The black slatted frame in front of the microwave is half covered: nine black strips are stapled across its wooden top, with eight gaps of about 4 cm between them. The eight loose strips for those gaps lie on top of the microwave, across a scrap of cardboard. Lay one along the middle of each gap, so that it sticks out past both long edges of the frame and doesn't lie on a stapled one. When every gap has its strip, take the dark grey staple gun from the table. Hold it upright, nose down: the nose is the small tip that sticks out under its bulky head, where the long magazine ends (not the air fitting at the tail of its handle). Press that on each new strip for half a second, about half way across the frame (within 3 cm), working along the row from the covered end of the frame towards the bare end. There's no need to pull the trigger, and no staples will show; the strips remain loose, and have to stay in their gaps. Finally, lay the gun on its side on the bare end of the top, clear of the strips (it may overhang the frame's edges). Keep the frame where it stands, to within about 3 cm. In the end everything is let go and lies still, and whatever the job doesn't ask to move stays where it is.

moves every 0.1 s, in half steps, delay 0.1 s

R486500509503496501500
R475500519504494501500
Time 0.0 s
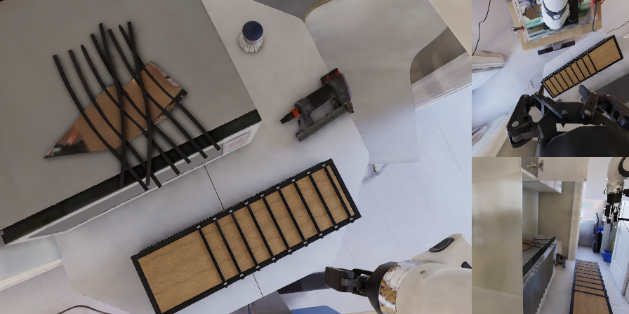C582 R558651218505600493401505514088e547580103

R453502535507488502500
R435502550510484505500
R404502573515478507500
R383502591518472509500
R367500605520468508500
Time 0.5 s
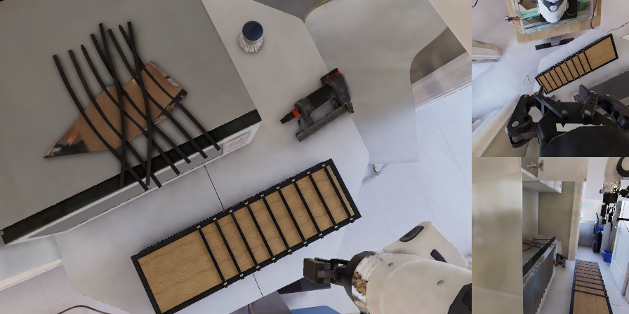C582 R546652226503600501400503504088e548579107

R360498611520464510500
R358496616520462510500
R357496619518462511500
R357496619518462511500
R353496620518462511500
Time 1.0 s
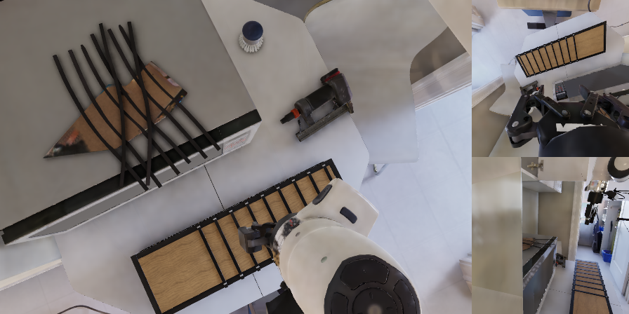C582 R523653242498599513401500485088e548576117

R354496622519462512500
R352496623519462512500
R352496623519462512500
R350496623520462510500
R351496621520462510500
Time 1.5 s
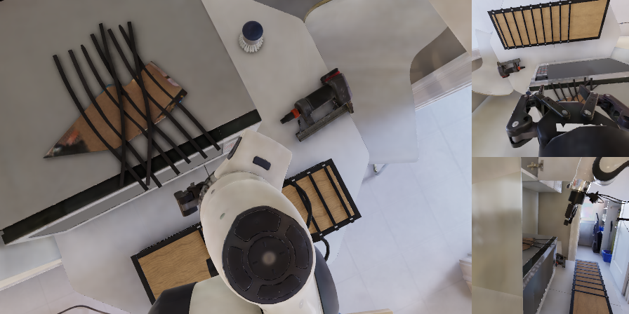C582 R494653263488596526408499461088e545575136

R351496621520462510500
R372496609518466509500
R394496598515470507500
R420494580512476504500
R437490568511482502500
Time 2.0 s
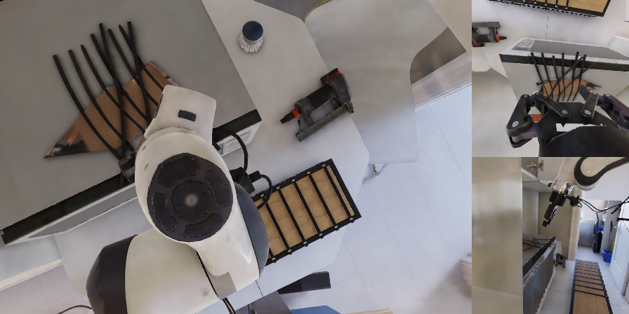C582 R471655279477592531417498444088e541577152

R457488548509488501500
R474486534506492500500
R485486524506494500500
R491486518506494500500
R494488515504494501500
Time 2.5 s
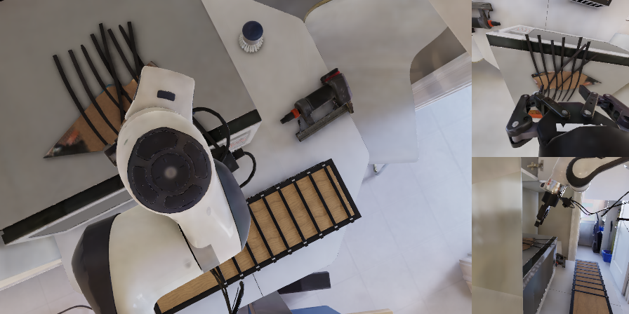C582 R467655283475591532419498441088e539578158

R494488513504496499500
R496490512
R497494510
R498500505
hold
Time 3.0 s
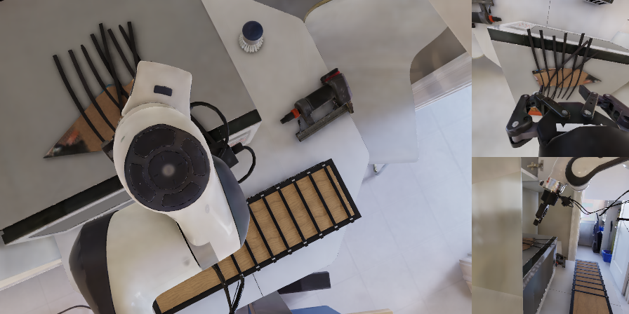C582 R466653285475591533420500440088e539578159

hold
hold
hold
hold
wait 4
R489510499493512498460
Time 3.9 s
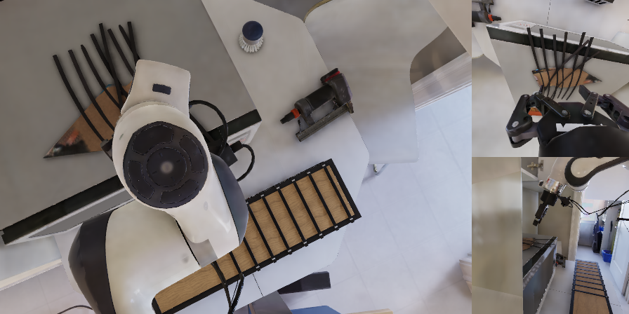C582 R466653285475591533420500440088e538579160

R479522501488524496460
R465534503481536494460
R456540507477544493460
R453544512477546493460
R453544518477548493465
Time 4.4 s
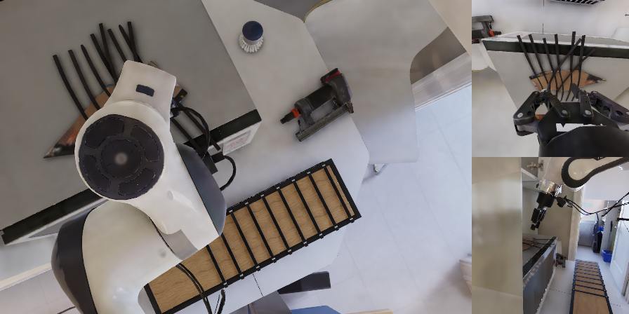C582 R462658284483594529412499452051e536581164

R457542521477548493475
R457542521477548493484
R459544522478546493494
R463542521481540494500
R470536519485532494500
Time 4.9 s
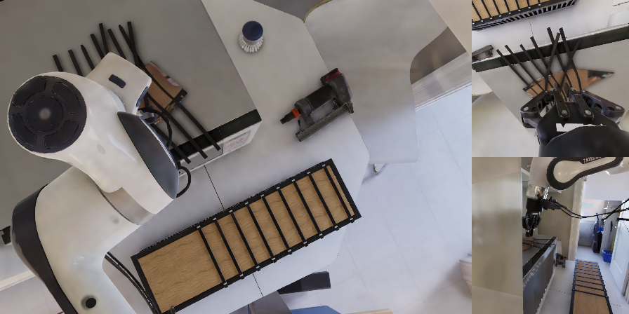C582 R454666285495598517402499479020e529589176

R480532515490522495500
R489528512495516498500
R494524508497512499500
R499520504497508499500
R499516503499508498500
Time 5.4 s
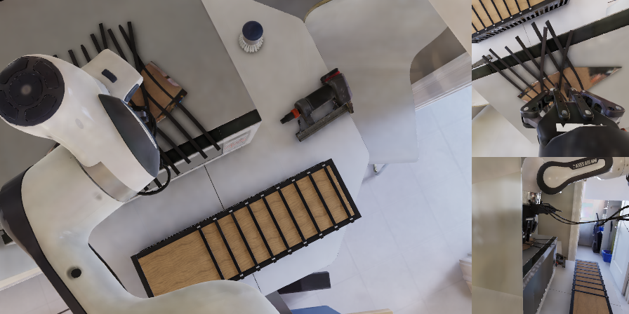C582 R452672287498599514401499486020e525594182

R499516503499506498500
R499518503500506500500
R499516503
R499512503
R497508503
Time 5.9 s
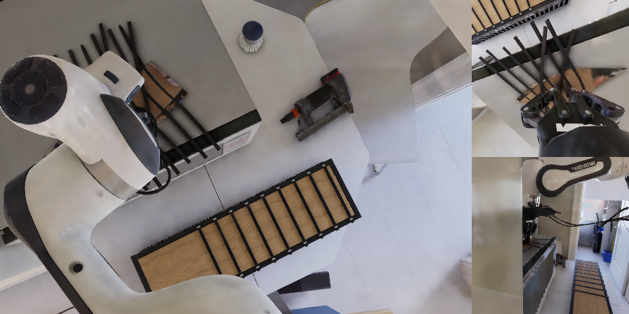C582 R452674287498599513401500487020e524594182

R497504503503506501500
R497504503503506501500
R497504503502504499479
R498504501500502500479
R500504500500502500482
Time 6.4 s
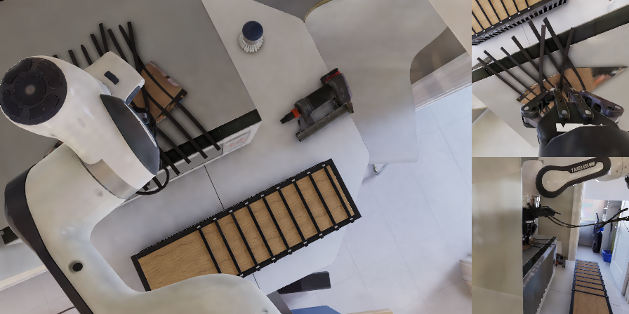C582 R452675287498599513401500488013e524594183

R500502500500502500492
R500500500500500500494
R502500499500500500494
R502500499500500500494
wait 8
R500488500
R499476498
R516448492
R535422486500498500494
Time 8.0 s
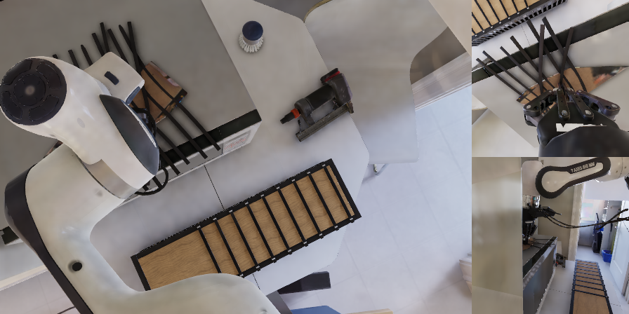C582 R452674288498599514401500489006e525593181

R586430466499494498494
R631448445499490496494
R667474426496486495494
R685490411496486495494
R687498404497484497494
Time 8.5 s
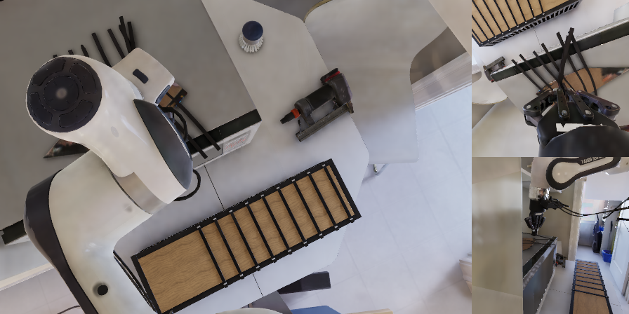C582 R468665285500599515401502487006e531587173

R684500401497484499494
R681500400500484500494
R678500401500484500494
R674498402502484499494
R670498404502484499494
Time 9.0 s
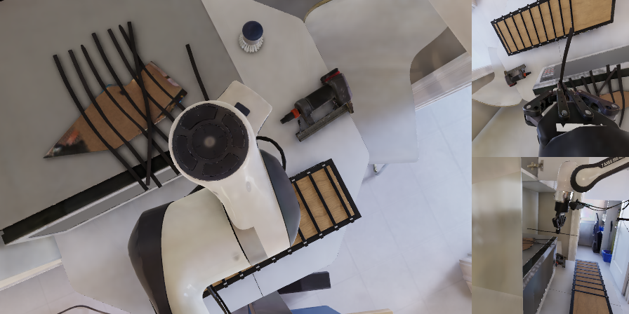C582 R503666273503599514402505481006e543577154

R667498407502482499494
R666498410503482501494
R664498412503482501494
R661498415504484501494
R660498418504484501494
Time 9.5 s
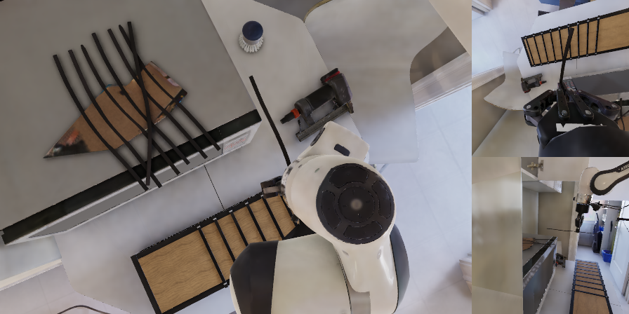C582 R536666259504599514404508475006e550574134

R659500422504482499494
R656522425503482497494
R652544431505482496494
R620590444505484496494
R591626456503486497494
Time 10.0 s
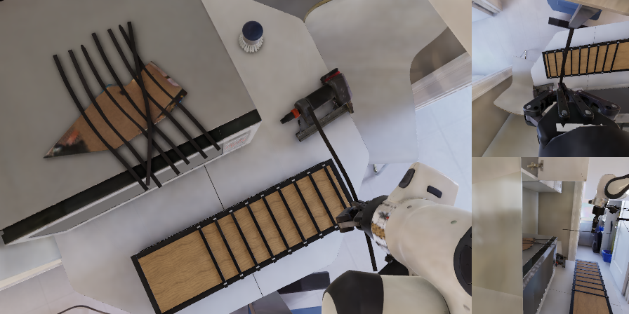C582 R567670246504599515405508469006e554575122

R550658472501488497494
R525674485501490497494
R511678496499492496494
R509676501499494496494
R511650507499494496494
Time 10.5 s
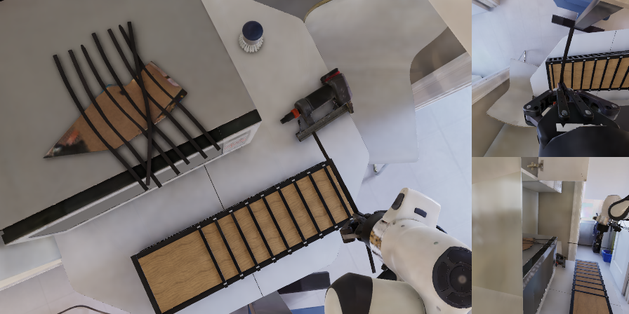C582 R574702241503598517406509466006e555575132

R511626509499494496494
R510600511
R508582512
R506564513
R504552511
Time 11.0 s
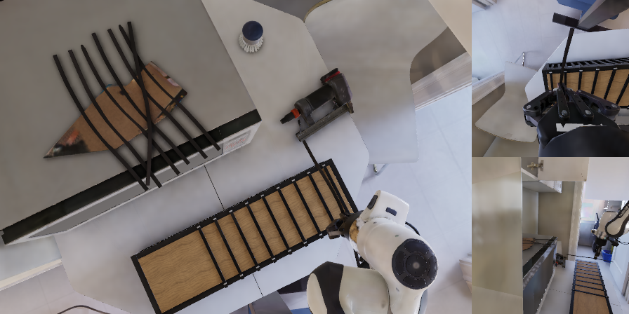C582 R575720240505599516407510466006e555576150

R504532511
R504516511
R504506511
R503500514
R503498514
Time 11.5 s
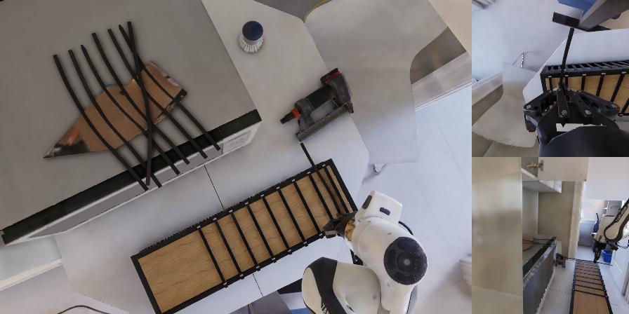C582 R575726240505599516407510466006e555577156

R503498514
R504498511
R503500509
R502502506
hold
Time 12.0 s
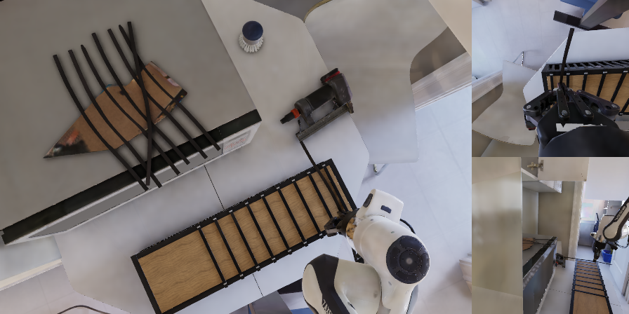C582 R576725242505598517407511464006e555577157

hold
hold
hold
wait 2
R499508498500498500494
R501516497500494500494
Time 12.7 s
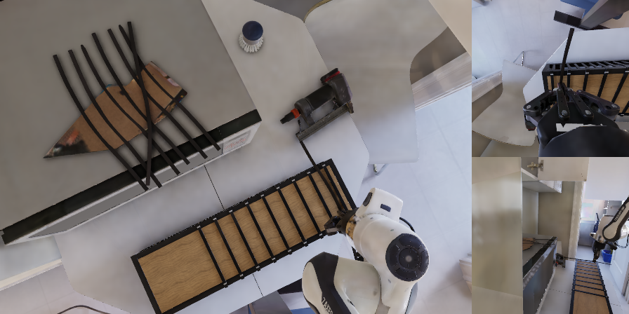C582 R576726242505599517407510464006e555578158

R501516497500494500514
R502512499500496500511
R502508499502498499511
hold
R501488504
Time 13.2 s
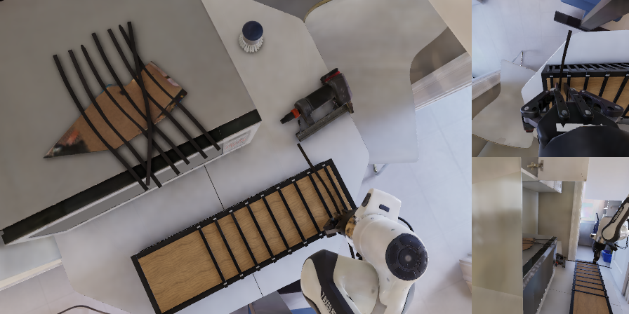C582 R576728242504599516408510462017e555578159

R499476504
R494440508
R491406511
R475364513498504501500
R463332515498508501500
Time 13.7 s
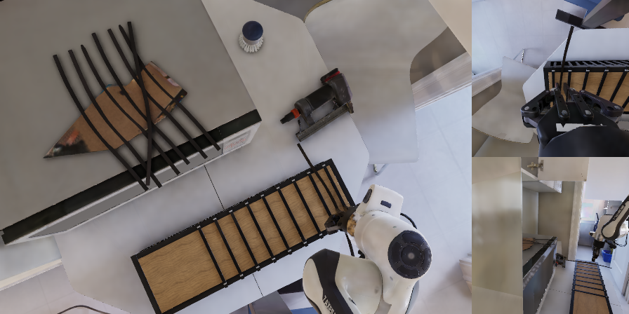C582 R575722244504598517409511460017e555577155

R438320515499512503500
R420320513501514502500
R398340510498518501500
R383360510498520501500
R369380513496522501500
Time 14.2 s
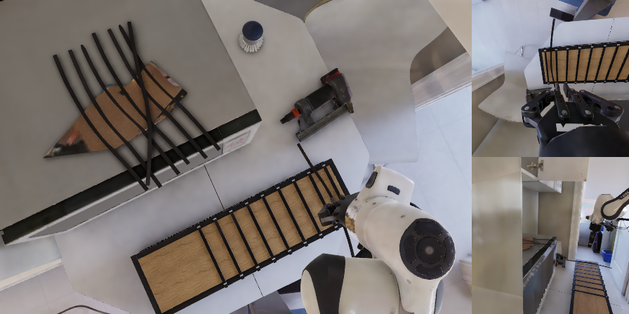C582 R558689251502598518407508465017e553574134

R362396518496524501500
R357408519494526502500
R354416525495528504500
R350428530495528504500
R347438535494528502500
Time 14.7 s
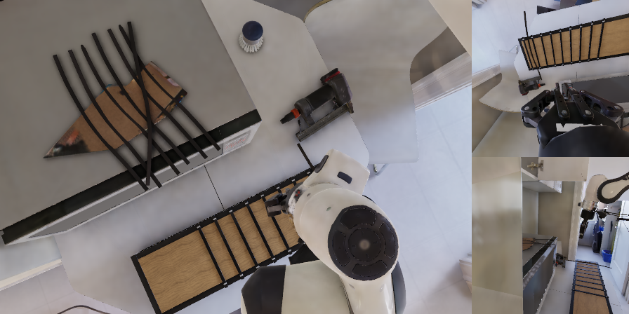C582 R529671255501598518403505475017e549574131

R345454542492528503500
R341464548492528503500
R339478553492528503500
R337486556492526503500
R339494559492526501500
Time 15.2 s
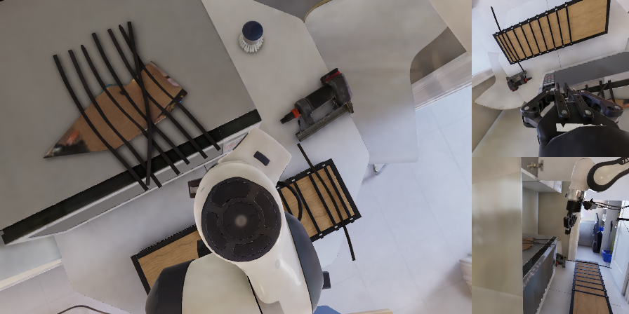C582 R500664261499599517401502485017e545575141

R342498563494526500500
R360500561495524498500
R378502559495522498500
R415500548496518495500
R446498540498516494500
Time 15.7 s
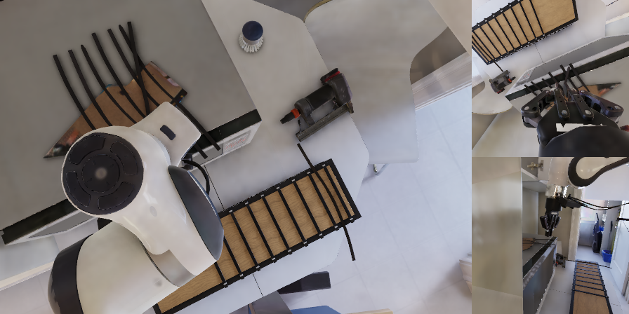C582 R469664268496599514400497494017e537579159

R479496531499514492500
R501494521499512492500
R511492513499510492500
R515492507500510494500
R516492505502510493500
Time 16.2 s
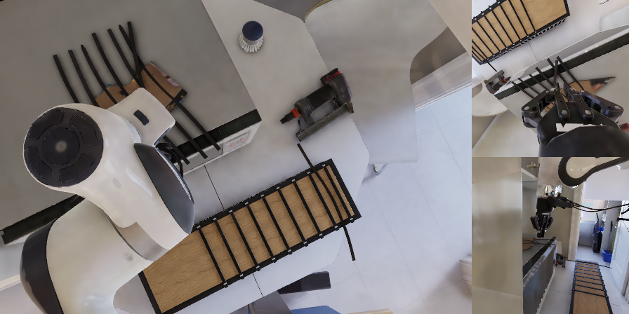C582 R462664272496599513400497497017e534582166

R518494504502510493500
R516496503500506494500
R509496501501504496500
R504498501
hold
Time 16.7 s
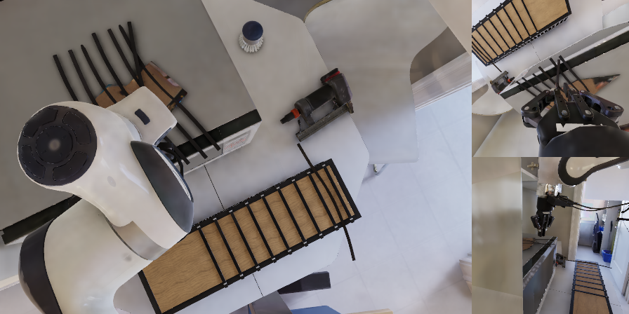C582 R465663272500599514400500501017e534582166

hold
hold
hold
R499520498
R501534497
R501544497
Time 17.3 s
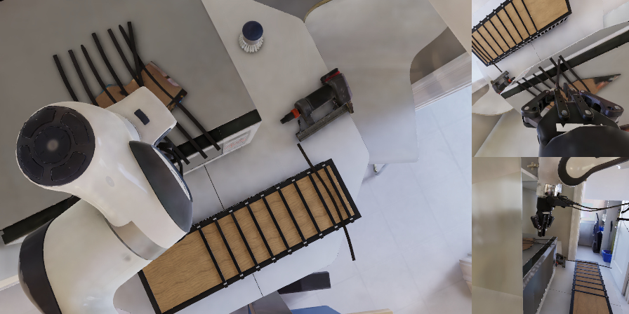C582 R465664272500599513400500501017e534582167

R501538497
R499534498
R499528498
R499526498
R501526497
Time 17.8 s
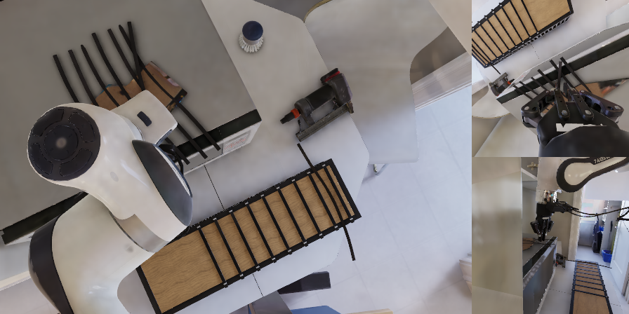C582 R465670272501599512400501501017e533583168

R501522497
R502522499
R502524499
R502520499
R502516499
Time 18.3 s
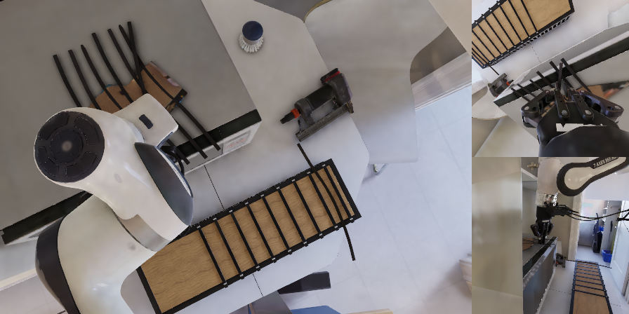C582 R465673272501599512400501501017e533583169

R502510499
R502506499
R504504499
R506502498503500501483
R508498497502502499483
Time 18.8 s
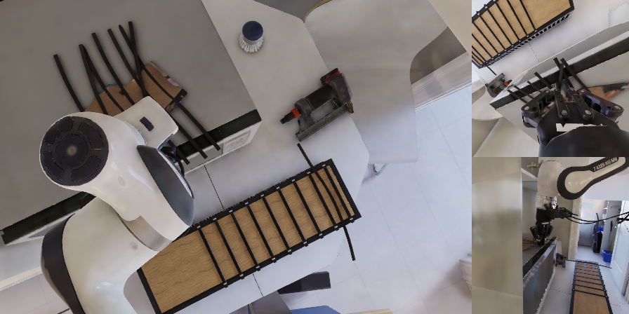C582 R464675272500599513400500501015e533583169

R508494497500502500485
R505492496500500500494
R503494497500500500494
R501498497500500500494
hold
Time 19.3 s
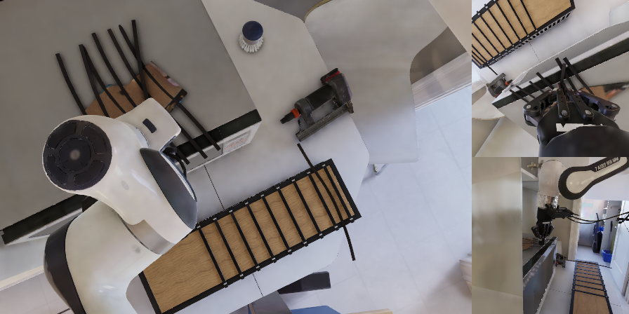C582 R465674272500599514400500501006e533583168

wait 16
R496488501
R496476501
R513450494
R530424483497498499494
R583432457497494497494
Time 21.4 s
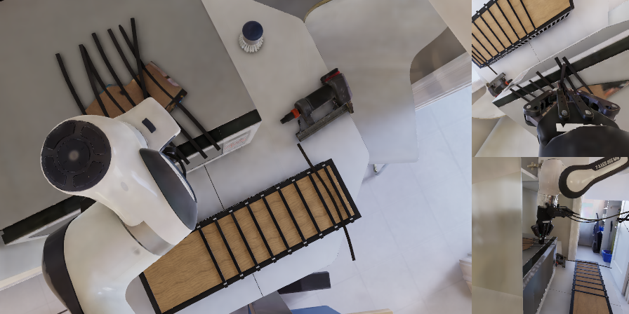C582 R465672272500599515400499502006e534582166

R628448435499488496494
R666470416498486494494
R687490398498486494494
R689498391500484494494
R686500388502484495494
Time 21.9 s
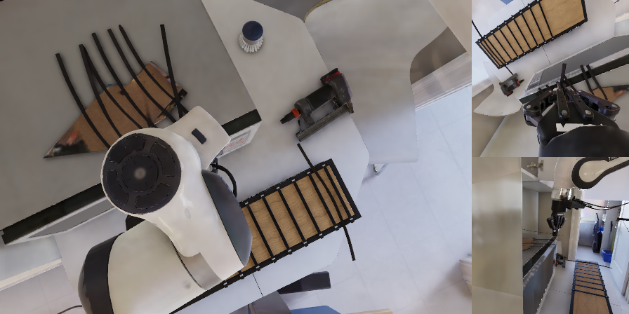C582 R489665263501599512400501497006e541576149

R682502389505484496494
R678502390505484496494
R676502391505484496494
R675502394505482496494
R672502397505482496494
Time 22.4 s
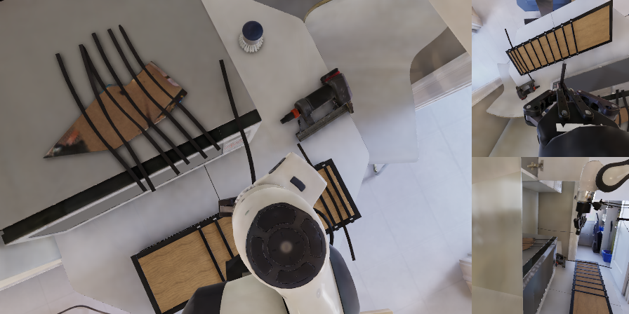C582 R522665247503599512401504490006e550575126

R672502397505482496494
R672504399504482494494
R672504399504482492494
R666528399502484493494
R659550401502484493494
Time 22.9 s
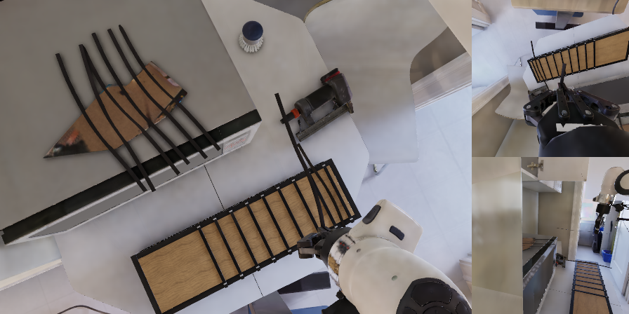C582 R553666233502599515402504483006e554579106

R628596416502486493494
R598630435502486493494
R557662457502488493494
R531678474500490494494
R516682486500492494494
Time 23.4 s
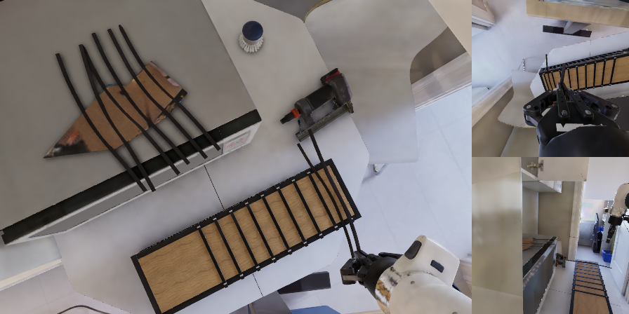C582 R569685222502599516402505479006e555582100

R514680493498494494494
R517656494496494493494
R520634495496496493494
R521606499496496493494
R520588502496496495494
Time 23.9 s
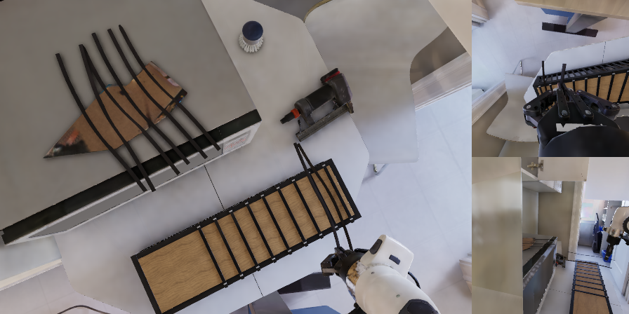C582 R569715221502599516403506477006e556575123

R517570500
R515558501
R513538502
R511522502
R510508505
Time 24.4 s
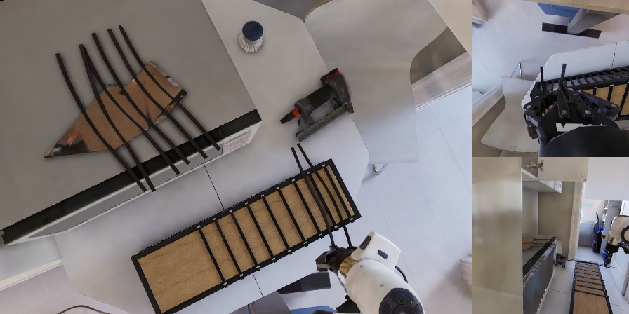C582 R570725220503599515403506478006e556574138

R511500507
R510498505
R508500504
R506500500
R504502499
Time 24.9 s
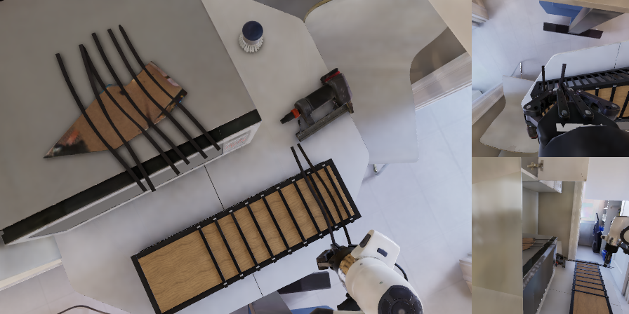C582 R571725221504599515403507476006e556575140

hold
hold
hold
hold
hold
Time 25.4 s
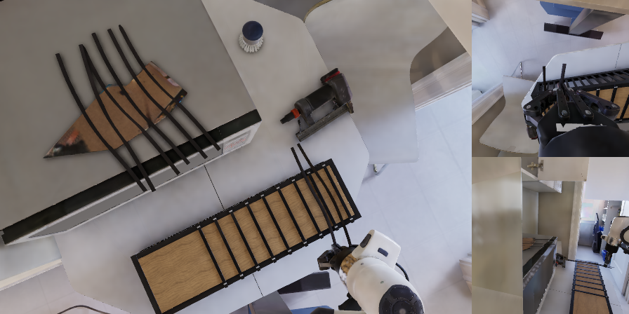C582 R571726221504599515403507476006e556575141

R498508501502496499494
R497518499501490497494
R497518497501490497514
R498516494500494500511
R496508495500498500511
R497504497
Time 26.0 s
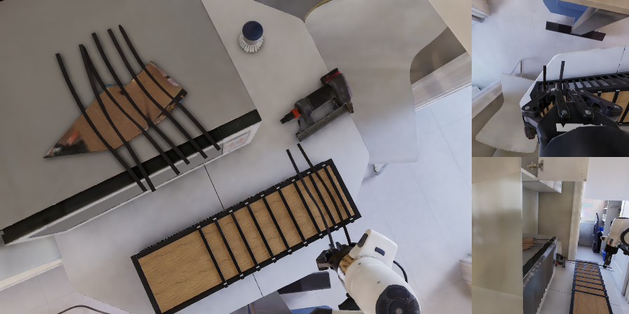C582 R571728221504599516404509472016e556575143

R496488499
R496476499
R493440504
R491406510
R474362517498500501500
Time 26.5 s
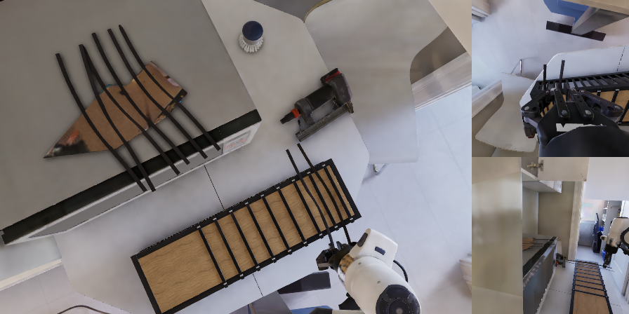C582 R571725222505599516405509471017e556575140

R459330522501498502500
R427320527501496504500
R400322528500494506500
R371346529499492509500
R352366532497490510500
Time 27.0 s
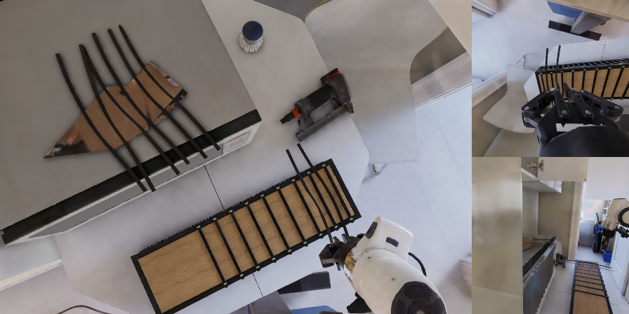C582 R562695230505599517407510466017e555576116

R341390535494490508500
R333406538494490508500
R330418541492490507500
R329426544490488508500
R326434549489488506500
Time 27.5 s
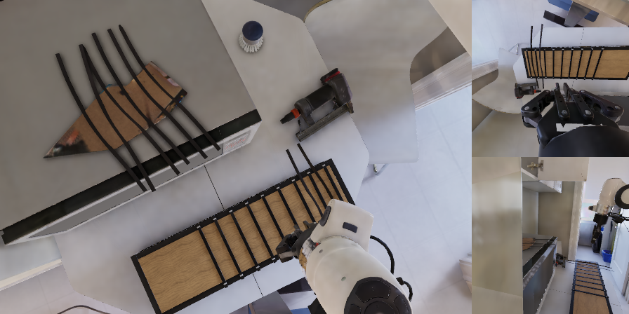C582 R537678238501598518410509457017e555577114

R324442554489488506500
R319452558487488506500
R317460558487488506500
R314470562487488505500
R315478563487488505500
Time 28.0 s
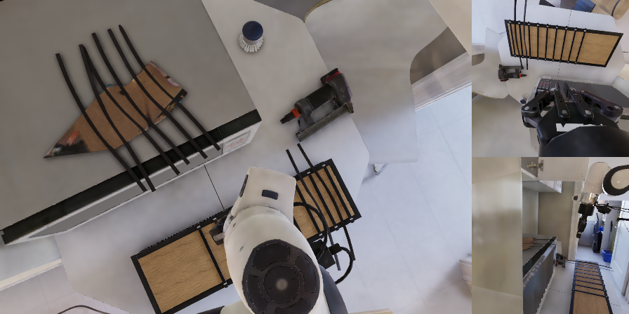C582 R503666249496598517417506445017e550575130

R311486565487488505500
R311492565487488505500
R311496565489488504500
R311498565489488504500
R330498558490490501500
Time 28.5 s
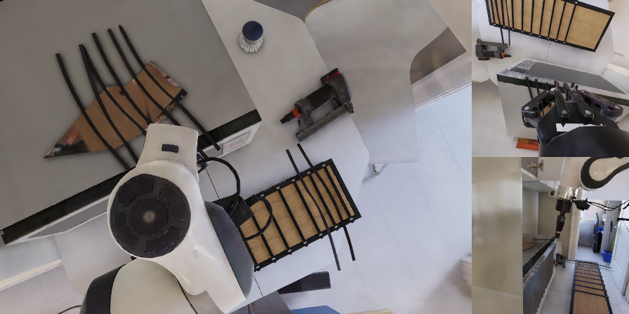C582 R472665262492599515424503435017e540577151

R347498552490492501500
R385496539491496499500
R414494527493500498500
R447490512495502498500
R468488500495504498500
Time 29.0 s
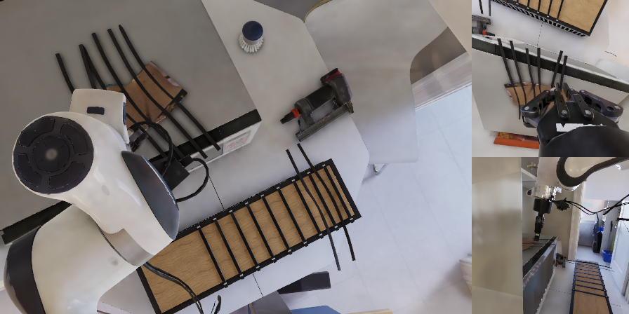C582 R452666271489599512428500431017e531583166

R482486489495504498500
R487486486495504498500
R488488483497504497500
R488490483497504497500
R488492485
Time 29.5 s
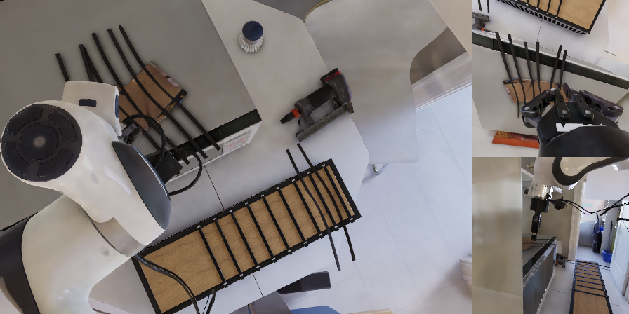C582 R451665271489599511428500431017e529584168

R492496490
R496498495
hold
R503502503
R503502503
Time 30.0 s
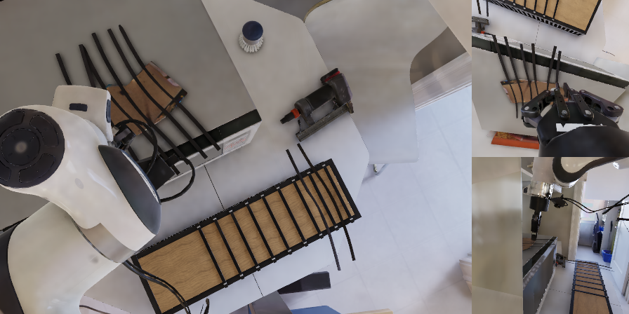C582 R449664269490599510427500432017e529584168

R503502501
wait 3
R500518500500502500500
R500532500
R500542500500504500500
R500538500
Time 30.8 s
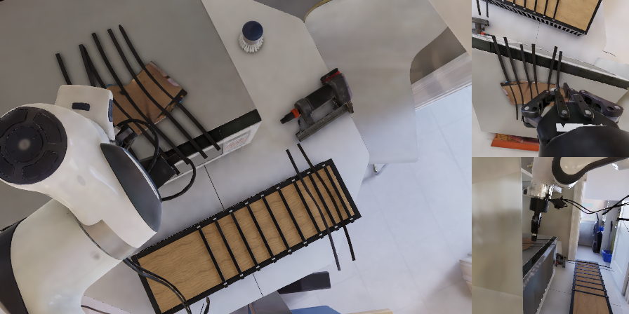C582 R450666269491599509426500432017e529584169

R500536500
R499530498
R499528498
R501526497
R501522497
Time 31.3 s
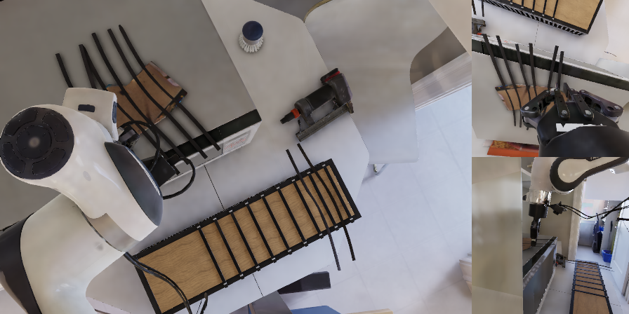C582 R450672270492599508426499433017e528586170

R501522497
R501522497
R501520497
R501516497
R501512497
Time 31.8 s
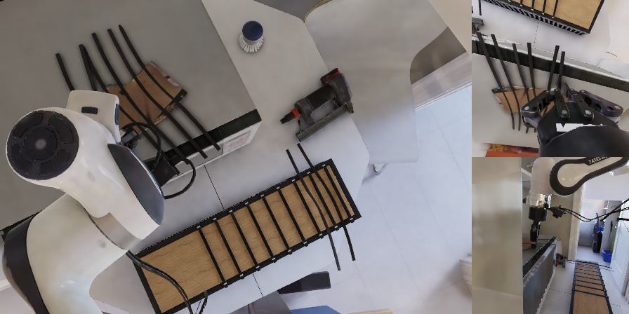C582 R449675270492599508426499433017e527586171

R501508497
R503506497
R502504495503502501483
R504502494503502501483
R504500494500500500485
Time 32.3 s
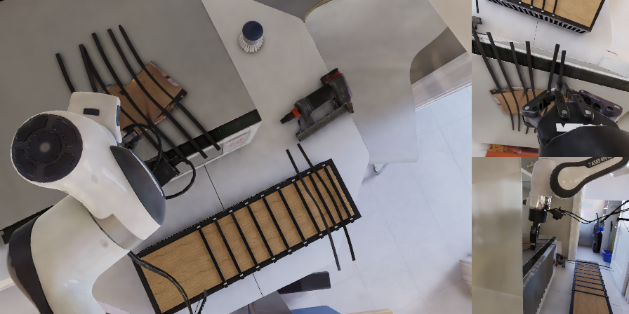C582 R449676270491599510425500434008e527586171

R504500492500500500492
R504500494500500500492
R504500494500500500493
R503500497
hold
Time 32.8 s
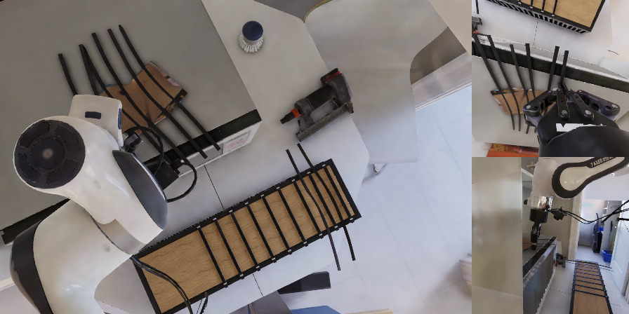C582 R450676269491599510425500434007e528585170

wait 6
R498486501
R498474501
R517448494
R533422486
R583432463499502498493
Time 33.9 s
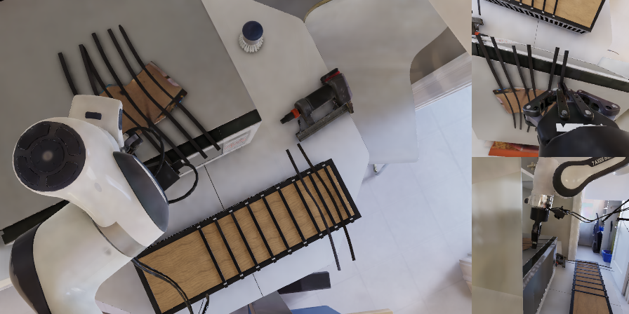C582 R451674269491599511425501434007e529584168

R624450443499504496493
R658474423499504496493
R676492410499502496493
R681496404501502497493
R679498405504500499493
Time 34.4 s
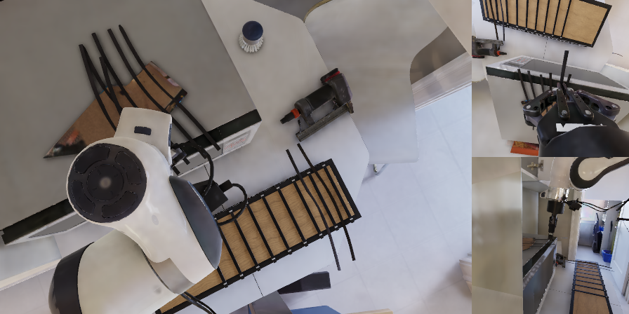C582 R477667260496599511421504439007e540577151

R675498406506500500493
R671496408506500500493
R669496408506500500493
R666494411508500499493
R668494415508500499493
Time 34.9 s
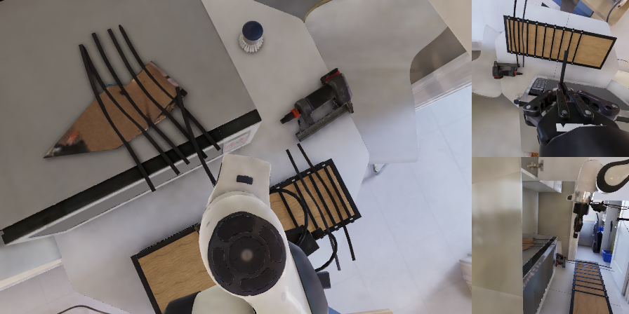C582 R507667247498599512419506442007e550575130

R669494419509500497493
R671494420509498495493
R671494420509498495493
R668510422508498493493
R665528420506500494493
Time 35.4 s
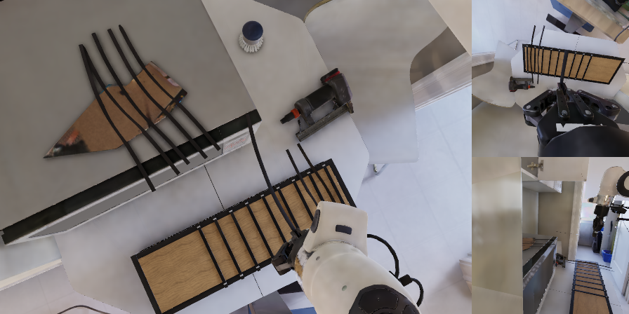C582 R541669232500599516417508446007e558580106

R637572432506498494493
R611608447504498494493
R568644470504496494493
R540666486504494494493
R523670499502494495493
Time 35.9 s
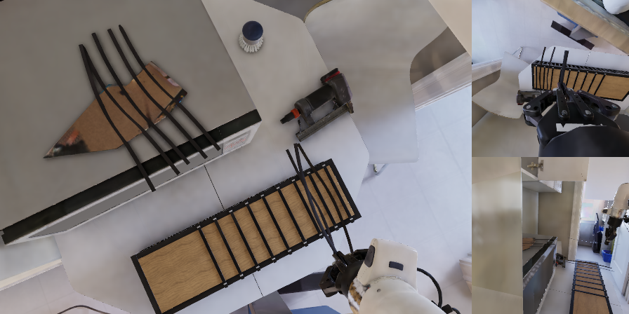C582 R559689221501598518415511448007e558583099

R519672506501494496493
R521648512498496494493
R525626517496496495493
R525602519496498495493
R526586521496498495493
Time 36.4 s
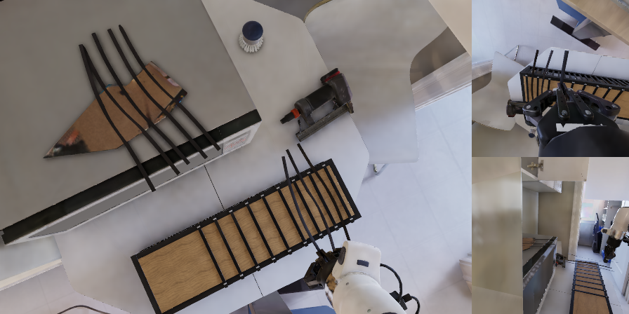C582 R558714219500598519416511446007e556576117

R526568521498498494493
R524556521
R522534522
R520518523
R519506525
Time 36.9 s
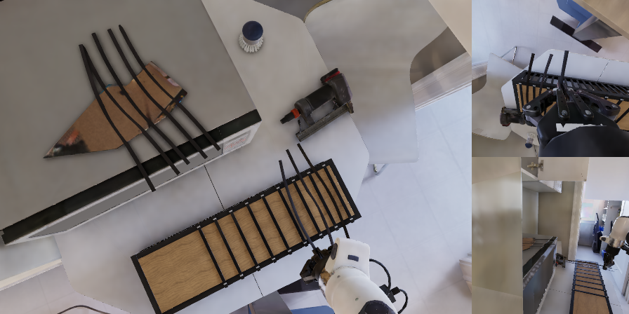C582 R559725218501598518417511446007e555574135

R518500528
R518496528
R514498523
R509500514
R504504507
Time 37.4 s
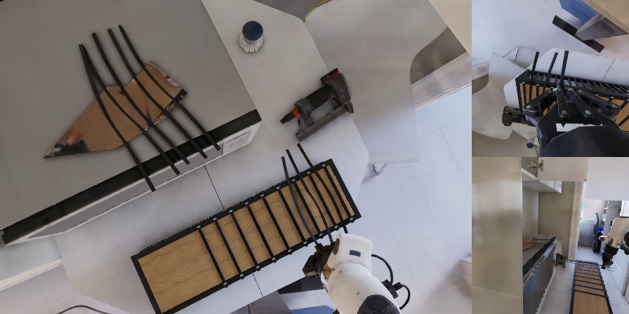C582 R561725221502598519417512446007e555574138

R500502500
hold
hold
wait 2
R499506498502494499493
R499516498501490497493
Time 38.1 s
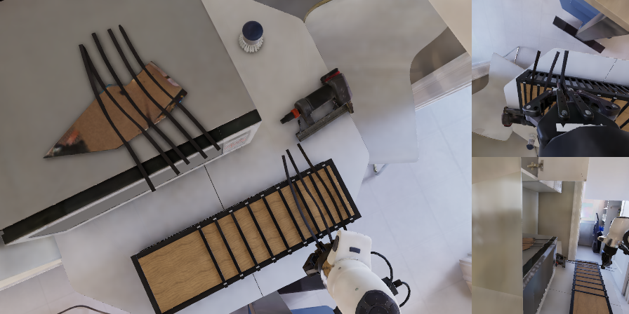C582 R562726222503598518417513445007e555574141

R499516496501490497514
R498514494500494500510
R498510494500496500510
R498506494
R497490497
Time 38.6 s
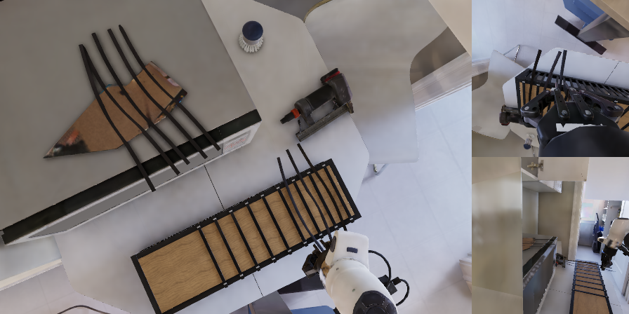C582 R562727222503598519419514442017e555575143

R497478499
R493442504
R491406510
R475362519
R458330525
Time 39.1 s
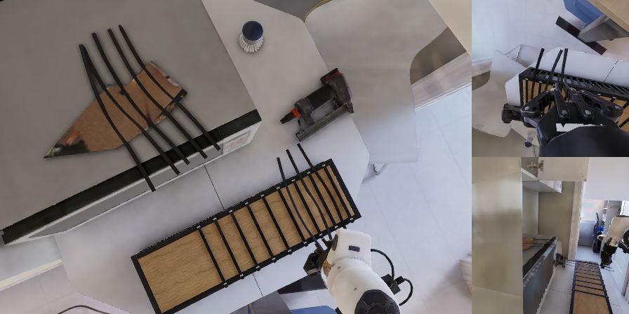C582 R562720225505598518419515443017e555575133

R428320531500496506509
R405322532499496509509e532528371
R377344536495496510507
R362364541492496509500
R347388546491498510500
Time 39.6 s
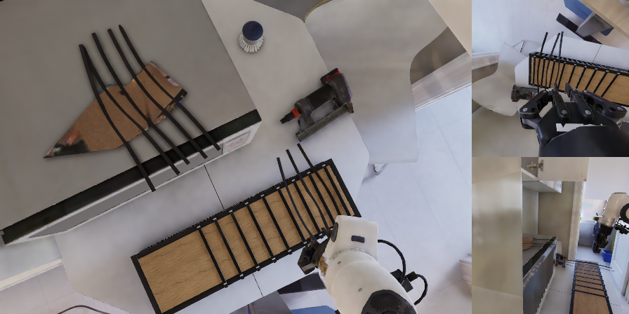C582 R550691232504598520420515442026e557577113

R340404552489498510500
R336418558486498509500
R334428563486498509500
R329440569486498507500
R324448573484496508500
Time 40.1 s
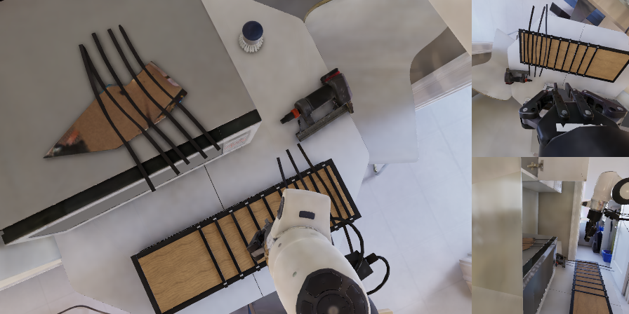C582 R520671244499598520420511441026e555576121

R321460576484496508500
R318468579484496508500
R316480580484496508500
R314488581485496505500
R315496582485496505500
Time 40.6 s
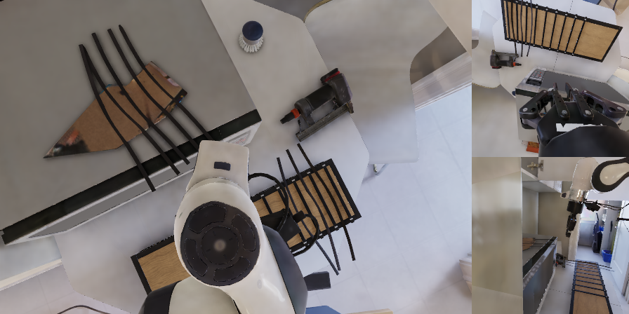C582 R490665258496599517422507438026e545575142

R315500582485494505500
R331502575485496505500
R347502567487496505500
R381500549489496504500
R410496533491498503500
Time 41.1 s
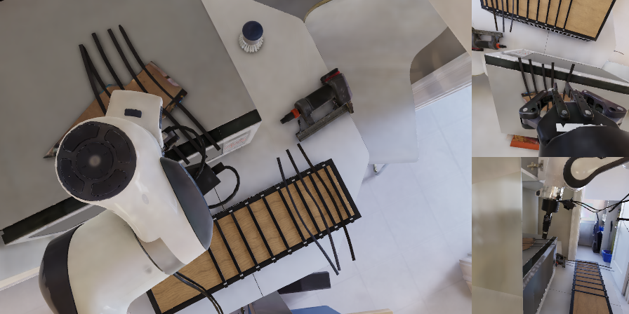C582 R463666272493599513423503436026e534581162

R444492515492498501500
R465490502492498501500
R476490491494498500500
R483490487494498500500
R483492482494498500500
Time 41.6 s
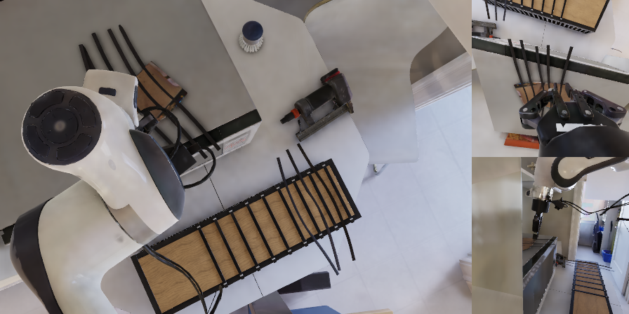C582 R457666276492599512423502436026e530584169

R483492482494498500500
R484494484
R489496491
R494500496
hold
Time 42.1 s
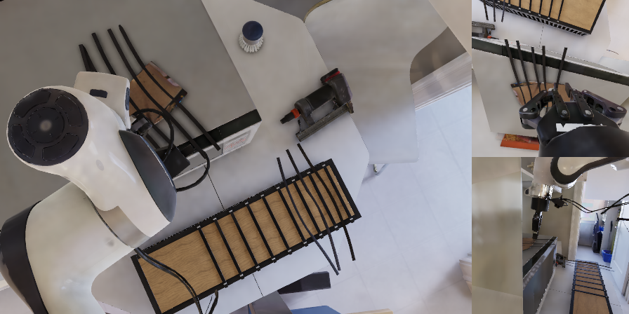C582 R455665273492599510424500435026e529584169

R503502503
hold
hold
hold
hold
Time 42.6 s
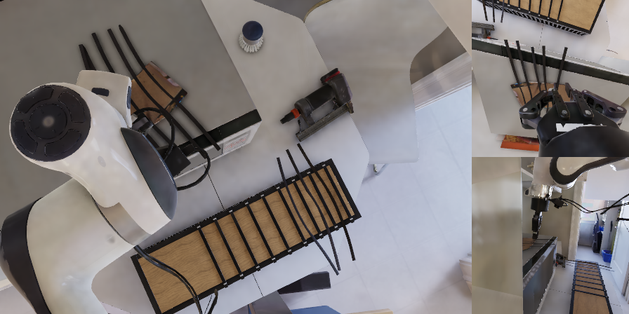C582 R455665274492599509424500436026e529585170

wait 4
R500518500500504500500
R499532498500508500500
R499542498500510500500
R499540498500510500500
R499538498503508501500
R500532500503506501500
R500530500504504501500
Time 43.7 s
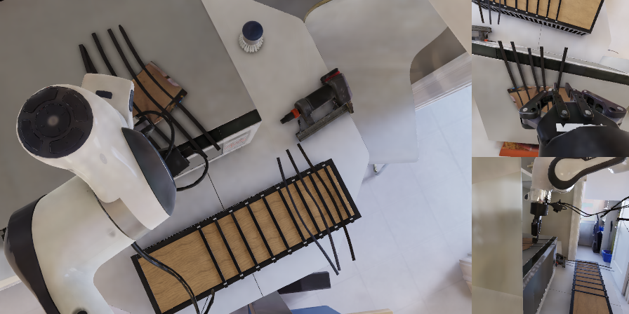C582 R455670274493599508422499438026e528586171

R500528500504504501500
R500526500504504501500
R502526499504504501500
R502526499504504501500
R502522499504504501500
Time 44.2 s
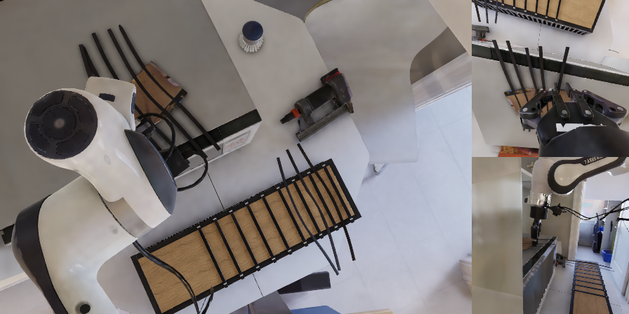C582 R455674274493599507422499438026e527586171

R502518499504504501500
R502512499504504501500
R502510499504504501500
R502508499504504501500
R502508499504504501474
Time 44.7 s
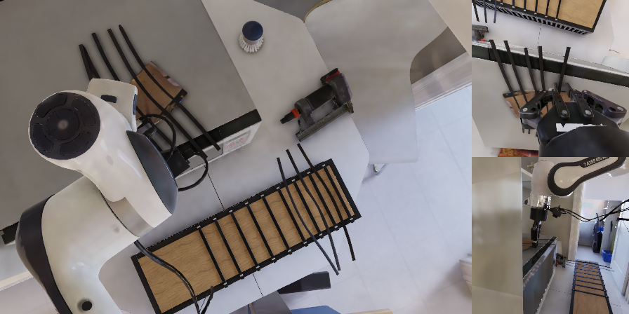C582 R455675274493599508422499438026e527586172

R503506497504504501474
R505504496503502501476
R504502494502500499486
R504502494502500499492
R504502492499500498492
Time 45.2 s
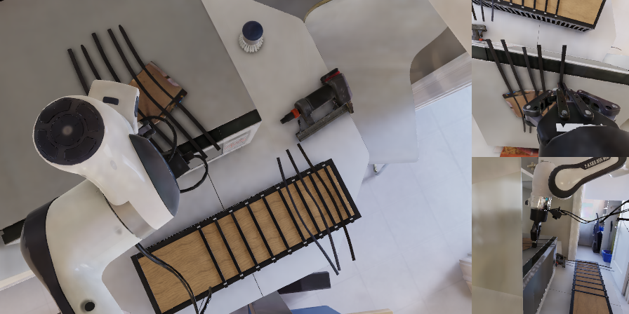C582 R455676274492599510421499439007e527586171

R504502492499500498493
R504502494
R505502496
R503502497
hold
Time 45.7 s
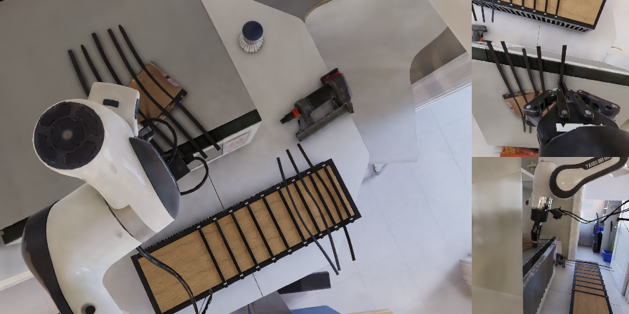C582 R455676274492599510421500439007e528586171

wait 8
R502490499
R502480499
R513452494
R522424490
R562426470503502501493
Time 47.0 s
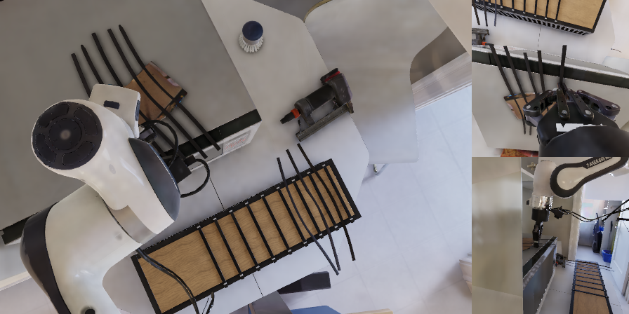C582 R457675272494599508421500439007e529585169

R598436452505502502493
R631458432507504502493
R650474415507502502493
R655482409508500504493
R652484408510498505493
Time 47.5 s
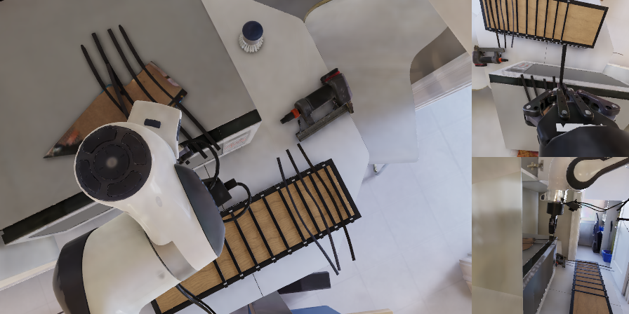C582 R479669260498600507418503443007e539578154

R649484409510498505493
R647484412513498506493
R646482414513498506493
R647482416515498506493
R645482419514498504493
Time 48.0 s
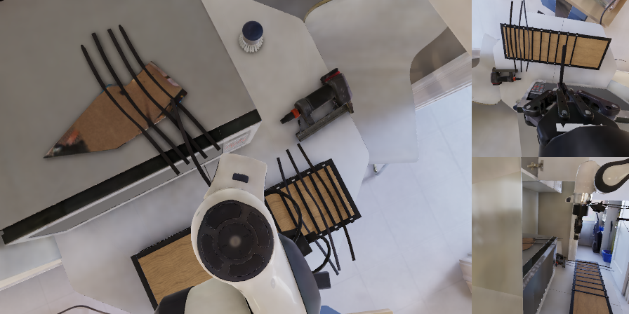C582 R508669243500600507416504446007e552575130

R644482421516498503493
R644484421514498504493
R644488419514498504493
R636514422512498504493
R629538426512496504493
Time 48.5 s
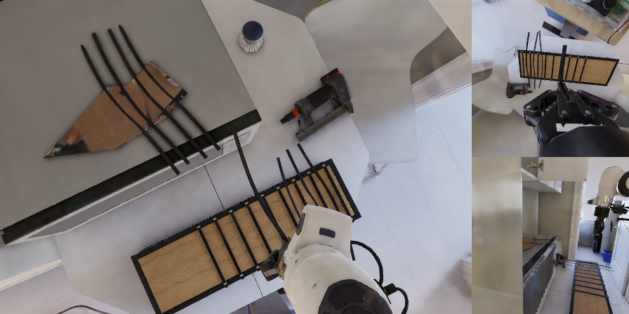C582 R534671228502600509414506449007e560579109

R598582445511496502493
R569614466512494504493
R533638493514494504493
R514652510512494504493
R507650521510494503493
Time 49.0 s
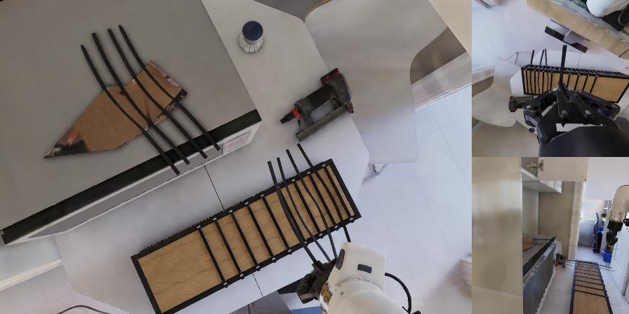C582 R549694216501599512414507449007e561583100

R507646527507496502493
R511622532504496501493
R513600538
R516578541
R516566541506500500493
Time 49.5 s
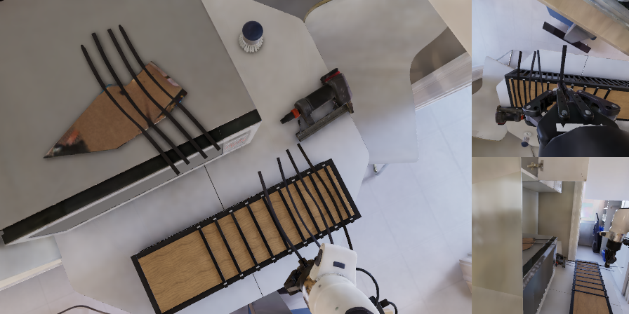C582 R548718214500599512415506448007e558576119

R516552541506500500493
R515540539508500499493
R515522539508500499493
R516506541508502499493
R514496542508502499493
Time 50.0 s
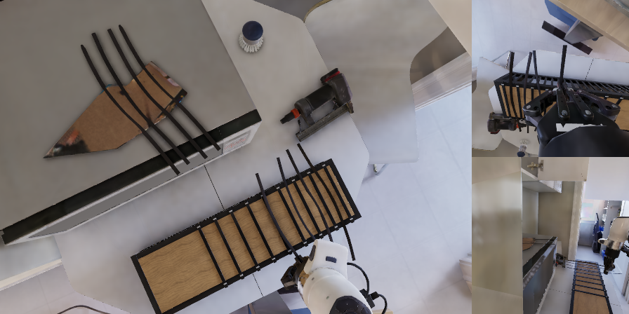C582 R549727213500599510415506447007e555574134

R513488544510502499493
R514486546510502499493
R514486546511502501493
R511488538508502499493
R507494527
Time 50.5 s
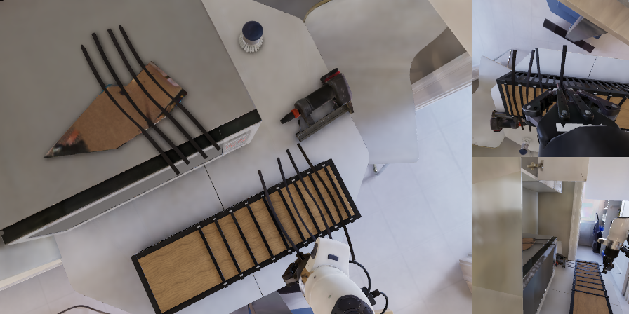C582 R550726217500599514415508448007e555574136

R505500513
R501502504
hold
hold
hold
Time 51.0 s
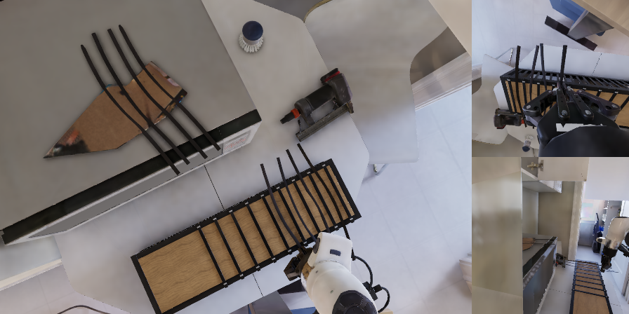C582 R551726219501599515415508448007e555574138

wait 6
R499506498500502500493
R497516499499506503493
R497516499499506503514
R499514496499504503510
R499512496498504501510
R499508498
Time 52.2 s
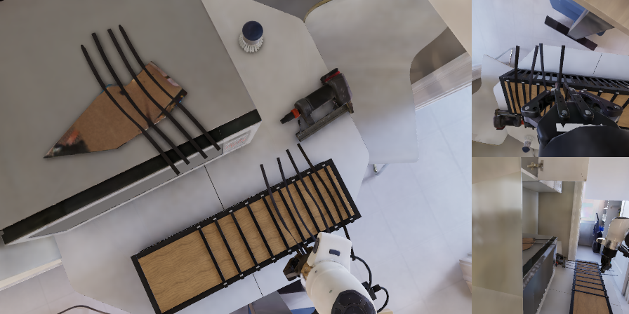C582 R550727219501599515415508449016e554574139

R498496501
R497484503
R494452506
R491422511
R479380520
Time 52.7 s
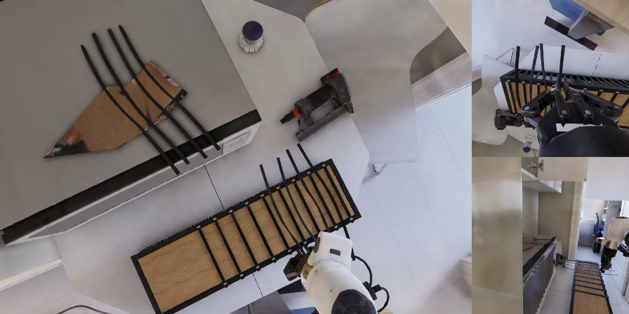C582 R551725220501599515414508449016e555575137

R467348526
R443332532499498504500
R426328538498496505500
R405342543496494506505
R392358550493494504505
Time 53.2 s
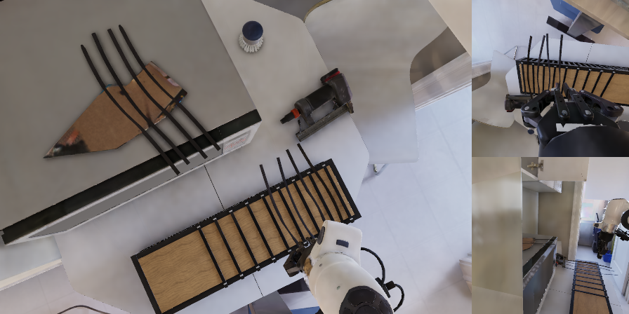C582 R544697228501599516415509448017e558576117

R378380559491492503500
R370396566489492504500
R365410574486492503500
R360422580484492503500
R355436588484492501500
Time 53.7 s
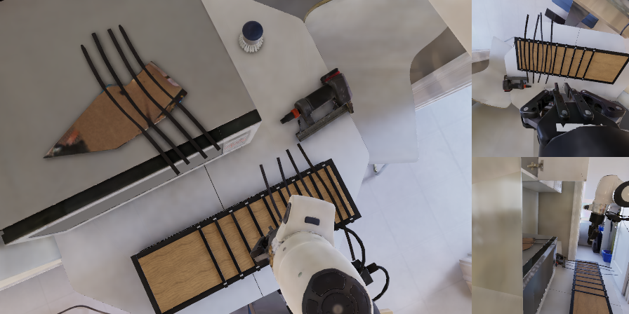C582 R523675240499599515418508444022e557576121

R350446592484492501500
R345460597484492501500
R341468599484492501500
R340480601484494501500
R339488604484494501500
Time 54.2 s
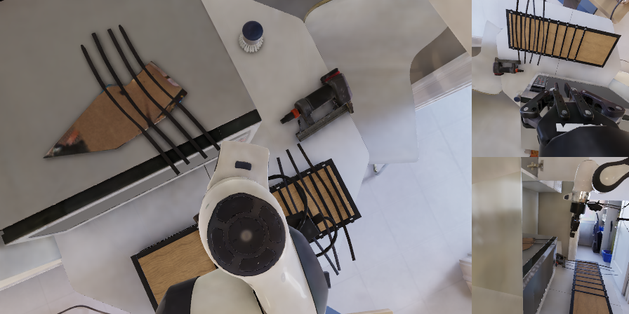C582 R498666256498599512421506439022e547575141

R339496604485494501500
R341500603485494501500
R354502592485496501500
R369502581485496501500
R398500560488498502500
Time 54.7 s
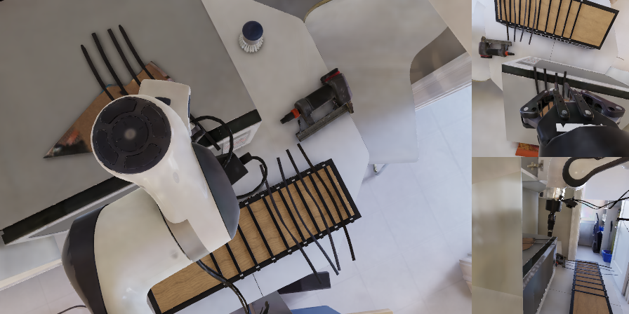C582 R474665274498600508423503436022e535581163

R421498542490498501500
R448496520492498501500
R463494504492500501500
R473492495492500501500
R477492489494500500500
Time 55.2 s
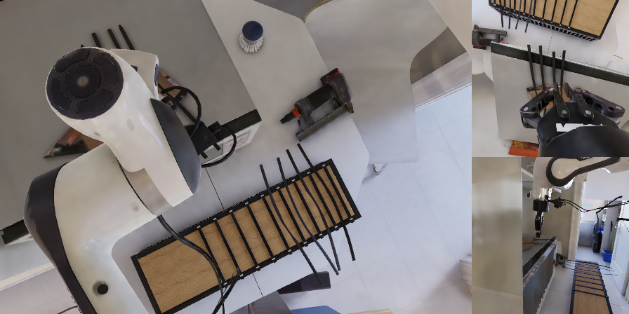C582 R467666281497600506424502435022e529587173

R478494486494500502500
R480496486494500502500
R483498487
R489498493
R495500498
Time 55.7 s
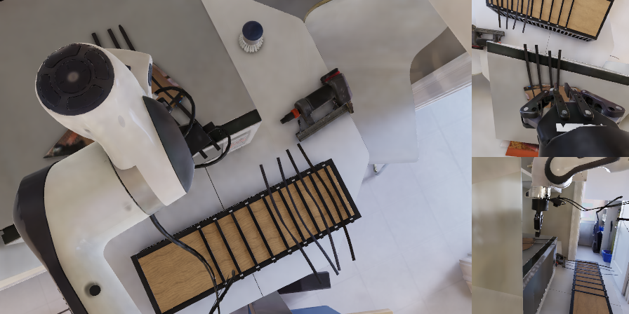C582 R464665279497600504424500435022e528587174

hold
R503500503
R504500501
hold
hold
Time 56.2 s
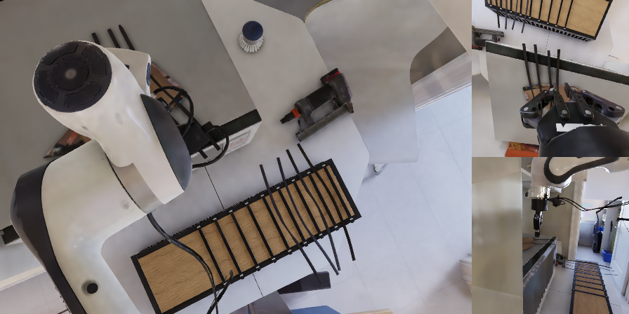C582 R464665279497600503424500436022e527588174

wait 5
R502518499500496500500
R502532499500494500500
R502544499500492500500
R501540502500492500500
R499538504503492501500
R499534504503492501500
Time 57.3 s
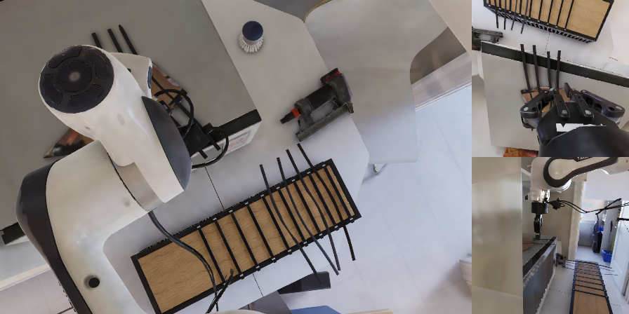C582 R464670279498600502424499435022e527588175

R499530504503494501500
R499530504503494501500
R499526504505494502500
R499526504505494502500
R501526504505494502500
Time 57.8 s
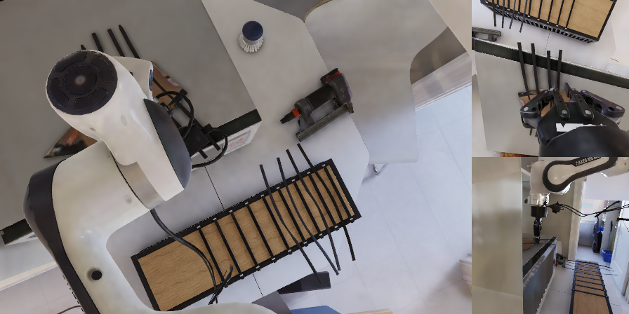C582 R464674279498600502425499434022e526589175

R501522504503494501500
R501518504503494501500
R501514504503494501500
R499510504503496503500
R499510504505496502500
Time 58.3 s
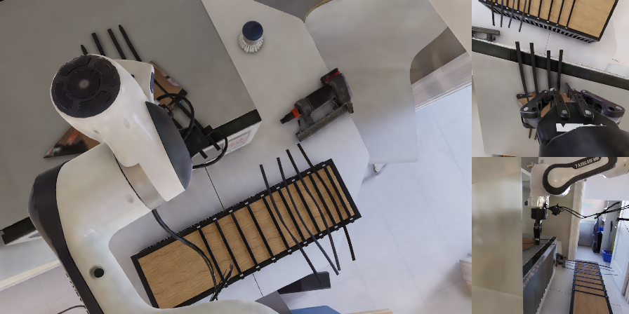C582 R464675278498600501425499434022e526589176

R499508504505496502478
R503508501503496501478
R504504499502496499481
R504502499500498500491
R504502499500498500493
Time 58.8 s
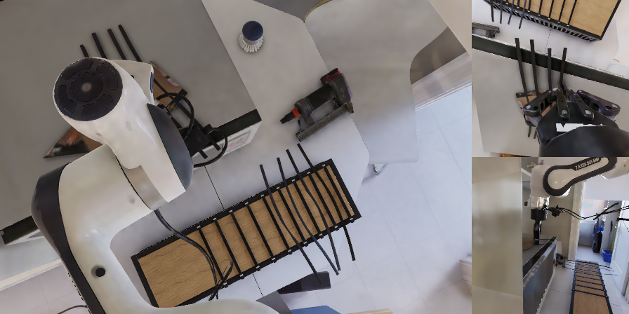C582 R464676279497600503426500433007e526589176

R504502499500500500493
R504502499500500500493
R503502497
R504502499
R504502499
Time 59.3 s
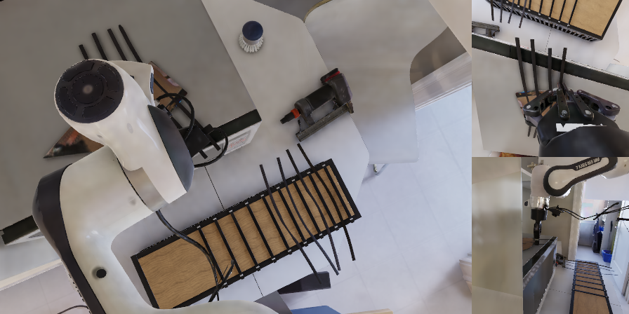C582 R464676279496600504426500432007e527588175

R504502499
R503502497
R503502497
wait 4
R499490498
R499480498
R513452487
R524426477499502498493
R560426446500506500493
R592438418502510499493
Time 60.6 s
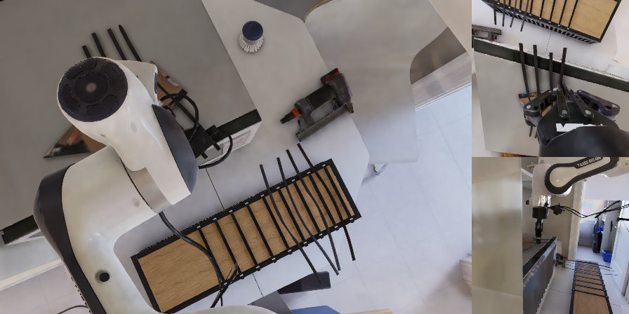C582 R467672277497600503426500433007e530586171

R621458389502512499493
R634474374503514501493
R637480371505516502493
R637484371508516504493
R636484371508516504493
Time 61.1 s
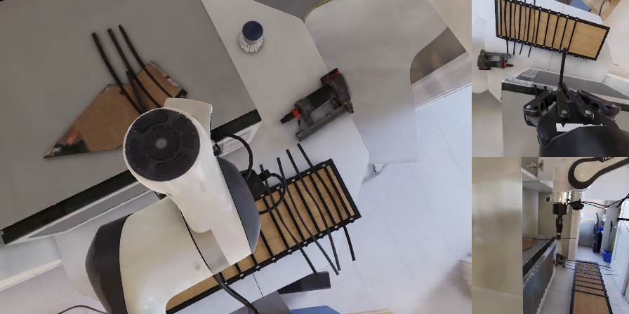C582 R488669260499600500421500438007e540577154

R632484374510514503493
R631482377510514503493
R631480381511514502493
R632482385511514502493
R633482387511512502493
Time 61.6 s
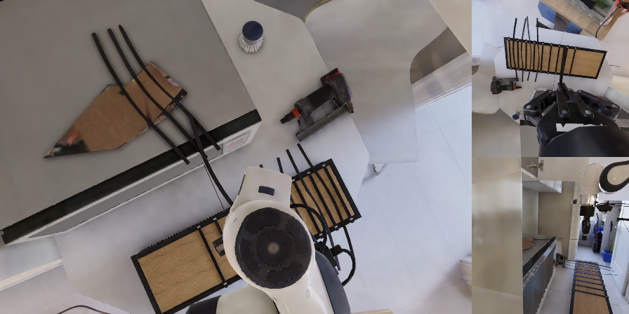C582 R516670234500600500415500447007e555576124

R629506390510512503493
R624528392510512503493
R597570414508510504493
R573604437507506502493
R541634471510504503493
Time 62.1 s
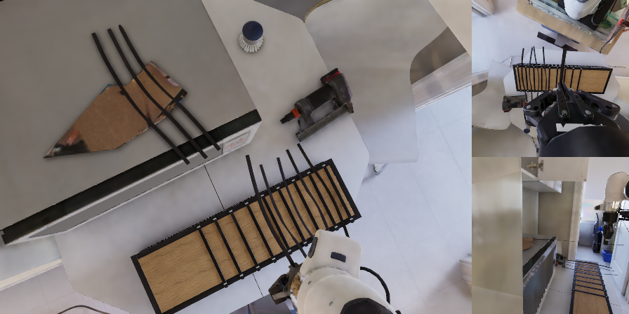C582 R538681214500600501412501453007e562581103

R520650495509502501493
R508650512507500502493
R503646522
R506622530
R507602533
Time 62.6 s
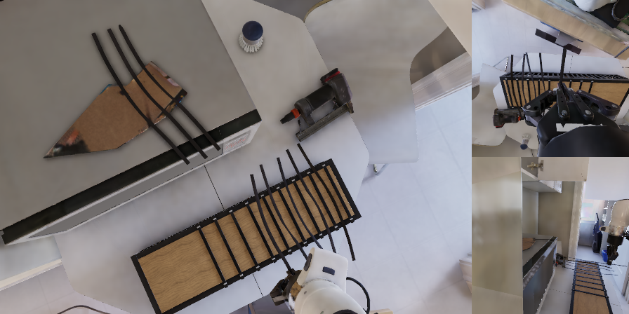C582 R539710209498600505412501453007e560579109

R509580539
R510566541
R510552541
R507542540
R507524540
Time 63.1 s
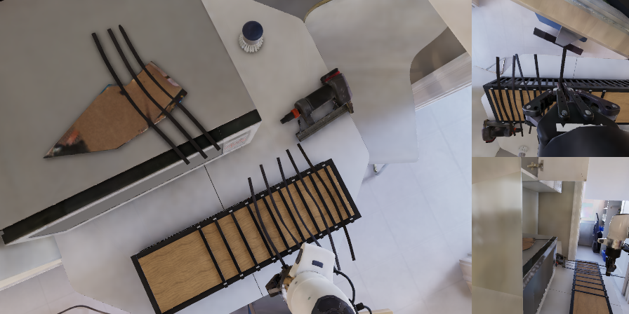C582 R540725208499600503411500453007e556575128

R505508540
R506496542
R505490545
R505486545
R505486545
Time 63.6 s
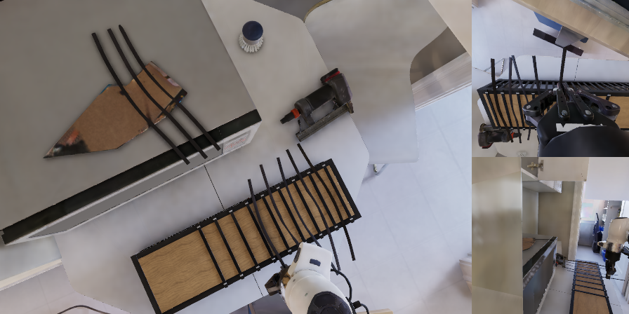C582 R540727209499600503411501454007e554574134

R505490539
R501494527
R498500513
R497502503
R495502498
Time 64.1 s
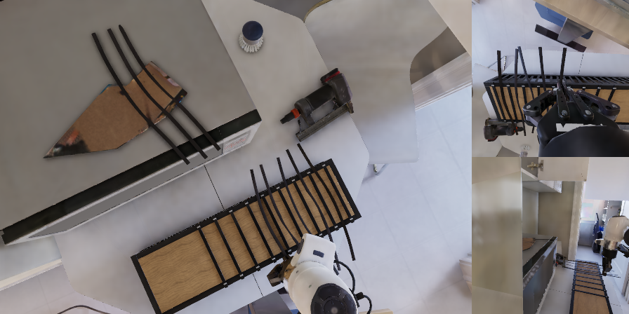C582 R541725214499600505411502454007e554574135

R497500497
R497498497
hold
hold
hold
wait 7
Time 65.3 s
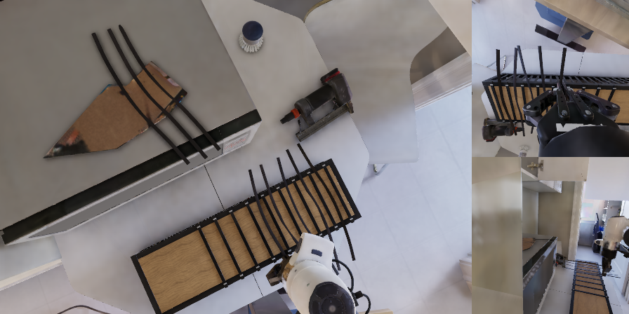C582 R540726214499600505412502453007e554574136

R501500496
R501502496
R501502496
R501502496
hold
hold
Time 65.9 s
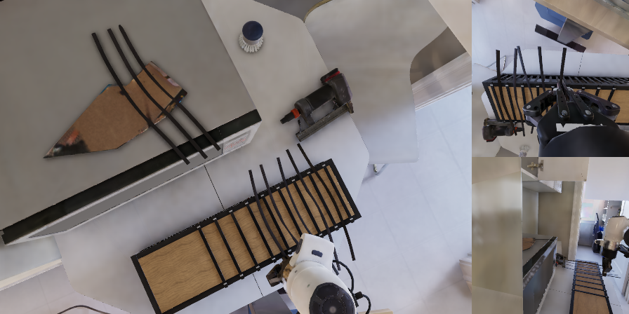C582 R540726213499600505412502453007e554574136

R500504500
R500510500500498500493
R499514503
R499520503500494500493
R499518504500494500514
R499516504499494498510
R502514506499496498510
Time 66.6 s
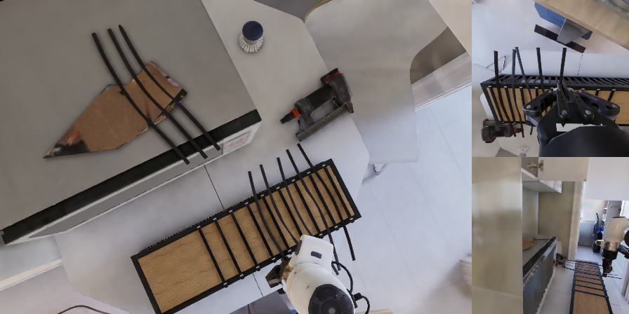C582 R540727213499600505412501453011e554574136

R502512506
R501498508
R499486511
R497450516
R494416521
R483370531
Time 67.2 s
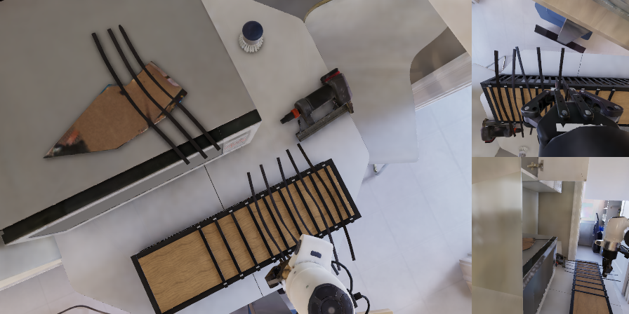C582 R540724214499600504412501453016e555575132

R473338539502494499500
R454324550503494501509
R439322557501494502509
R420336568499492503507
R406354579496490501500
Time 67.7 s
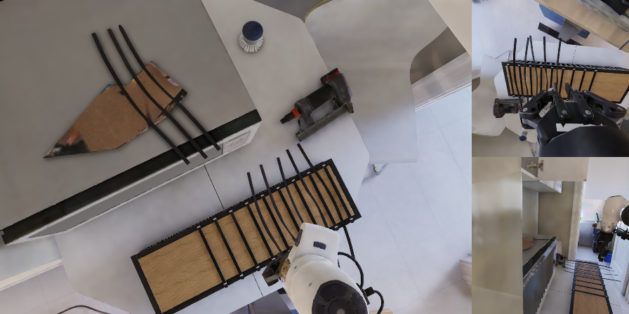C582 R533695223499600507414503449026e559577117

R393374589494490500500
R384392599491488499500
R377410610489488499500
R370426621487488498500
R364442629487486498500
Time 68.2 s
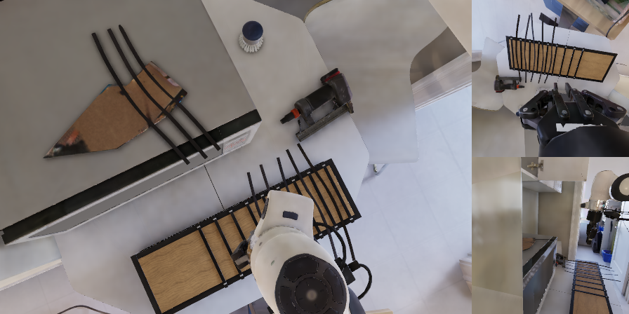C582 R517674237497600509418503443025e558576123

R360454635487486498500
R355470638489484498500
R352480642489484498500
R350494642489484499500
R350502642489482499500
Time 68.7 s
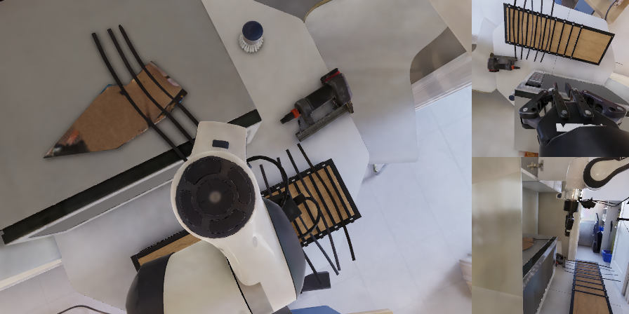C582 R492664261498600507423503436025e544576149

R364508629489484499500
R377510616490484501500
R404508590490486501500
R426506568490488501500
R451502542491490503500
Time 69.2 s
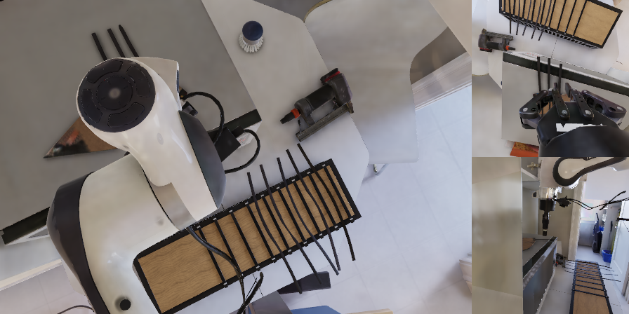C582 R473665280499600506427503432025e531584169

R465500522492492503500
R476500510492492503500
R482500502492492503500
R483500500492492503500
R482502498493494504500
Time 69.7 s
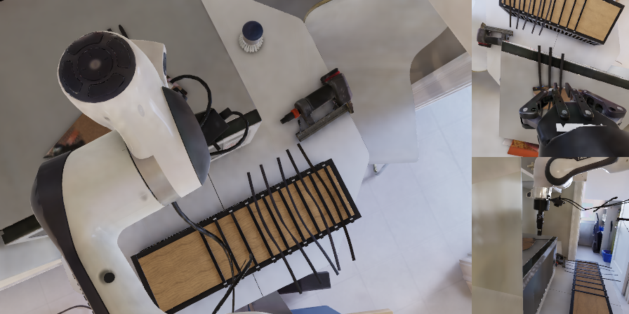C582 R471665283499600504428502431025e528587174

R485504501495494504500
R490506501
R496504501
hold
hold
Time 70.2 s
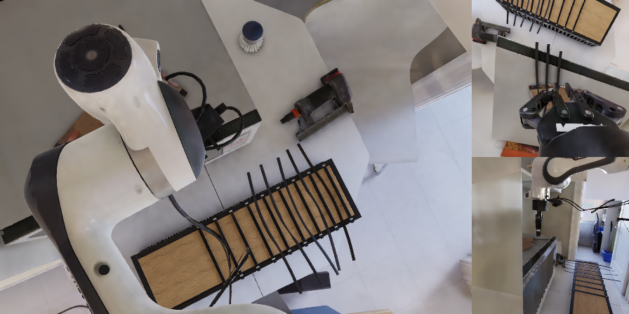C582 R469666283498600502430500429025e527589176

R504496499
R504498499
hold
hold
hold
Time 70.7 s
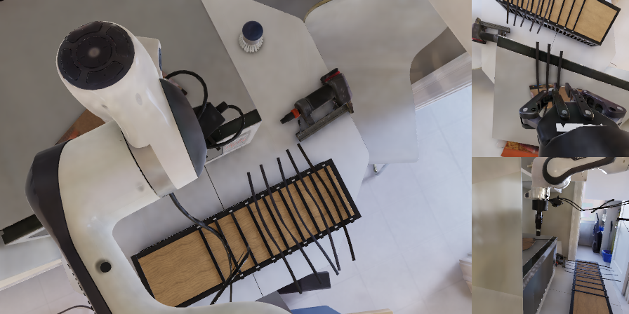C582 R469666283497600502430499429025e527589176

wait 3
R501516497
R501532497500502500500
R501542497
R500540500
R499538504
R498534507
R496532508
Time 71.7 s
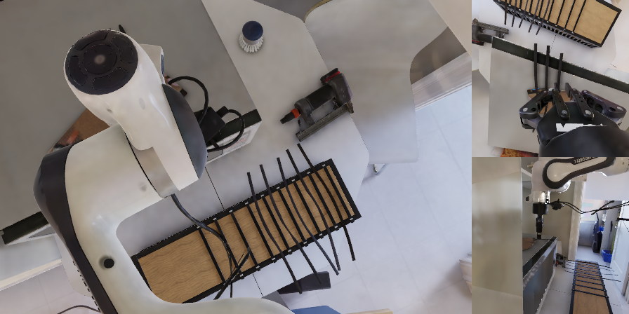C582 R470671282498600501430499429025e527589176

R496532508
R496528508
R496528508
R496528508
R496524508
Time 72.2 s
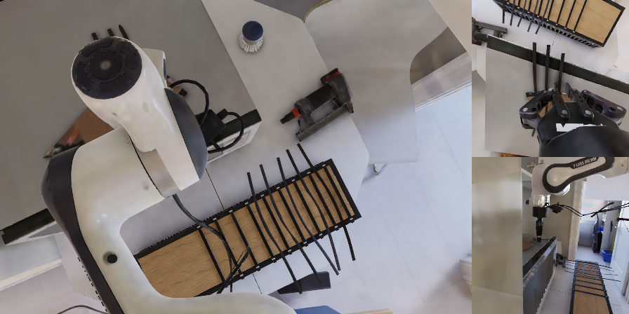C582 R470674282498600501430499429025e527589177

R496520508
R496514508
R496512508
R498510505
R499506503502504499474
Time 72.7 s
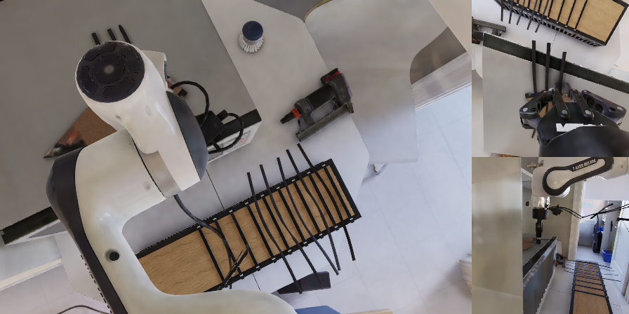C582 R469676283497600502430499429025e527589177

R498502501500502500474
R500502500500502500477
R499504498500502500487
R499504498500502500492
R499504498499502498492
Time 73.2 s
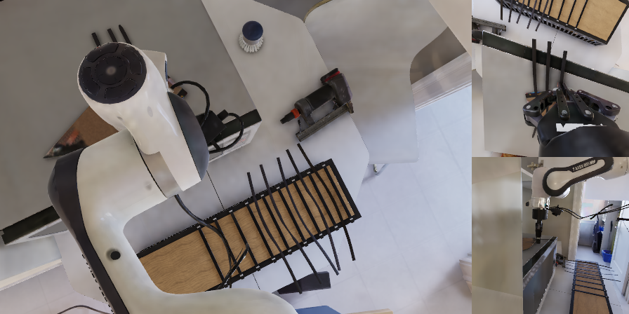C582 R469676283497600502430499429007e527589177

R499504498499502498493
R499502498
R499502498
R499502496
R499502498
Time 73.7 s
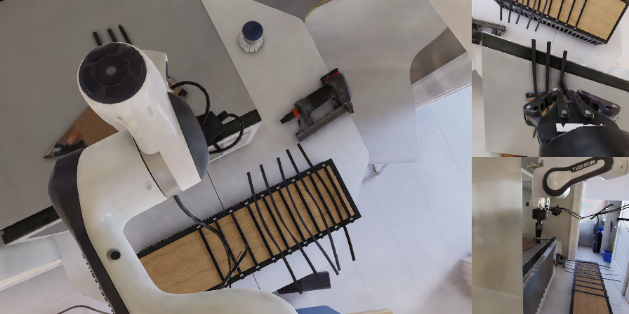C582 R469676283497600502429500430007e527589176

R499502498
R499502498
R499502498
R499502498
R499502498
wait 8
R499490498
R499478498
R511452483
R526424470500502500493
R563426432500506500493
R595434396502510499493
R624454362502512499493
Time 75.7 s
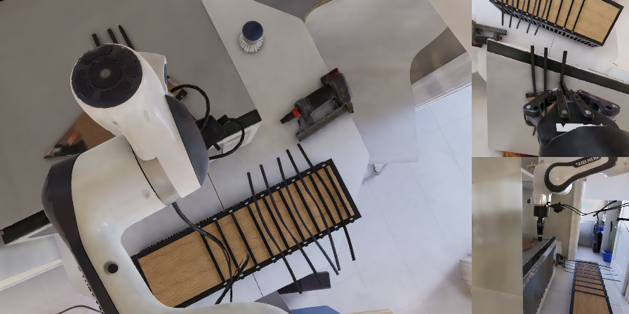C582 R471672279498600501428499431007e529587172

R640470342503512501493
R645478336505512502493
R645482336507512502493
R643484337509514501493
R640486340510514503493
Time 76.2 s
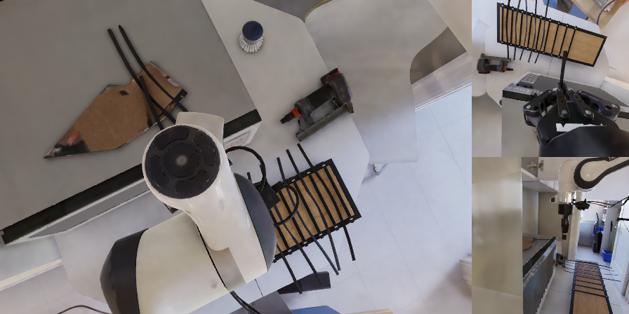C582 R495669251500600498422499437007e545576146

R638488341511514502493
R637488343511512502493
R632506349511512502493
R629524352511512502493
R609568374510510503493
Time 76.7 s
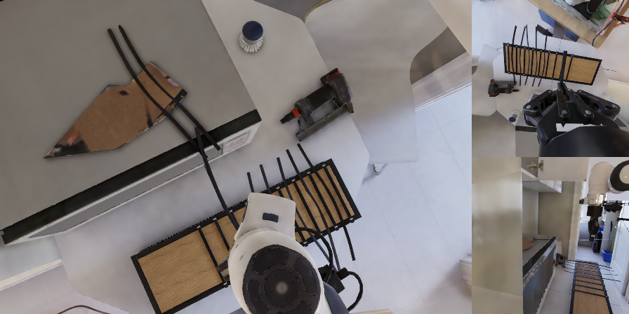C582 R517671224500600499418500443007e559577118

R592606397510508503493
R558642436510506503493
R537664466510502503493
R520668491509502501493
R514666504506500500493
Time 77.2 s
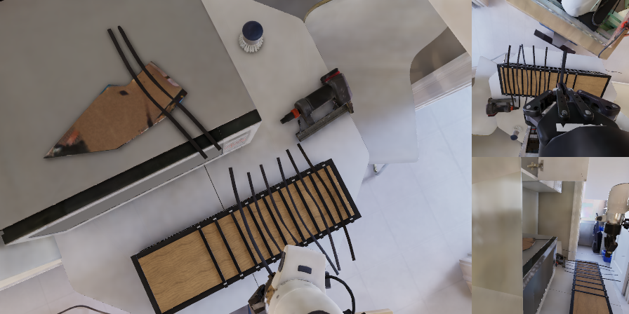C582 R527697209499600502416500446007e564581107

R513642513
R512620517
R512594523
R513576525
R513560525
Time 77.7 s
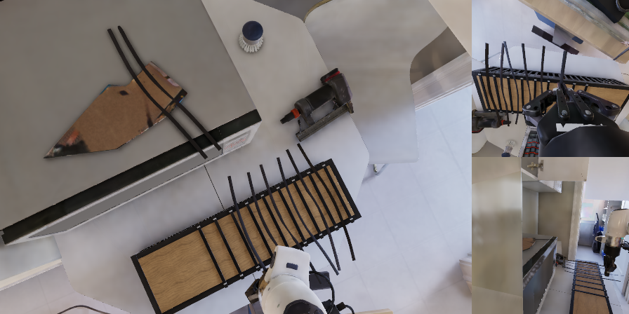C582 R527720208499600502416500446007e557575124

R512548523
R512528523
R510512524
R508500525
R509492526
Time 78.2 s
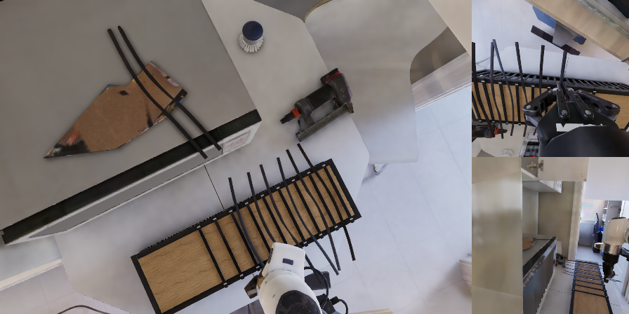C582 R528727207499600501416500446007e553574135

R509490526
R509488526
R508490525
R506492517
R503496509
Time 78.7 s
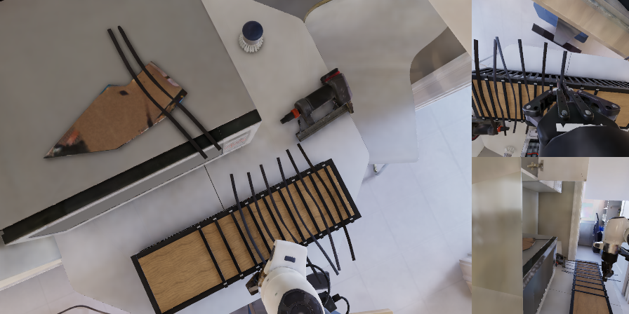C582 R529726210499600503415501447007e553574136

hold
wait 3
R499506498
R499512498
R499516498
R499520498
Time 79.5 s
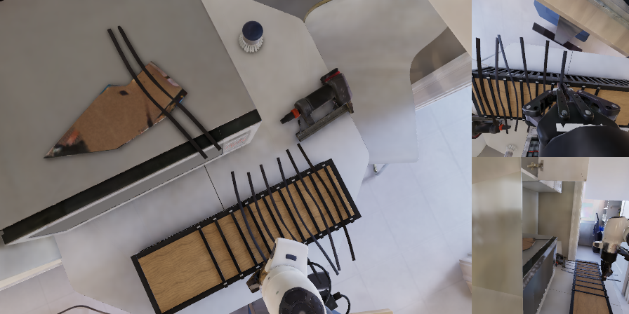C582 R529726211499600504415501447007e552574136

R499518498500500500514
R499512498500500500510
R499508498500500500510
hold
R498490501
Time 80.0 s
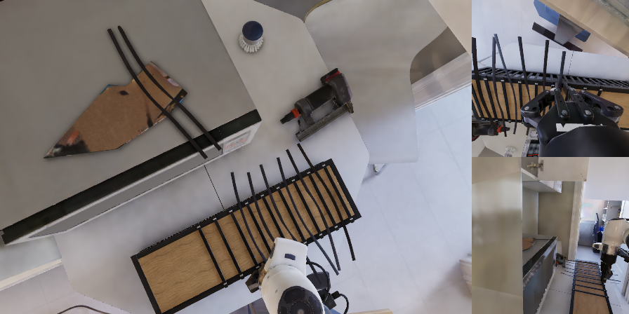C582 R529728211499600504415501447017e551574139

R499478503
R496446508
R493414511
R486372520
R477342527500498500500
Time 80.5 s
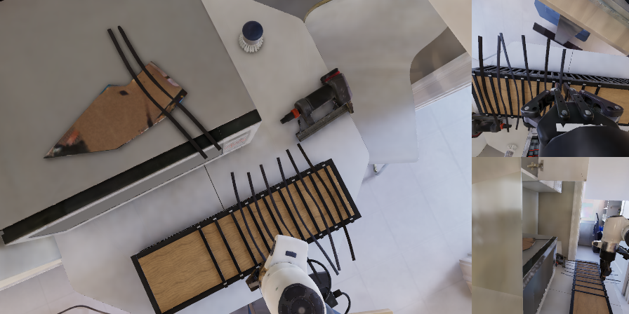C582 R529723213500600503415501447017e553574134

R464326538501496502500
R450324547499494503500
R433336559498492505504
R421350567495490504500
R410370582493488504500
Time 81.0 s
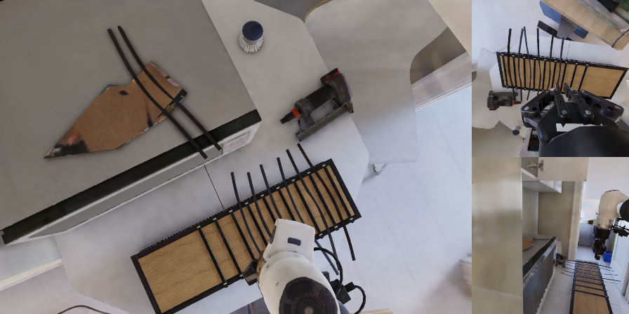C582 R523691226500600507417503445021e558576120

R403386592492486503500
R393406608490484501500
R388420617488484502500
R381438627488484502500
R378448633488484502500
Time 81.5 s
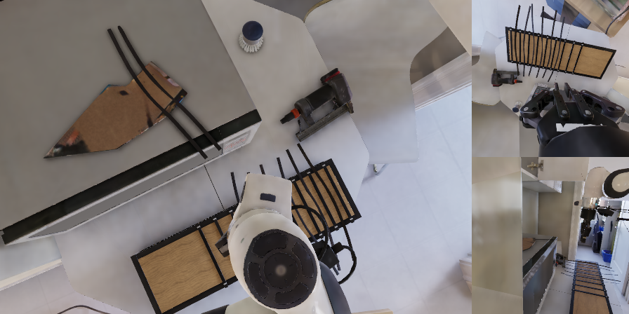C582 R509671245498600508421504439021e553575133

R374464638487484500500
R371472641487484500500
R369486642488484502500
R367494643490484501500
R379498628491486503500
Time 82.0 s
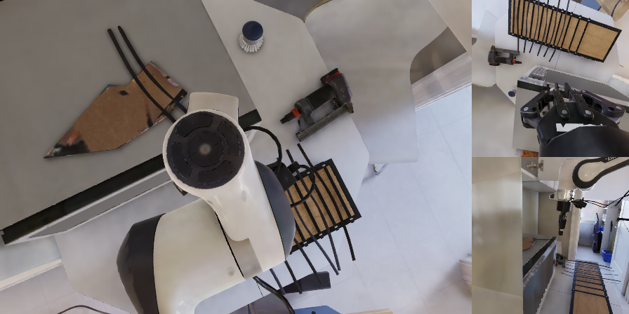C582 R493665269499600507426504433021e541577155

R388500612491488503500
R407496580491490503500
R423492554491492503500
R441490526493494504500
R453486505493494504500
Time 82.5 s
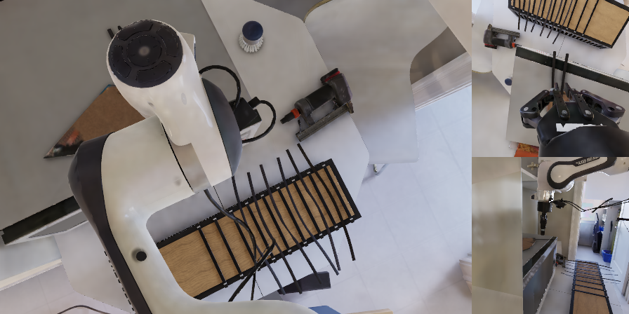C582 R480667289499600505429503430021e530587175

R463486491493494504500
R467486484493496504500
R468488481493496504500
R468490481493496504500
R473492484495496504500
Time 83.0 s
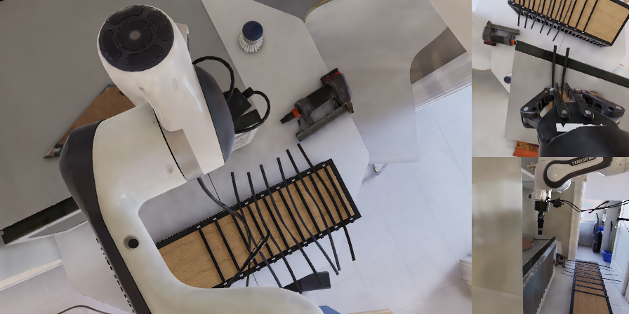C582 R479666289499600504429502429021e529589178

R482496489
R492500496
hold
hold
hold
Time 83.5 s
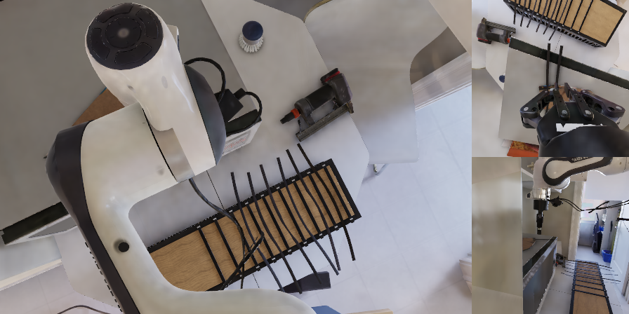C582 R475665288497600502431500428021e528590178

hold
hold
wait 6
R500516500500506500500
R500530500500510500500
R501542502500514500500
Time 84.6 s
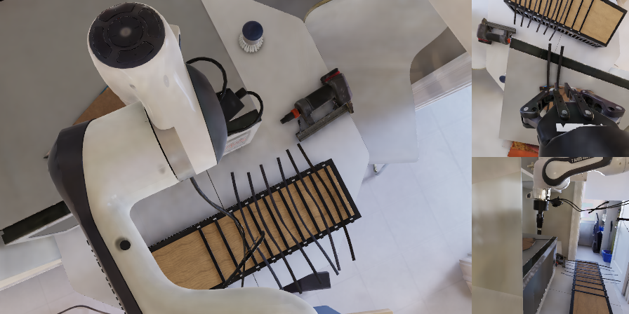C582 R476666288497600502430499428021e528590178

R501540502500514500500
R500538500503512501500
R498534501503510501500
R497530499504508501500
R499530496503508501500
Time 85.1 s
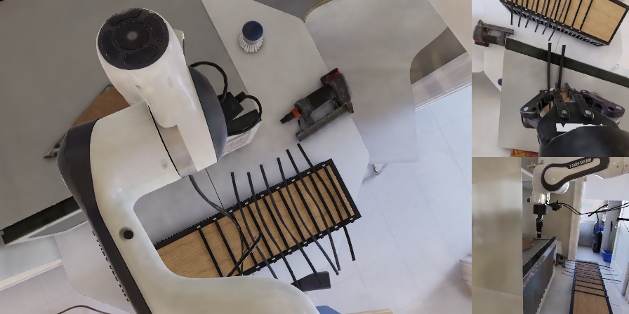C582 R476671289498600501428499430021e528591179

R499526496503508501500
R499526496503508501500
R497526499504508501500
R497524499504508501500
R499520498504508501500
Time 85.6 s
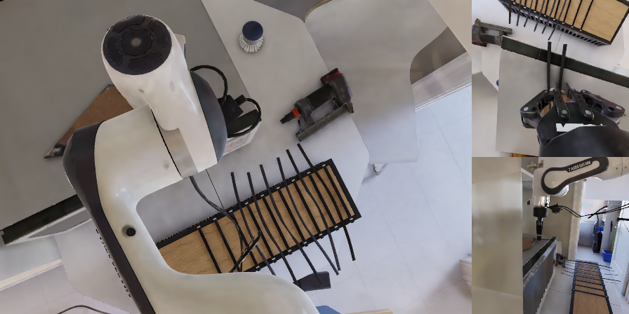C582 R476674289497600501428499431021e528591179

R499514496502506499500
R499510496502506499500
R499508496502506499500
R499508496502506499479
R499508496503506501479
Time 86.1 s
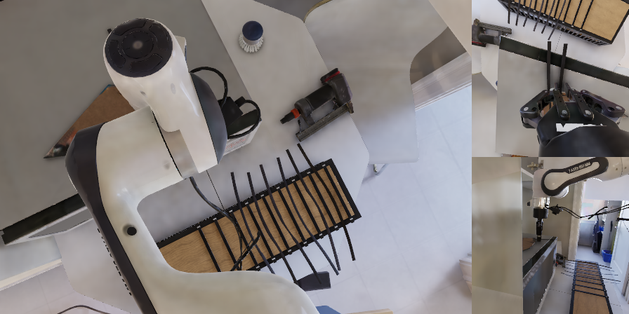C582 R476676289497600501427499432019e528591180

R499506496502504499481
R499502496502502499491
R498502494502500499492
R500502494502500499493
R500502494500500500493
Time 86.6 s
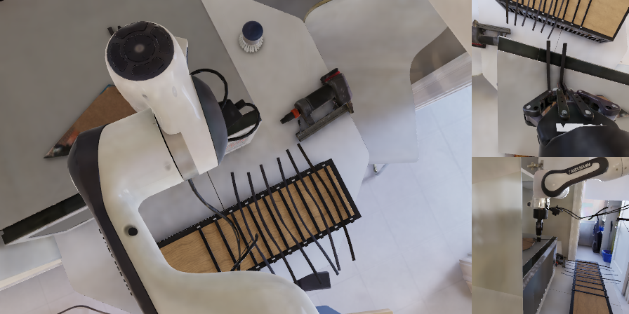C582 R476676289497600503426499433007e528591179

R500502494
R501502496
R501502497
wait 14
R501490497
R501478497
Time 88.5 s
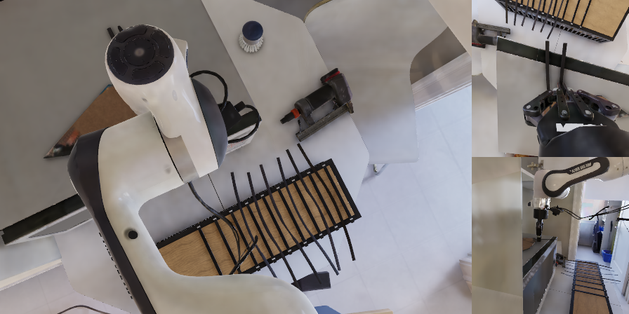C582 R476676288497600503426499433007e528590178

R509452484
R516424473
R538426432504504501493
R559436393506508500493
R578456357506510500493
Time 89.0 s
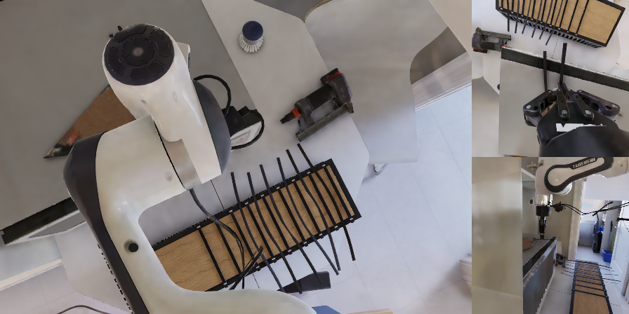C582 R479672282498600499425498434007e530587174

R587470335507510502493
R590478330510510505493
R592482329512510504493
R590484330515510506493
R588484332515510506493
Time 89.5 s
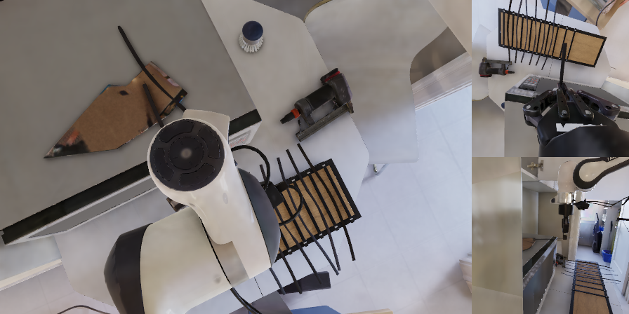C582 R496670250501600497421499439007e545576146

R585484336515510506493
R585484340515510507493
R583504347515510507493
R583524353515510507493
R569568381515508506493
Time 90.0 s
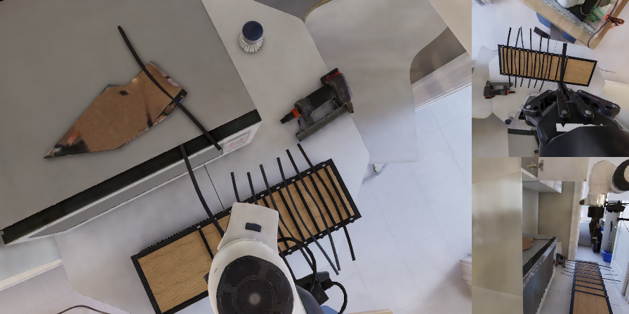C582 R509671222501600497418499443007e559576120

R554604410515506506493
R531636454515504506493
R514656487515504506493
R503658509512502504493
R499656522510502503493
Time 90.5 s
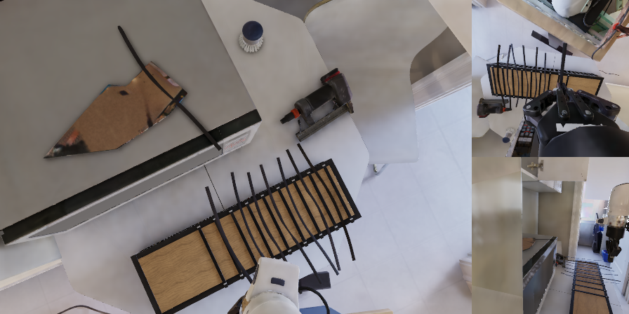C582 R518698204500600500416500445007e565581108

R495632529508502504493
R493610536505502502493
R493584541505502502493
R493568542505502502493
R493552542507502502493
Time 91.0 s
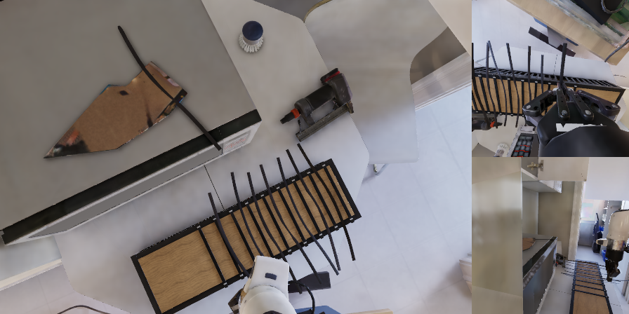C582 R519721202500600500416500445007e556575124

R493542542507502502493
R493524542508502504493
R493508542508502504493
R491496543510502503493
R492488545510502503493
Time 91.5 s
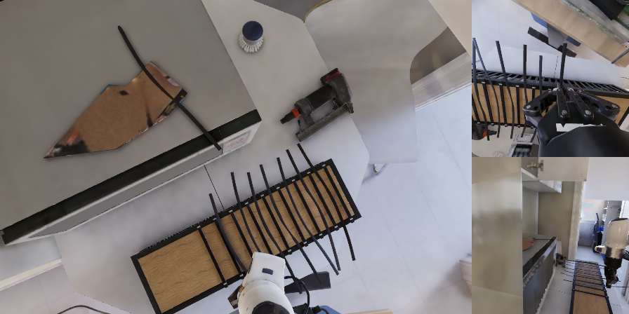C582 R519728202500600499416500445007e551574135

R490484546510502505493
R490484546510502505493
R492488539508502504493
R496492527
R499498515
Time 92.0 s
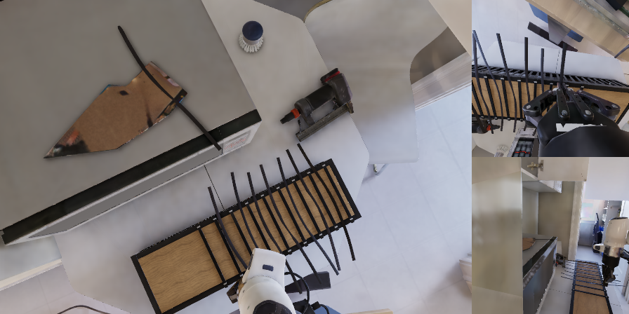C582 R518726207498600504416500446007e551574135

R502502506
R502502499
hold
hold
hold
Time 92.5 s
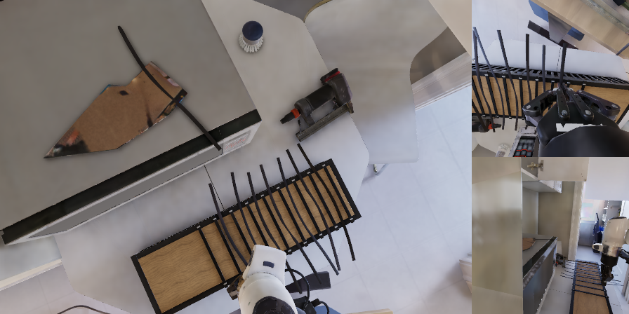C582 R518726207498600504415500447007e550574137

hold
R499504498500502500493
R499510498500506500493
R499516498500510500493
R501520496500514500493
R501516496498512501514
R501512496498510501510
R499506496500508500510
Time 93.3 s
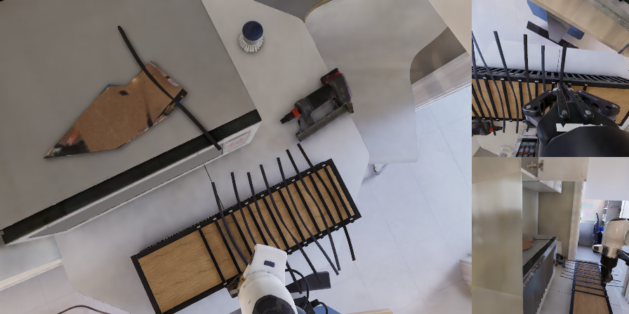C582 R518728207498600503414500449015e549574139

R497502499500508500500
R496488499500506500500
R496478499
R493444504
R492412507
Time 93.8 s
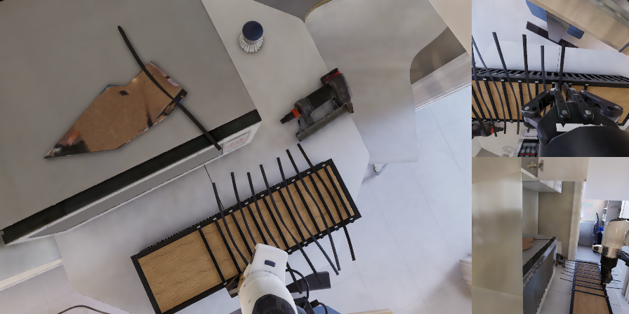C582 R518728208498600504413500451016e550574138

R486370520
R480340528501500502500
R473324543501498502500
R465322552501494502500
R458336567499490503509
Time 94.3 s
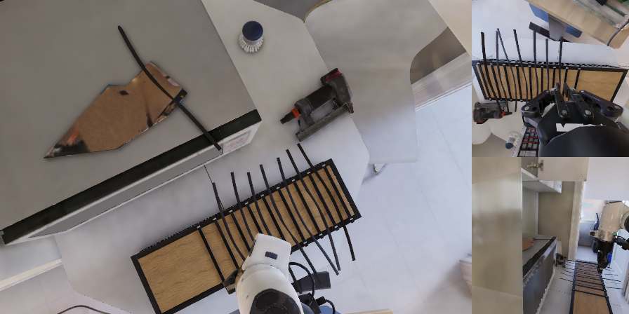C582 R516703217499600505413501451016e556575124

R449352581496484501509
R440372597494480502507
R434386609492478501500
R426406625492478501500
R421420635489478499500
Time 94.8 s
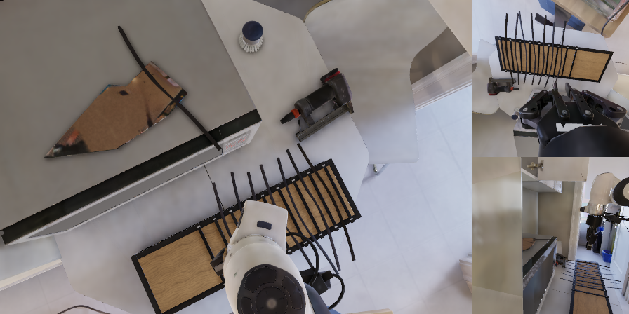C582 R509676236498600508417503444025e555575126

R416436645489478499500
R415448652487478500500
R410462658488480502500
R408472663488480502500
R406484663490482501500
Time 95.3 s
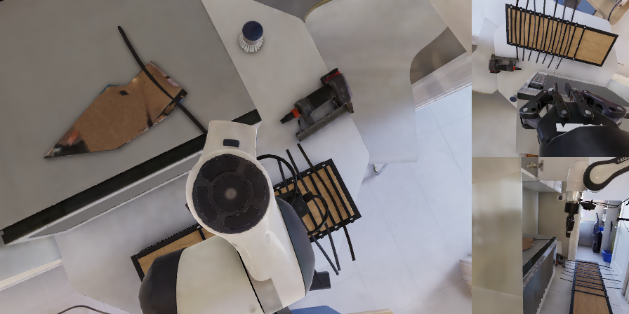C582 R498666263498600507423503436025e544577150

R406492663490482501500
R411498647492484503500
R418498632492484503500
R434496597492486503500
R447492567492490503500
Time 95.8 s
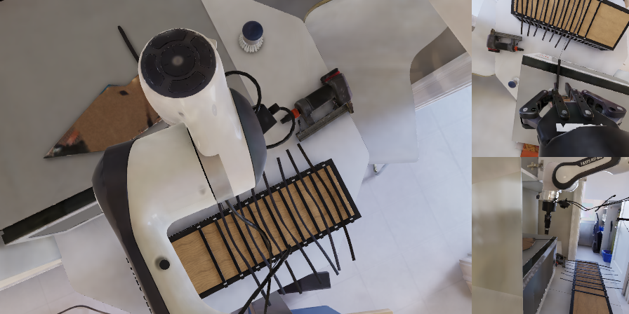C582 R487667288498600506428503431025e533585172

R460488537493492504500
R469484515493494504500
R475484500493494504500
R478484493495494504500
R479486488496494506500
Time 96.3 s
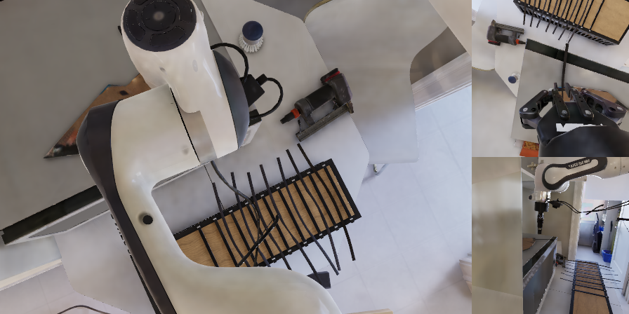C582 R484667296499600505429503430025e529591181

R480488486495494504500
R483490487495494504500
R487492492
R490498495
R493502498
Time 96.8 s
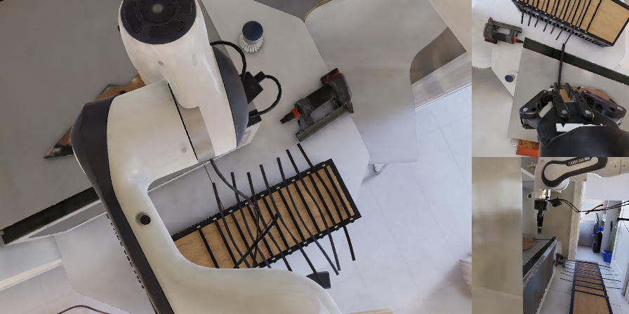C582 R482665294496600503431500428025e529592181

R497504499
hold
hold
hold
hold
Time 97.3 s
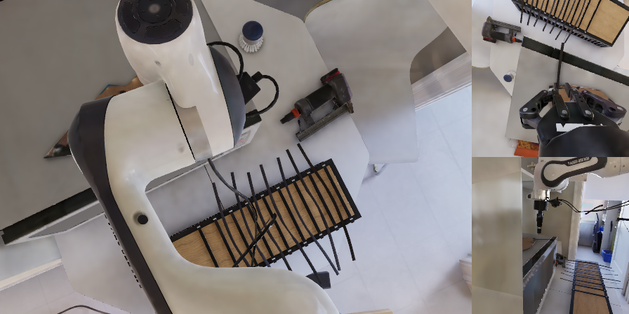C582 R481666294496600503431499428025e529592181

hold
R501516502
R500530500
R500542500
R501538502
R500538500
R502532499
R501528497
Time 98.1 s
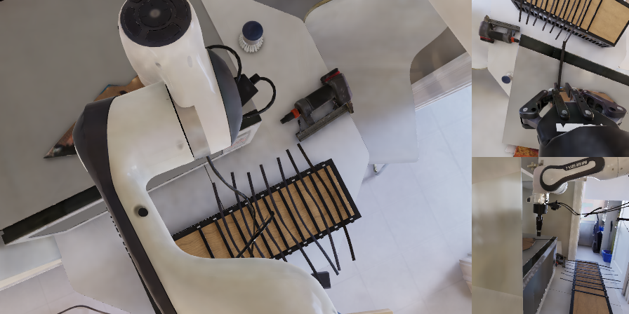C582 R481671295497600502431499428025e528593182

R501528497
R501524497
R501524497
R501524497
R501522497
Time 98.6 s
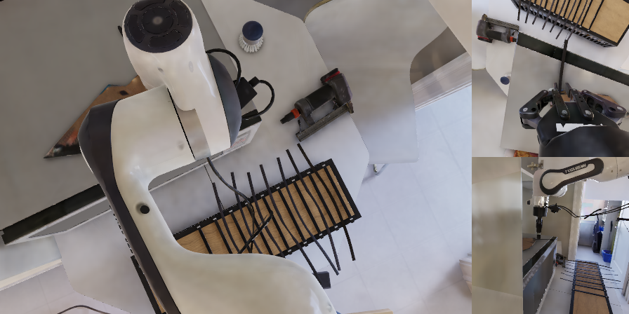C582 R481674295497600502431499428025e528593183

R501518496
R501512496
R501510496
R501508497
R501508497503500501474
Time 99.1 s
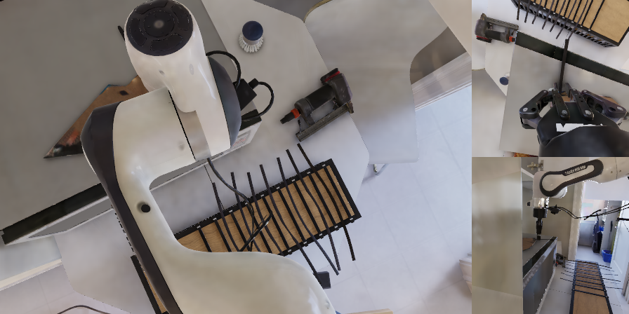C582 R481676295497600502431499428025e528593183

R501506496503500501474
R502502493503500501477
R502502493500500500487
R504502492500500500492
R504502492498500501493
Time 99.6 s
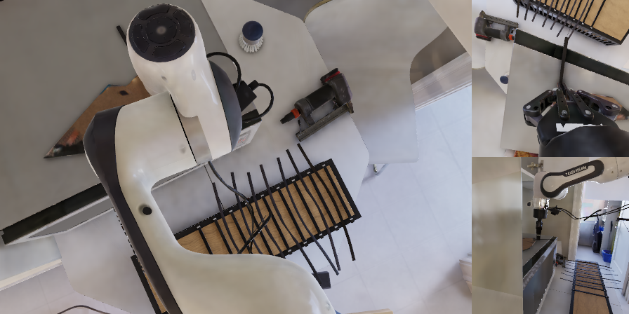C582 R481676295496600504431500428007e528593182

R502502493498500501493
R502502495
hold
hold
hold
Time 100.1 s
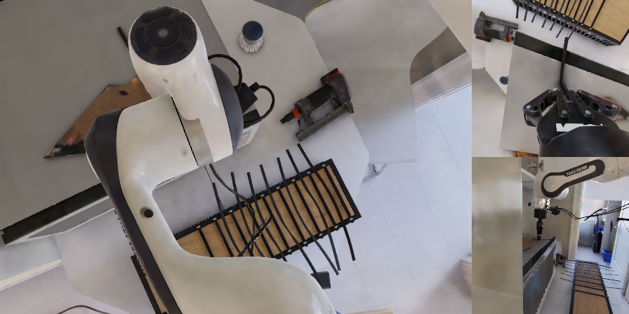C582 R481676294496600503431500428007e529592181

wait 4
R500492500
R500480500
R504454486
R508426474
R519426432502506499493
R531436392504510499493
R542458352504514499493
R549474327504516499493
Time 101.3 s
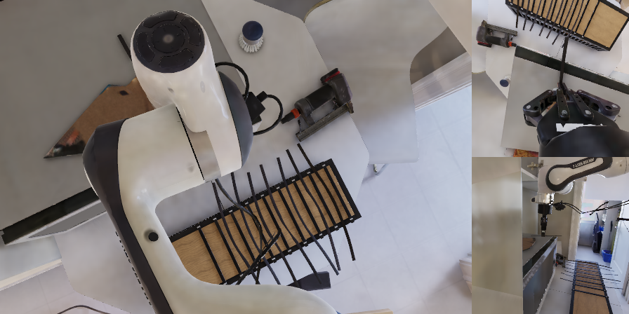C582 R484670285496600500430497428007e532587174

R554482319508518497493
R557486320509518497493
R559488321512518498493
R559486326512518498493
R557486328512518498493
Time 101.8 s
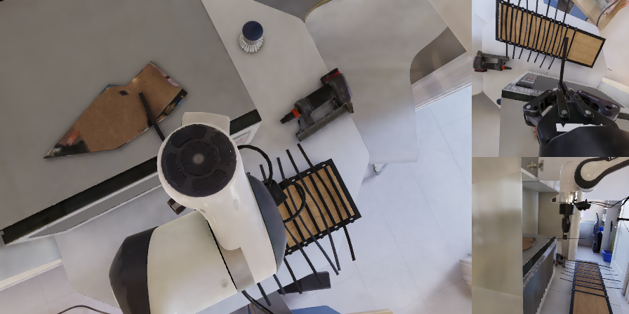C582 R492669253496600498425496434007e544576148

R557484333515518499493
R554488338515520499493
R555492340515520499493
R551520352515518499493
R548546361515518499493
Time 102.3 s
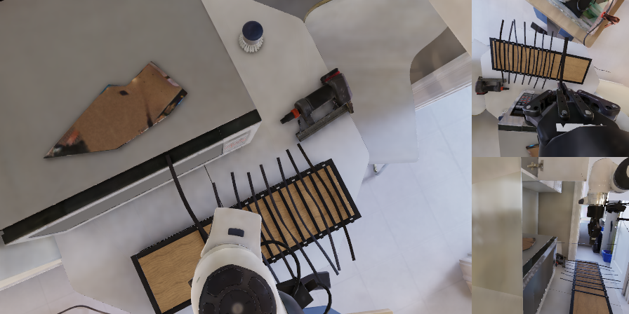C582 R503671218498600498419497441007e559577118

R536588395513514500493
R522618429513512502493
R508640468512510504493
R497652492510508503493
R488648508508508504493
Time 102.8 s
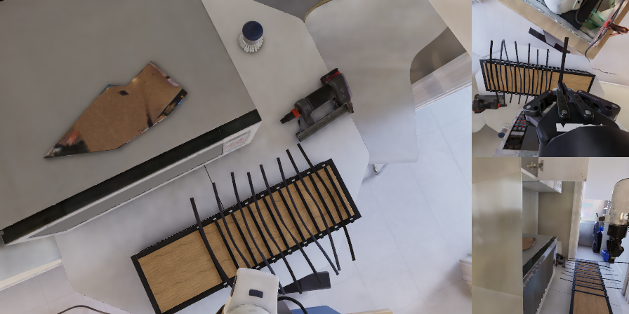C582 R510692201499600501417500444007e566582105

R482642517505506502493
R478618522503506501493
R477598525
R474576528
R474564530503506501493
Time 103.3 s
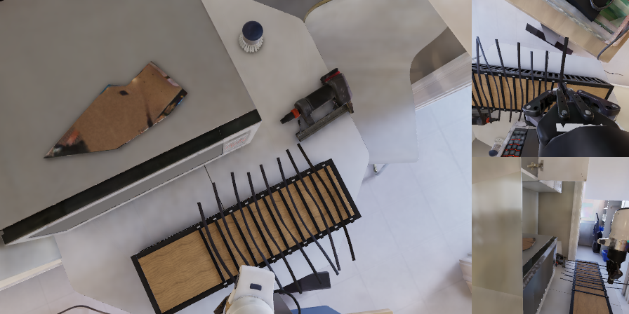C582 R511719199498600502417500445007e556576121

R474550530504506501493
R476540529504504501493
R476522529505504502493
R479508531505504502493
R479498532505504502493
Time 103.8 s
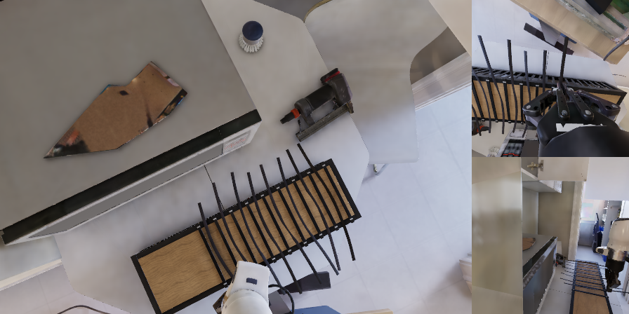C582 R510727199498600502417500445007e550574133

R478490535505504502493
R478488535505504502493
R478488535505504502493
R481490530505504502493
R486496522
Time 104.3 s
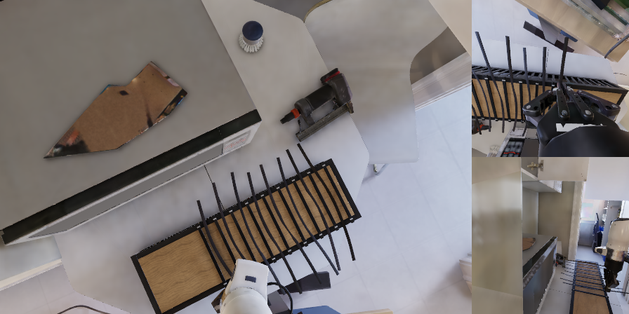C582 R509726202497600504416500446007e549574135

R491500511
R497502503
hold
hold
hold
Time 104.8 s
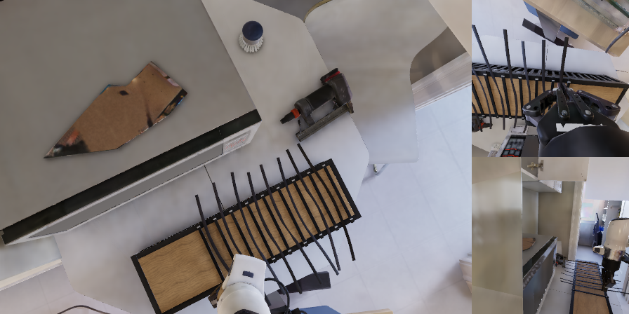C582 R508726203497600504415500447007e548574137

hold
hold
R501502497500504500493
R501506497500508500493
R501510497500510500493
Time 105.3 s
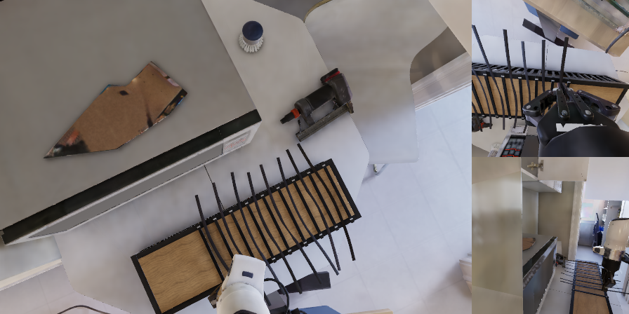C582 R507726203497600504415500447007e548574137

R502514499500512500493
R504514499500508500514
R506510498500506500510
R506506498500502500510
R506504500
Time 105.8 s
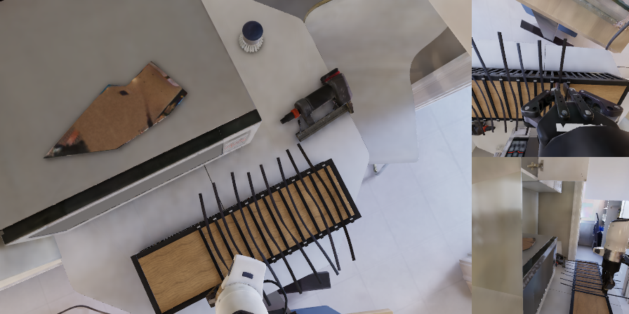C582 R507728203497600504413500452016e547574138

R505492502
R504480505
R501450515
R498418524
R513396557497484499540
R529384585496470501540
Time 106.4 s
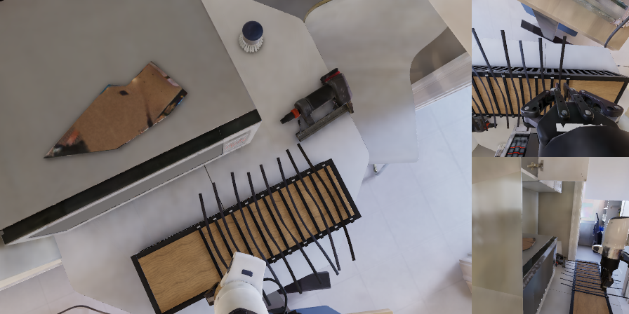C582 R506723206497600505412500452018e548574136

R557412618494452502540
R578444636492438503537
R590478647490430501528
R592500650489426498519
R587510656486424496509
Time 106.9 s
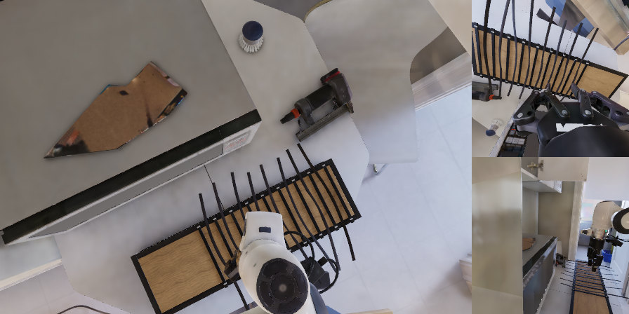C582 R519708230494600504433499425065e552575138

R582514658486422496500
R578514661487424498500
R577512662485424501500
R577510662485426501500
R575508664485426501500
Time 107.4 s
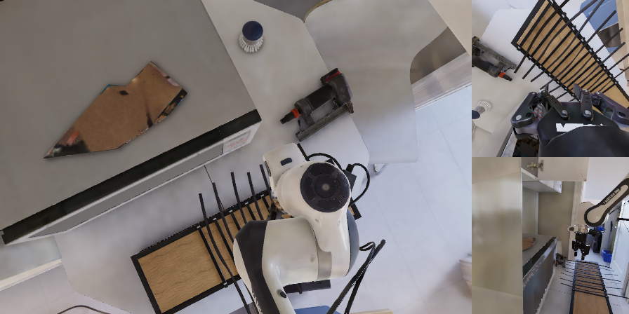C582 R536709258498600497472496404066e546579161

R574508667487426500500
R572508668488426502500
R570516668488428502500
R566522668486430503500
R563542666489436504500
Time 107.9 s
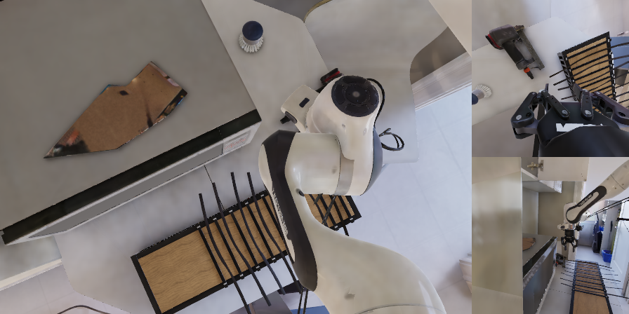C582 R553711286504600492514492401066e543592184

R559558666489438504500
R554578659491444503500
R552592651491450503500
R542590634492458503500
R534584619492462503500
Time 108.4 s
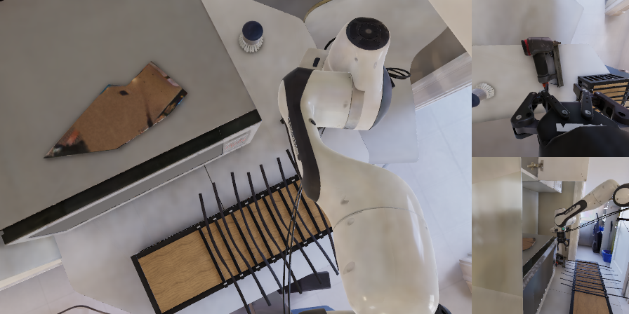C582 R565724311507599489542487410066e547615204

R522560594494470502500
R511536575497476503500
R499512551499482503500
R490496533499486503500
R486486520499488504500
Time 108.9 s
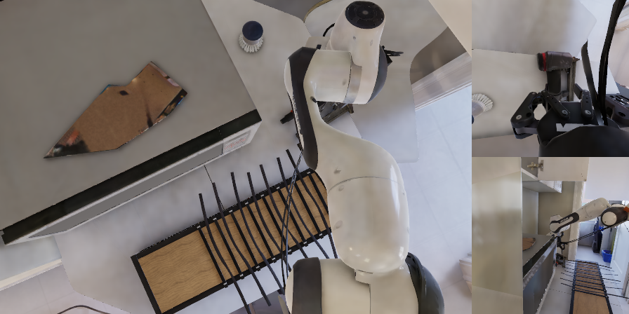C582 R570734322509599488550485415065e551636214

R485484512499490504500
R486484507498490505500
R486486503498490505500
R489490504497492503500
R491496503
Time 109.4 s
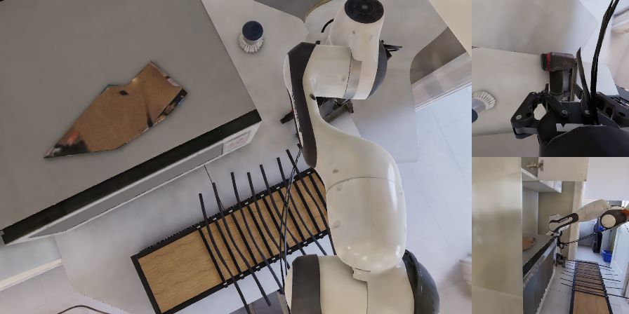C582 R569733323509599488554485417065e551639215

R494500502
R496504501
hold
hold
hold
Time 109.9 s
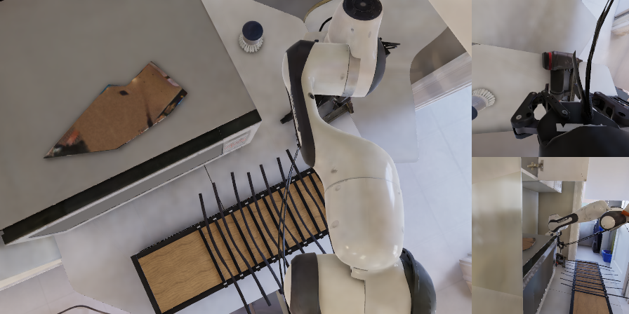C582 R569733324509599488555485418065e552641215

R497496499
R499496498
R499496498
R501498497
R501498497
R501498497
R503526497
R508548497
R508560497500502500500
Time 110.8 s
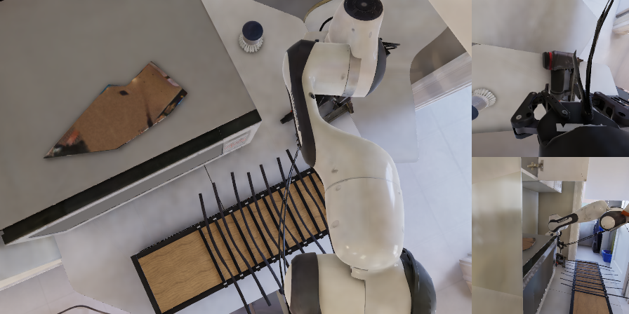C582 R569734324508599487555485418065e552642215

R508568499
R506564504
R503554509
R501544510506500500500
R500534513506500500500
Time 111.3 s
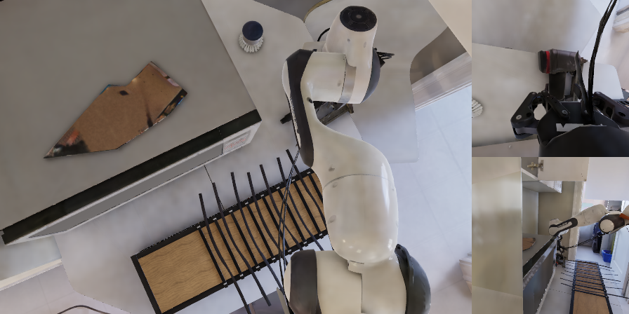C582 R570743321508599485554483418065e552645216

R499526511506500500500
R501524510
R501526508
R501528508
R500530506
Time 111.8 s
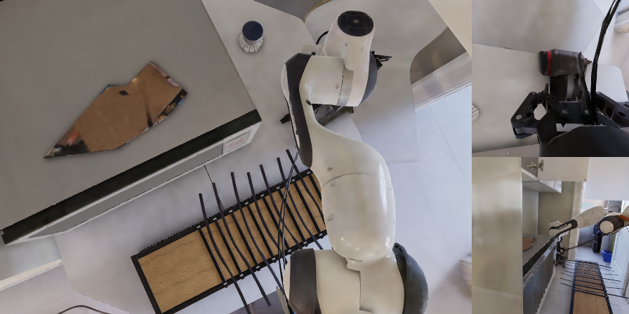C582 R570747322508599486554484418065e552647216

R501524508
R499518509
R499514509
R499510509
R499510509504500501460
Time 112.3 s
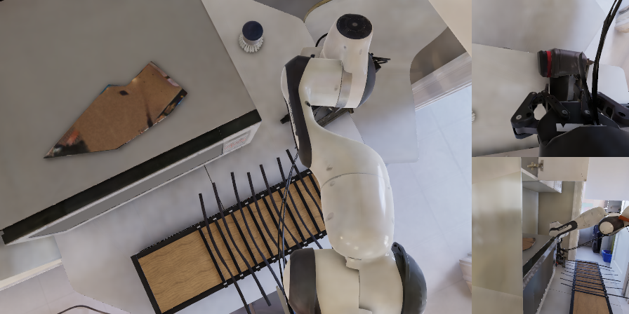C582 R571749321508599486554484418065e553648216

R499510509504500501460
R500510506504500501460
R499508504502500499460
R502508499500502500460
R502508499500502500460
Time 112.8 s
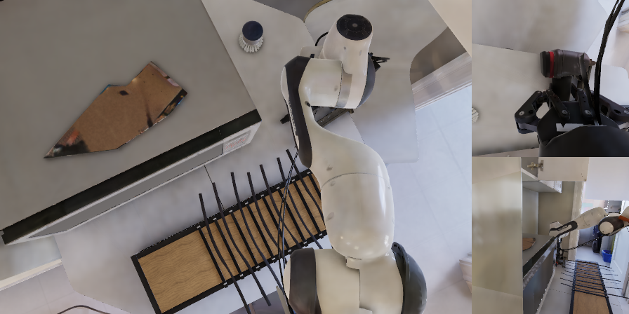C582 R570749323507599488555486417048e553648216

R502508499500502500460
R502508499
R502508499
R502508499
R502508499
R502508499
R502508499
R502508499
R502508499
R502508499
R502508499
R502508499
R502508499
R502508499
R502508499
R502508499
R502508499
R502508499
R506498498
R509490497502504499490
R523464492503508501490
R535438490504512501490
R550404485504518501490
R558370478505522502490
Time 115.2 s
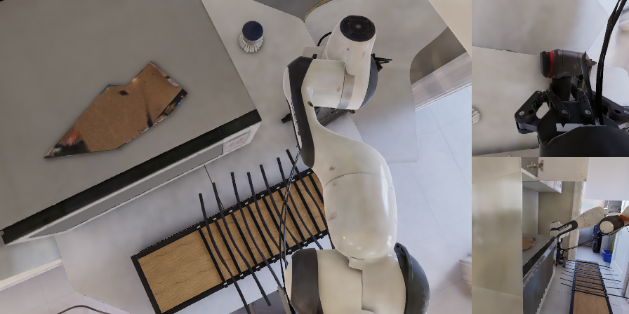C582 R573748322507599489553487416048e554644215

R554342471507530502490
R549326464510538499490
R538338455513546495490
R525358445514552493490
R518382435516560490490
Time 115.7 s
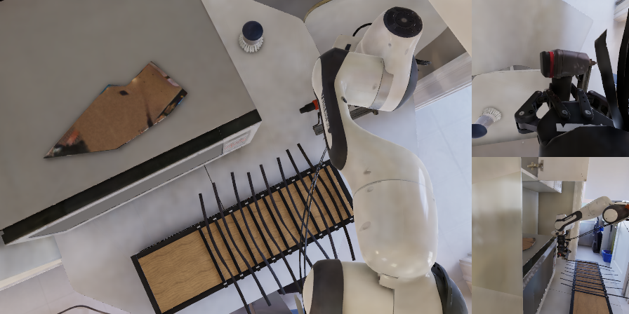C582 R584730321505600495537493407048e556630212

R513396426517566488490
R510406423521570487490
R507408422523574486490
R506412420525574485490
R506414420526574483490
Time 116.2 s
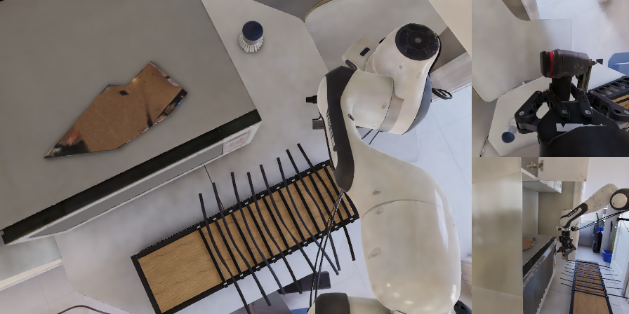C582 R588720313513599504493505400048e551611202

R507416422526574483490
R508416425526574483490
R509418427528574482490
R510418431528574482490
R511420433530574481490
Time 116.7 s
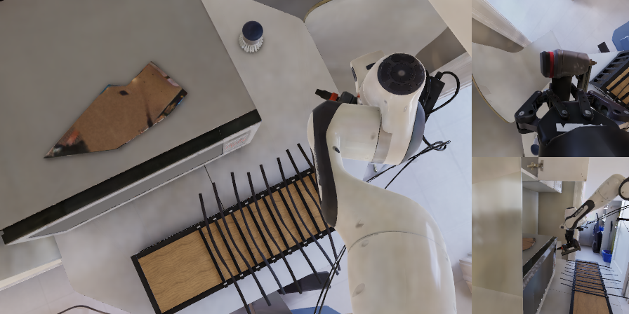C582 R590713302528596508452521415048e542600194

R510420435530572483490
R511422439530572483490
R512422441530572483490
R512424443528574482490
R512426443526574483490
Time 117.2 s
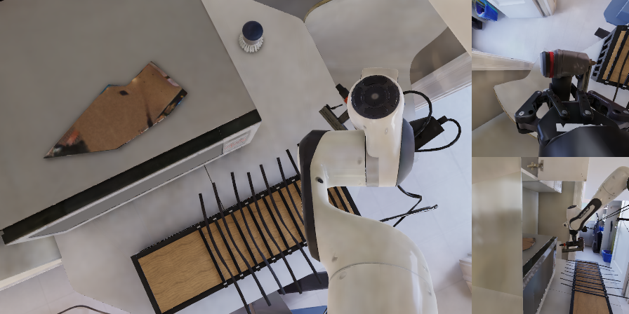C582 R592707293541591507426538444048e536594187

R510430442519574483490e483472457
R510430442516576480490
R510432442512576479490
R511430446509576476490
R513430451504576473490
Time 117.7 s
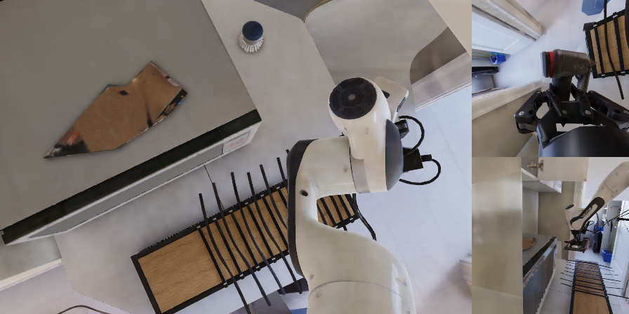C582 R591703282550586494414549486048e530593184

R514430459500576470490
R511434464498578469490
R509438470493578468490
R505440471491576467490
R503442472486576467490e489574567
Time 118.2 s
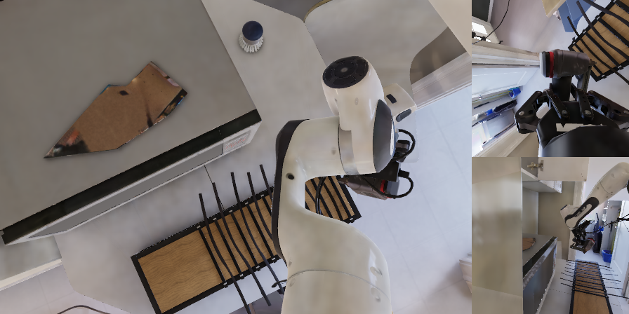C582 R591700271551580468422559523048e526598187

R503444472483576468490e502582575
R503444472481576469490
R499446473478574472490
R495448472476574472490
R490448472472574474490
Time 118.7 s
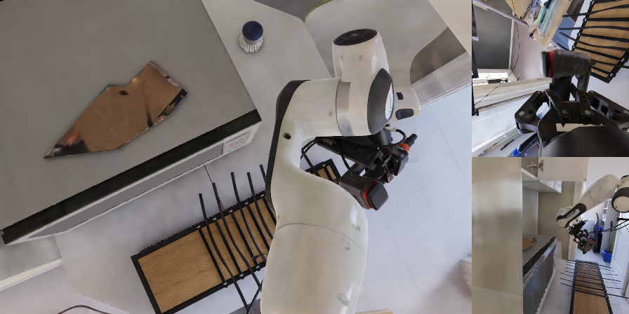C582 R589698263539568438447571546048e526611199

R487450473470574474490
R485450474470572474490
R482450472469572477490
R480448471469570477490
R477446470467570477490
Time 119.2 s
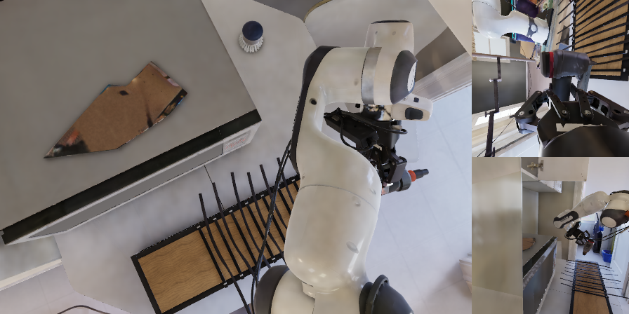C582 R587698254507552415479584550048e540630211

R475444470467570477490
R473442469466570480490
R474440467466570480490
R473438465464570481490
R471438464464568483490
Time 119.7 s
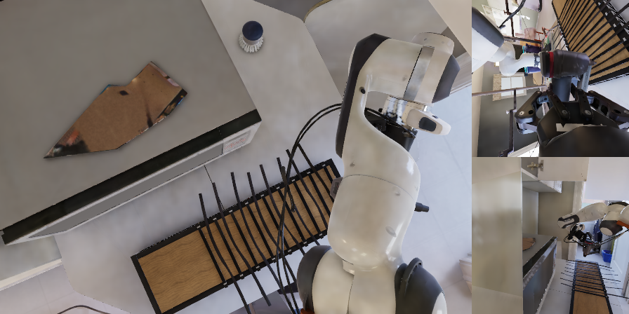C582 R584699249475539412504592540048e556641215

R468436462464568483490
R467440465466562486490
R465444465468556492490
R466448474473542496490
R466448482478532499490e501456491
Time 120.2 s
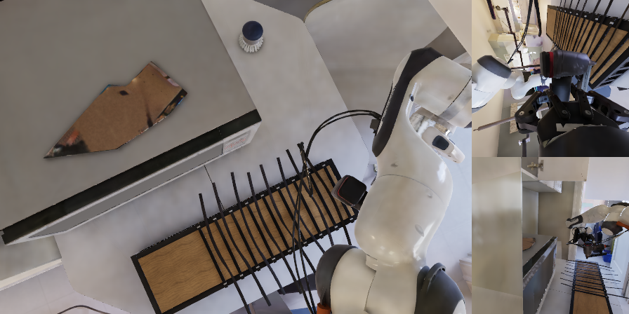C582 R582701244447531421523595521048e563642214

R471442489484522501490e499456492
R473436495488514502490
R477432500492510501490
R479430501494510500490
R479430501494508500490
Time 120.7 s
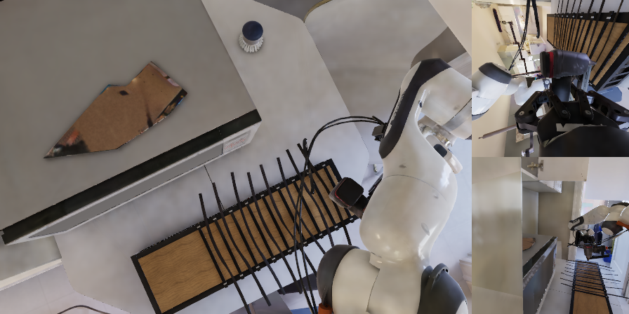C582 R581703242440527424525596514048e563641214

R479430501494508500490
R481434500494508502490
R485446499494504502490
R490466497
R495488498
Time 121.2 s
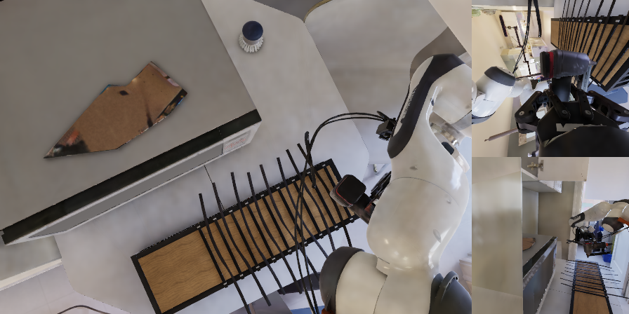C582 R579694243437525426525596511048e563637213

R499504496
R502512495
R503512497
R508510497
R508508499
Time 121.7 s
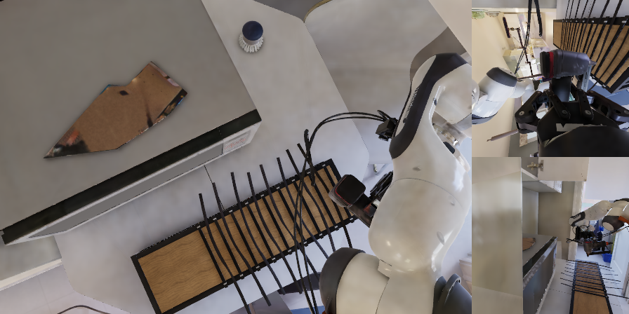C582 R577694242437524426524596510048e562635213

R508506499
R507504502
R507504502
R506502504
R506502504
R505502502
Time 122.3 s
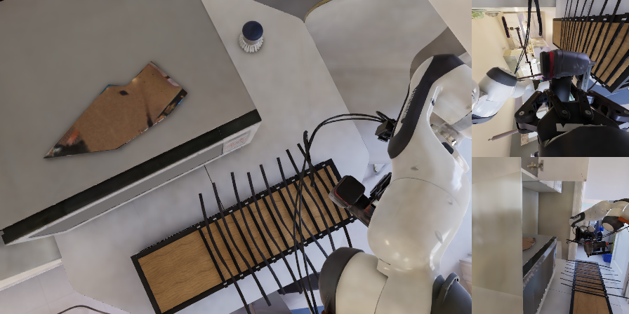C582 R578694242437523426525596509048e562636213

R504502501
R504502501
hold
hold
hold
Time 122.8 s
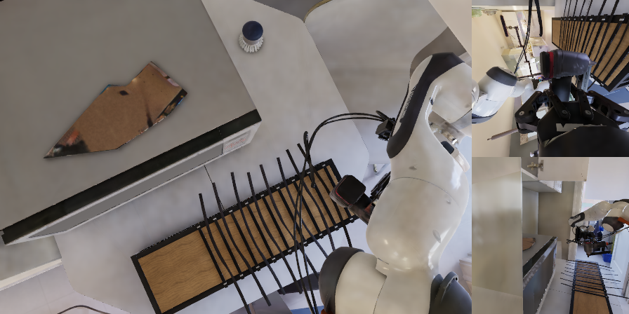C582 R578695242438524425525596510048e563637213

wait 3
R501510502
R500522506
R501536508
R499548511500502500490
R498548511
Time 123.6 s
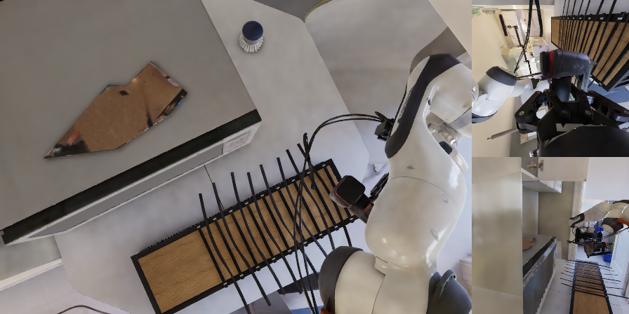C582 R579697242439524425526596510048e563638213

R498542511
R495526510
R495514510
R493504511
R494502513504504501490
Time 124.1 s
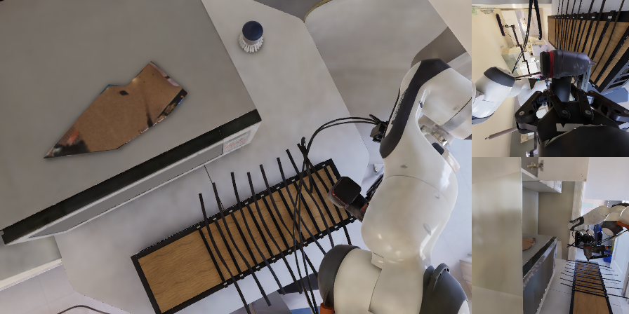C582 R579702242439524424526596509048e564642214

R493502511504506501490
R494502508
R496500506
R495498504
R494496502
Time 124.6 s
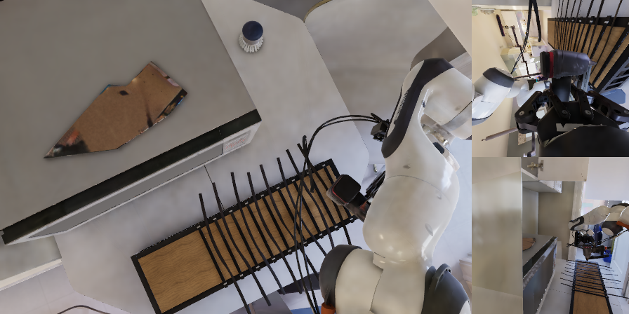C582 R579703243438525426525596511048e564642214

R494494502
R496494501
R496496499
hold
hold
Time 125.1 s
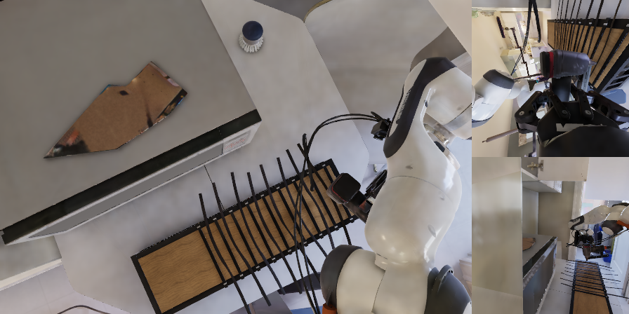C582 R579703244438525426526596511048e565642214

R499502496
R499502496
hold
hold
hold
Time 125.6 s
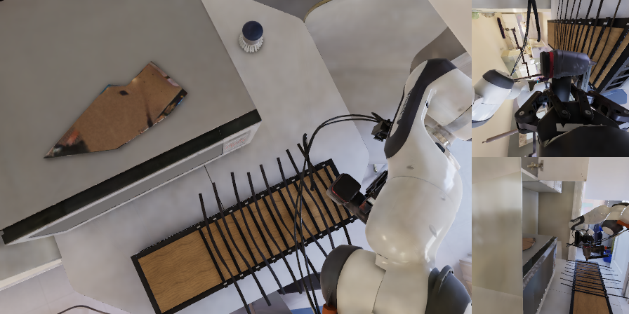C582 R579703244437525426526596510048e565641214

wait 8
R502510499
R502522499
R499532496
R497540492
R495540487
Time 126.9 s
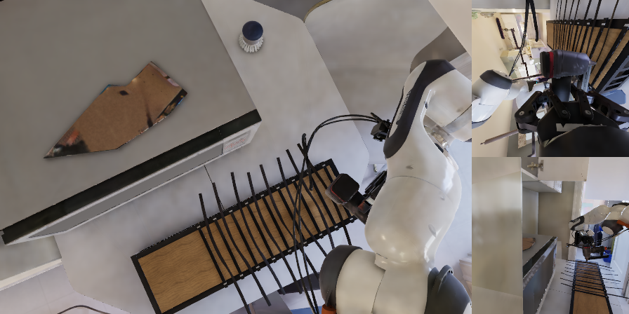C582 R578705244437526427526596511048e564641214

R494540483
R494536483
R495538485
R495540485
R495542487
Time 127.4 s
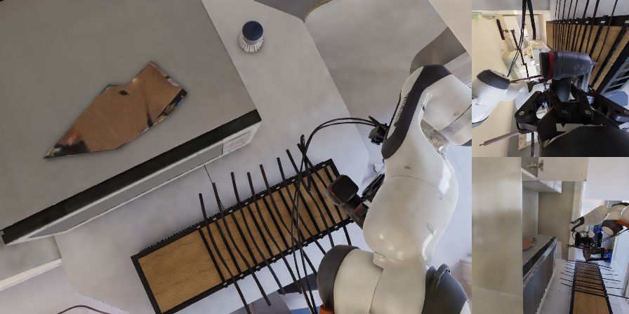C582 R578706242435524427525596509048e563641214

R499538490502494499490
R501536496502494499490
R504530499501494497490
R505524502501494497490
R508498510501494497490
R510470518501494497490
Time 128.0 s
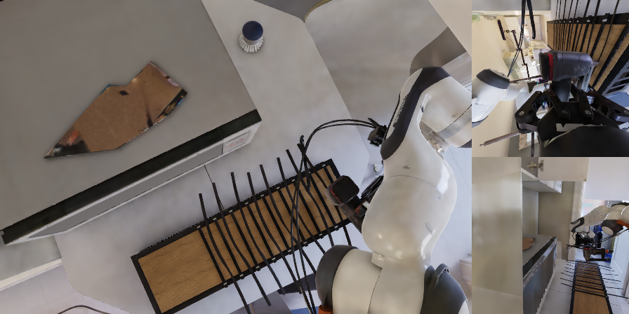C582 R577706241435523428525596509048e563640214

R508454516501494497490
R506438513501494497490
R486442496
R469452483
R452472472
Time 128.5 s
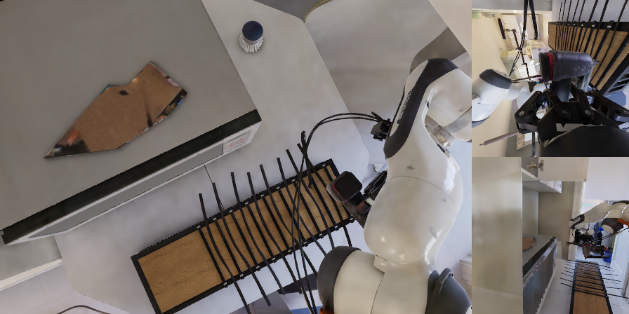C582 R576700244436526427526596512048e561637213

R443488463494496500490
R459510467e456464494
R478522474e475478496
R498526482
R508524487
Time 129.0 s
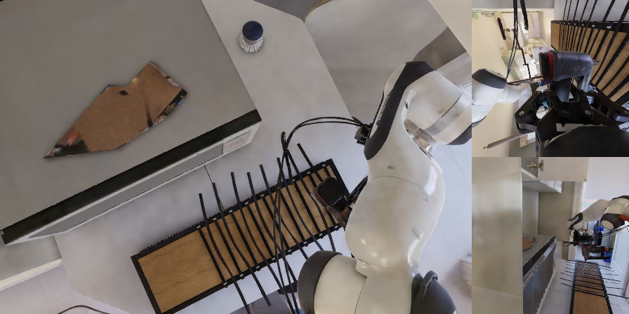C582 R567701240438524426525596510048e553632213

R512512492
R513504494
R514498497
R512496498
R512496498
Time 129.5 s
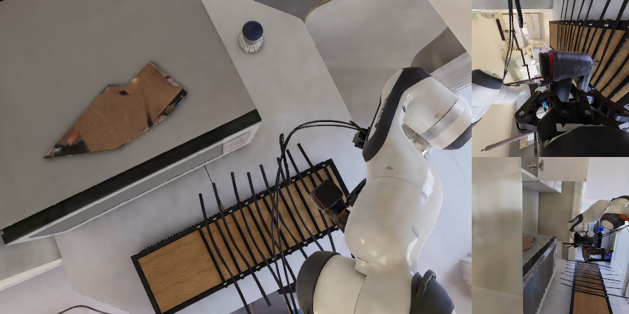C582 R567703239437524426526596509048e553632213

R512496498
R512496498
R511498501
R509498501
R505500502
R503500503
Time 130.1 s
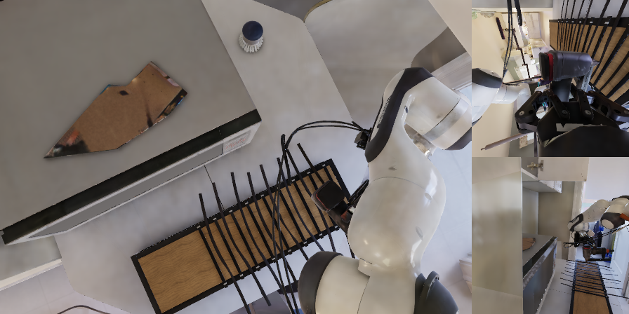C582 R568703238437524426525596510048e554632213

hold
hold
hold
hold
hold
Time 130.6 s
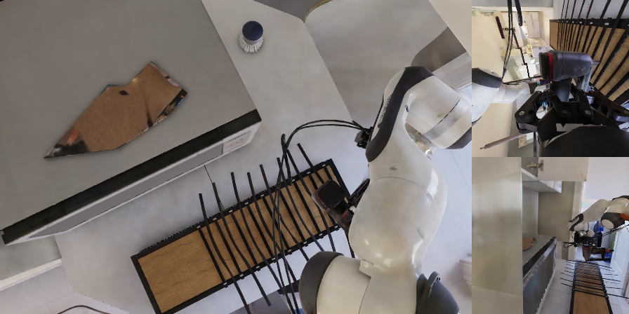C582 R568702239438525426525596511048e554632213

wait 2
R501504497494488500490
R501504496489476498490
R499504498489478499490
R497504499492484501490
R497502499494492502490
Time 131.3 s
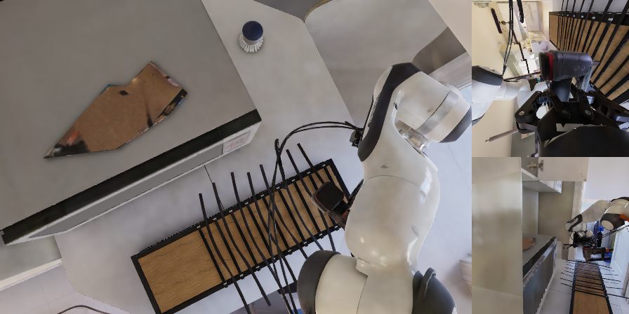C582 R569703239444523421526596510048e554634213

hold
R501496497
R501494497
R501496497
hold
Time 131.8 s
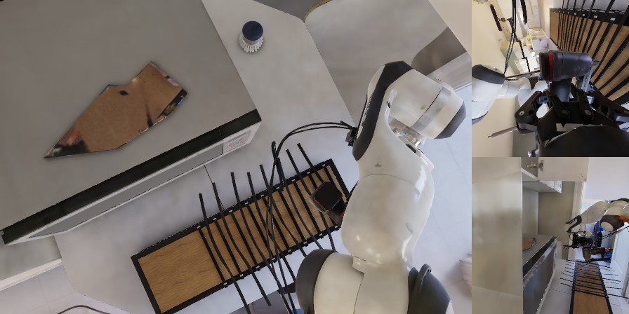C582 R568703239445522419525596509048e554635214

hold
hold
hold
hold
hold
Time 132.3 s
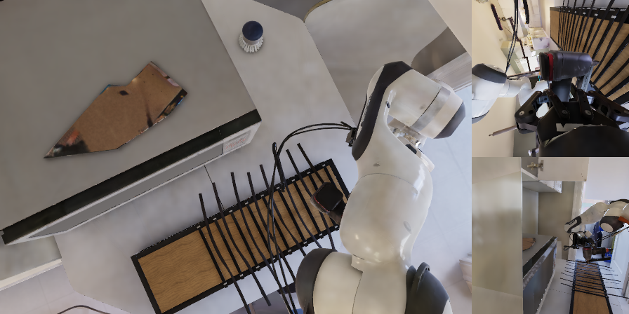C582 R569703238446521419525597509048e554637214

hold
R498510501
R498522501
R497532497
R496542493
R492544490
R490546489
R488538489
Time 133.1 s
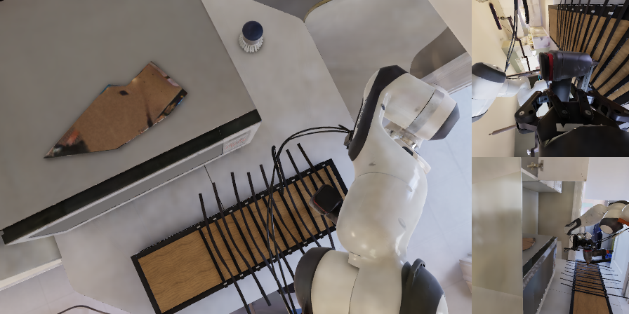C582 R569707237446519418524597507048e554639214

R488536489
R487538487
R487540486
R488538489
R487534492504502494490
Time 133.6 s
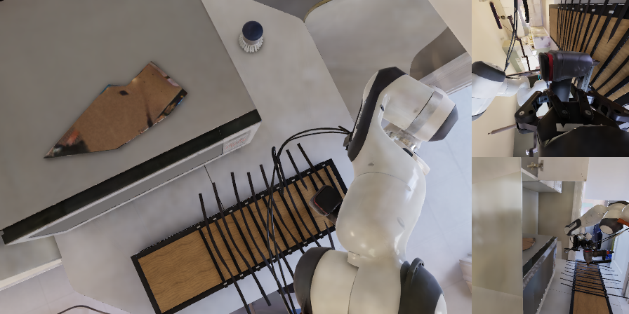C582 R569707237446519418523597507048e553639214

R488528496504502494490
R489524499504502494490
R494498506504502494490
R496470514504502494490
R494450513505502496490
R489434510
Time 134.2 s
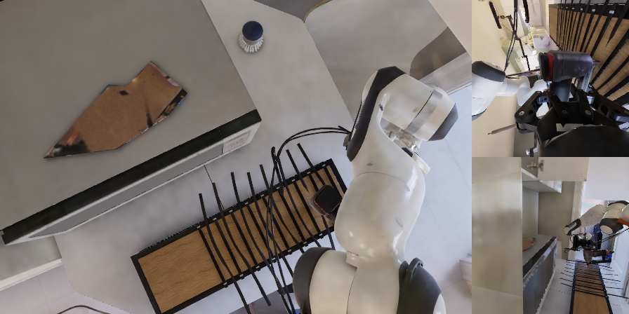C582 R569706237446520418524597508048e553638214

R464438493
R442452478
R424474463
R414492453e435418470
R433514458499504496490e451434474
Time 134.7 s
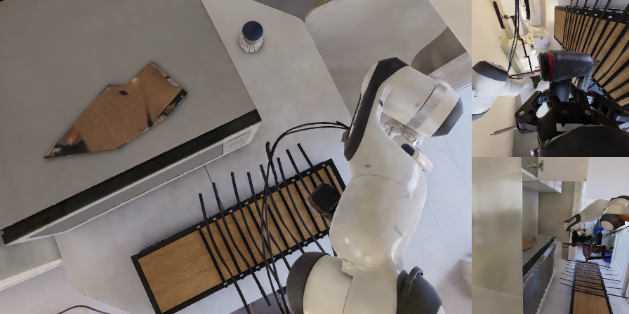C582 R564697237447521418523597510048e549632213

R455526467501506496490
R473528476501508496490
R486528484501508496490
R490518489501508496490
R489510493501508496490
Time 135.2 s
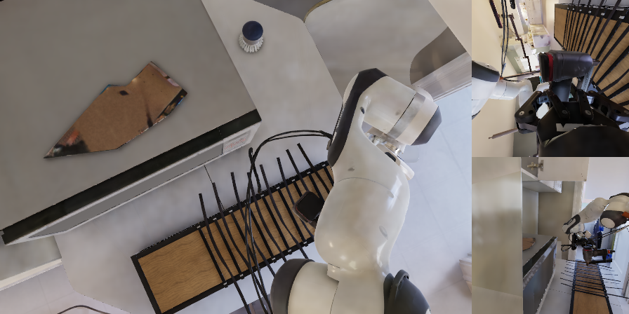C582 R558701233448520417523597509048e543629212

R490506495502506495490
R490504495502506495490
R488504496502506495490
R488504496501506496490
R488500496501506496490
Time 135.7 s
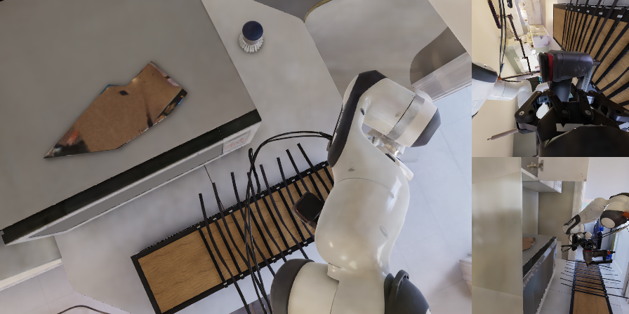C582 R558703233447521417524597509048e543629211

R490496497501506497490
R495494498
R500496500
hold
hold
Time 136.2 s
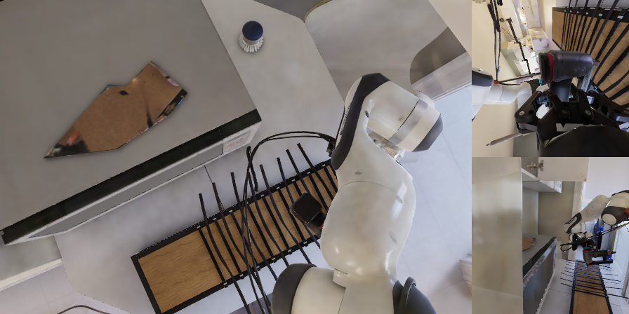C582 R556702232445522419525596509048e543625210

R503504501
R501506502
R501504502
R501504502
R501504502
R503504501
R503504501
R503520501
R501534502
R499544498
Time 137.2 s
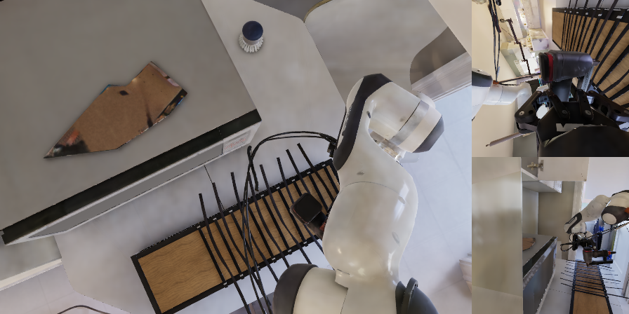C582 R557703232445522419525596509048e543625210

R498546494
R497542491
R496536489
R495538487
R495542485
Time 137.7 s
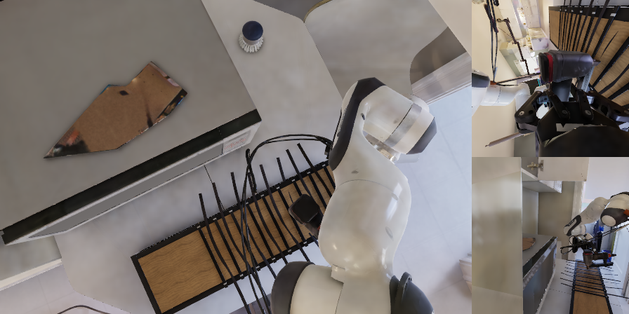C582 R556707231446522419526596508048e543628211

R495544485
R495546485
R496544489
R497540492
R499534496
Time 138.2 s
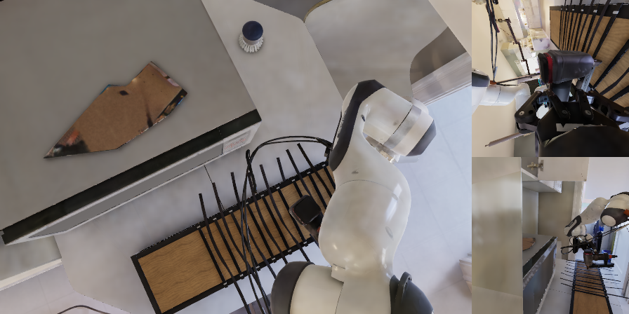C582 R556707230445521419525597507048e543627211

R500528500
R501502508
R503476516
R501454515
R498434513
R477434500500498500490
R456440483
R442460471e465448472
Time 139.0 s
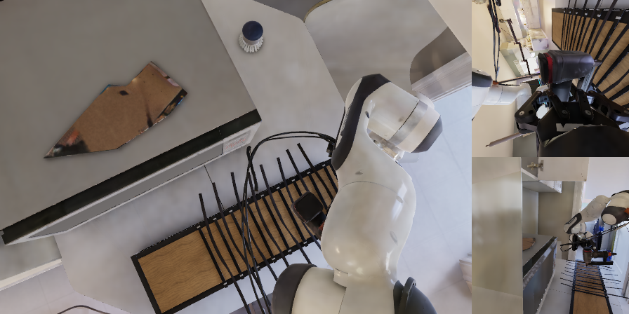C582 R556702232445522419526596509048e543625210

R432478462497496503490e461450471
R448498465
R465514472
R485520480
R495520487
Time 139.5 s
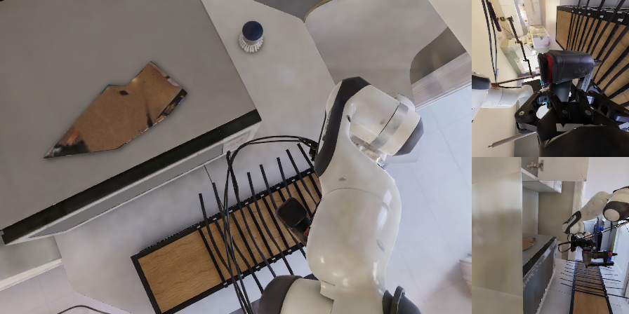C582 R547702229448520417524597509048e537621208

R499510492
R498502494
R499498496
R497498497
R497498497
R497498497
R497498497
R497496499
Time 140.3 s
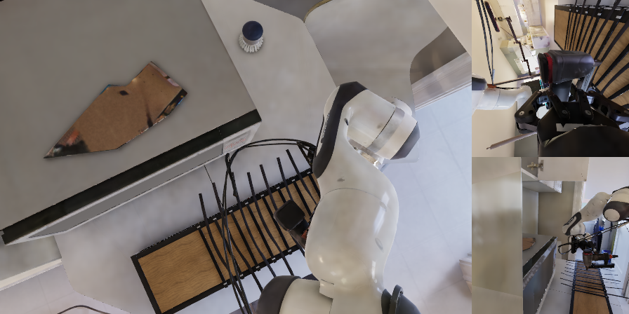C582 R547703228447521418525597508048e537621208

R497496499
R498496501
R498496501
R498496501
hold
hold
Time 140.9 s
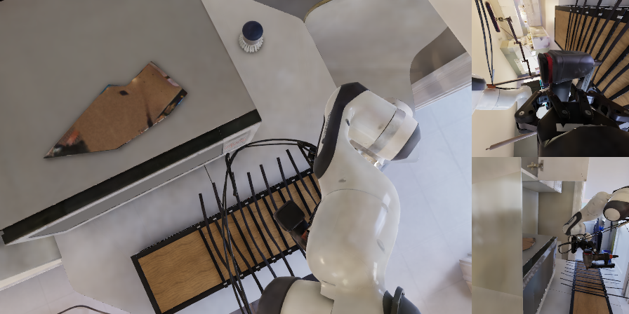C582 R546703227447521418524597509048e537620207

hold
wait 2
R501500502495490498490
R501498504490482497490
R503496503490482497490
R506496504492484496490
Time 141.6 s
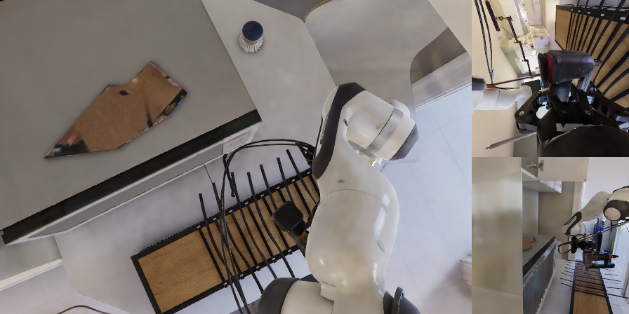C582 R545703227449520416523597509048e537620207

R510496505492490496490
R514496504492492494490
R513496502492492494490
R513496502492492494490
R512496504492494496490
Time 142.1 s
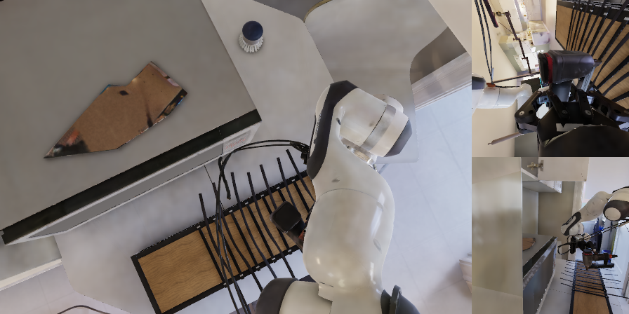C582 R545702227452519415524597509048e537621208

R508500504495496498490
R506502504
R505502502
hold
hold
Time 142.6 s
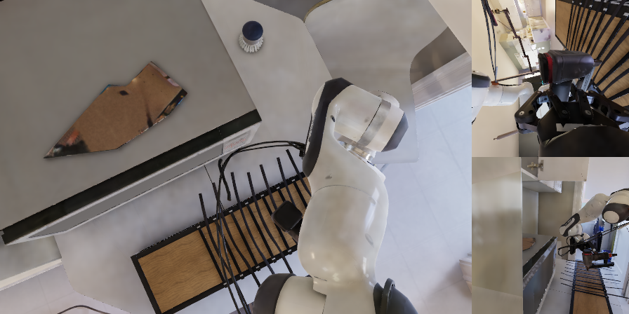C582 R547703228454518413525597506048e536624209

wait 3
R497498499
R497498499
R497498499
R497498499
R497510499
R497522499
R496532495
R497544491
R495550485
R495552480
R496546482
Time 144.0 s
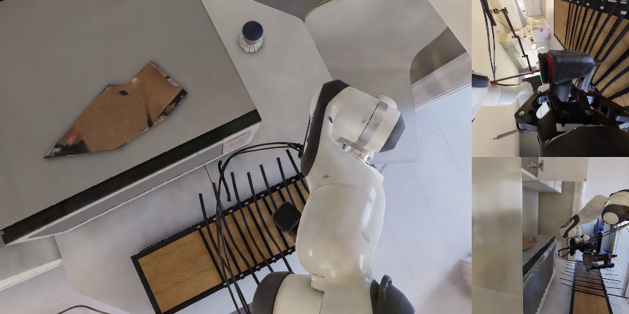C582 R547705227454517413525597506048e536625209

R495538485
R495536487
R495538485
R494536487
R494532489
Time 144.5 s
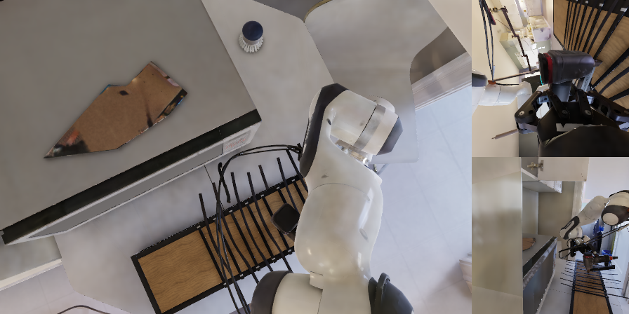C582 R547707226454517413524597506048e536625209

R496528493
R495522498
R498496505
R498468513
R496452512
R492438509
R473446495
R456460481
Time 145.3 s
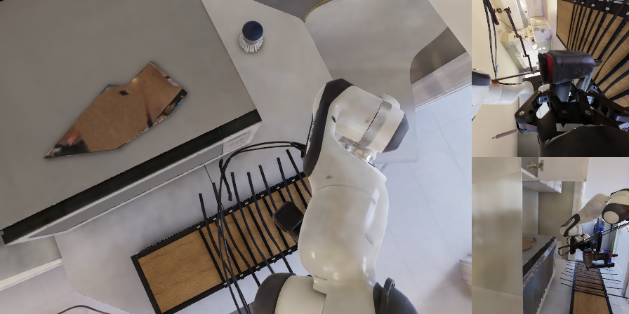C582 R546700228453517413523597507048e536623208

R440482468
R431498458498500494490e465450465
R445516464498502494490e475466475
R461532473500504494490
R477536482502506495490
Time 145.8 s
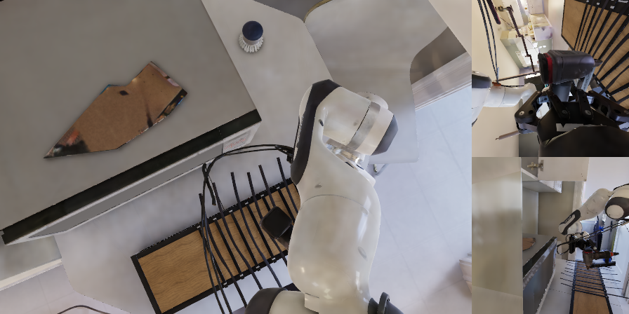C582 R538698224456516412523597506048e532618205

R486538490502508495490
R488528496502508495490
R489522498502506495490
R489518499502506495490
R489516499502506495490
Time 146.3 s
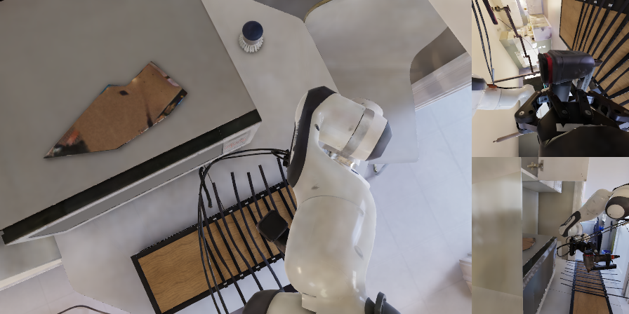C582 R538701223455517412523597507048e531618205

R489514499501506496490
R489514499501506496490
R491512499
R493508498
R496502499
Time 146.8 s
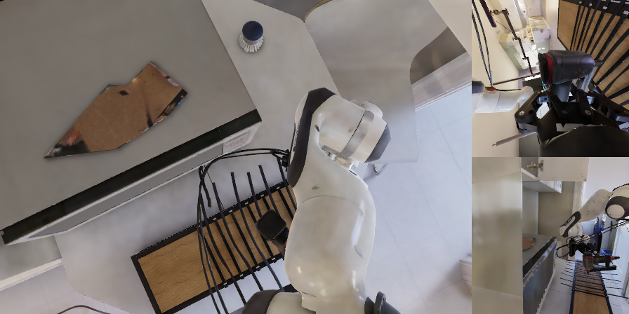C582 R537703223454518413525597507048e531618205

hold
R500494500
R500494500
R500496500
hold
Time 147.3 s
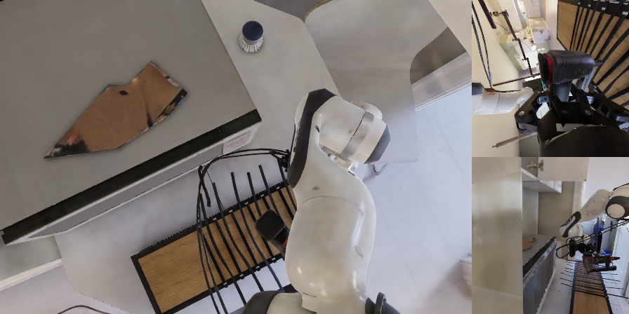C582 R536703223453518413526596506048e531618205

hold
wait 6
R502510499
R502522499
R501532496
R501538491
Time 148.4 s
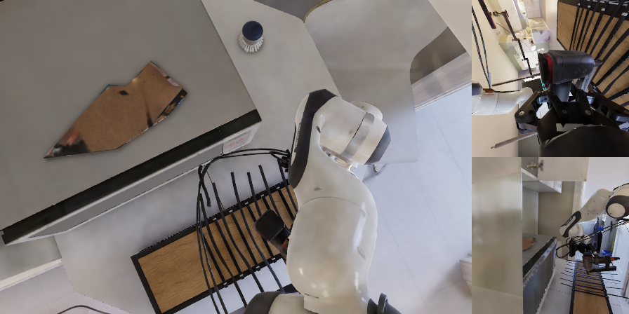C582 R536704223453519414525596507048e532617204

R500540487
R501540485
R502534487
R502536487
R502540487
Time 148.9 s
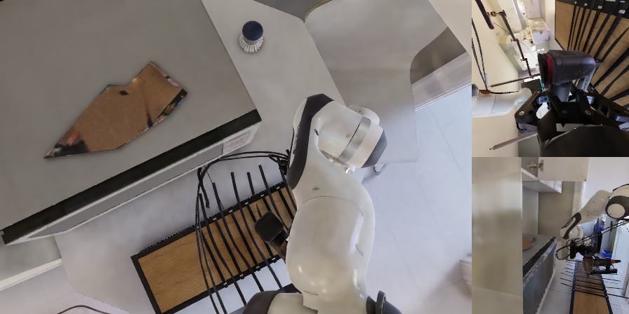C582 R536706221453518414526596506048e532618205

R504542486
R504538488
R506536492
R505530496
R506524500
R507498508
R508470516
R505452515
R505434513
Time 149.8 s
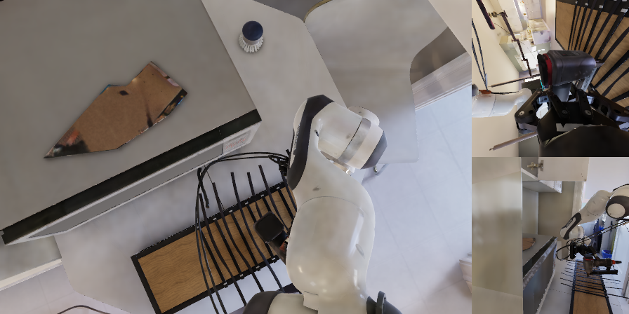C582 R536706221452518414525597506048e532617204

R485436499500496500490
R466448486498494501490
R451468474496492499490
R443486464496490499490
R455506469496492499490e474490486
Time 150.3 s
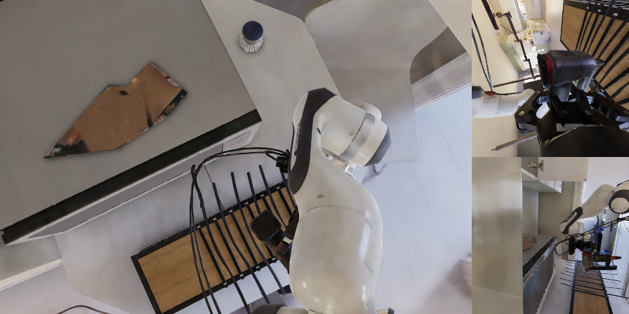C582 R532698222453519414525597508048e531612201

R471520478e484500495
R487528487
R500528494
R504518499
R503512501
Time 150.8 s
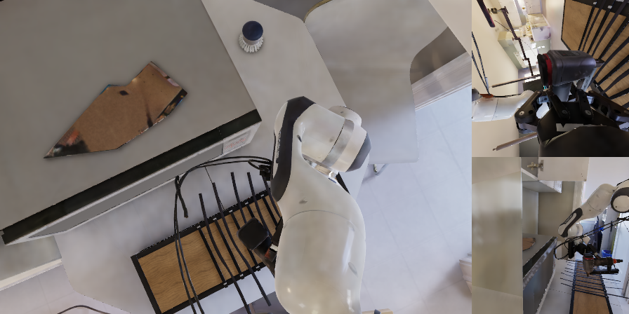C582 R527701218456518412525597507048e528612200

R501508504
R501508504
R501508502
R501508502
R501506502
R501506504
R501502504
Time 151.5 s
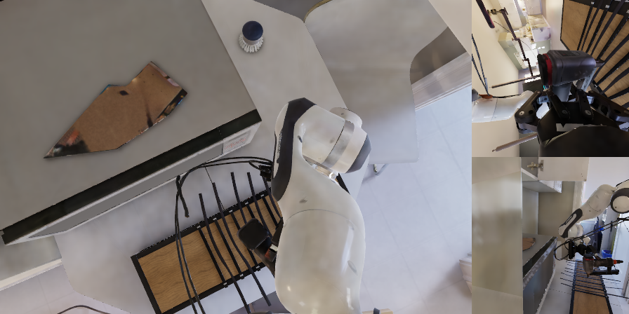C582 R527702218455518412525597507048e528612200

R503500503
R503498503
R504498505
R503498503
R501498504
hold
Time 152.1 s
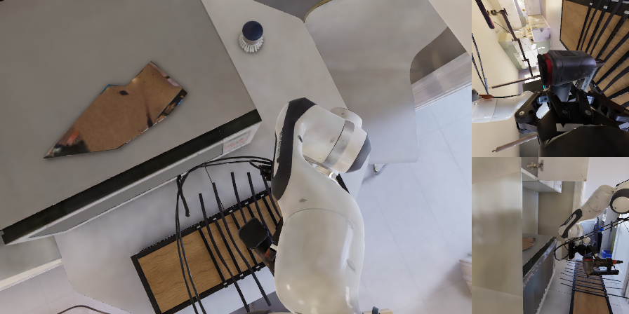C582 R527702218455518412525596507048e528612201

hold
hold
hold
hold
hold
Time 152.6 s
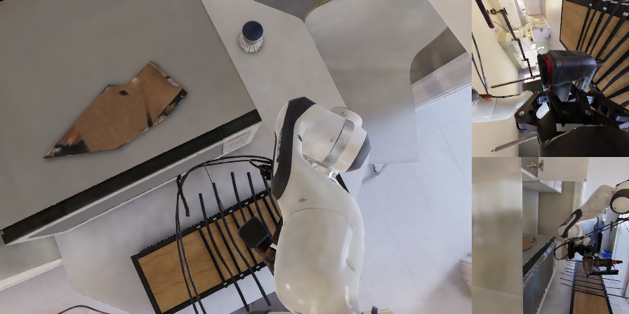C582 R527702218455518412525597507048e528613201

hold
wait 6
R502502499500498494490
R502502499500498487490
R502502499500498487490
R501502497500498487490
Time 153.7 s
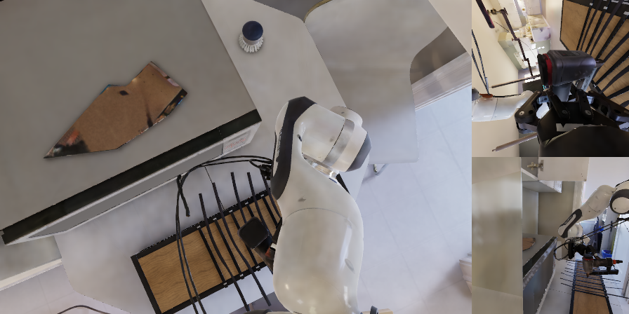C582 R527702218456518412525596507048e528613201

R499504498499498490490
R501504497499498490490
R501504497499500492490
R504504499499500492490
R504504499500500494490
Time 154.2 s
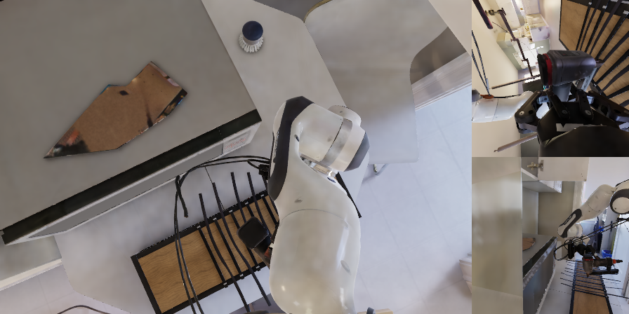C582 R527702218456519412528596507048e527613200

R504504499
R501504497
hold
hold
hold
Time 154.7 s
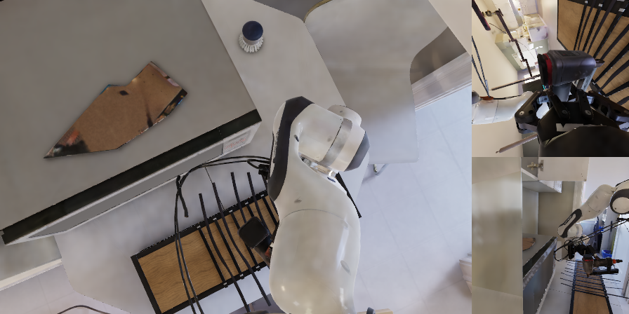C582 R527703218457520412530595507048e527613200

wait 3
R499510498
R499522498
R498532494
R497538491
R497540486
R499538484
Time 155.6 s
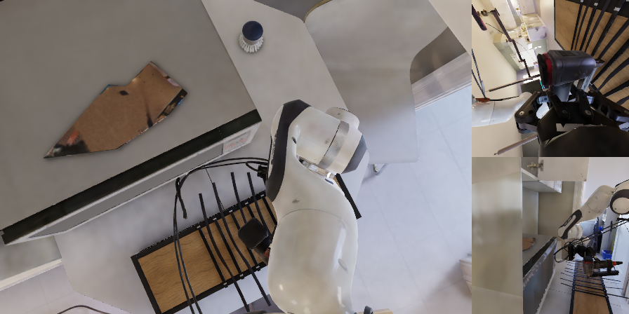C582 R527706217458521412531595507048e526613200

R499534485
R499536485
R499538485
R499540485
R501538491
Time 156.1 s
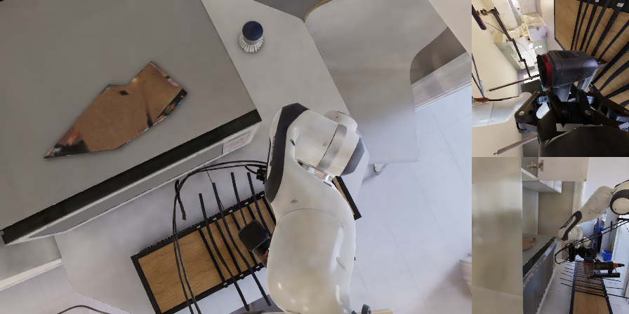C582 R527707216457520412530595507048e526613201

R501534496
R502528499
R501522504
R502496512
R503468520
R500452519
R497436516
R475438500
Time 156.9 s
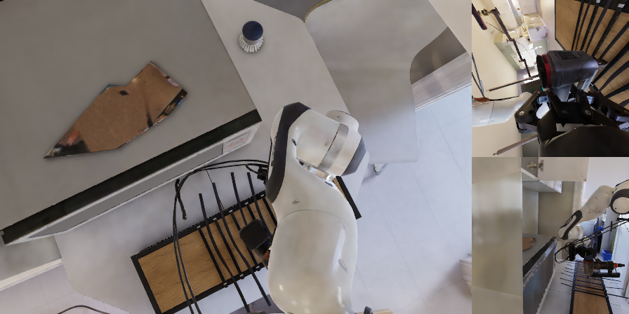C582 R527705217457520412530595507048e526612200

R455448486
R440468472
R431484464
R446504472e491480480
R463518483501506502490e499492492
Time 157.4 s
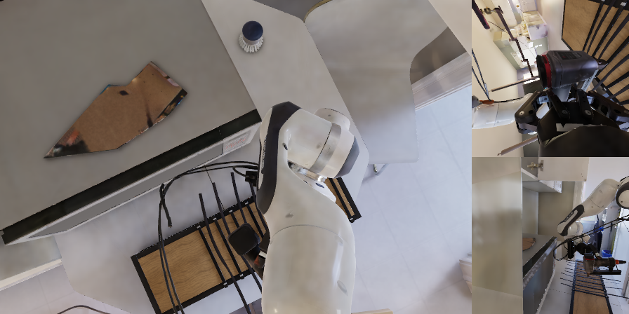C582 R519699213460520411530595508048e524607195

R479524494501508502490
R488524502501510502490
R492514507501510502490
R491508510499508504490
R491504510499508504490
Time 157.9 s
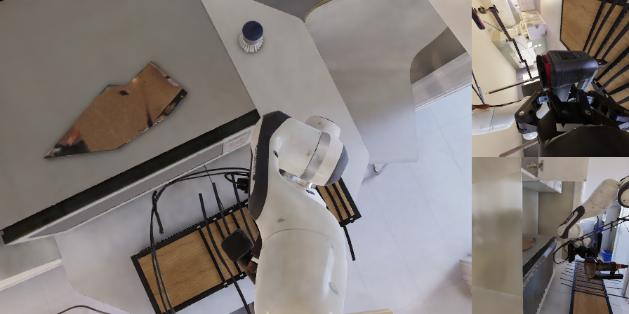C582 R518702211460521411531595508048e523607195

R491504510499506504490
R491504510499506504490
R491504511499506504490
R495502510499506503490
R499502509
R500502506
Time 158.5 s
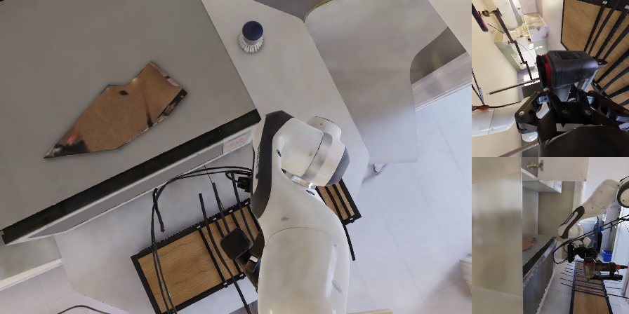C582 R517703212457520412530595507048e524607195

R499502504
hold
hold
hold
hold
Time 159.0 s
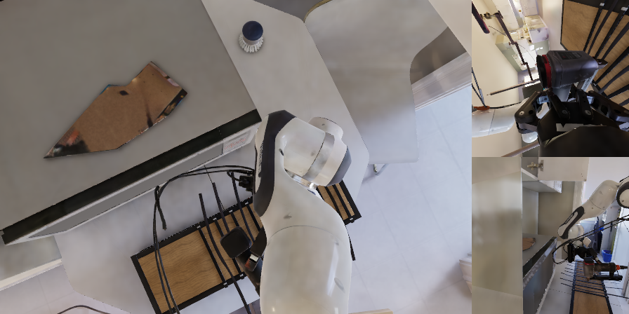C582 R516703213456520412530595507048e524607196

hold
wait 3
R501496497
R501508497
R501520497
R500530494
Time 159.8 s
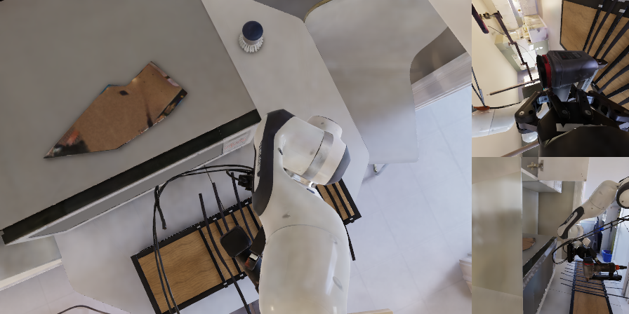C582 R517703213456520412530595507048e524608196

R499540492
R500542487
R501542485
R502534487505498502490
R504536486507500502490
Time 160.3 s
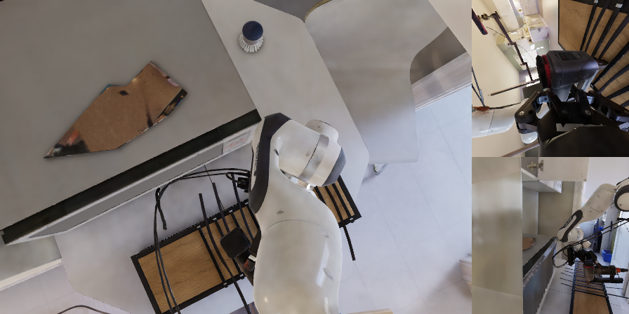C582 R516707211456518412531595504048e523610197

R503540484507500502490
R502542482507500502490
R503540484507500502490
R502536489507500502490
R503532490507500502490
R502526495507500502490
R501500504507500502490
R501472510507500502490
R499452509
R496434508
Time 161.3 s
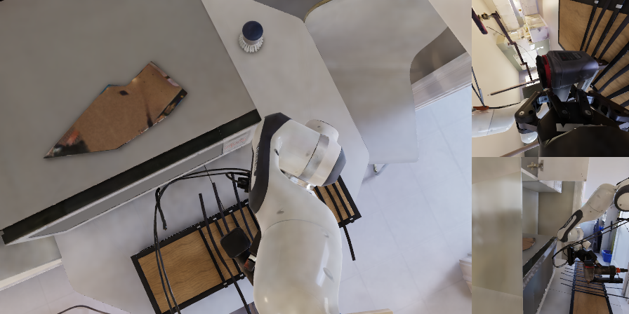C582 R516706212456518412530595505048e523610197

R478436491501500497490
R457448474499502496490
R445468462498502494490
R437486452496502495490
R452506457
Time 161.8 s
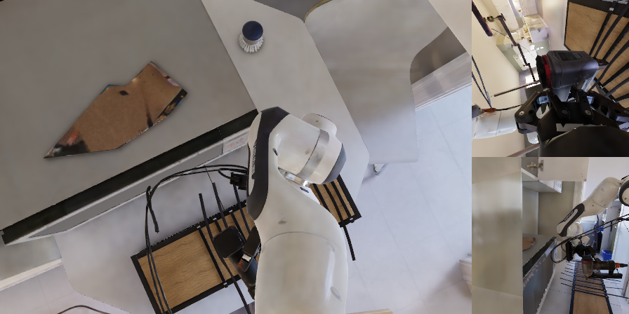C582 R511698212457519412532595505048e523606194

R469520466e500482483
R486528477503504497490e508488491
R495530487504506499490
R499520492504506499490
R500512494503506501490
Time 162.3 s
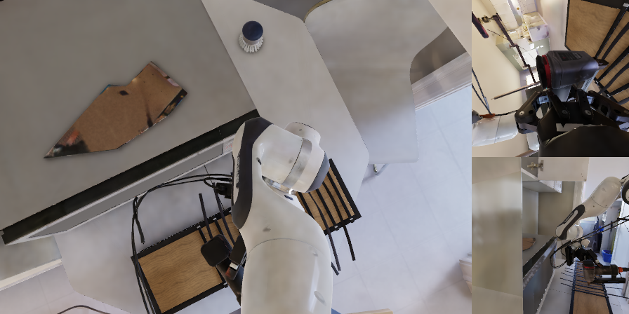C582 R506701208458518411533594503048e521605192

R498508494503506501490
R498506494503506501490
R496506493
R496506493
R497504492
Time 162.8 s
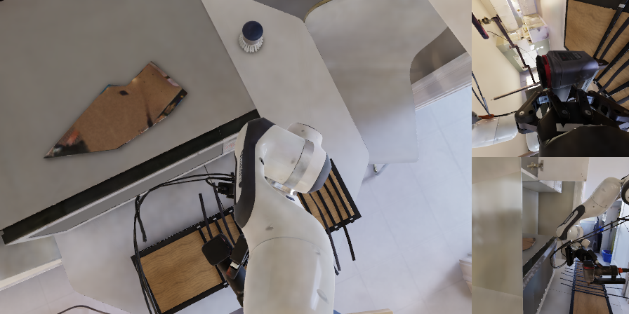C582 R507703208457518412533594503048e521605192

R498500494
R499496496
R499492498
R498492501
R498494501
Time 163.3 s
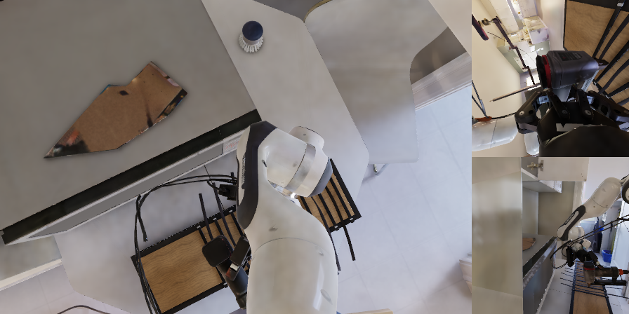C582 R506703207455519412533594503048e522604192

hold
hold
R502504499
R502504499
R502504499
R503504501
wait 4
R500504500501504497490
R498506501501508497490
R498504501501508497490
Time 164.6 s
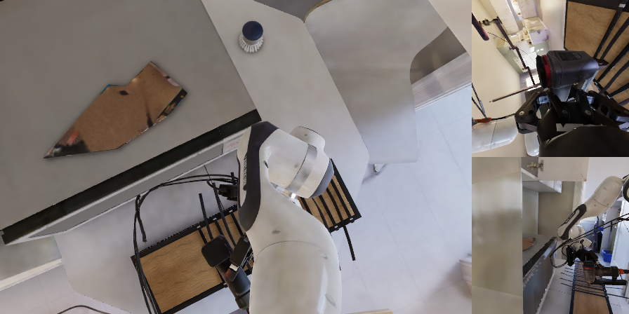C582 R506703207455520413534594504048e522603191

R498500501502508499490
R498496501502506499490
R498496501
R496494501
R496494499
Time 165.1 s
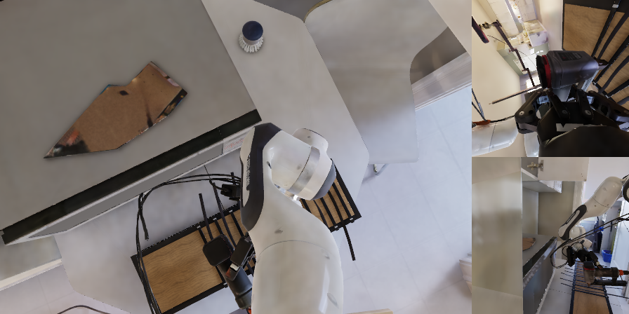C582 R506704208453520414534594503048e523603191

R497494499
R497494497
R497496497
R497498497
hold
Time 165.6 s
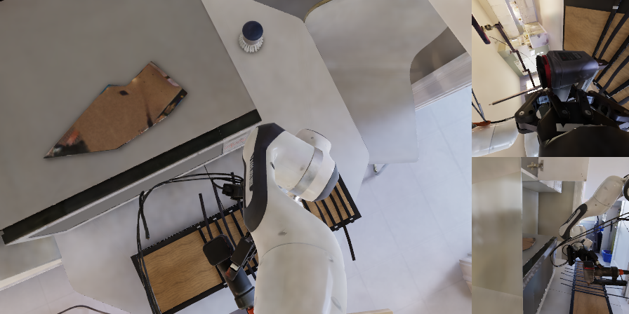C582 R506703208452520415534594503048e523603191

hold
hold
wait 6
R501514502
R501528502
R501538497
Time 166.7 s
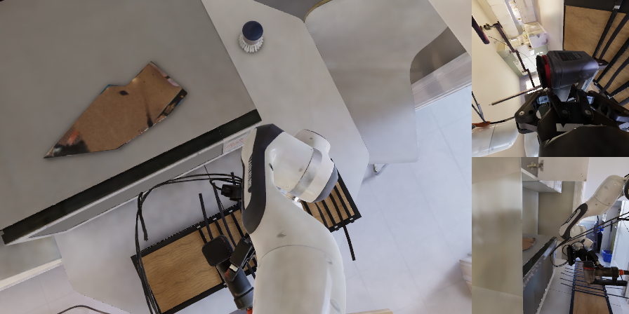C582 R506703207452521415535594504048e523602190

R501546491
R502546487
R502542482
R505540484
R507542483
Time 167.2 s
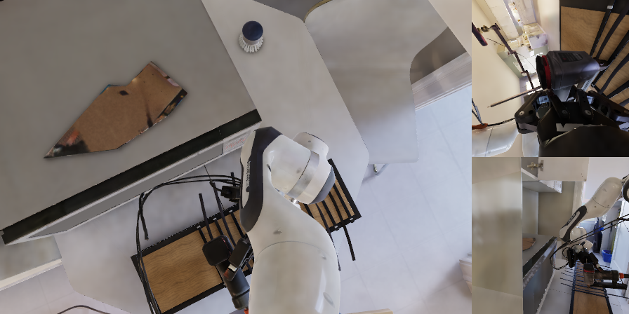C582 R505706207451521415535594503048e522604191

R507546483
R509548482
R509544484
R509542489
R510536492
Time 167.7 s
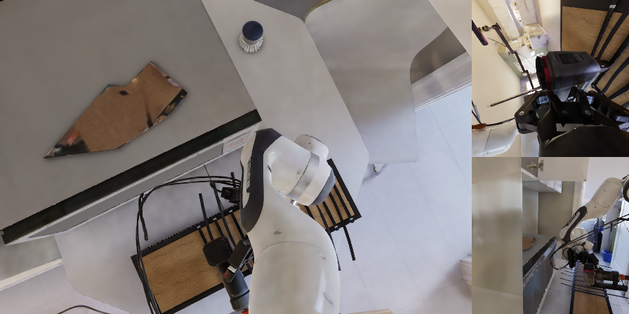C582 R505706206451520415534594503048e522603191

R509530497
R508504504
R508476512
R508462512
R508448512
R507450508
R508460504498494501490
R508474499497494499490
R507484496496494499490
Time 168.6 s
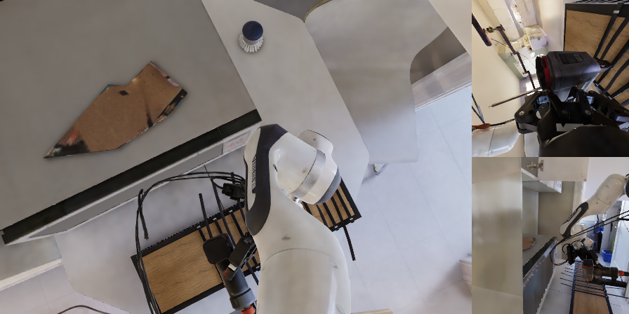C582 R505701208450522416534594504048e523601189

R509488495496494499490
R509490495496494499490
R508492497497494499490
R504494501
R501496504
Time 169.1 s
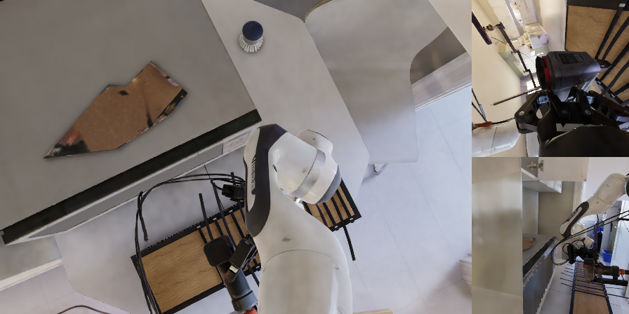C582 R506700207452520415535594503048e524600189

R501498504
hold
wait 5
R508496504499504503490
R517488507498506505490
R542486517496514512490
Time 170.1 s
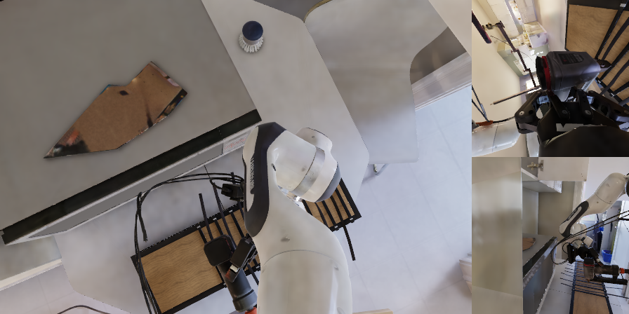C582 R506699208452521415535594503048e524601189

R562486527494520519490
R577496535493526523490
R583508539495528527490
R564522533497522522490
R540534524498516520490
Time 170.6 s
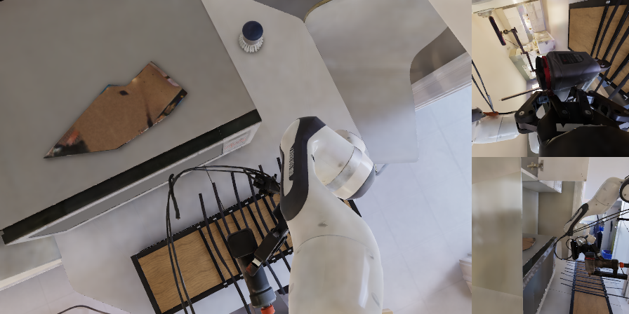C582 R518696211441513420528596495048e530603194

R514538516501508515490
R495538510502502512490
R488528508501500510490
R487518506503500509490
R492510507503502509490
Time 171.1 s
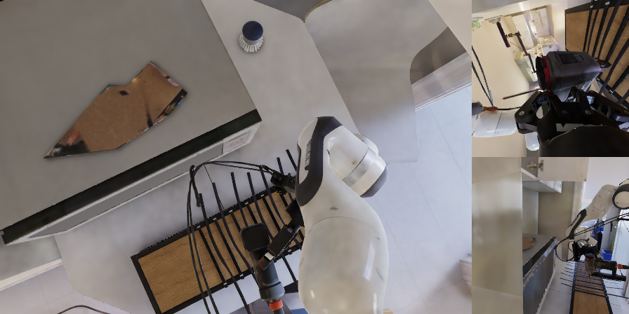C582 R522702213437509423524597492048e532608199

R494506506503504509490
R496504506503504508490
R496504506503504508490
R498506505503502508490
R499504504502502506490
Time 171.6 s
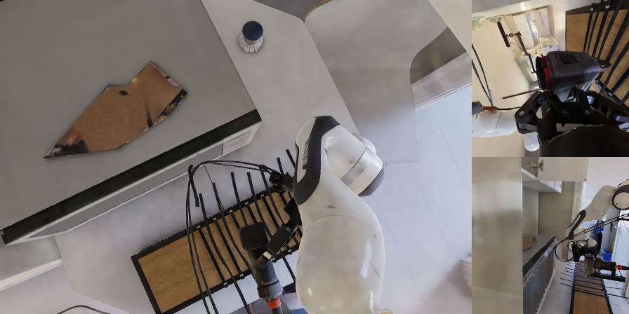C582 R521702213437509423522597493048e532609200

R501504502
hold
hold
hold
hold
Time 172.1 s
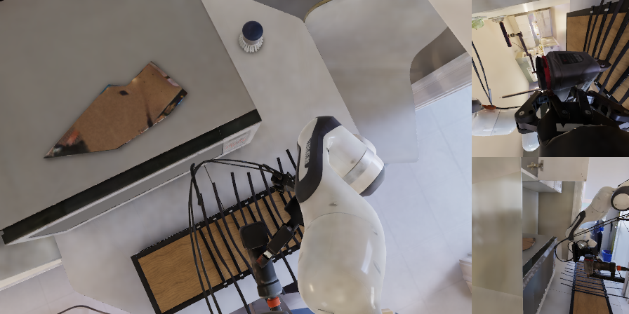C582 R521703214436508424520598493048e532610200

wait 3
R499508498
R499518498
R501530496
R502540493
R502544489
R504546488
R505538490
R505534490
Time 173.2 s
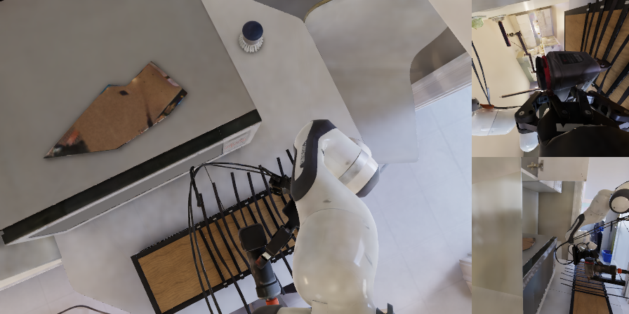C582 R521706212436506423519598492048e532613202

R504536488
R506538485
R504536488
R503532490
R502528495502500495490
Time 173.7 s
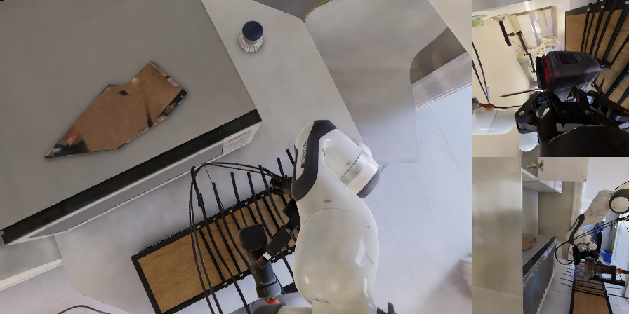C582 R521706212436506424518598492048e532613202

R503522497502500495490
R501496504502500495490
R500468513502500495490
R498450511502500495490
R494434508502500493490
R476440491500500494490
R456452477499500492490
R441474463499500492490
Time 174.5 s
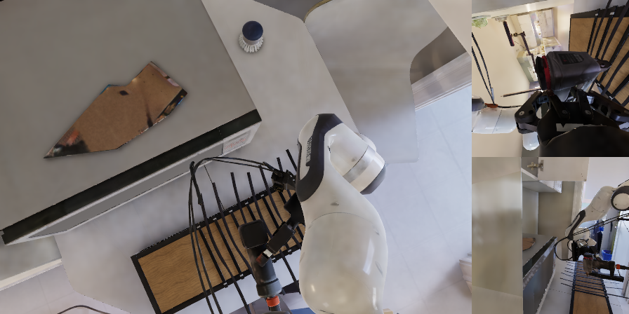C582 R520700215436506424517598494048e533609200

R432490456497500492490
R447510461499502492490
R465526472501504491490e494480483
R483532481501506491490e503488490
R492532488502506493490
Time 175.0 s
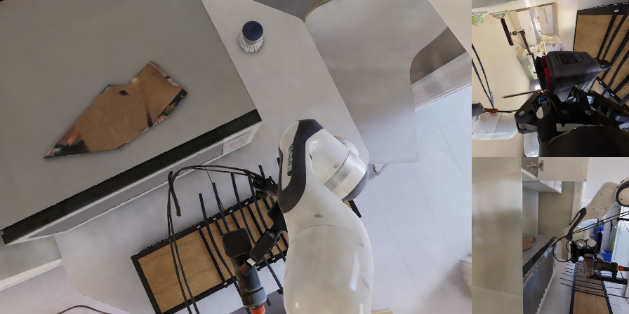C582 R511699210438506422518598494048e529606196

R496520493500506494490
R497514497500506494490
R497510497501506496490
R497510497500506494490
R496510495500504494490
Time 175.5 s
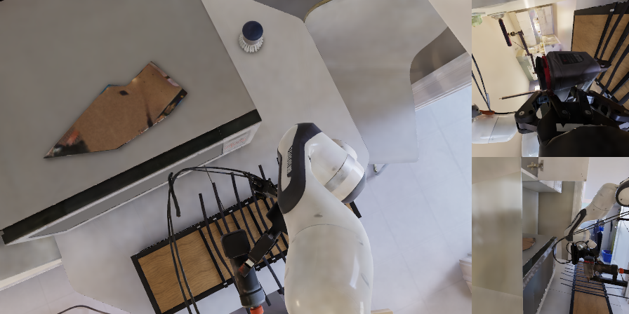C582 R512701210437506422518598494048e529606197

R496510495500504494490
R494508496501504496490
R494502496
R497498497
R499494498
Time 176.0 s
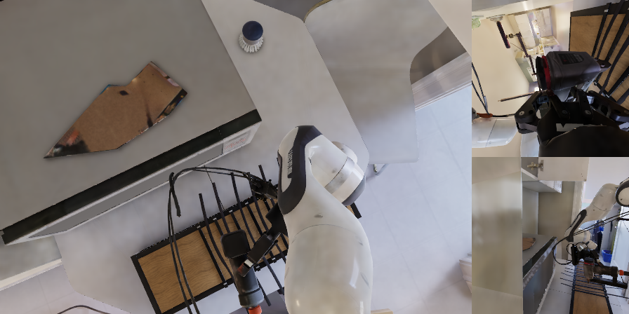C582 R511703209436508423520598493048e529606197

R500492500
R500492500
R500496500
hold
hold
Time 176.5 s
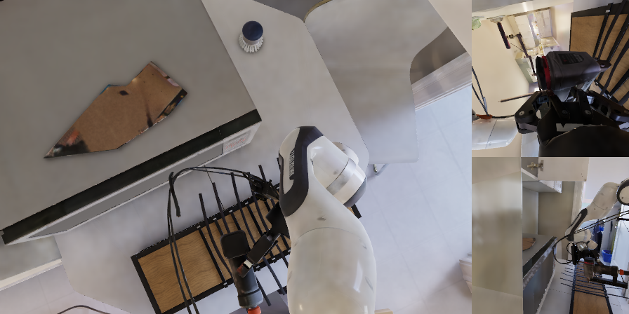C582 R511702209436508424520598494048e530605196

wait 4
R503514501
R503528501
R503538497
R504544492
R505544490
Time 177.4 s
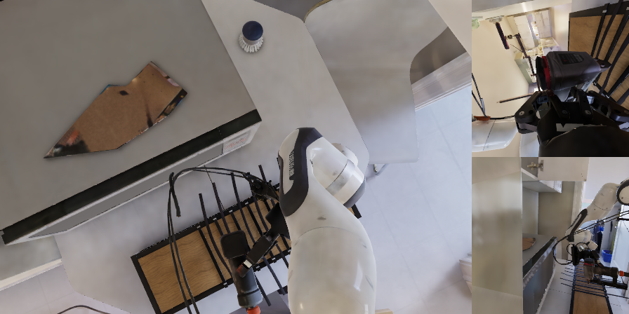C582 R511705209436509424521598494048e530606196

R506542485
R506534487
R506534487
R506536485
R505540484
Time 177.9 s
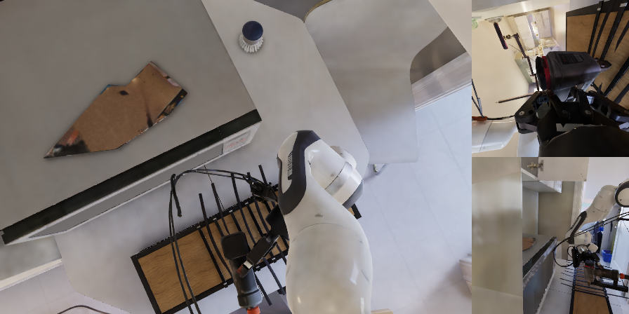C582 R511707208435508424520598493048e530607197

R504536486
R504534488
R504528492
R502524495
R501496504
R499470511
R497450510
R494432508
R477434493
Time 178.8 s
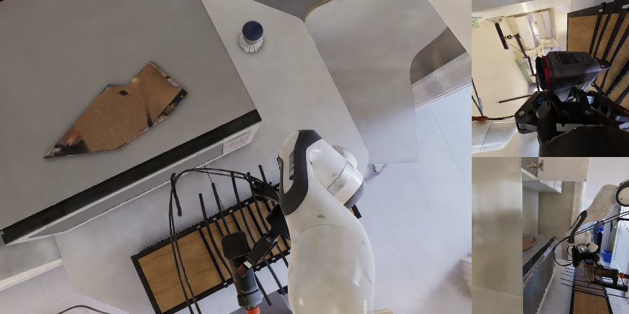C582 R511705209435508424520598494048e530606196

R459446480
R444468466
R436486461
R449508469
R468522479e488500496
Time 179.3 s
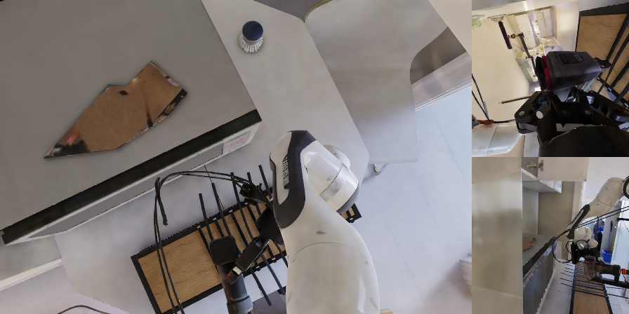C582 R504697206436508423520598494048e530600191

R484528491e496508506
R494528500
R498518505
R500512506
R500510506
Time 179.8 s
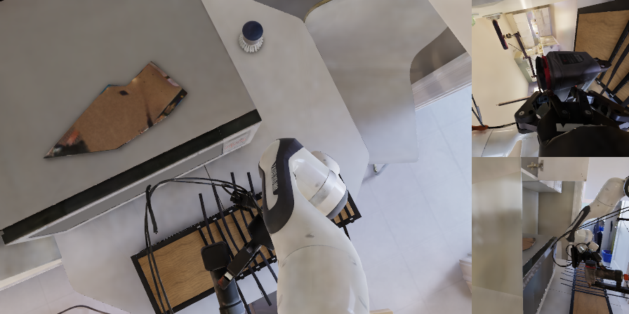C582 R501701203437509423521598494048e528600191

R498508505
R498508505
R498508505
R498508505
R499506503
R501504502
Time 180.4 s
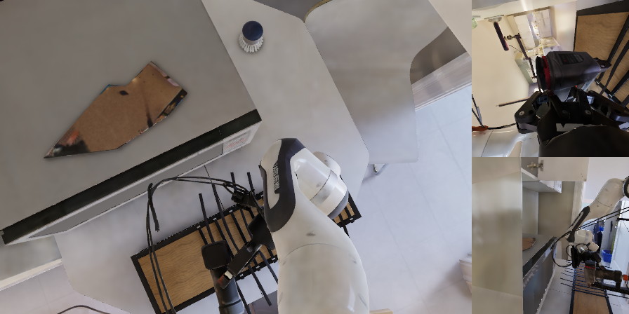C582 R501702204436508424521598493048e528601191

hold
hold
R501498504
R501498504
hold
hold
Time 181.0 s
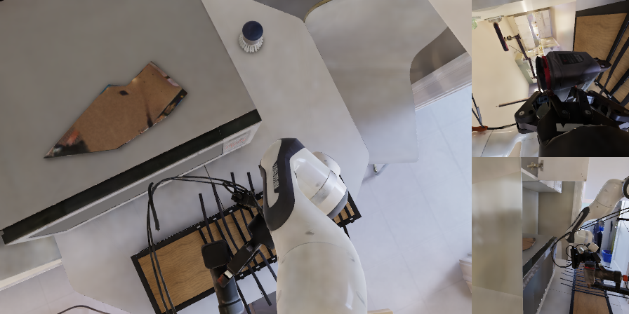C582 R501702204436508424520598494048e528601192

hold
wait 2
R501510497
R502522499
R502532495
R502538493
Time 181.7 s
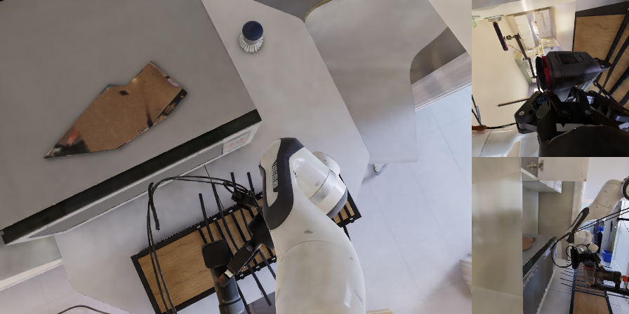C582 R501704204436508424520598494048e528602193

R502540489
R500538487
R500532487
R500534487
R499536485
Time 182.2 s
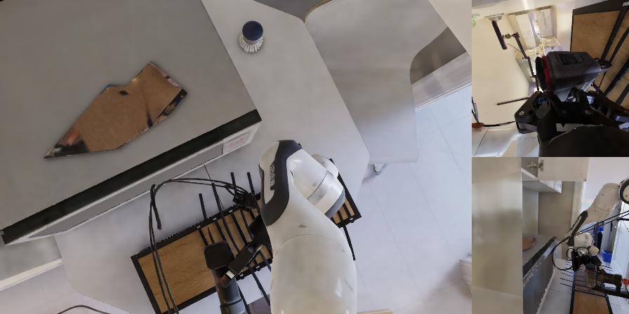C582 R501706203436507423518598494048e527605194

R500538483
R499536485
R498532488
R497526492498500494490
R496522495498500494490
R495496504498500494490
R493468511498500494490
R493454511500500494490
R495440510500502494490
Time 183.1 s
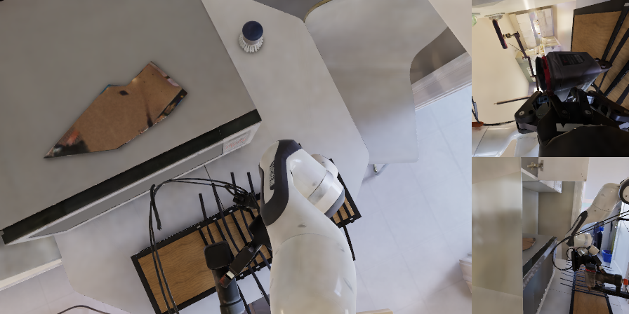C582 R501706203436507423518598494048e527604194

R495446504498502494490
R497456499498502494490
R499472492496500493490
R500482487496500493490
R499486485496500493490
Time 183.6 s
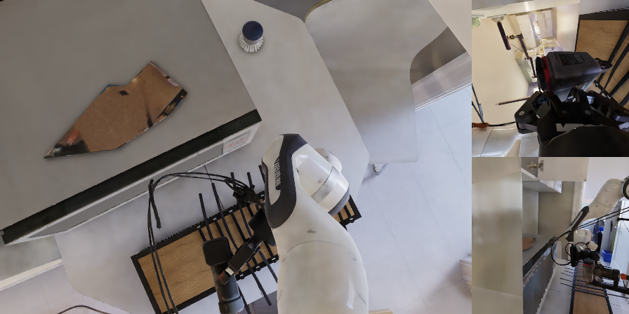C582 R501700206435508424518598495048e528601192

R499486485496500495490
R499486485
R501488489
R500492494
hold
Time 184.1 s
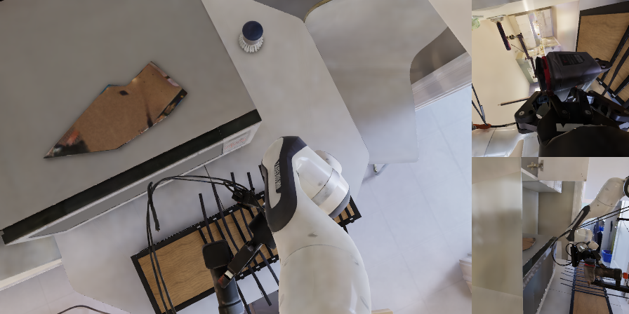C582 R501699204436507424520598493048e529600191

hold
R501506502
R501508502
R499508503
R499508503
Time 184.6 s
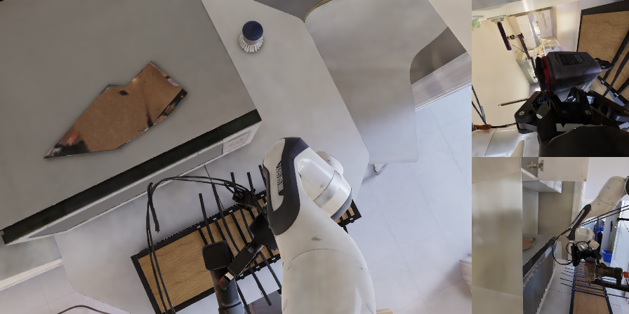C582 R501698204436507424520598493048e529599190

R499506503
R499504503
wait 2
R501492502499496498490
R500482500501492496490
R501466496505482490490
R502448493509472484490
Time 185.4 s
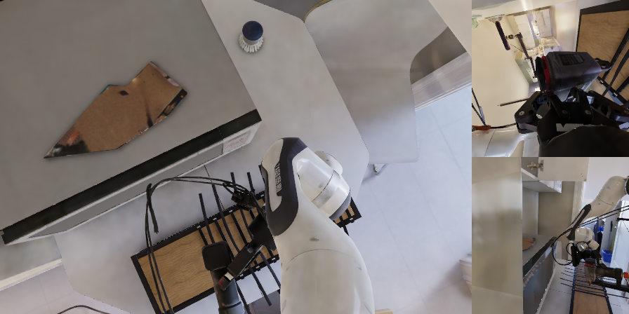C582 R501698203437509423521598494048e529598189

R502436487519458476490
R500432481528450469490
R499436473535444465490
R498440469540440463490
R498446465541438460490
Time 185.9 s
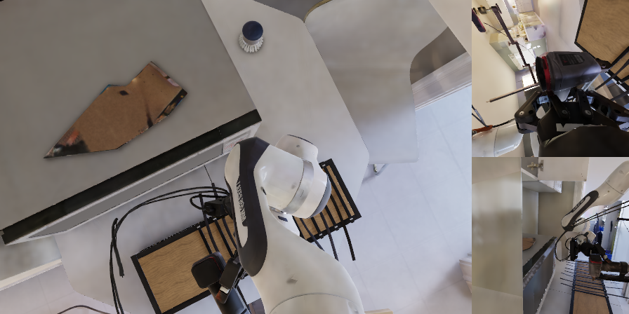C582 R502689198468530410537591517048e528589176

R500450464541438460490
R498458465543438464490
R495464468544438468490
R492478475547438476490
R488488485547436482490
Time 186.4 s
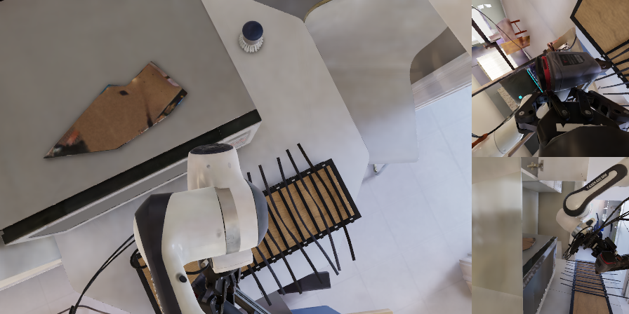C582 R502682192517554418542572556048e532580160

R484498495547434488490
R482504502546432493490
R477508508547432496490
R476510510546430499490
R473514513545428502490
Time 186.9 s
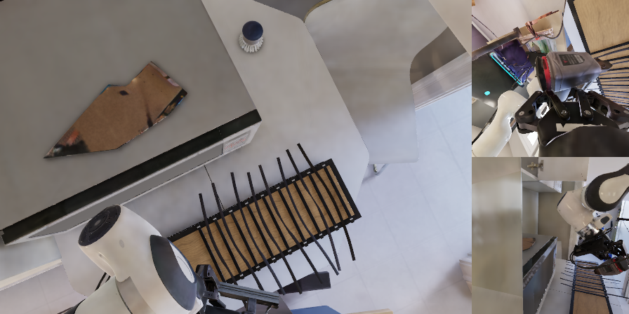C582 R499683191551571451515549586048e536577150

R471514514544426504490
R467522520539424510490
R462526526536422513490
R458532531531420517490
R455534535525418519490
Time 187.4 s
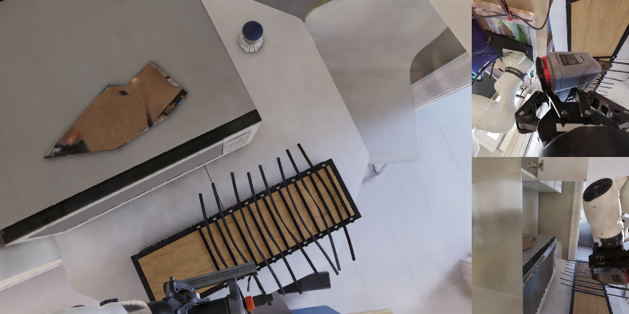C582 R494688194561579498472524593048e542575143

R453536537521414518490
R450538538517410519490
R446540540515408518490
R443542538513408519490e542498475
R440544540508406518490e533500480
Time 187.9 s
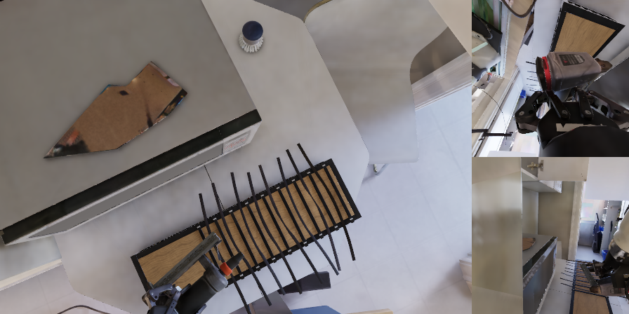C582 R487697201546582533433508573048e548574140

R436546543506406517490
R437546545505408513490
R439548544504412511490
R447554535501424510490
R453564529500434506490
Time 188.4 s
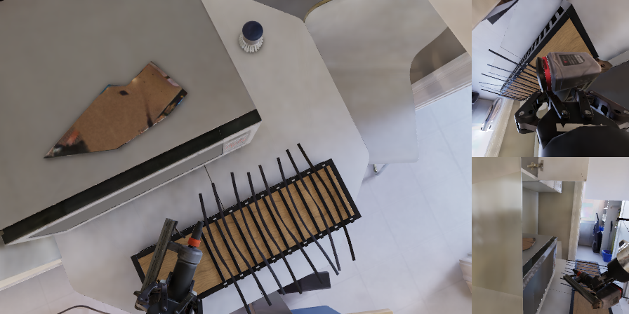C582 R478708208510582556403495526048e549574140

R462560519497454503490
R467552509496468501490
R468534505496480501490
R465514508499486503490
R464502512499490503490
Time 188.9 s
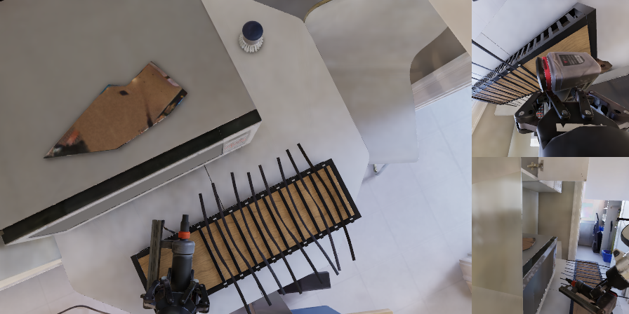C582 R477717209501583556401495509048e544575143

R463494515499490503490
R464494512499490503490
R466494512499490503490
R472496510499490503490
R482500508500492500490
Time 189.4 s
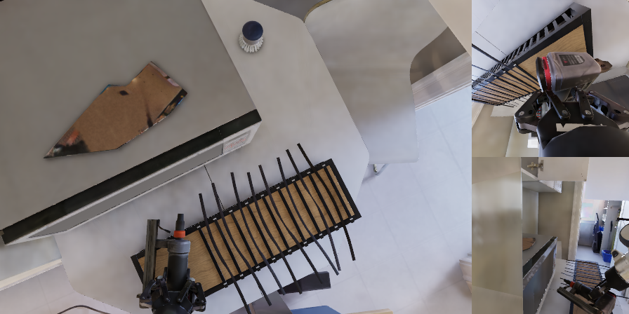C582 R474717210498583556400493507048e542575144

R493502504
hold
hold
hold
R501496497
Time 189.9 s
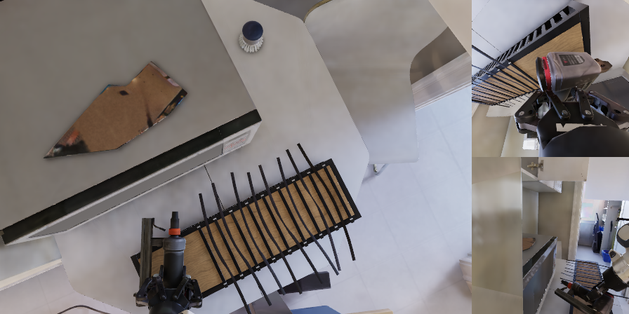C582 R473717211497583556400494505048e540575145

R502496499
R502496499
R502496499
R502496499
R502496499
R502496499
R502504499
R501514497
R501526497
R501538497
R501542497
R501542497496506501490
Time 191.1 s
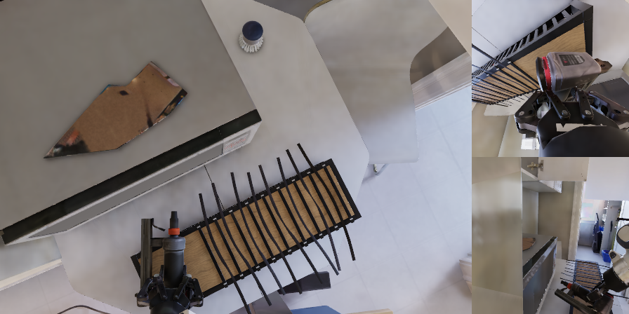C582 R473719211496582557400494502048e539576146

R496536499496506501490
R492532503499506503490
R492524503
R492520503
R494516500
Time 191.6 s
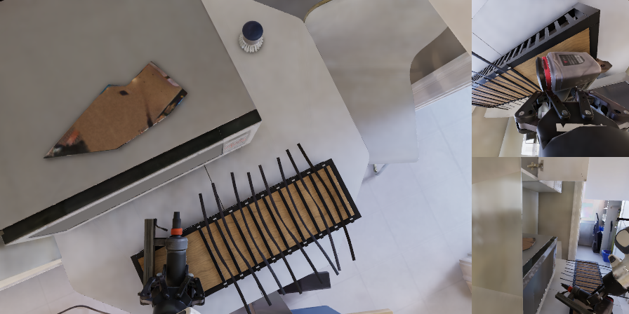C582 R474722211497583556400495503048e536576148

R494514500
R494512500
R494512500
R494512500
R496510499
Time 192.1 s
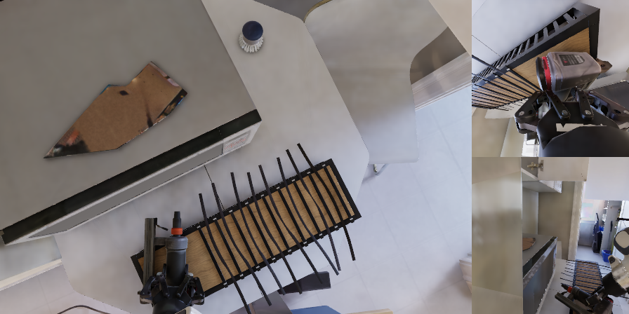C582 R473723211497583556400494504048e535577148

R496506499
hold
hold
R499496498
R499496498
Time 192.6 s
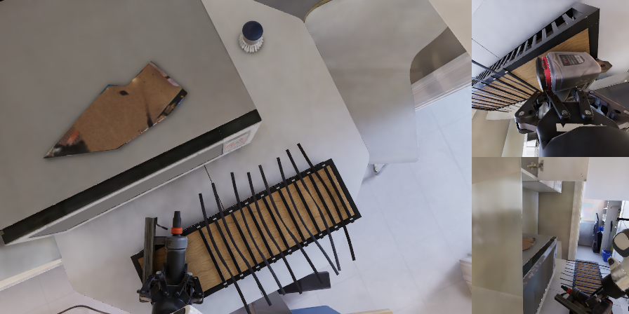C582 R473725211497583556400493505048e533577149

R499496498
R499496498
R499496498
hold
R504498501
R505498502
R505498502500500500518
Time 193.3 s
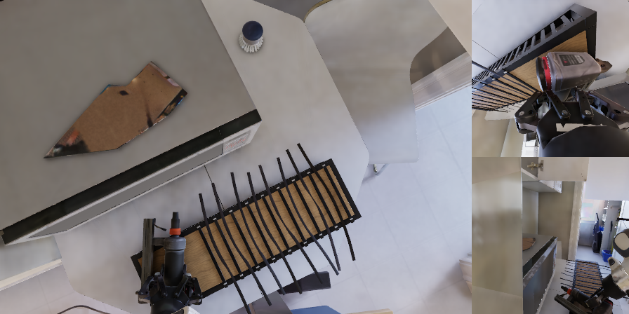C582 R472725211497583556400493504048e533577149

R505498502500500500518
R504498501500500500518
R508502497499500498513
R514514491
R520522489496500493500
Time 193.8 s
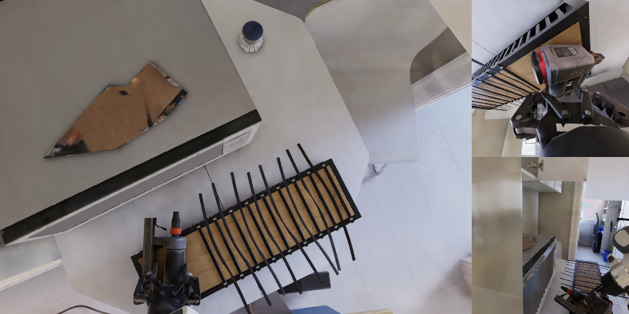C582 R471721212495582557401491505066e534577148

R518524490496500493500
R514520493496500495500
R508514497
R502508499
hold
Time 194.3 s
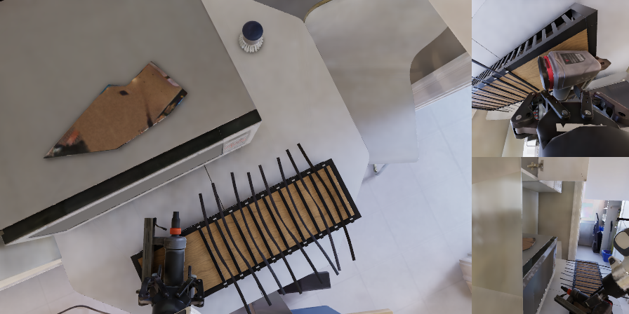C582 R473724211497583556400493505066e534577149

R497500503
R496490501
R496480499
R497454497
R496426493
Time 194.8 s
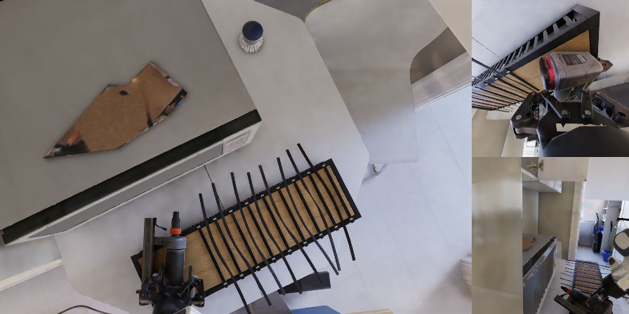C582 R473724210498583555400494505066e536576147

R498398488
R504378482
R511376475
R513382470
R516408471
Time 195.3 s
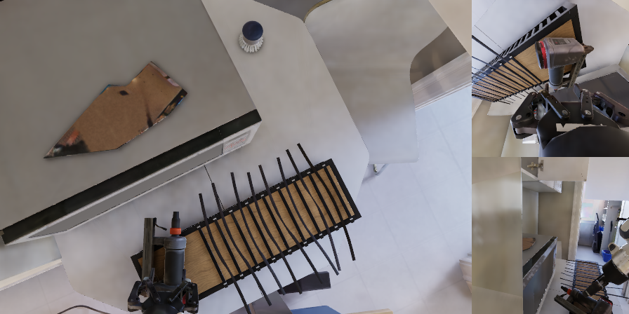C582 R471706211498584555400494505066e549575141

R516432473
R516460480
R513478483
R510488486
R509494489
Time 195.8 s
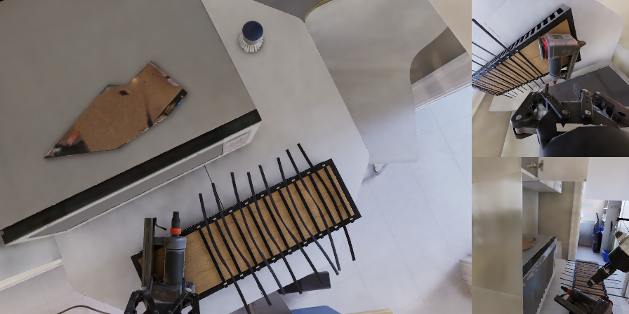C582 R472699209497583555400493505066e560575135

R507494489
R505494490
R504492492
R502492495
R503494497
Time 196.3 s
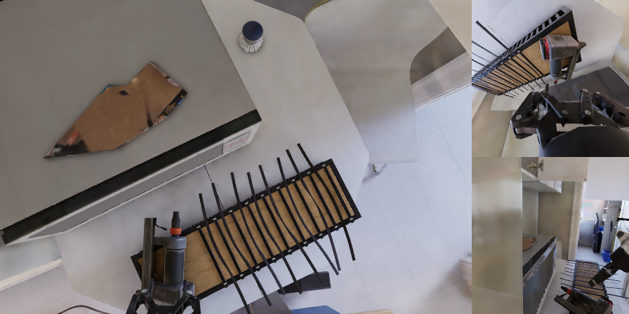C582 R473698208497583555400493505066e561575135

hold
hold
hold
hold
hold
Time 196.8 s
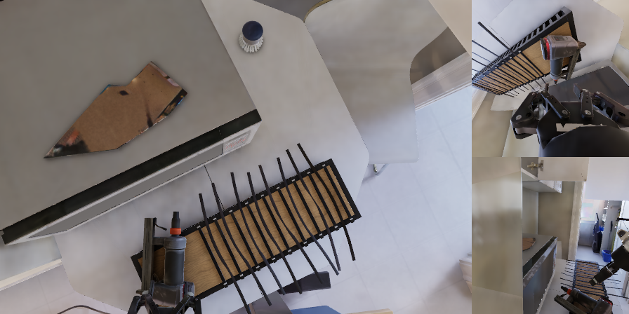C582 R473697207497583556400493505066e562575134

hold
hold
hold
hold
hold
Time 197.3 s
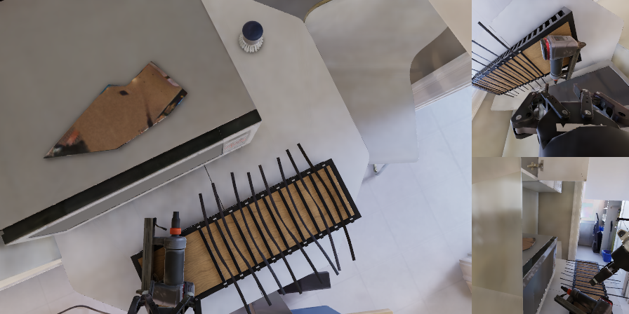C582 R473697207497583556400493505066e562575134

hold
hold
hold
hold
hold
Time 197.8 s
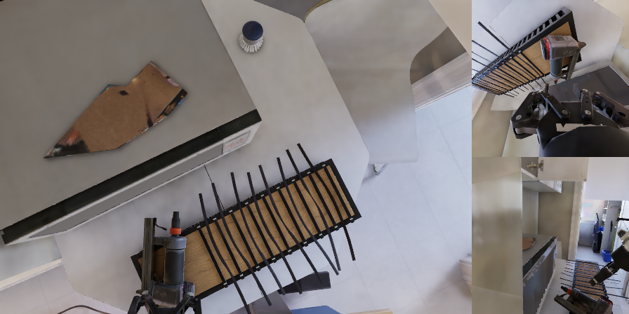C582 R473697207497583556400493505066e562575134

done
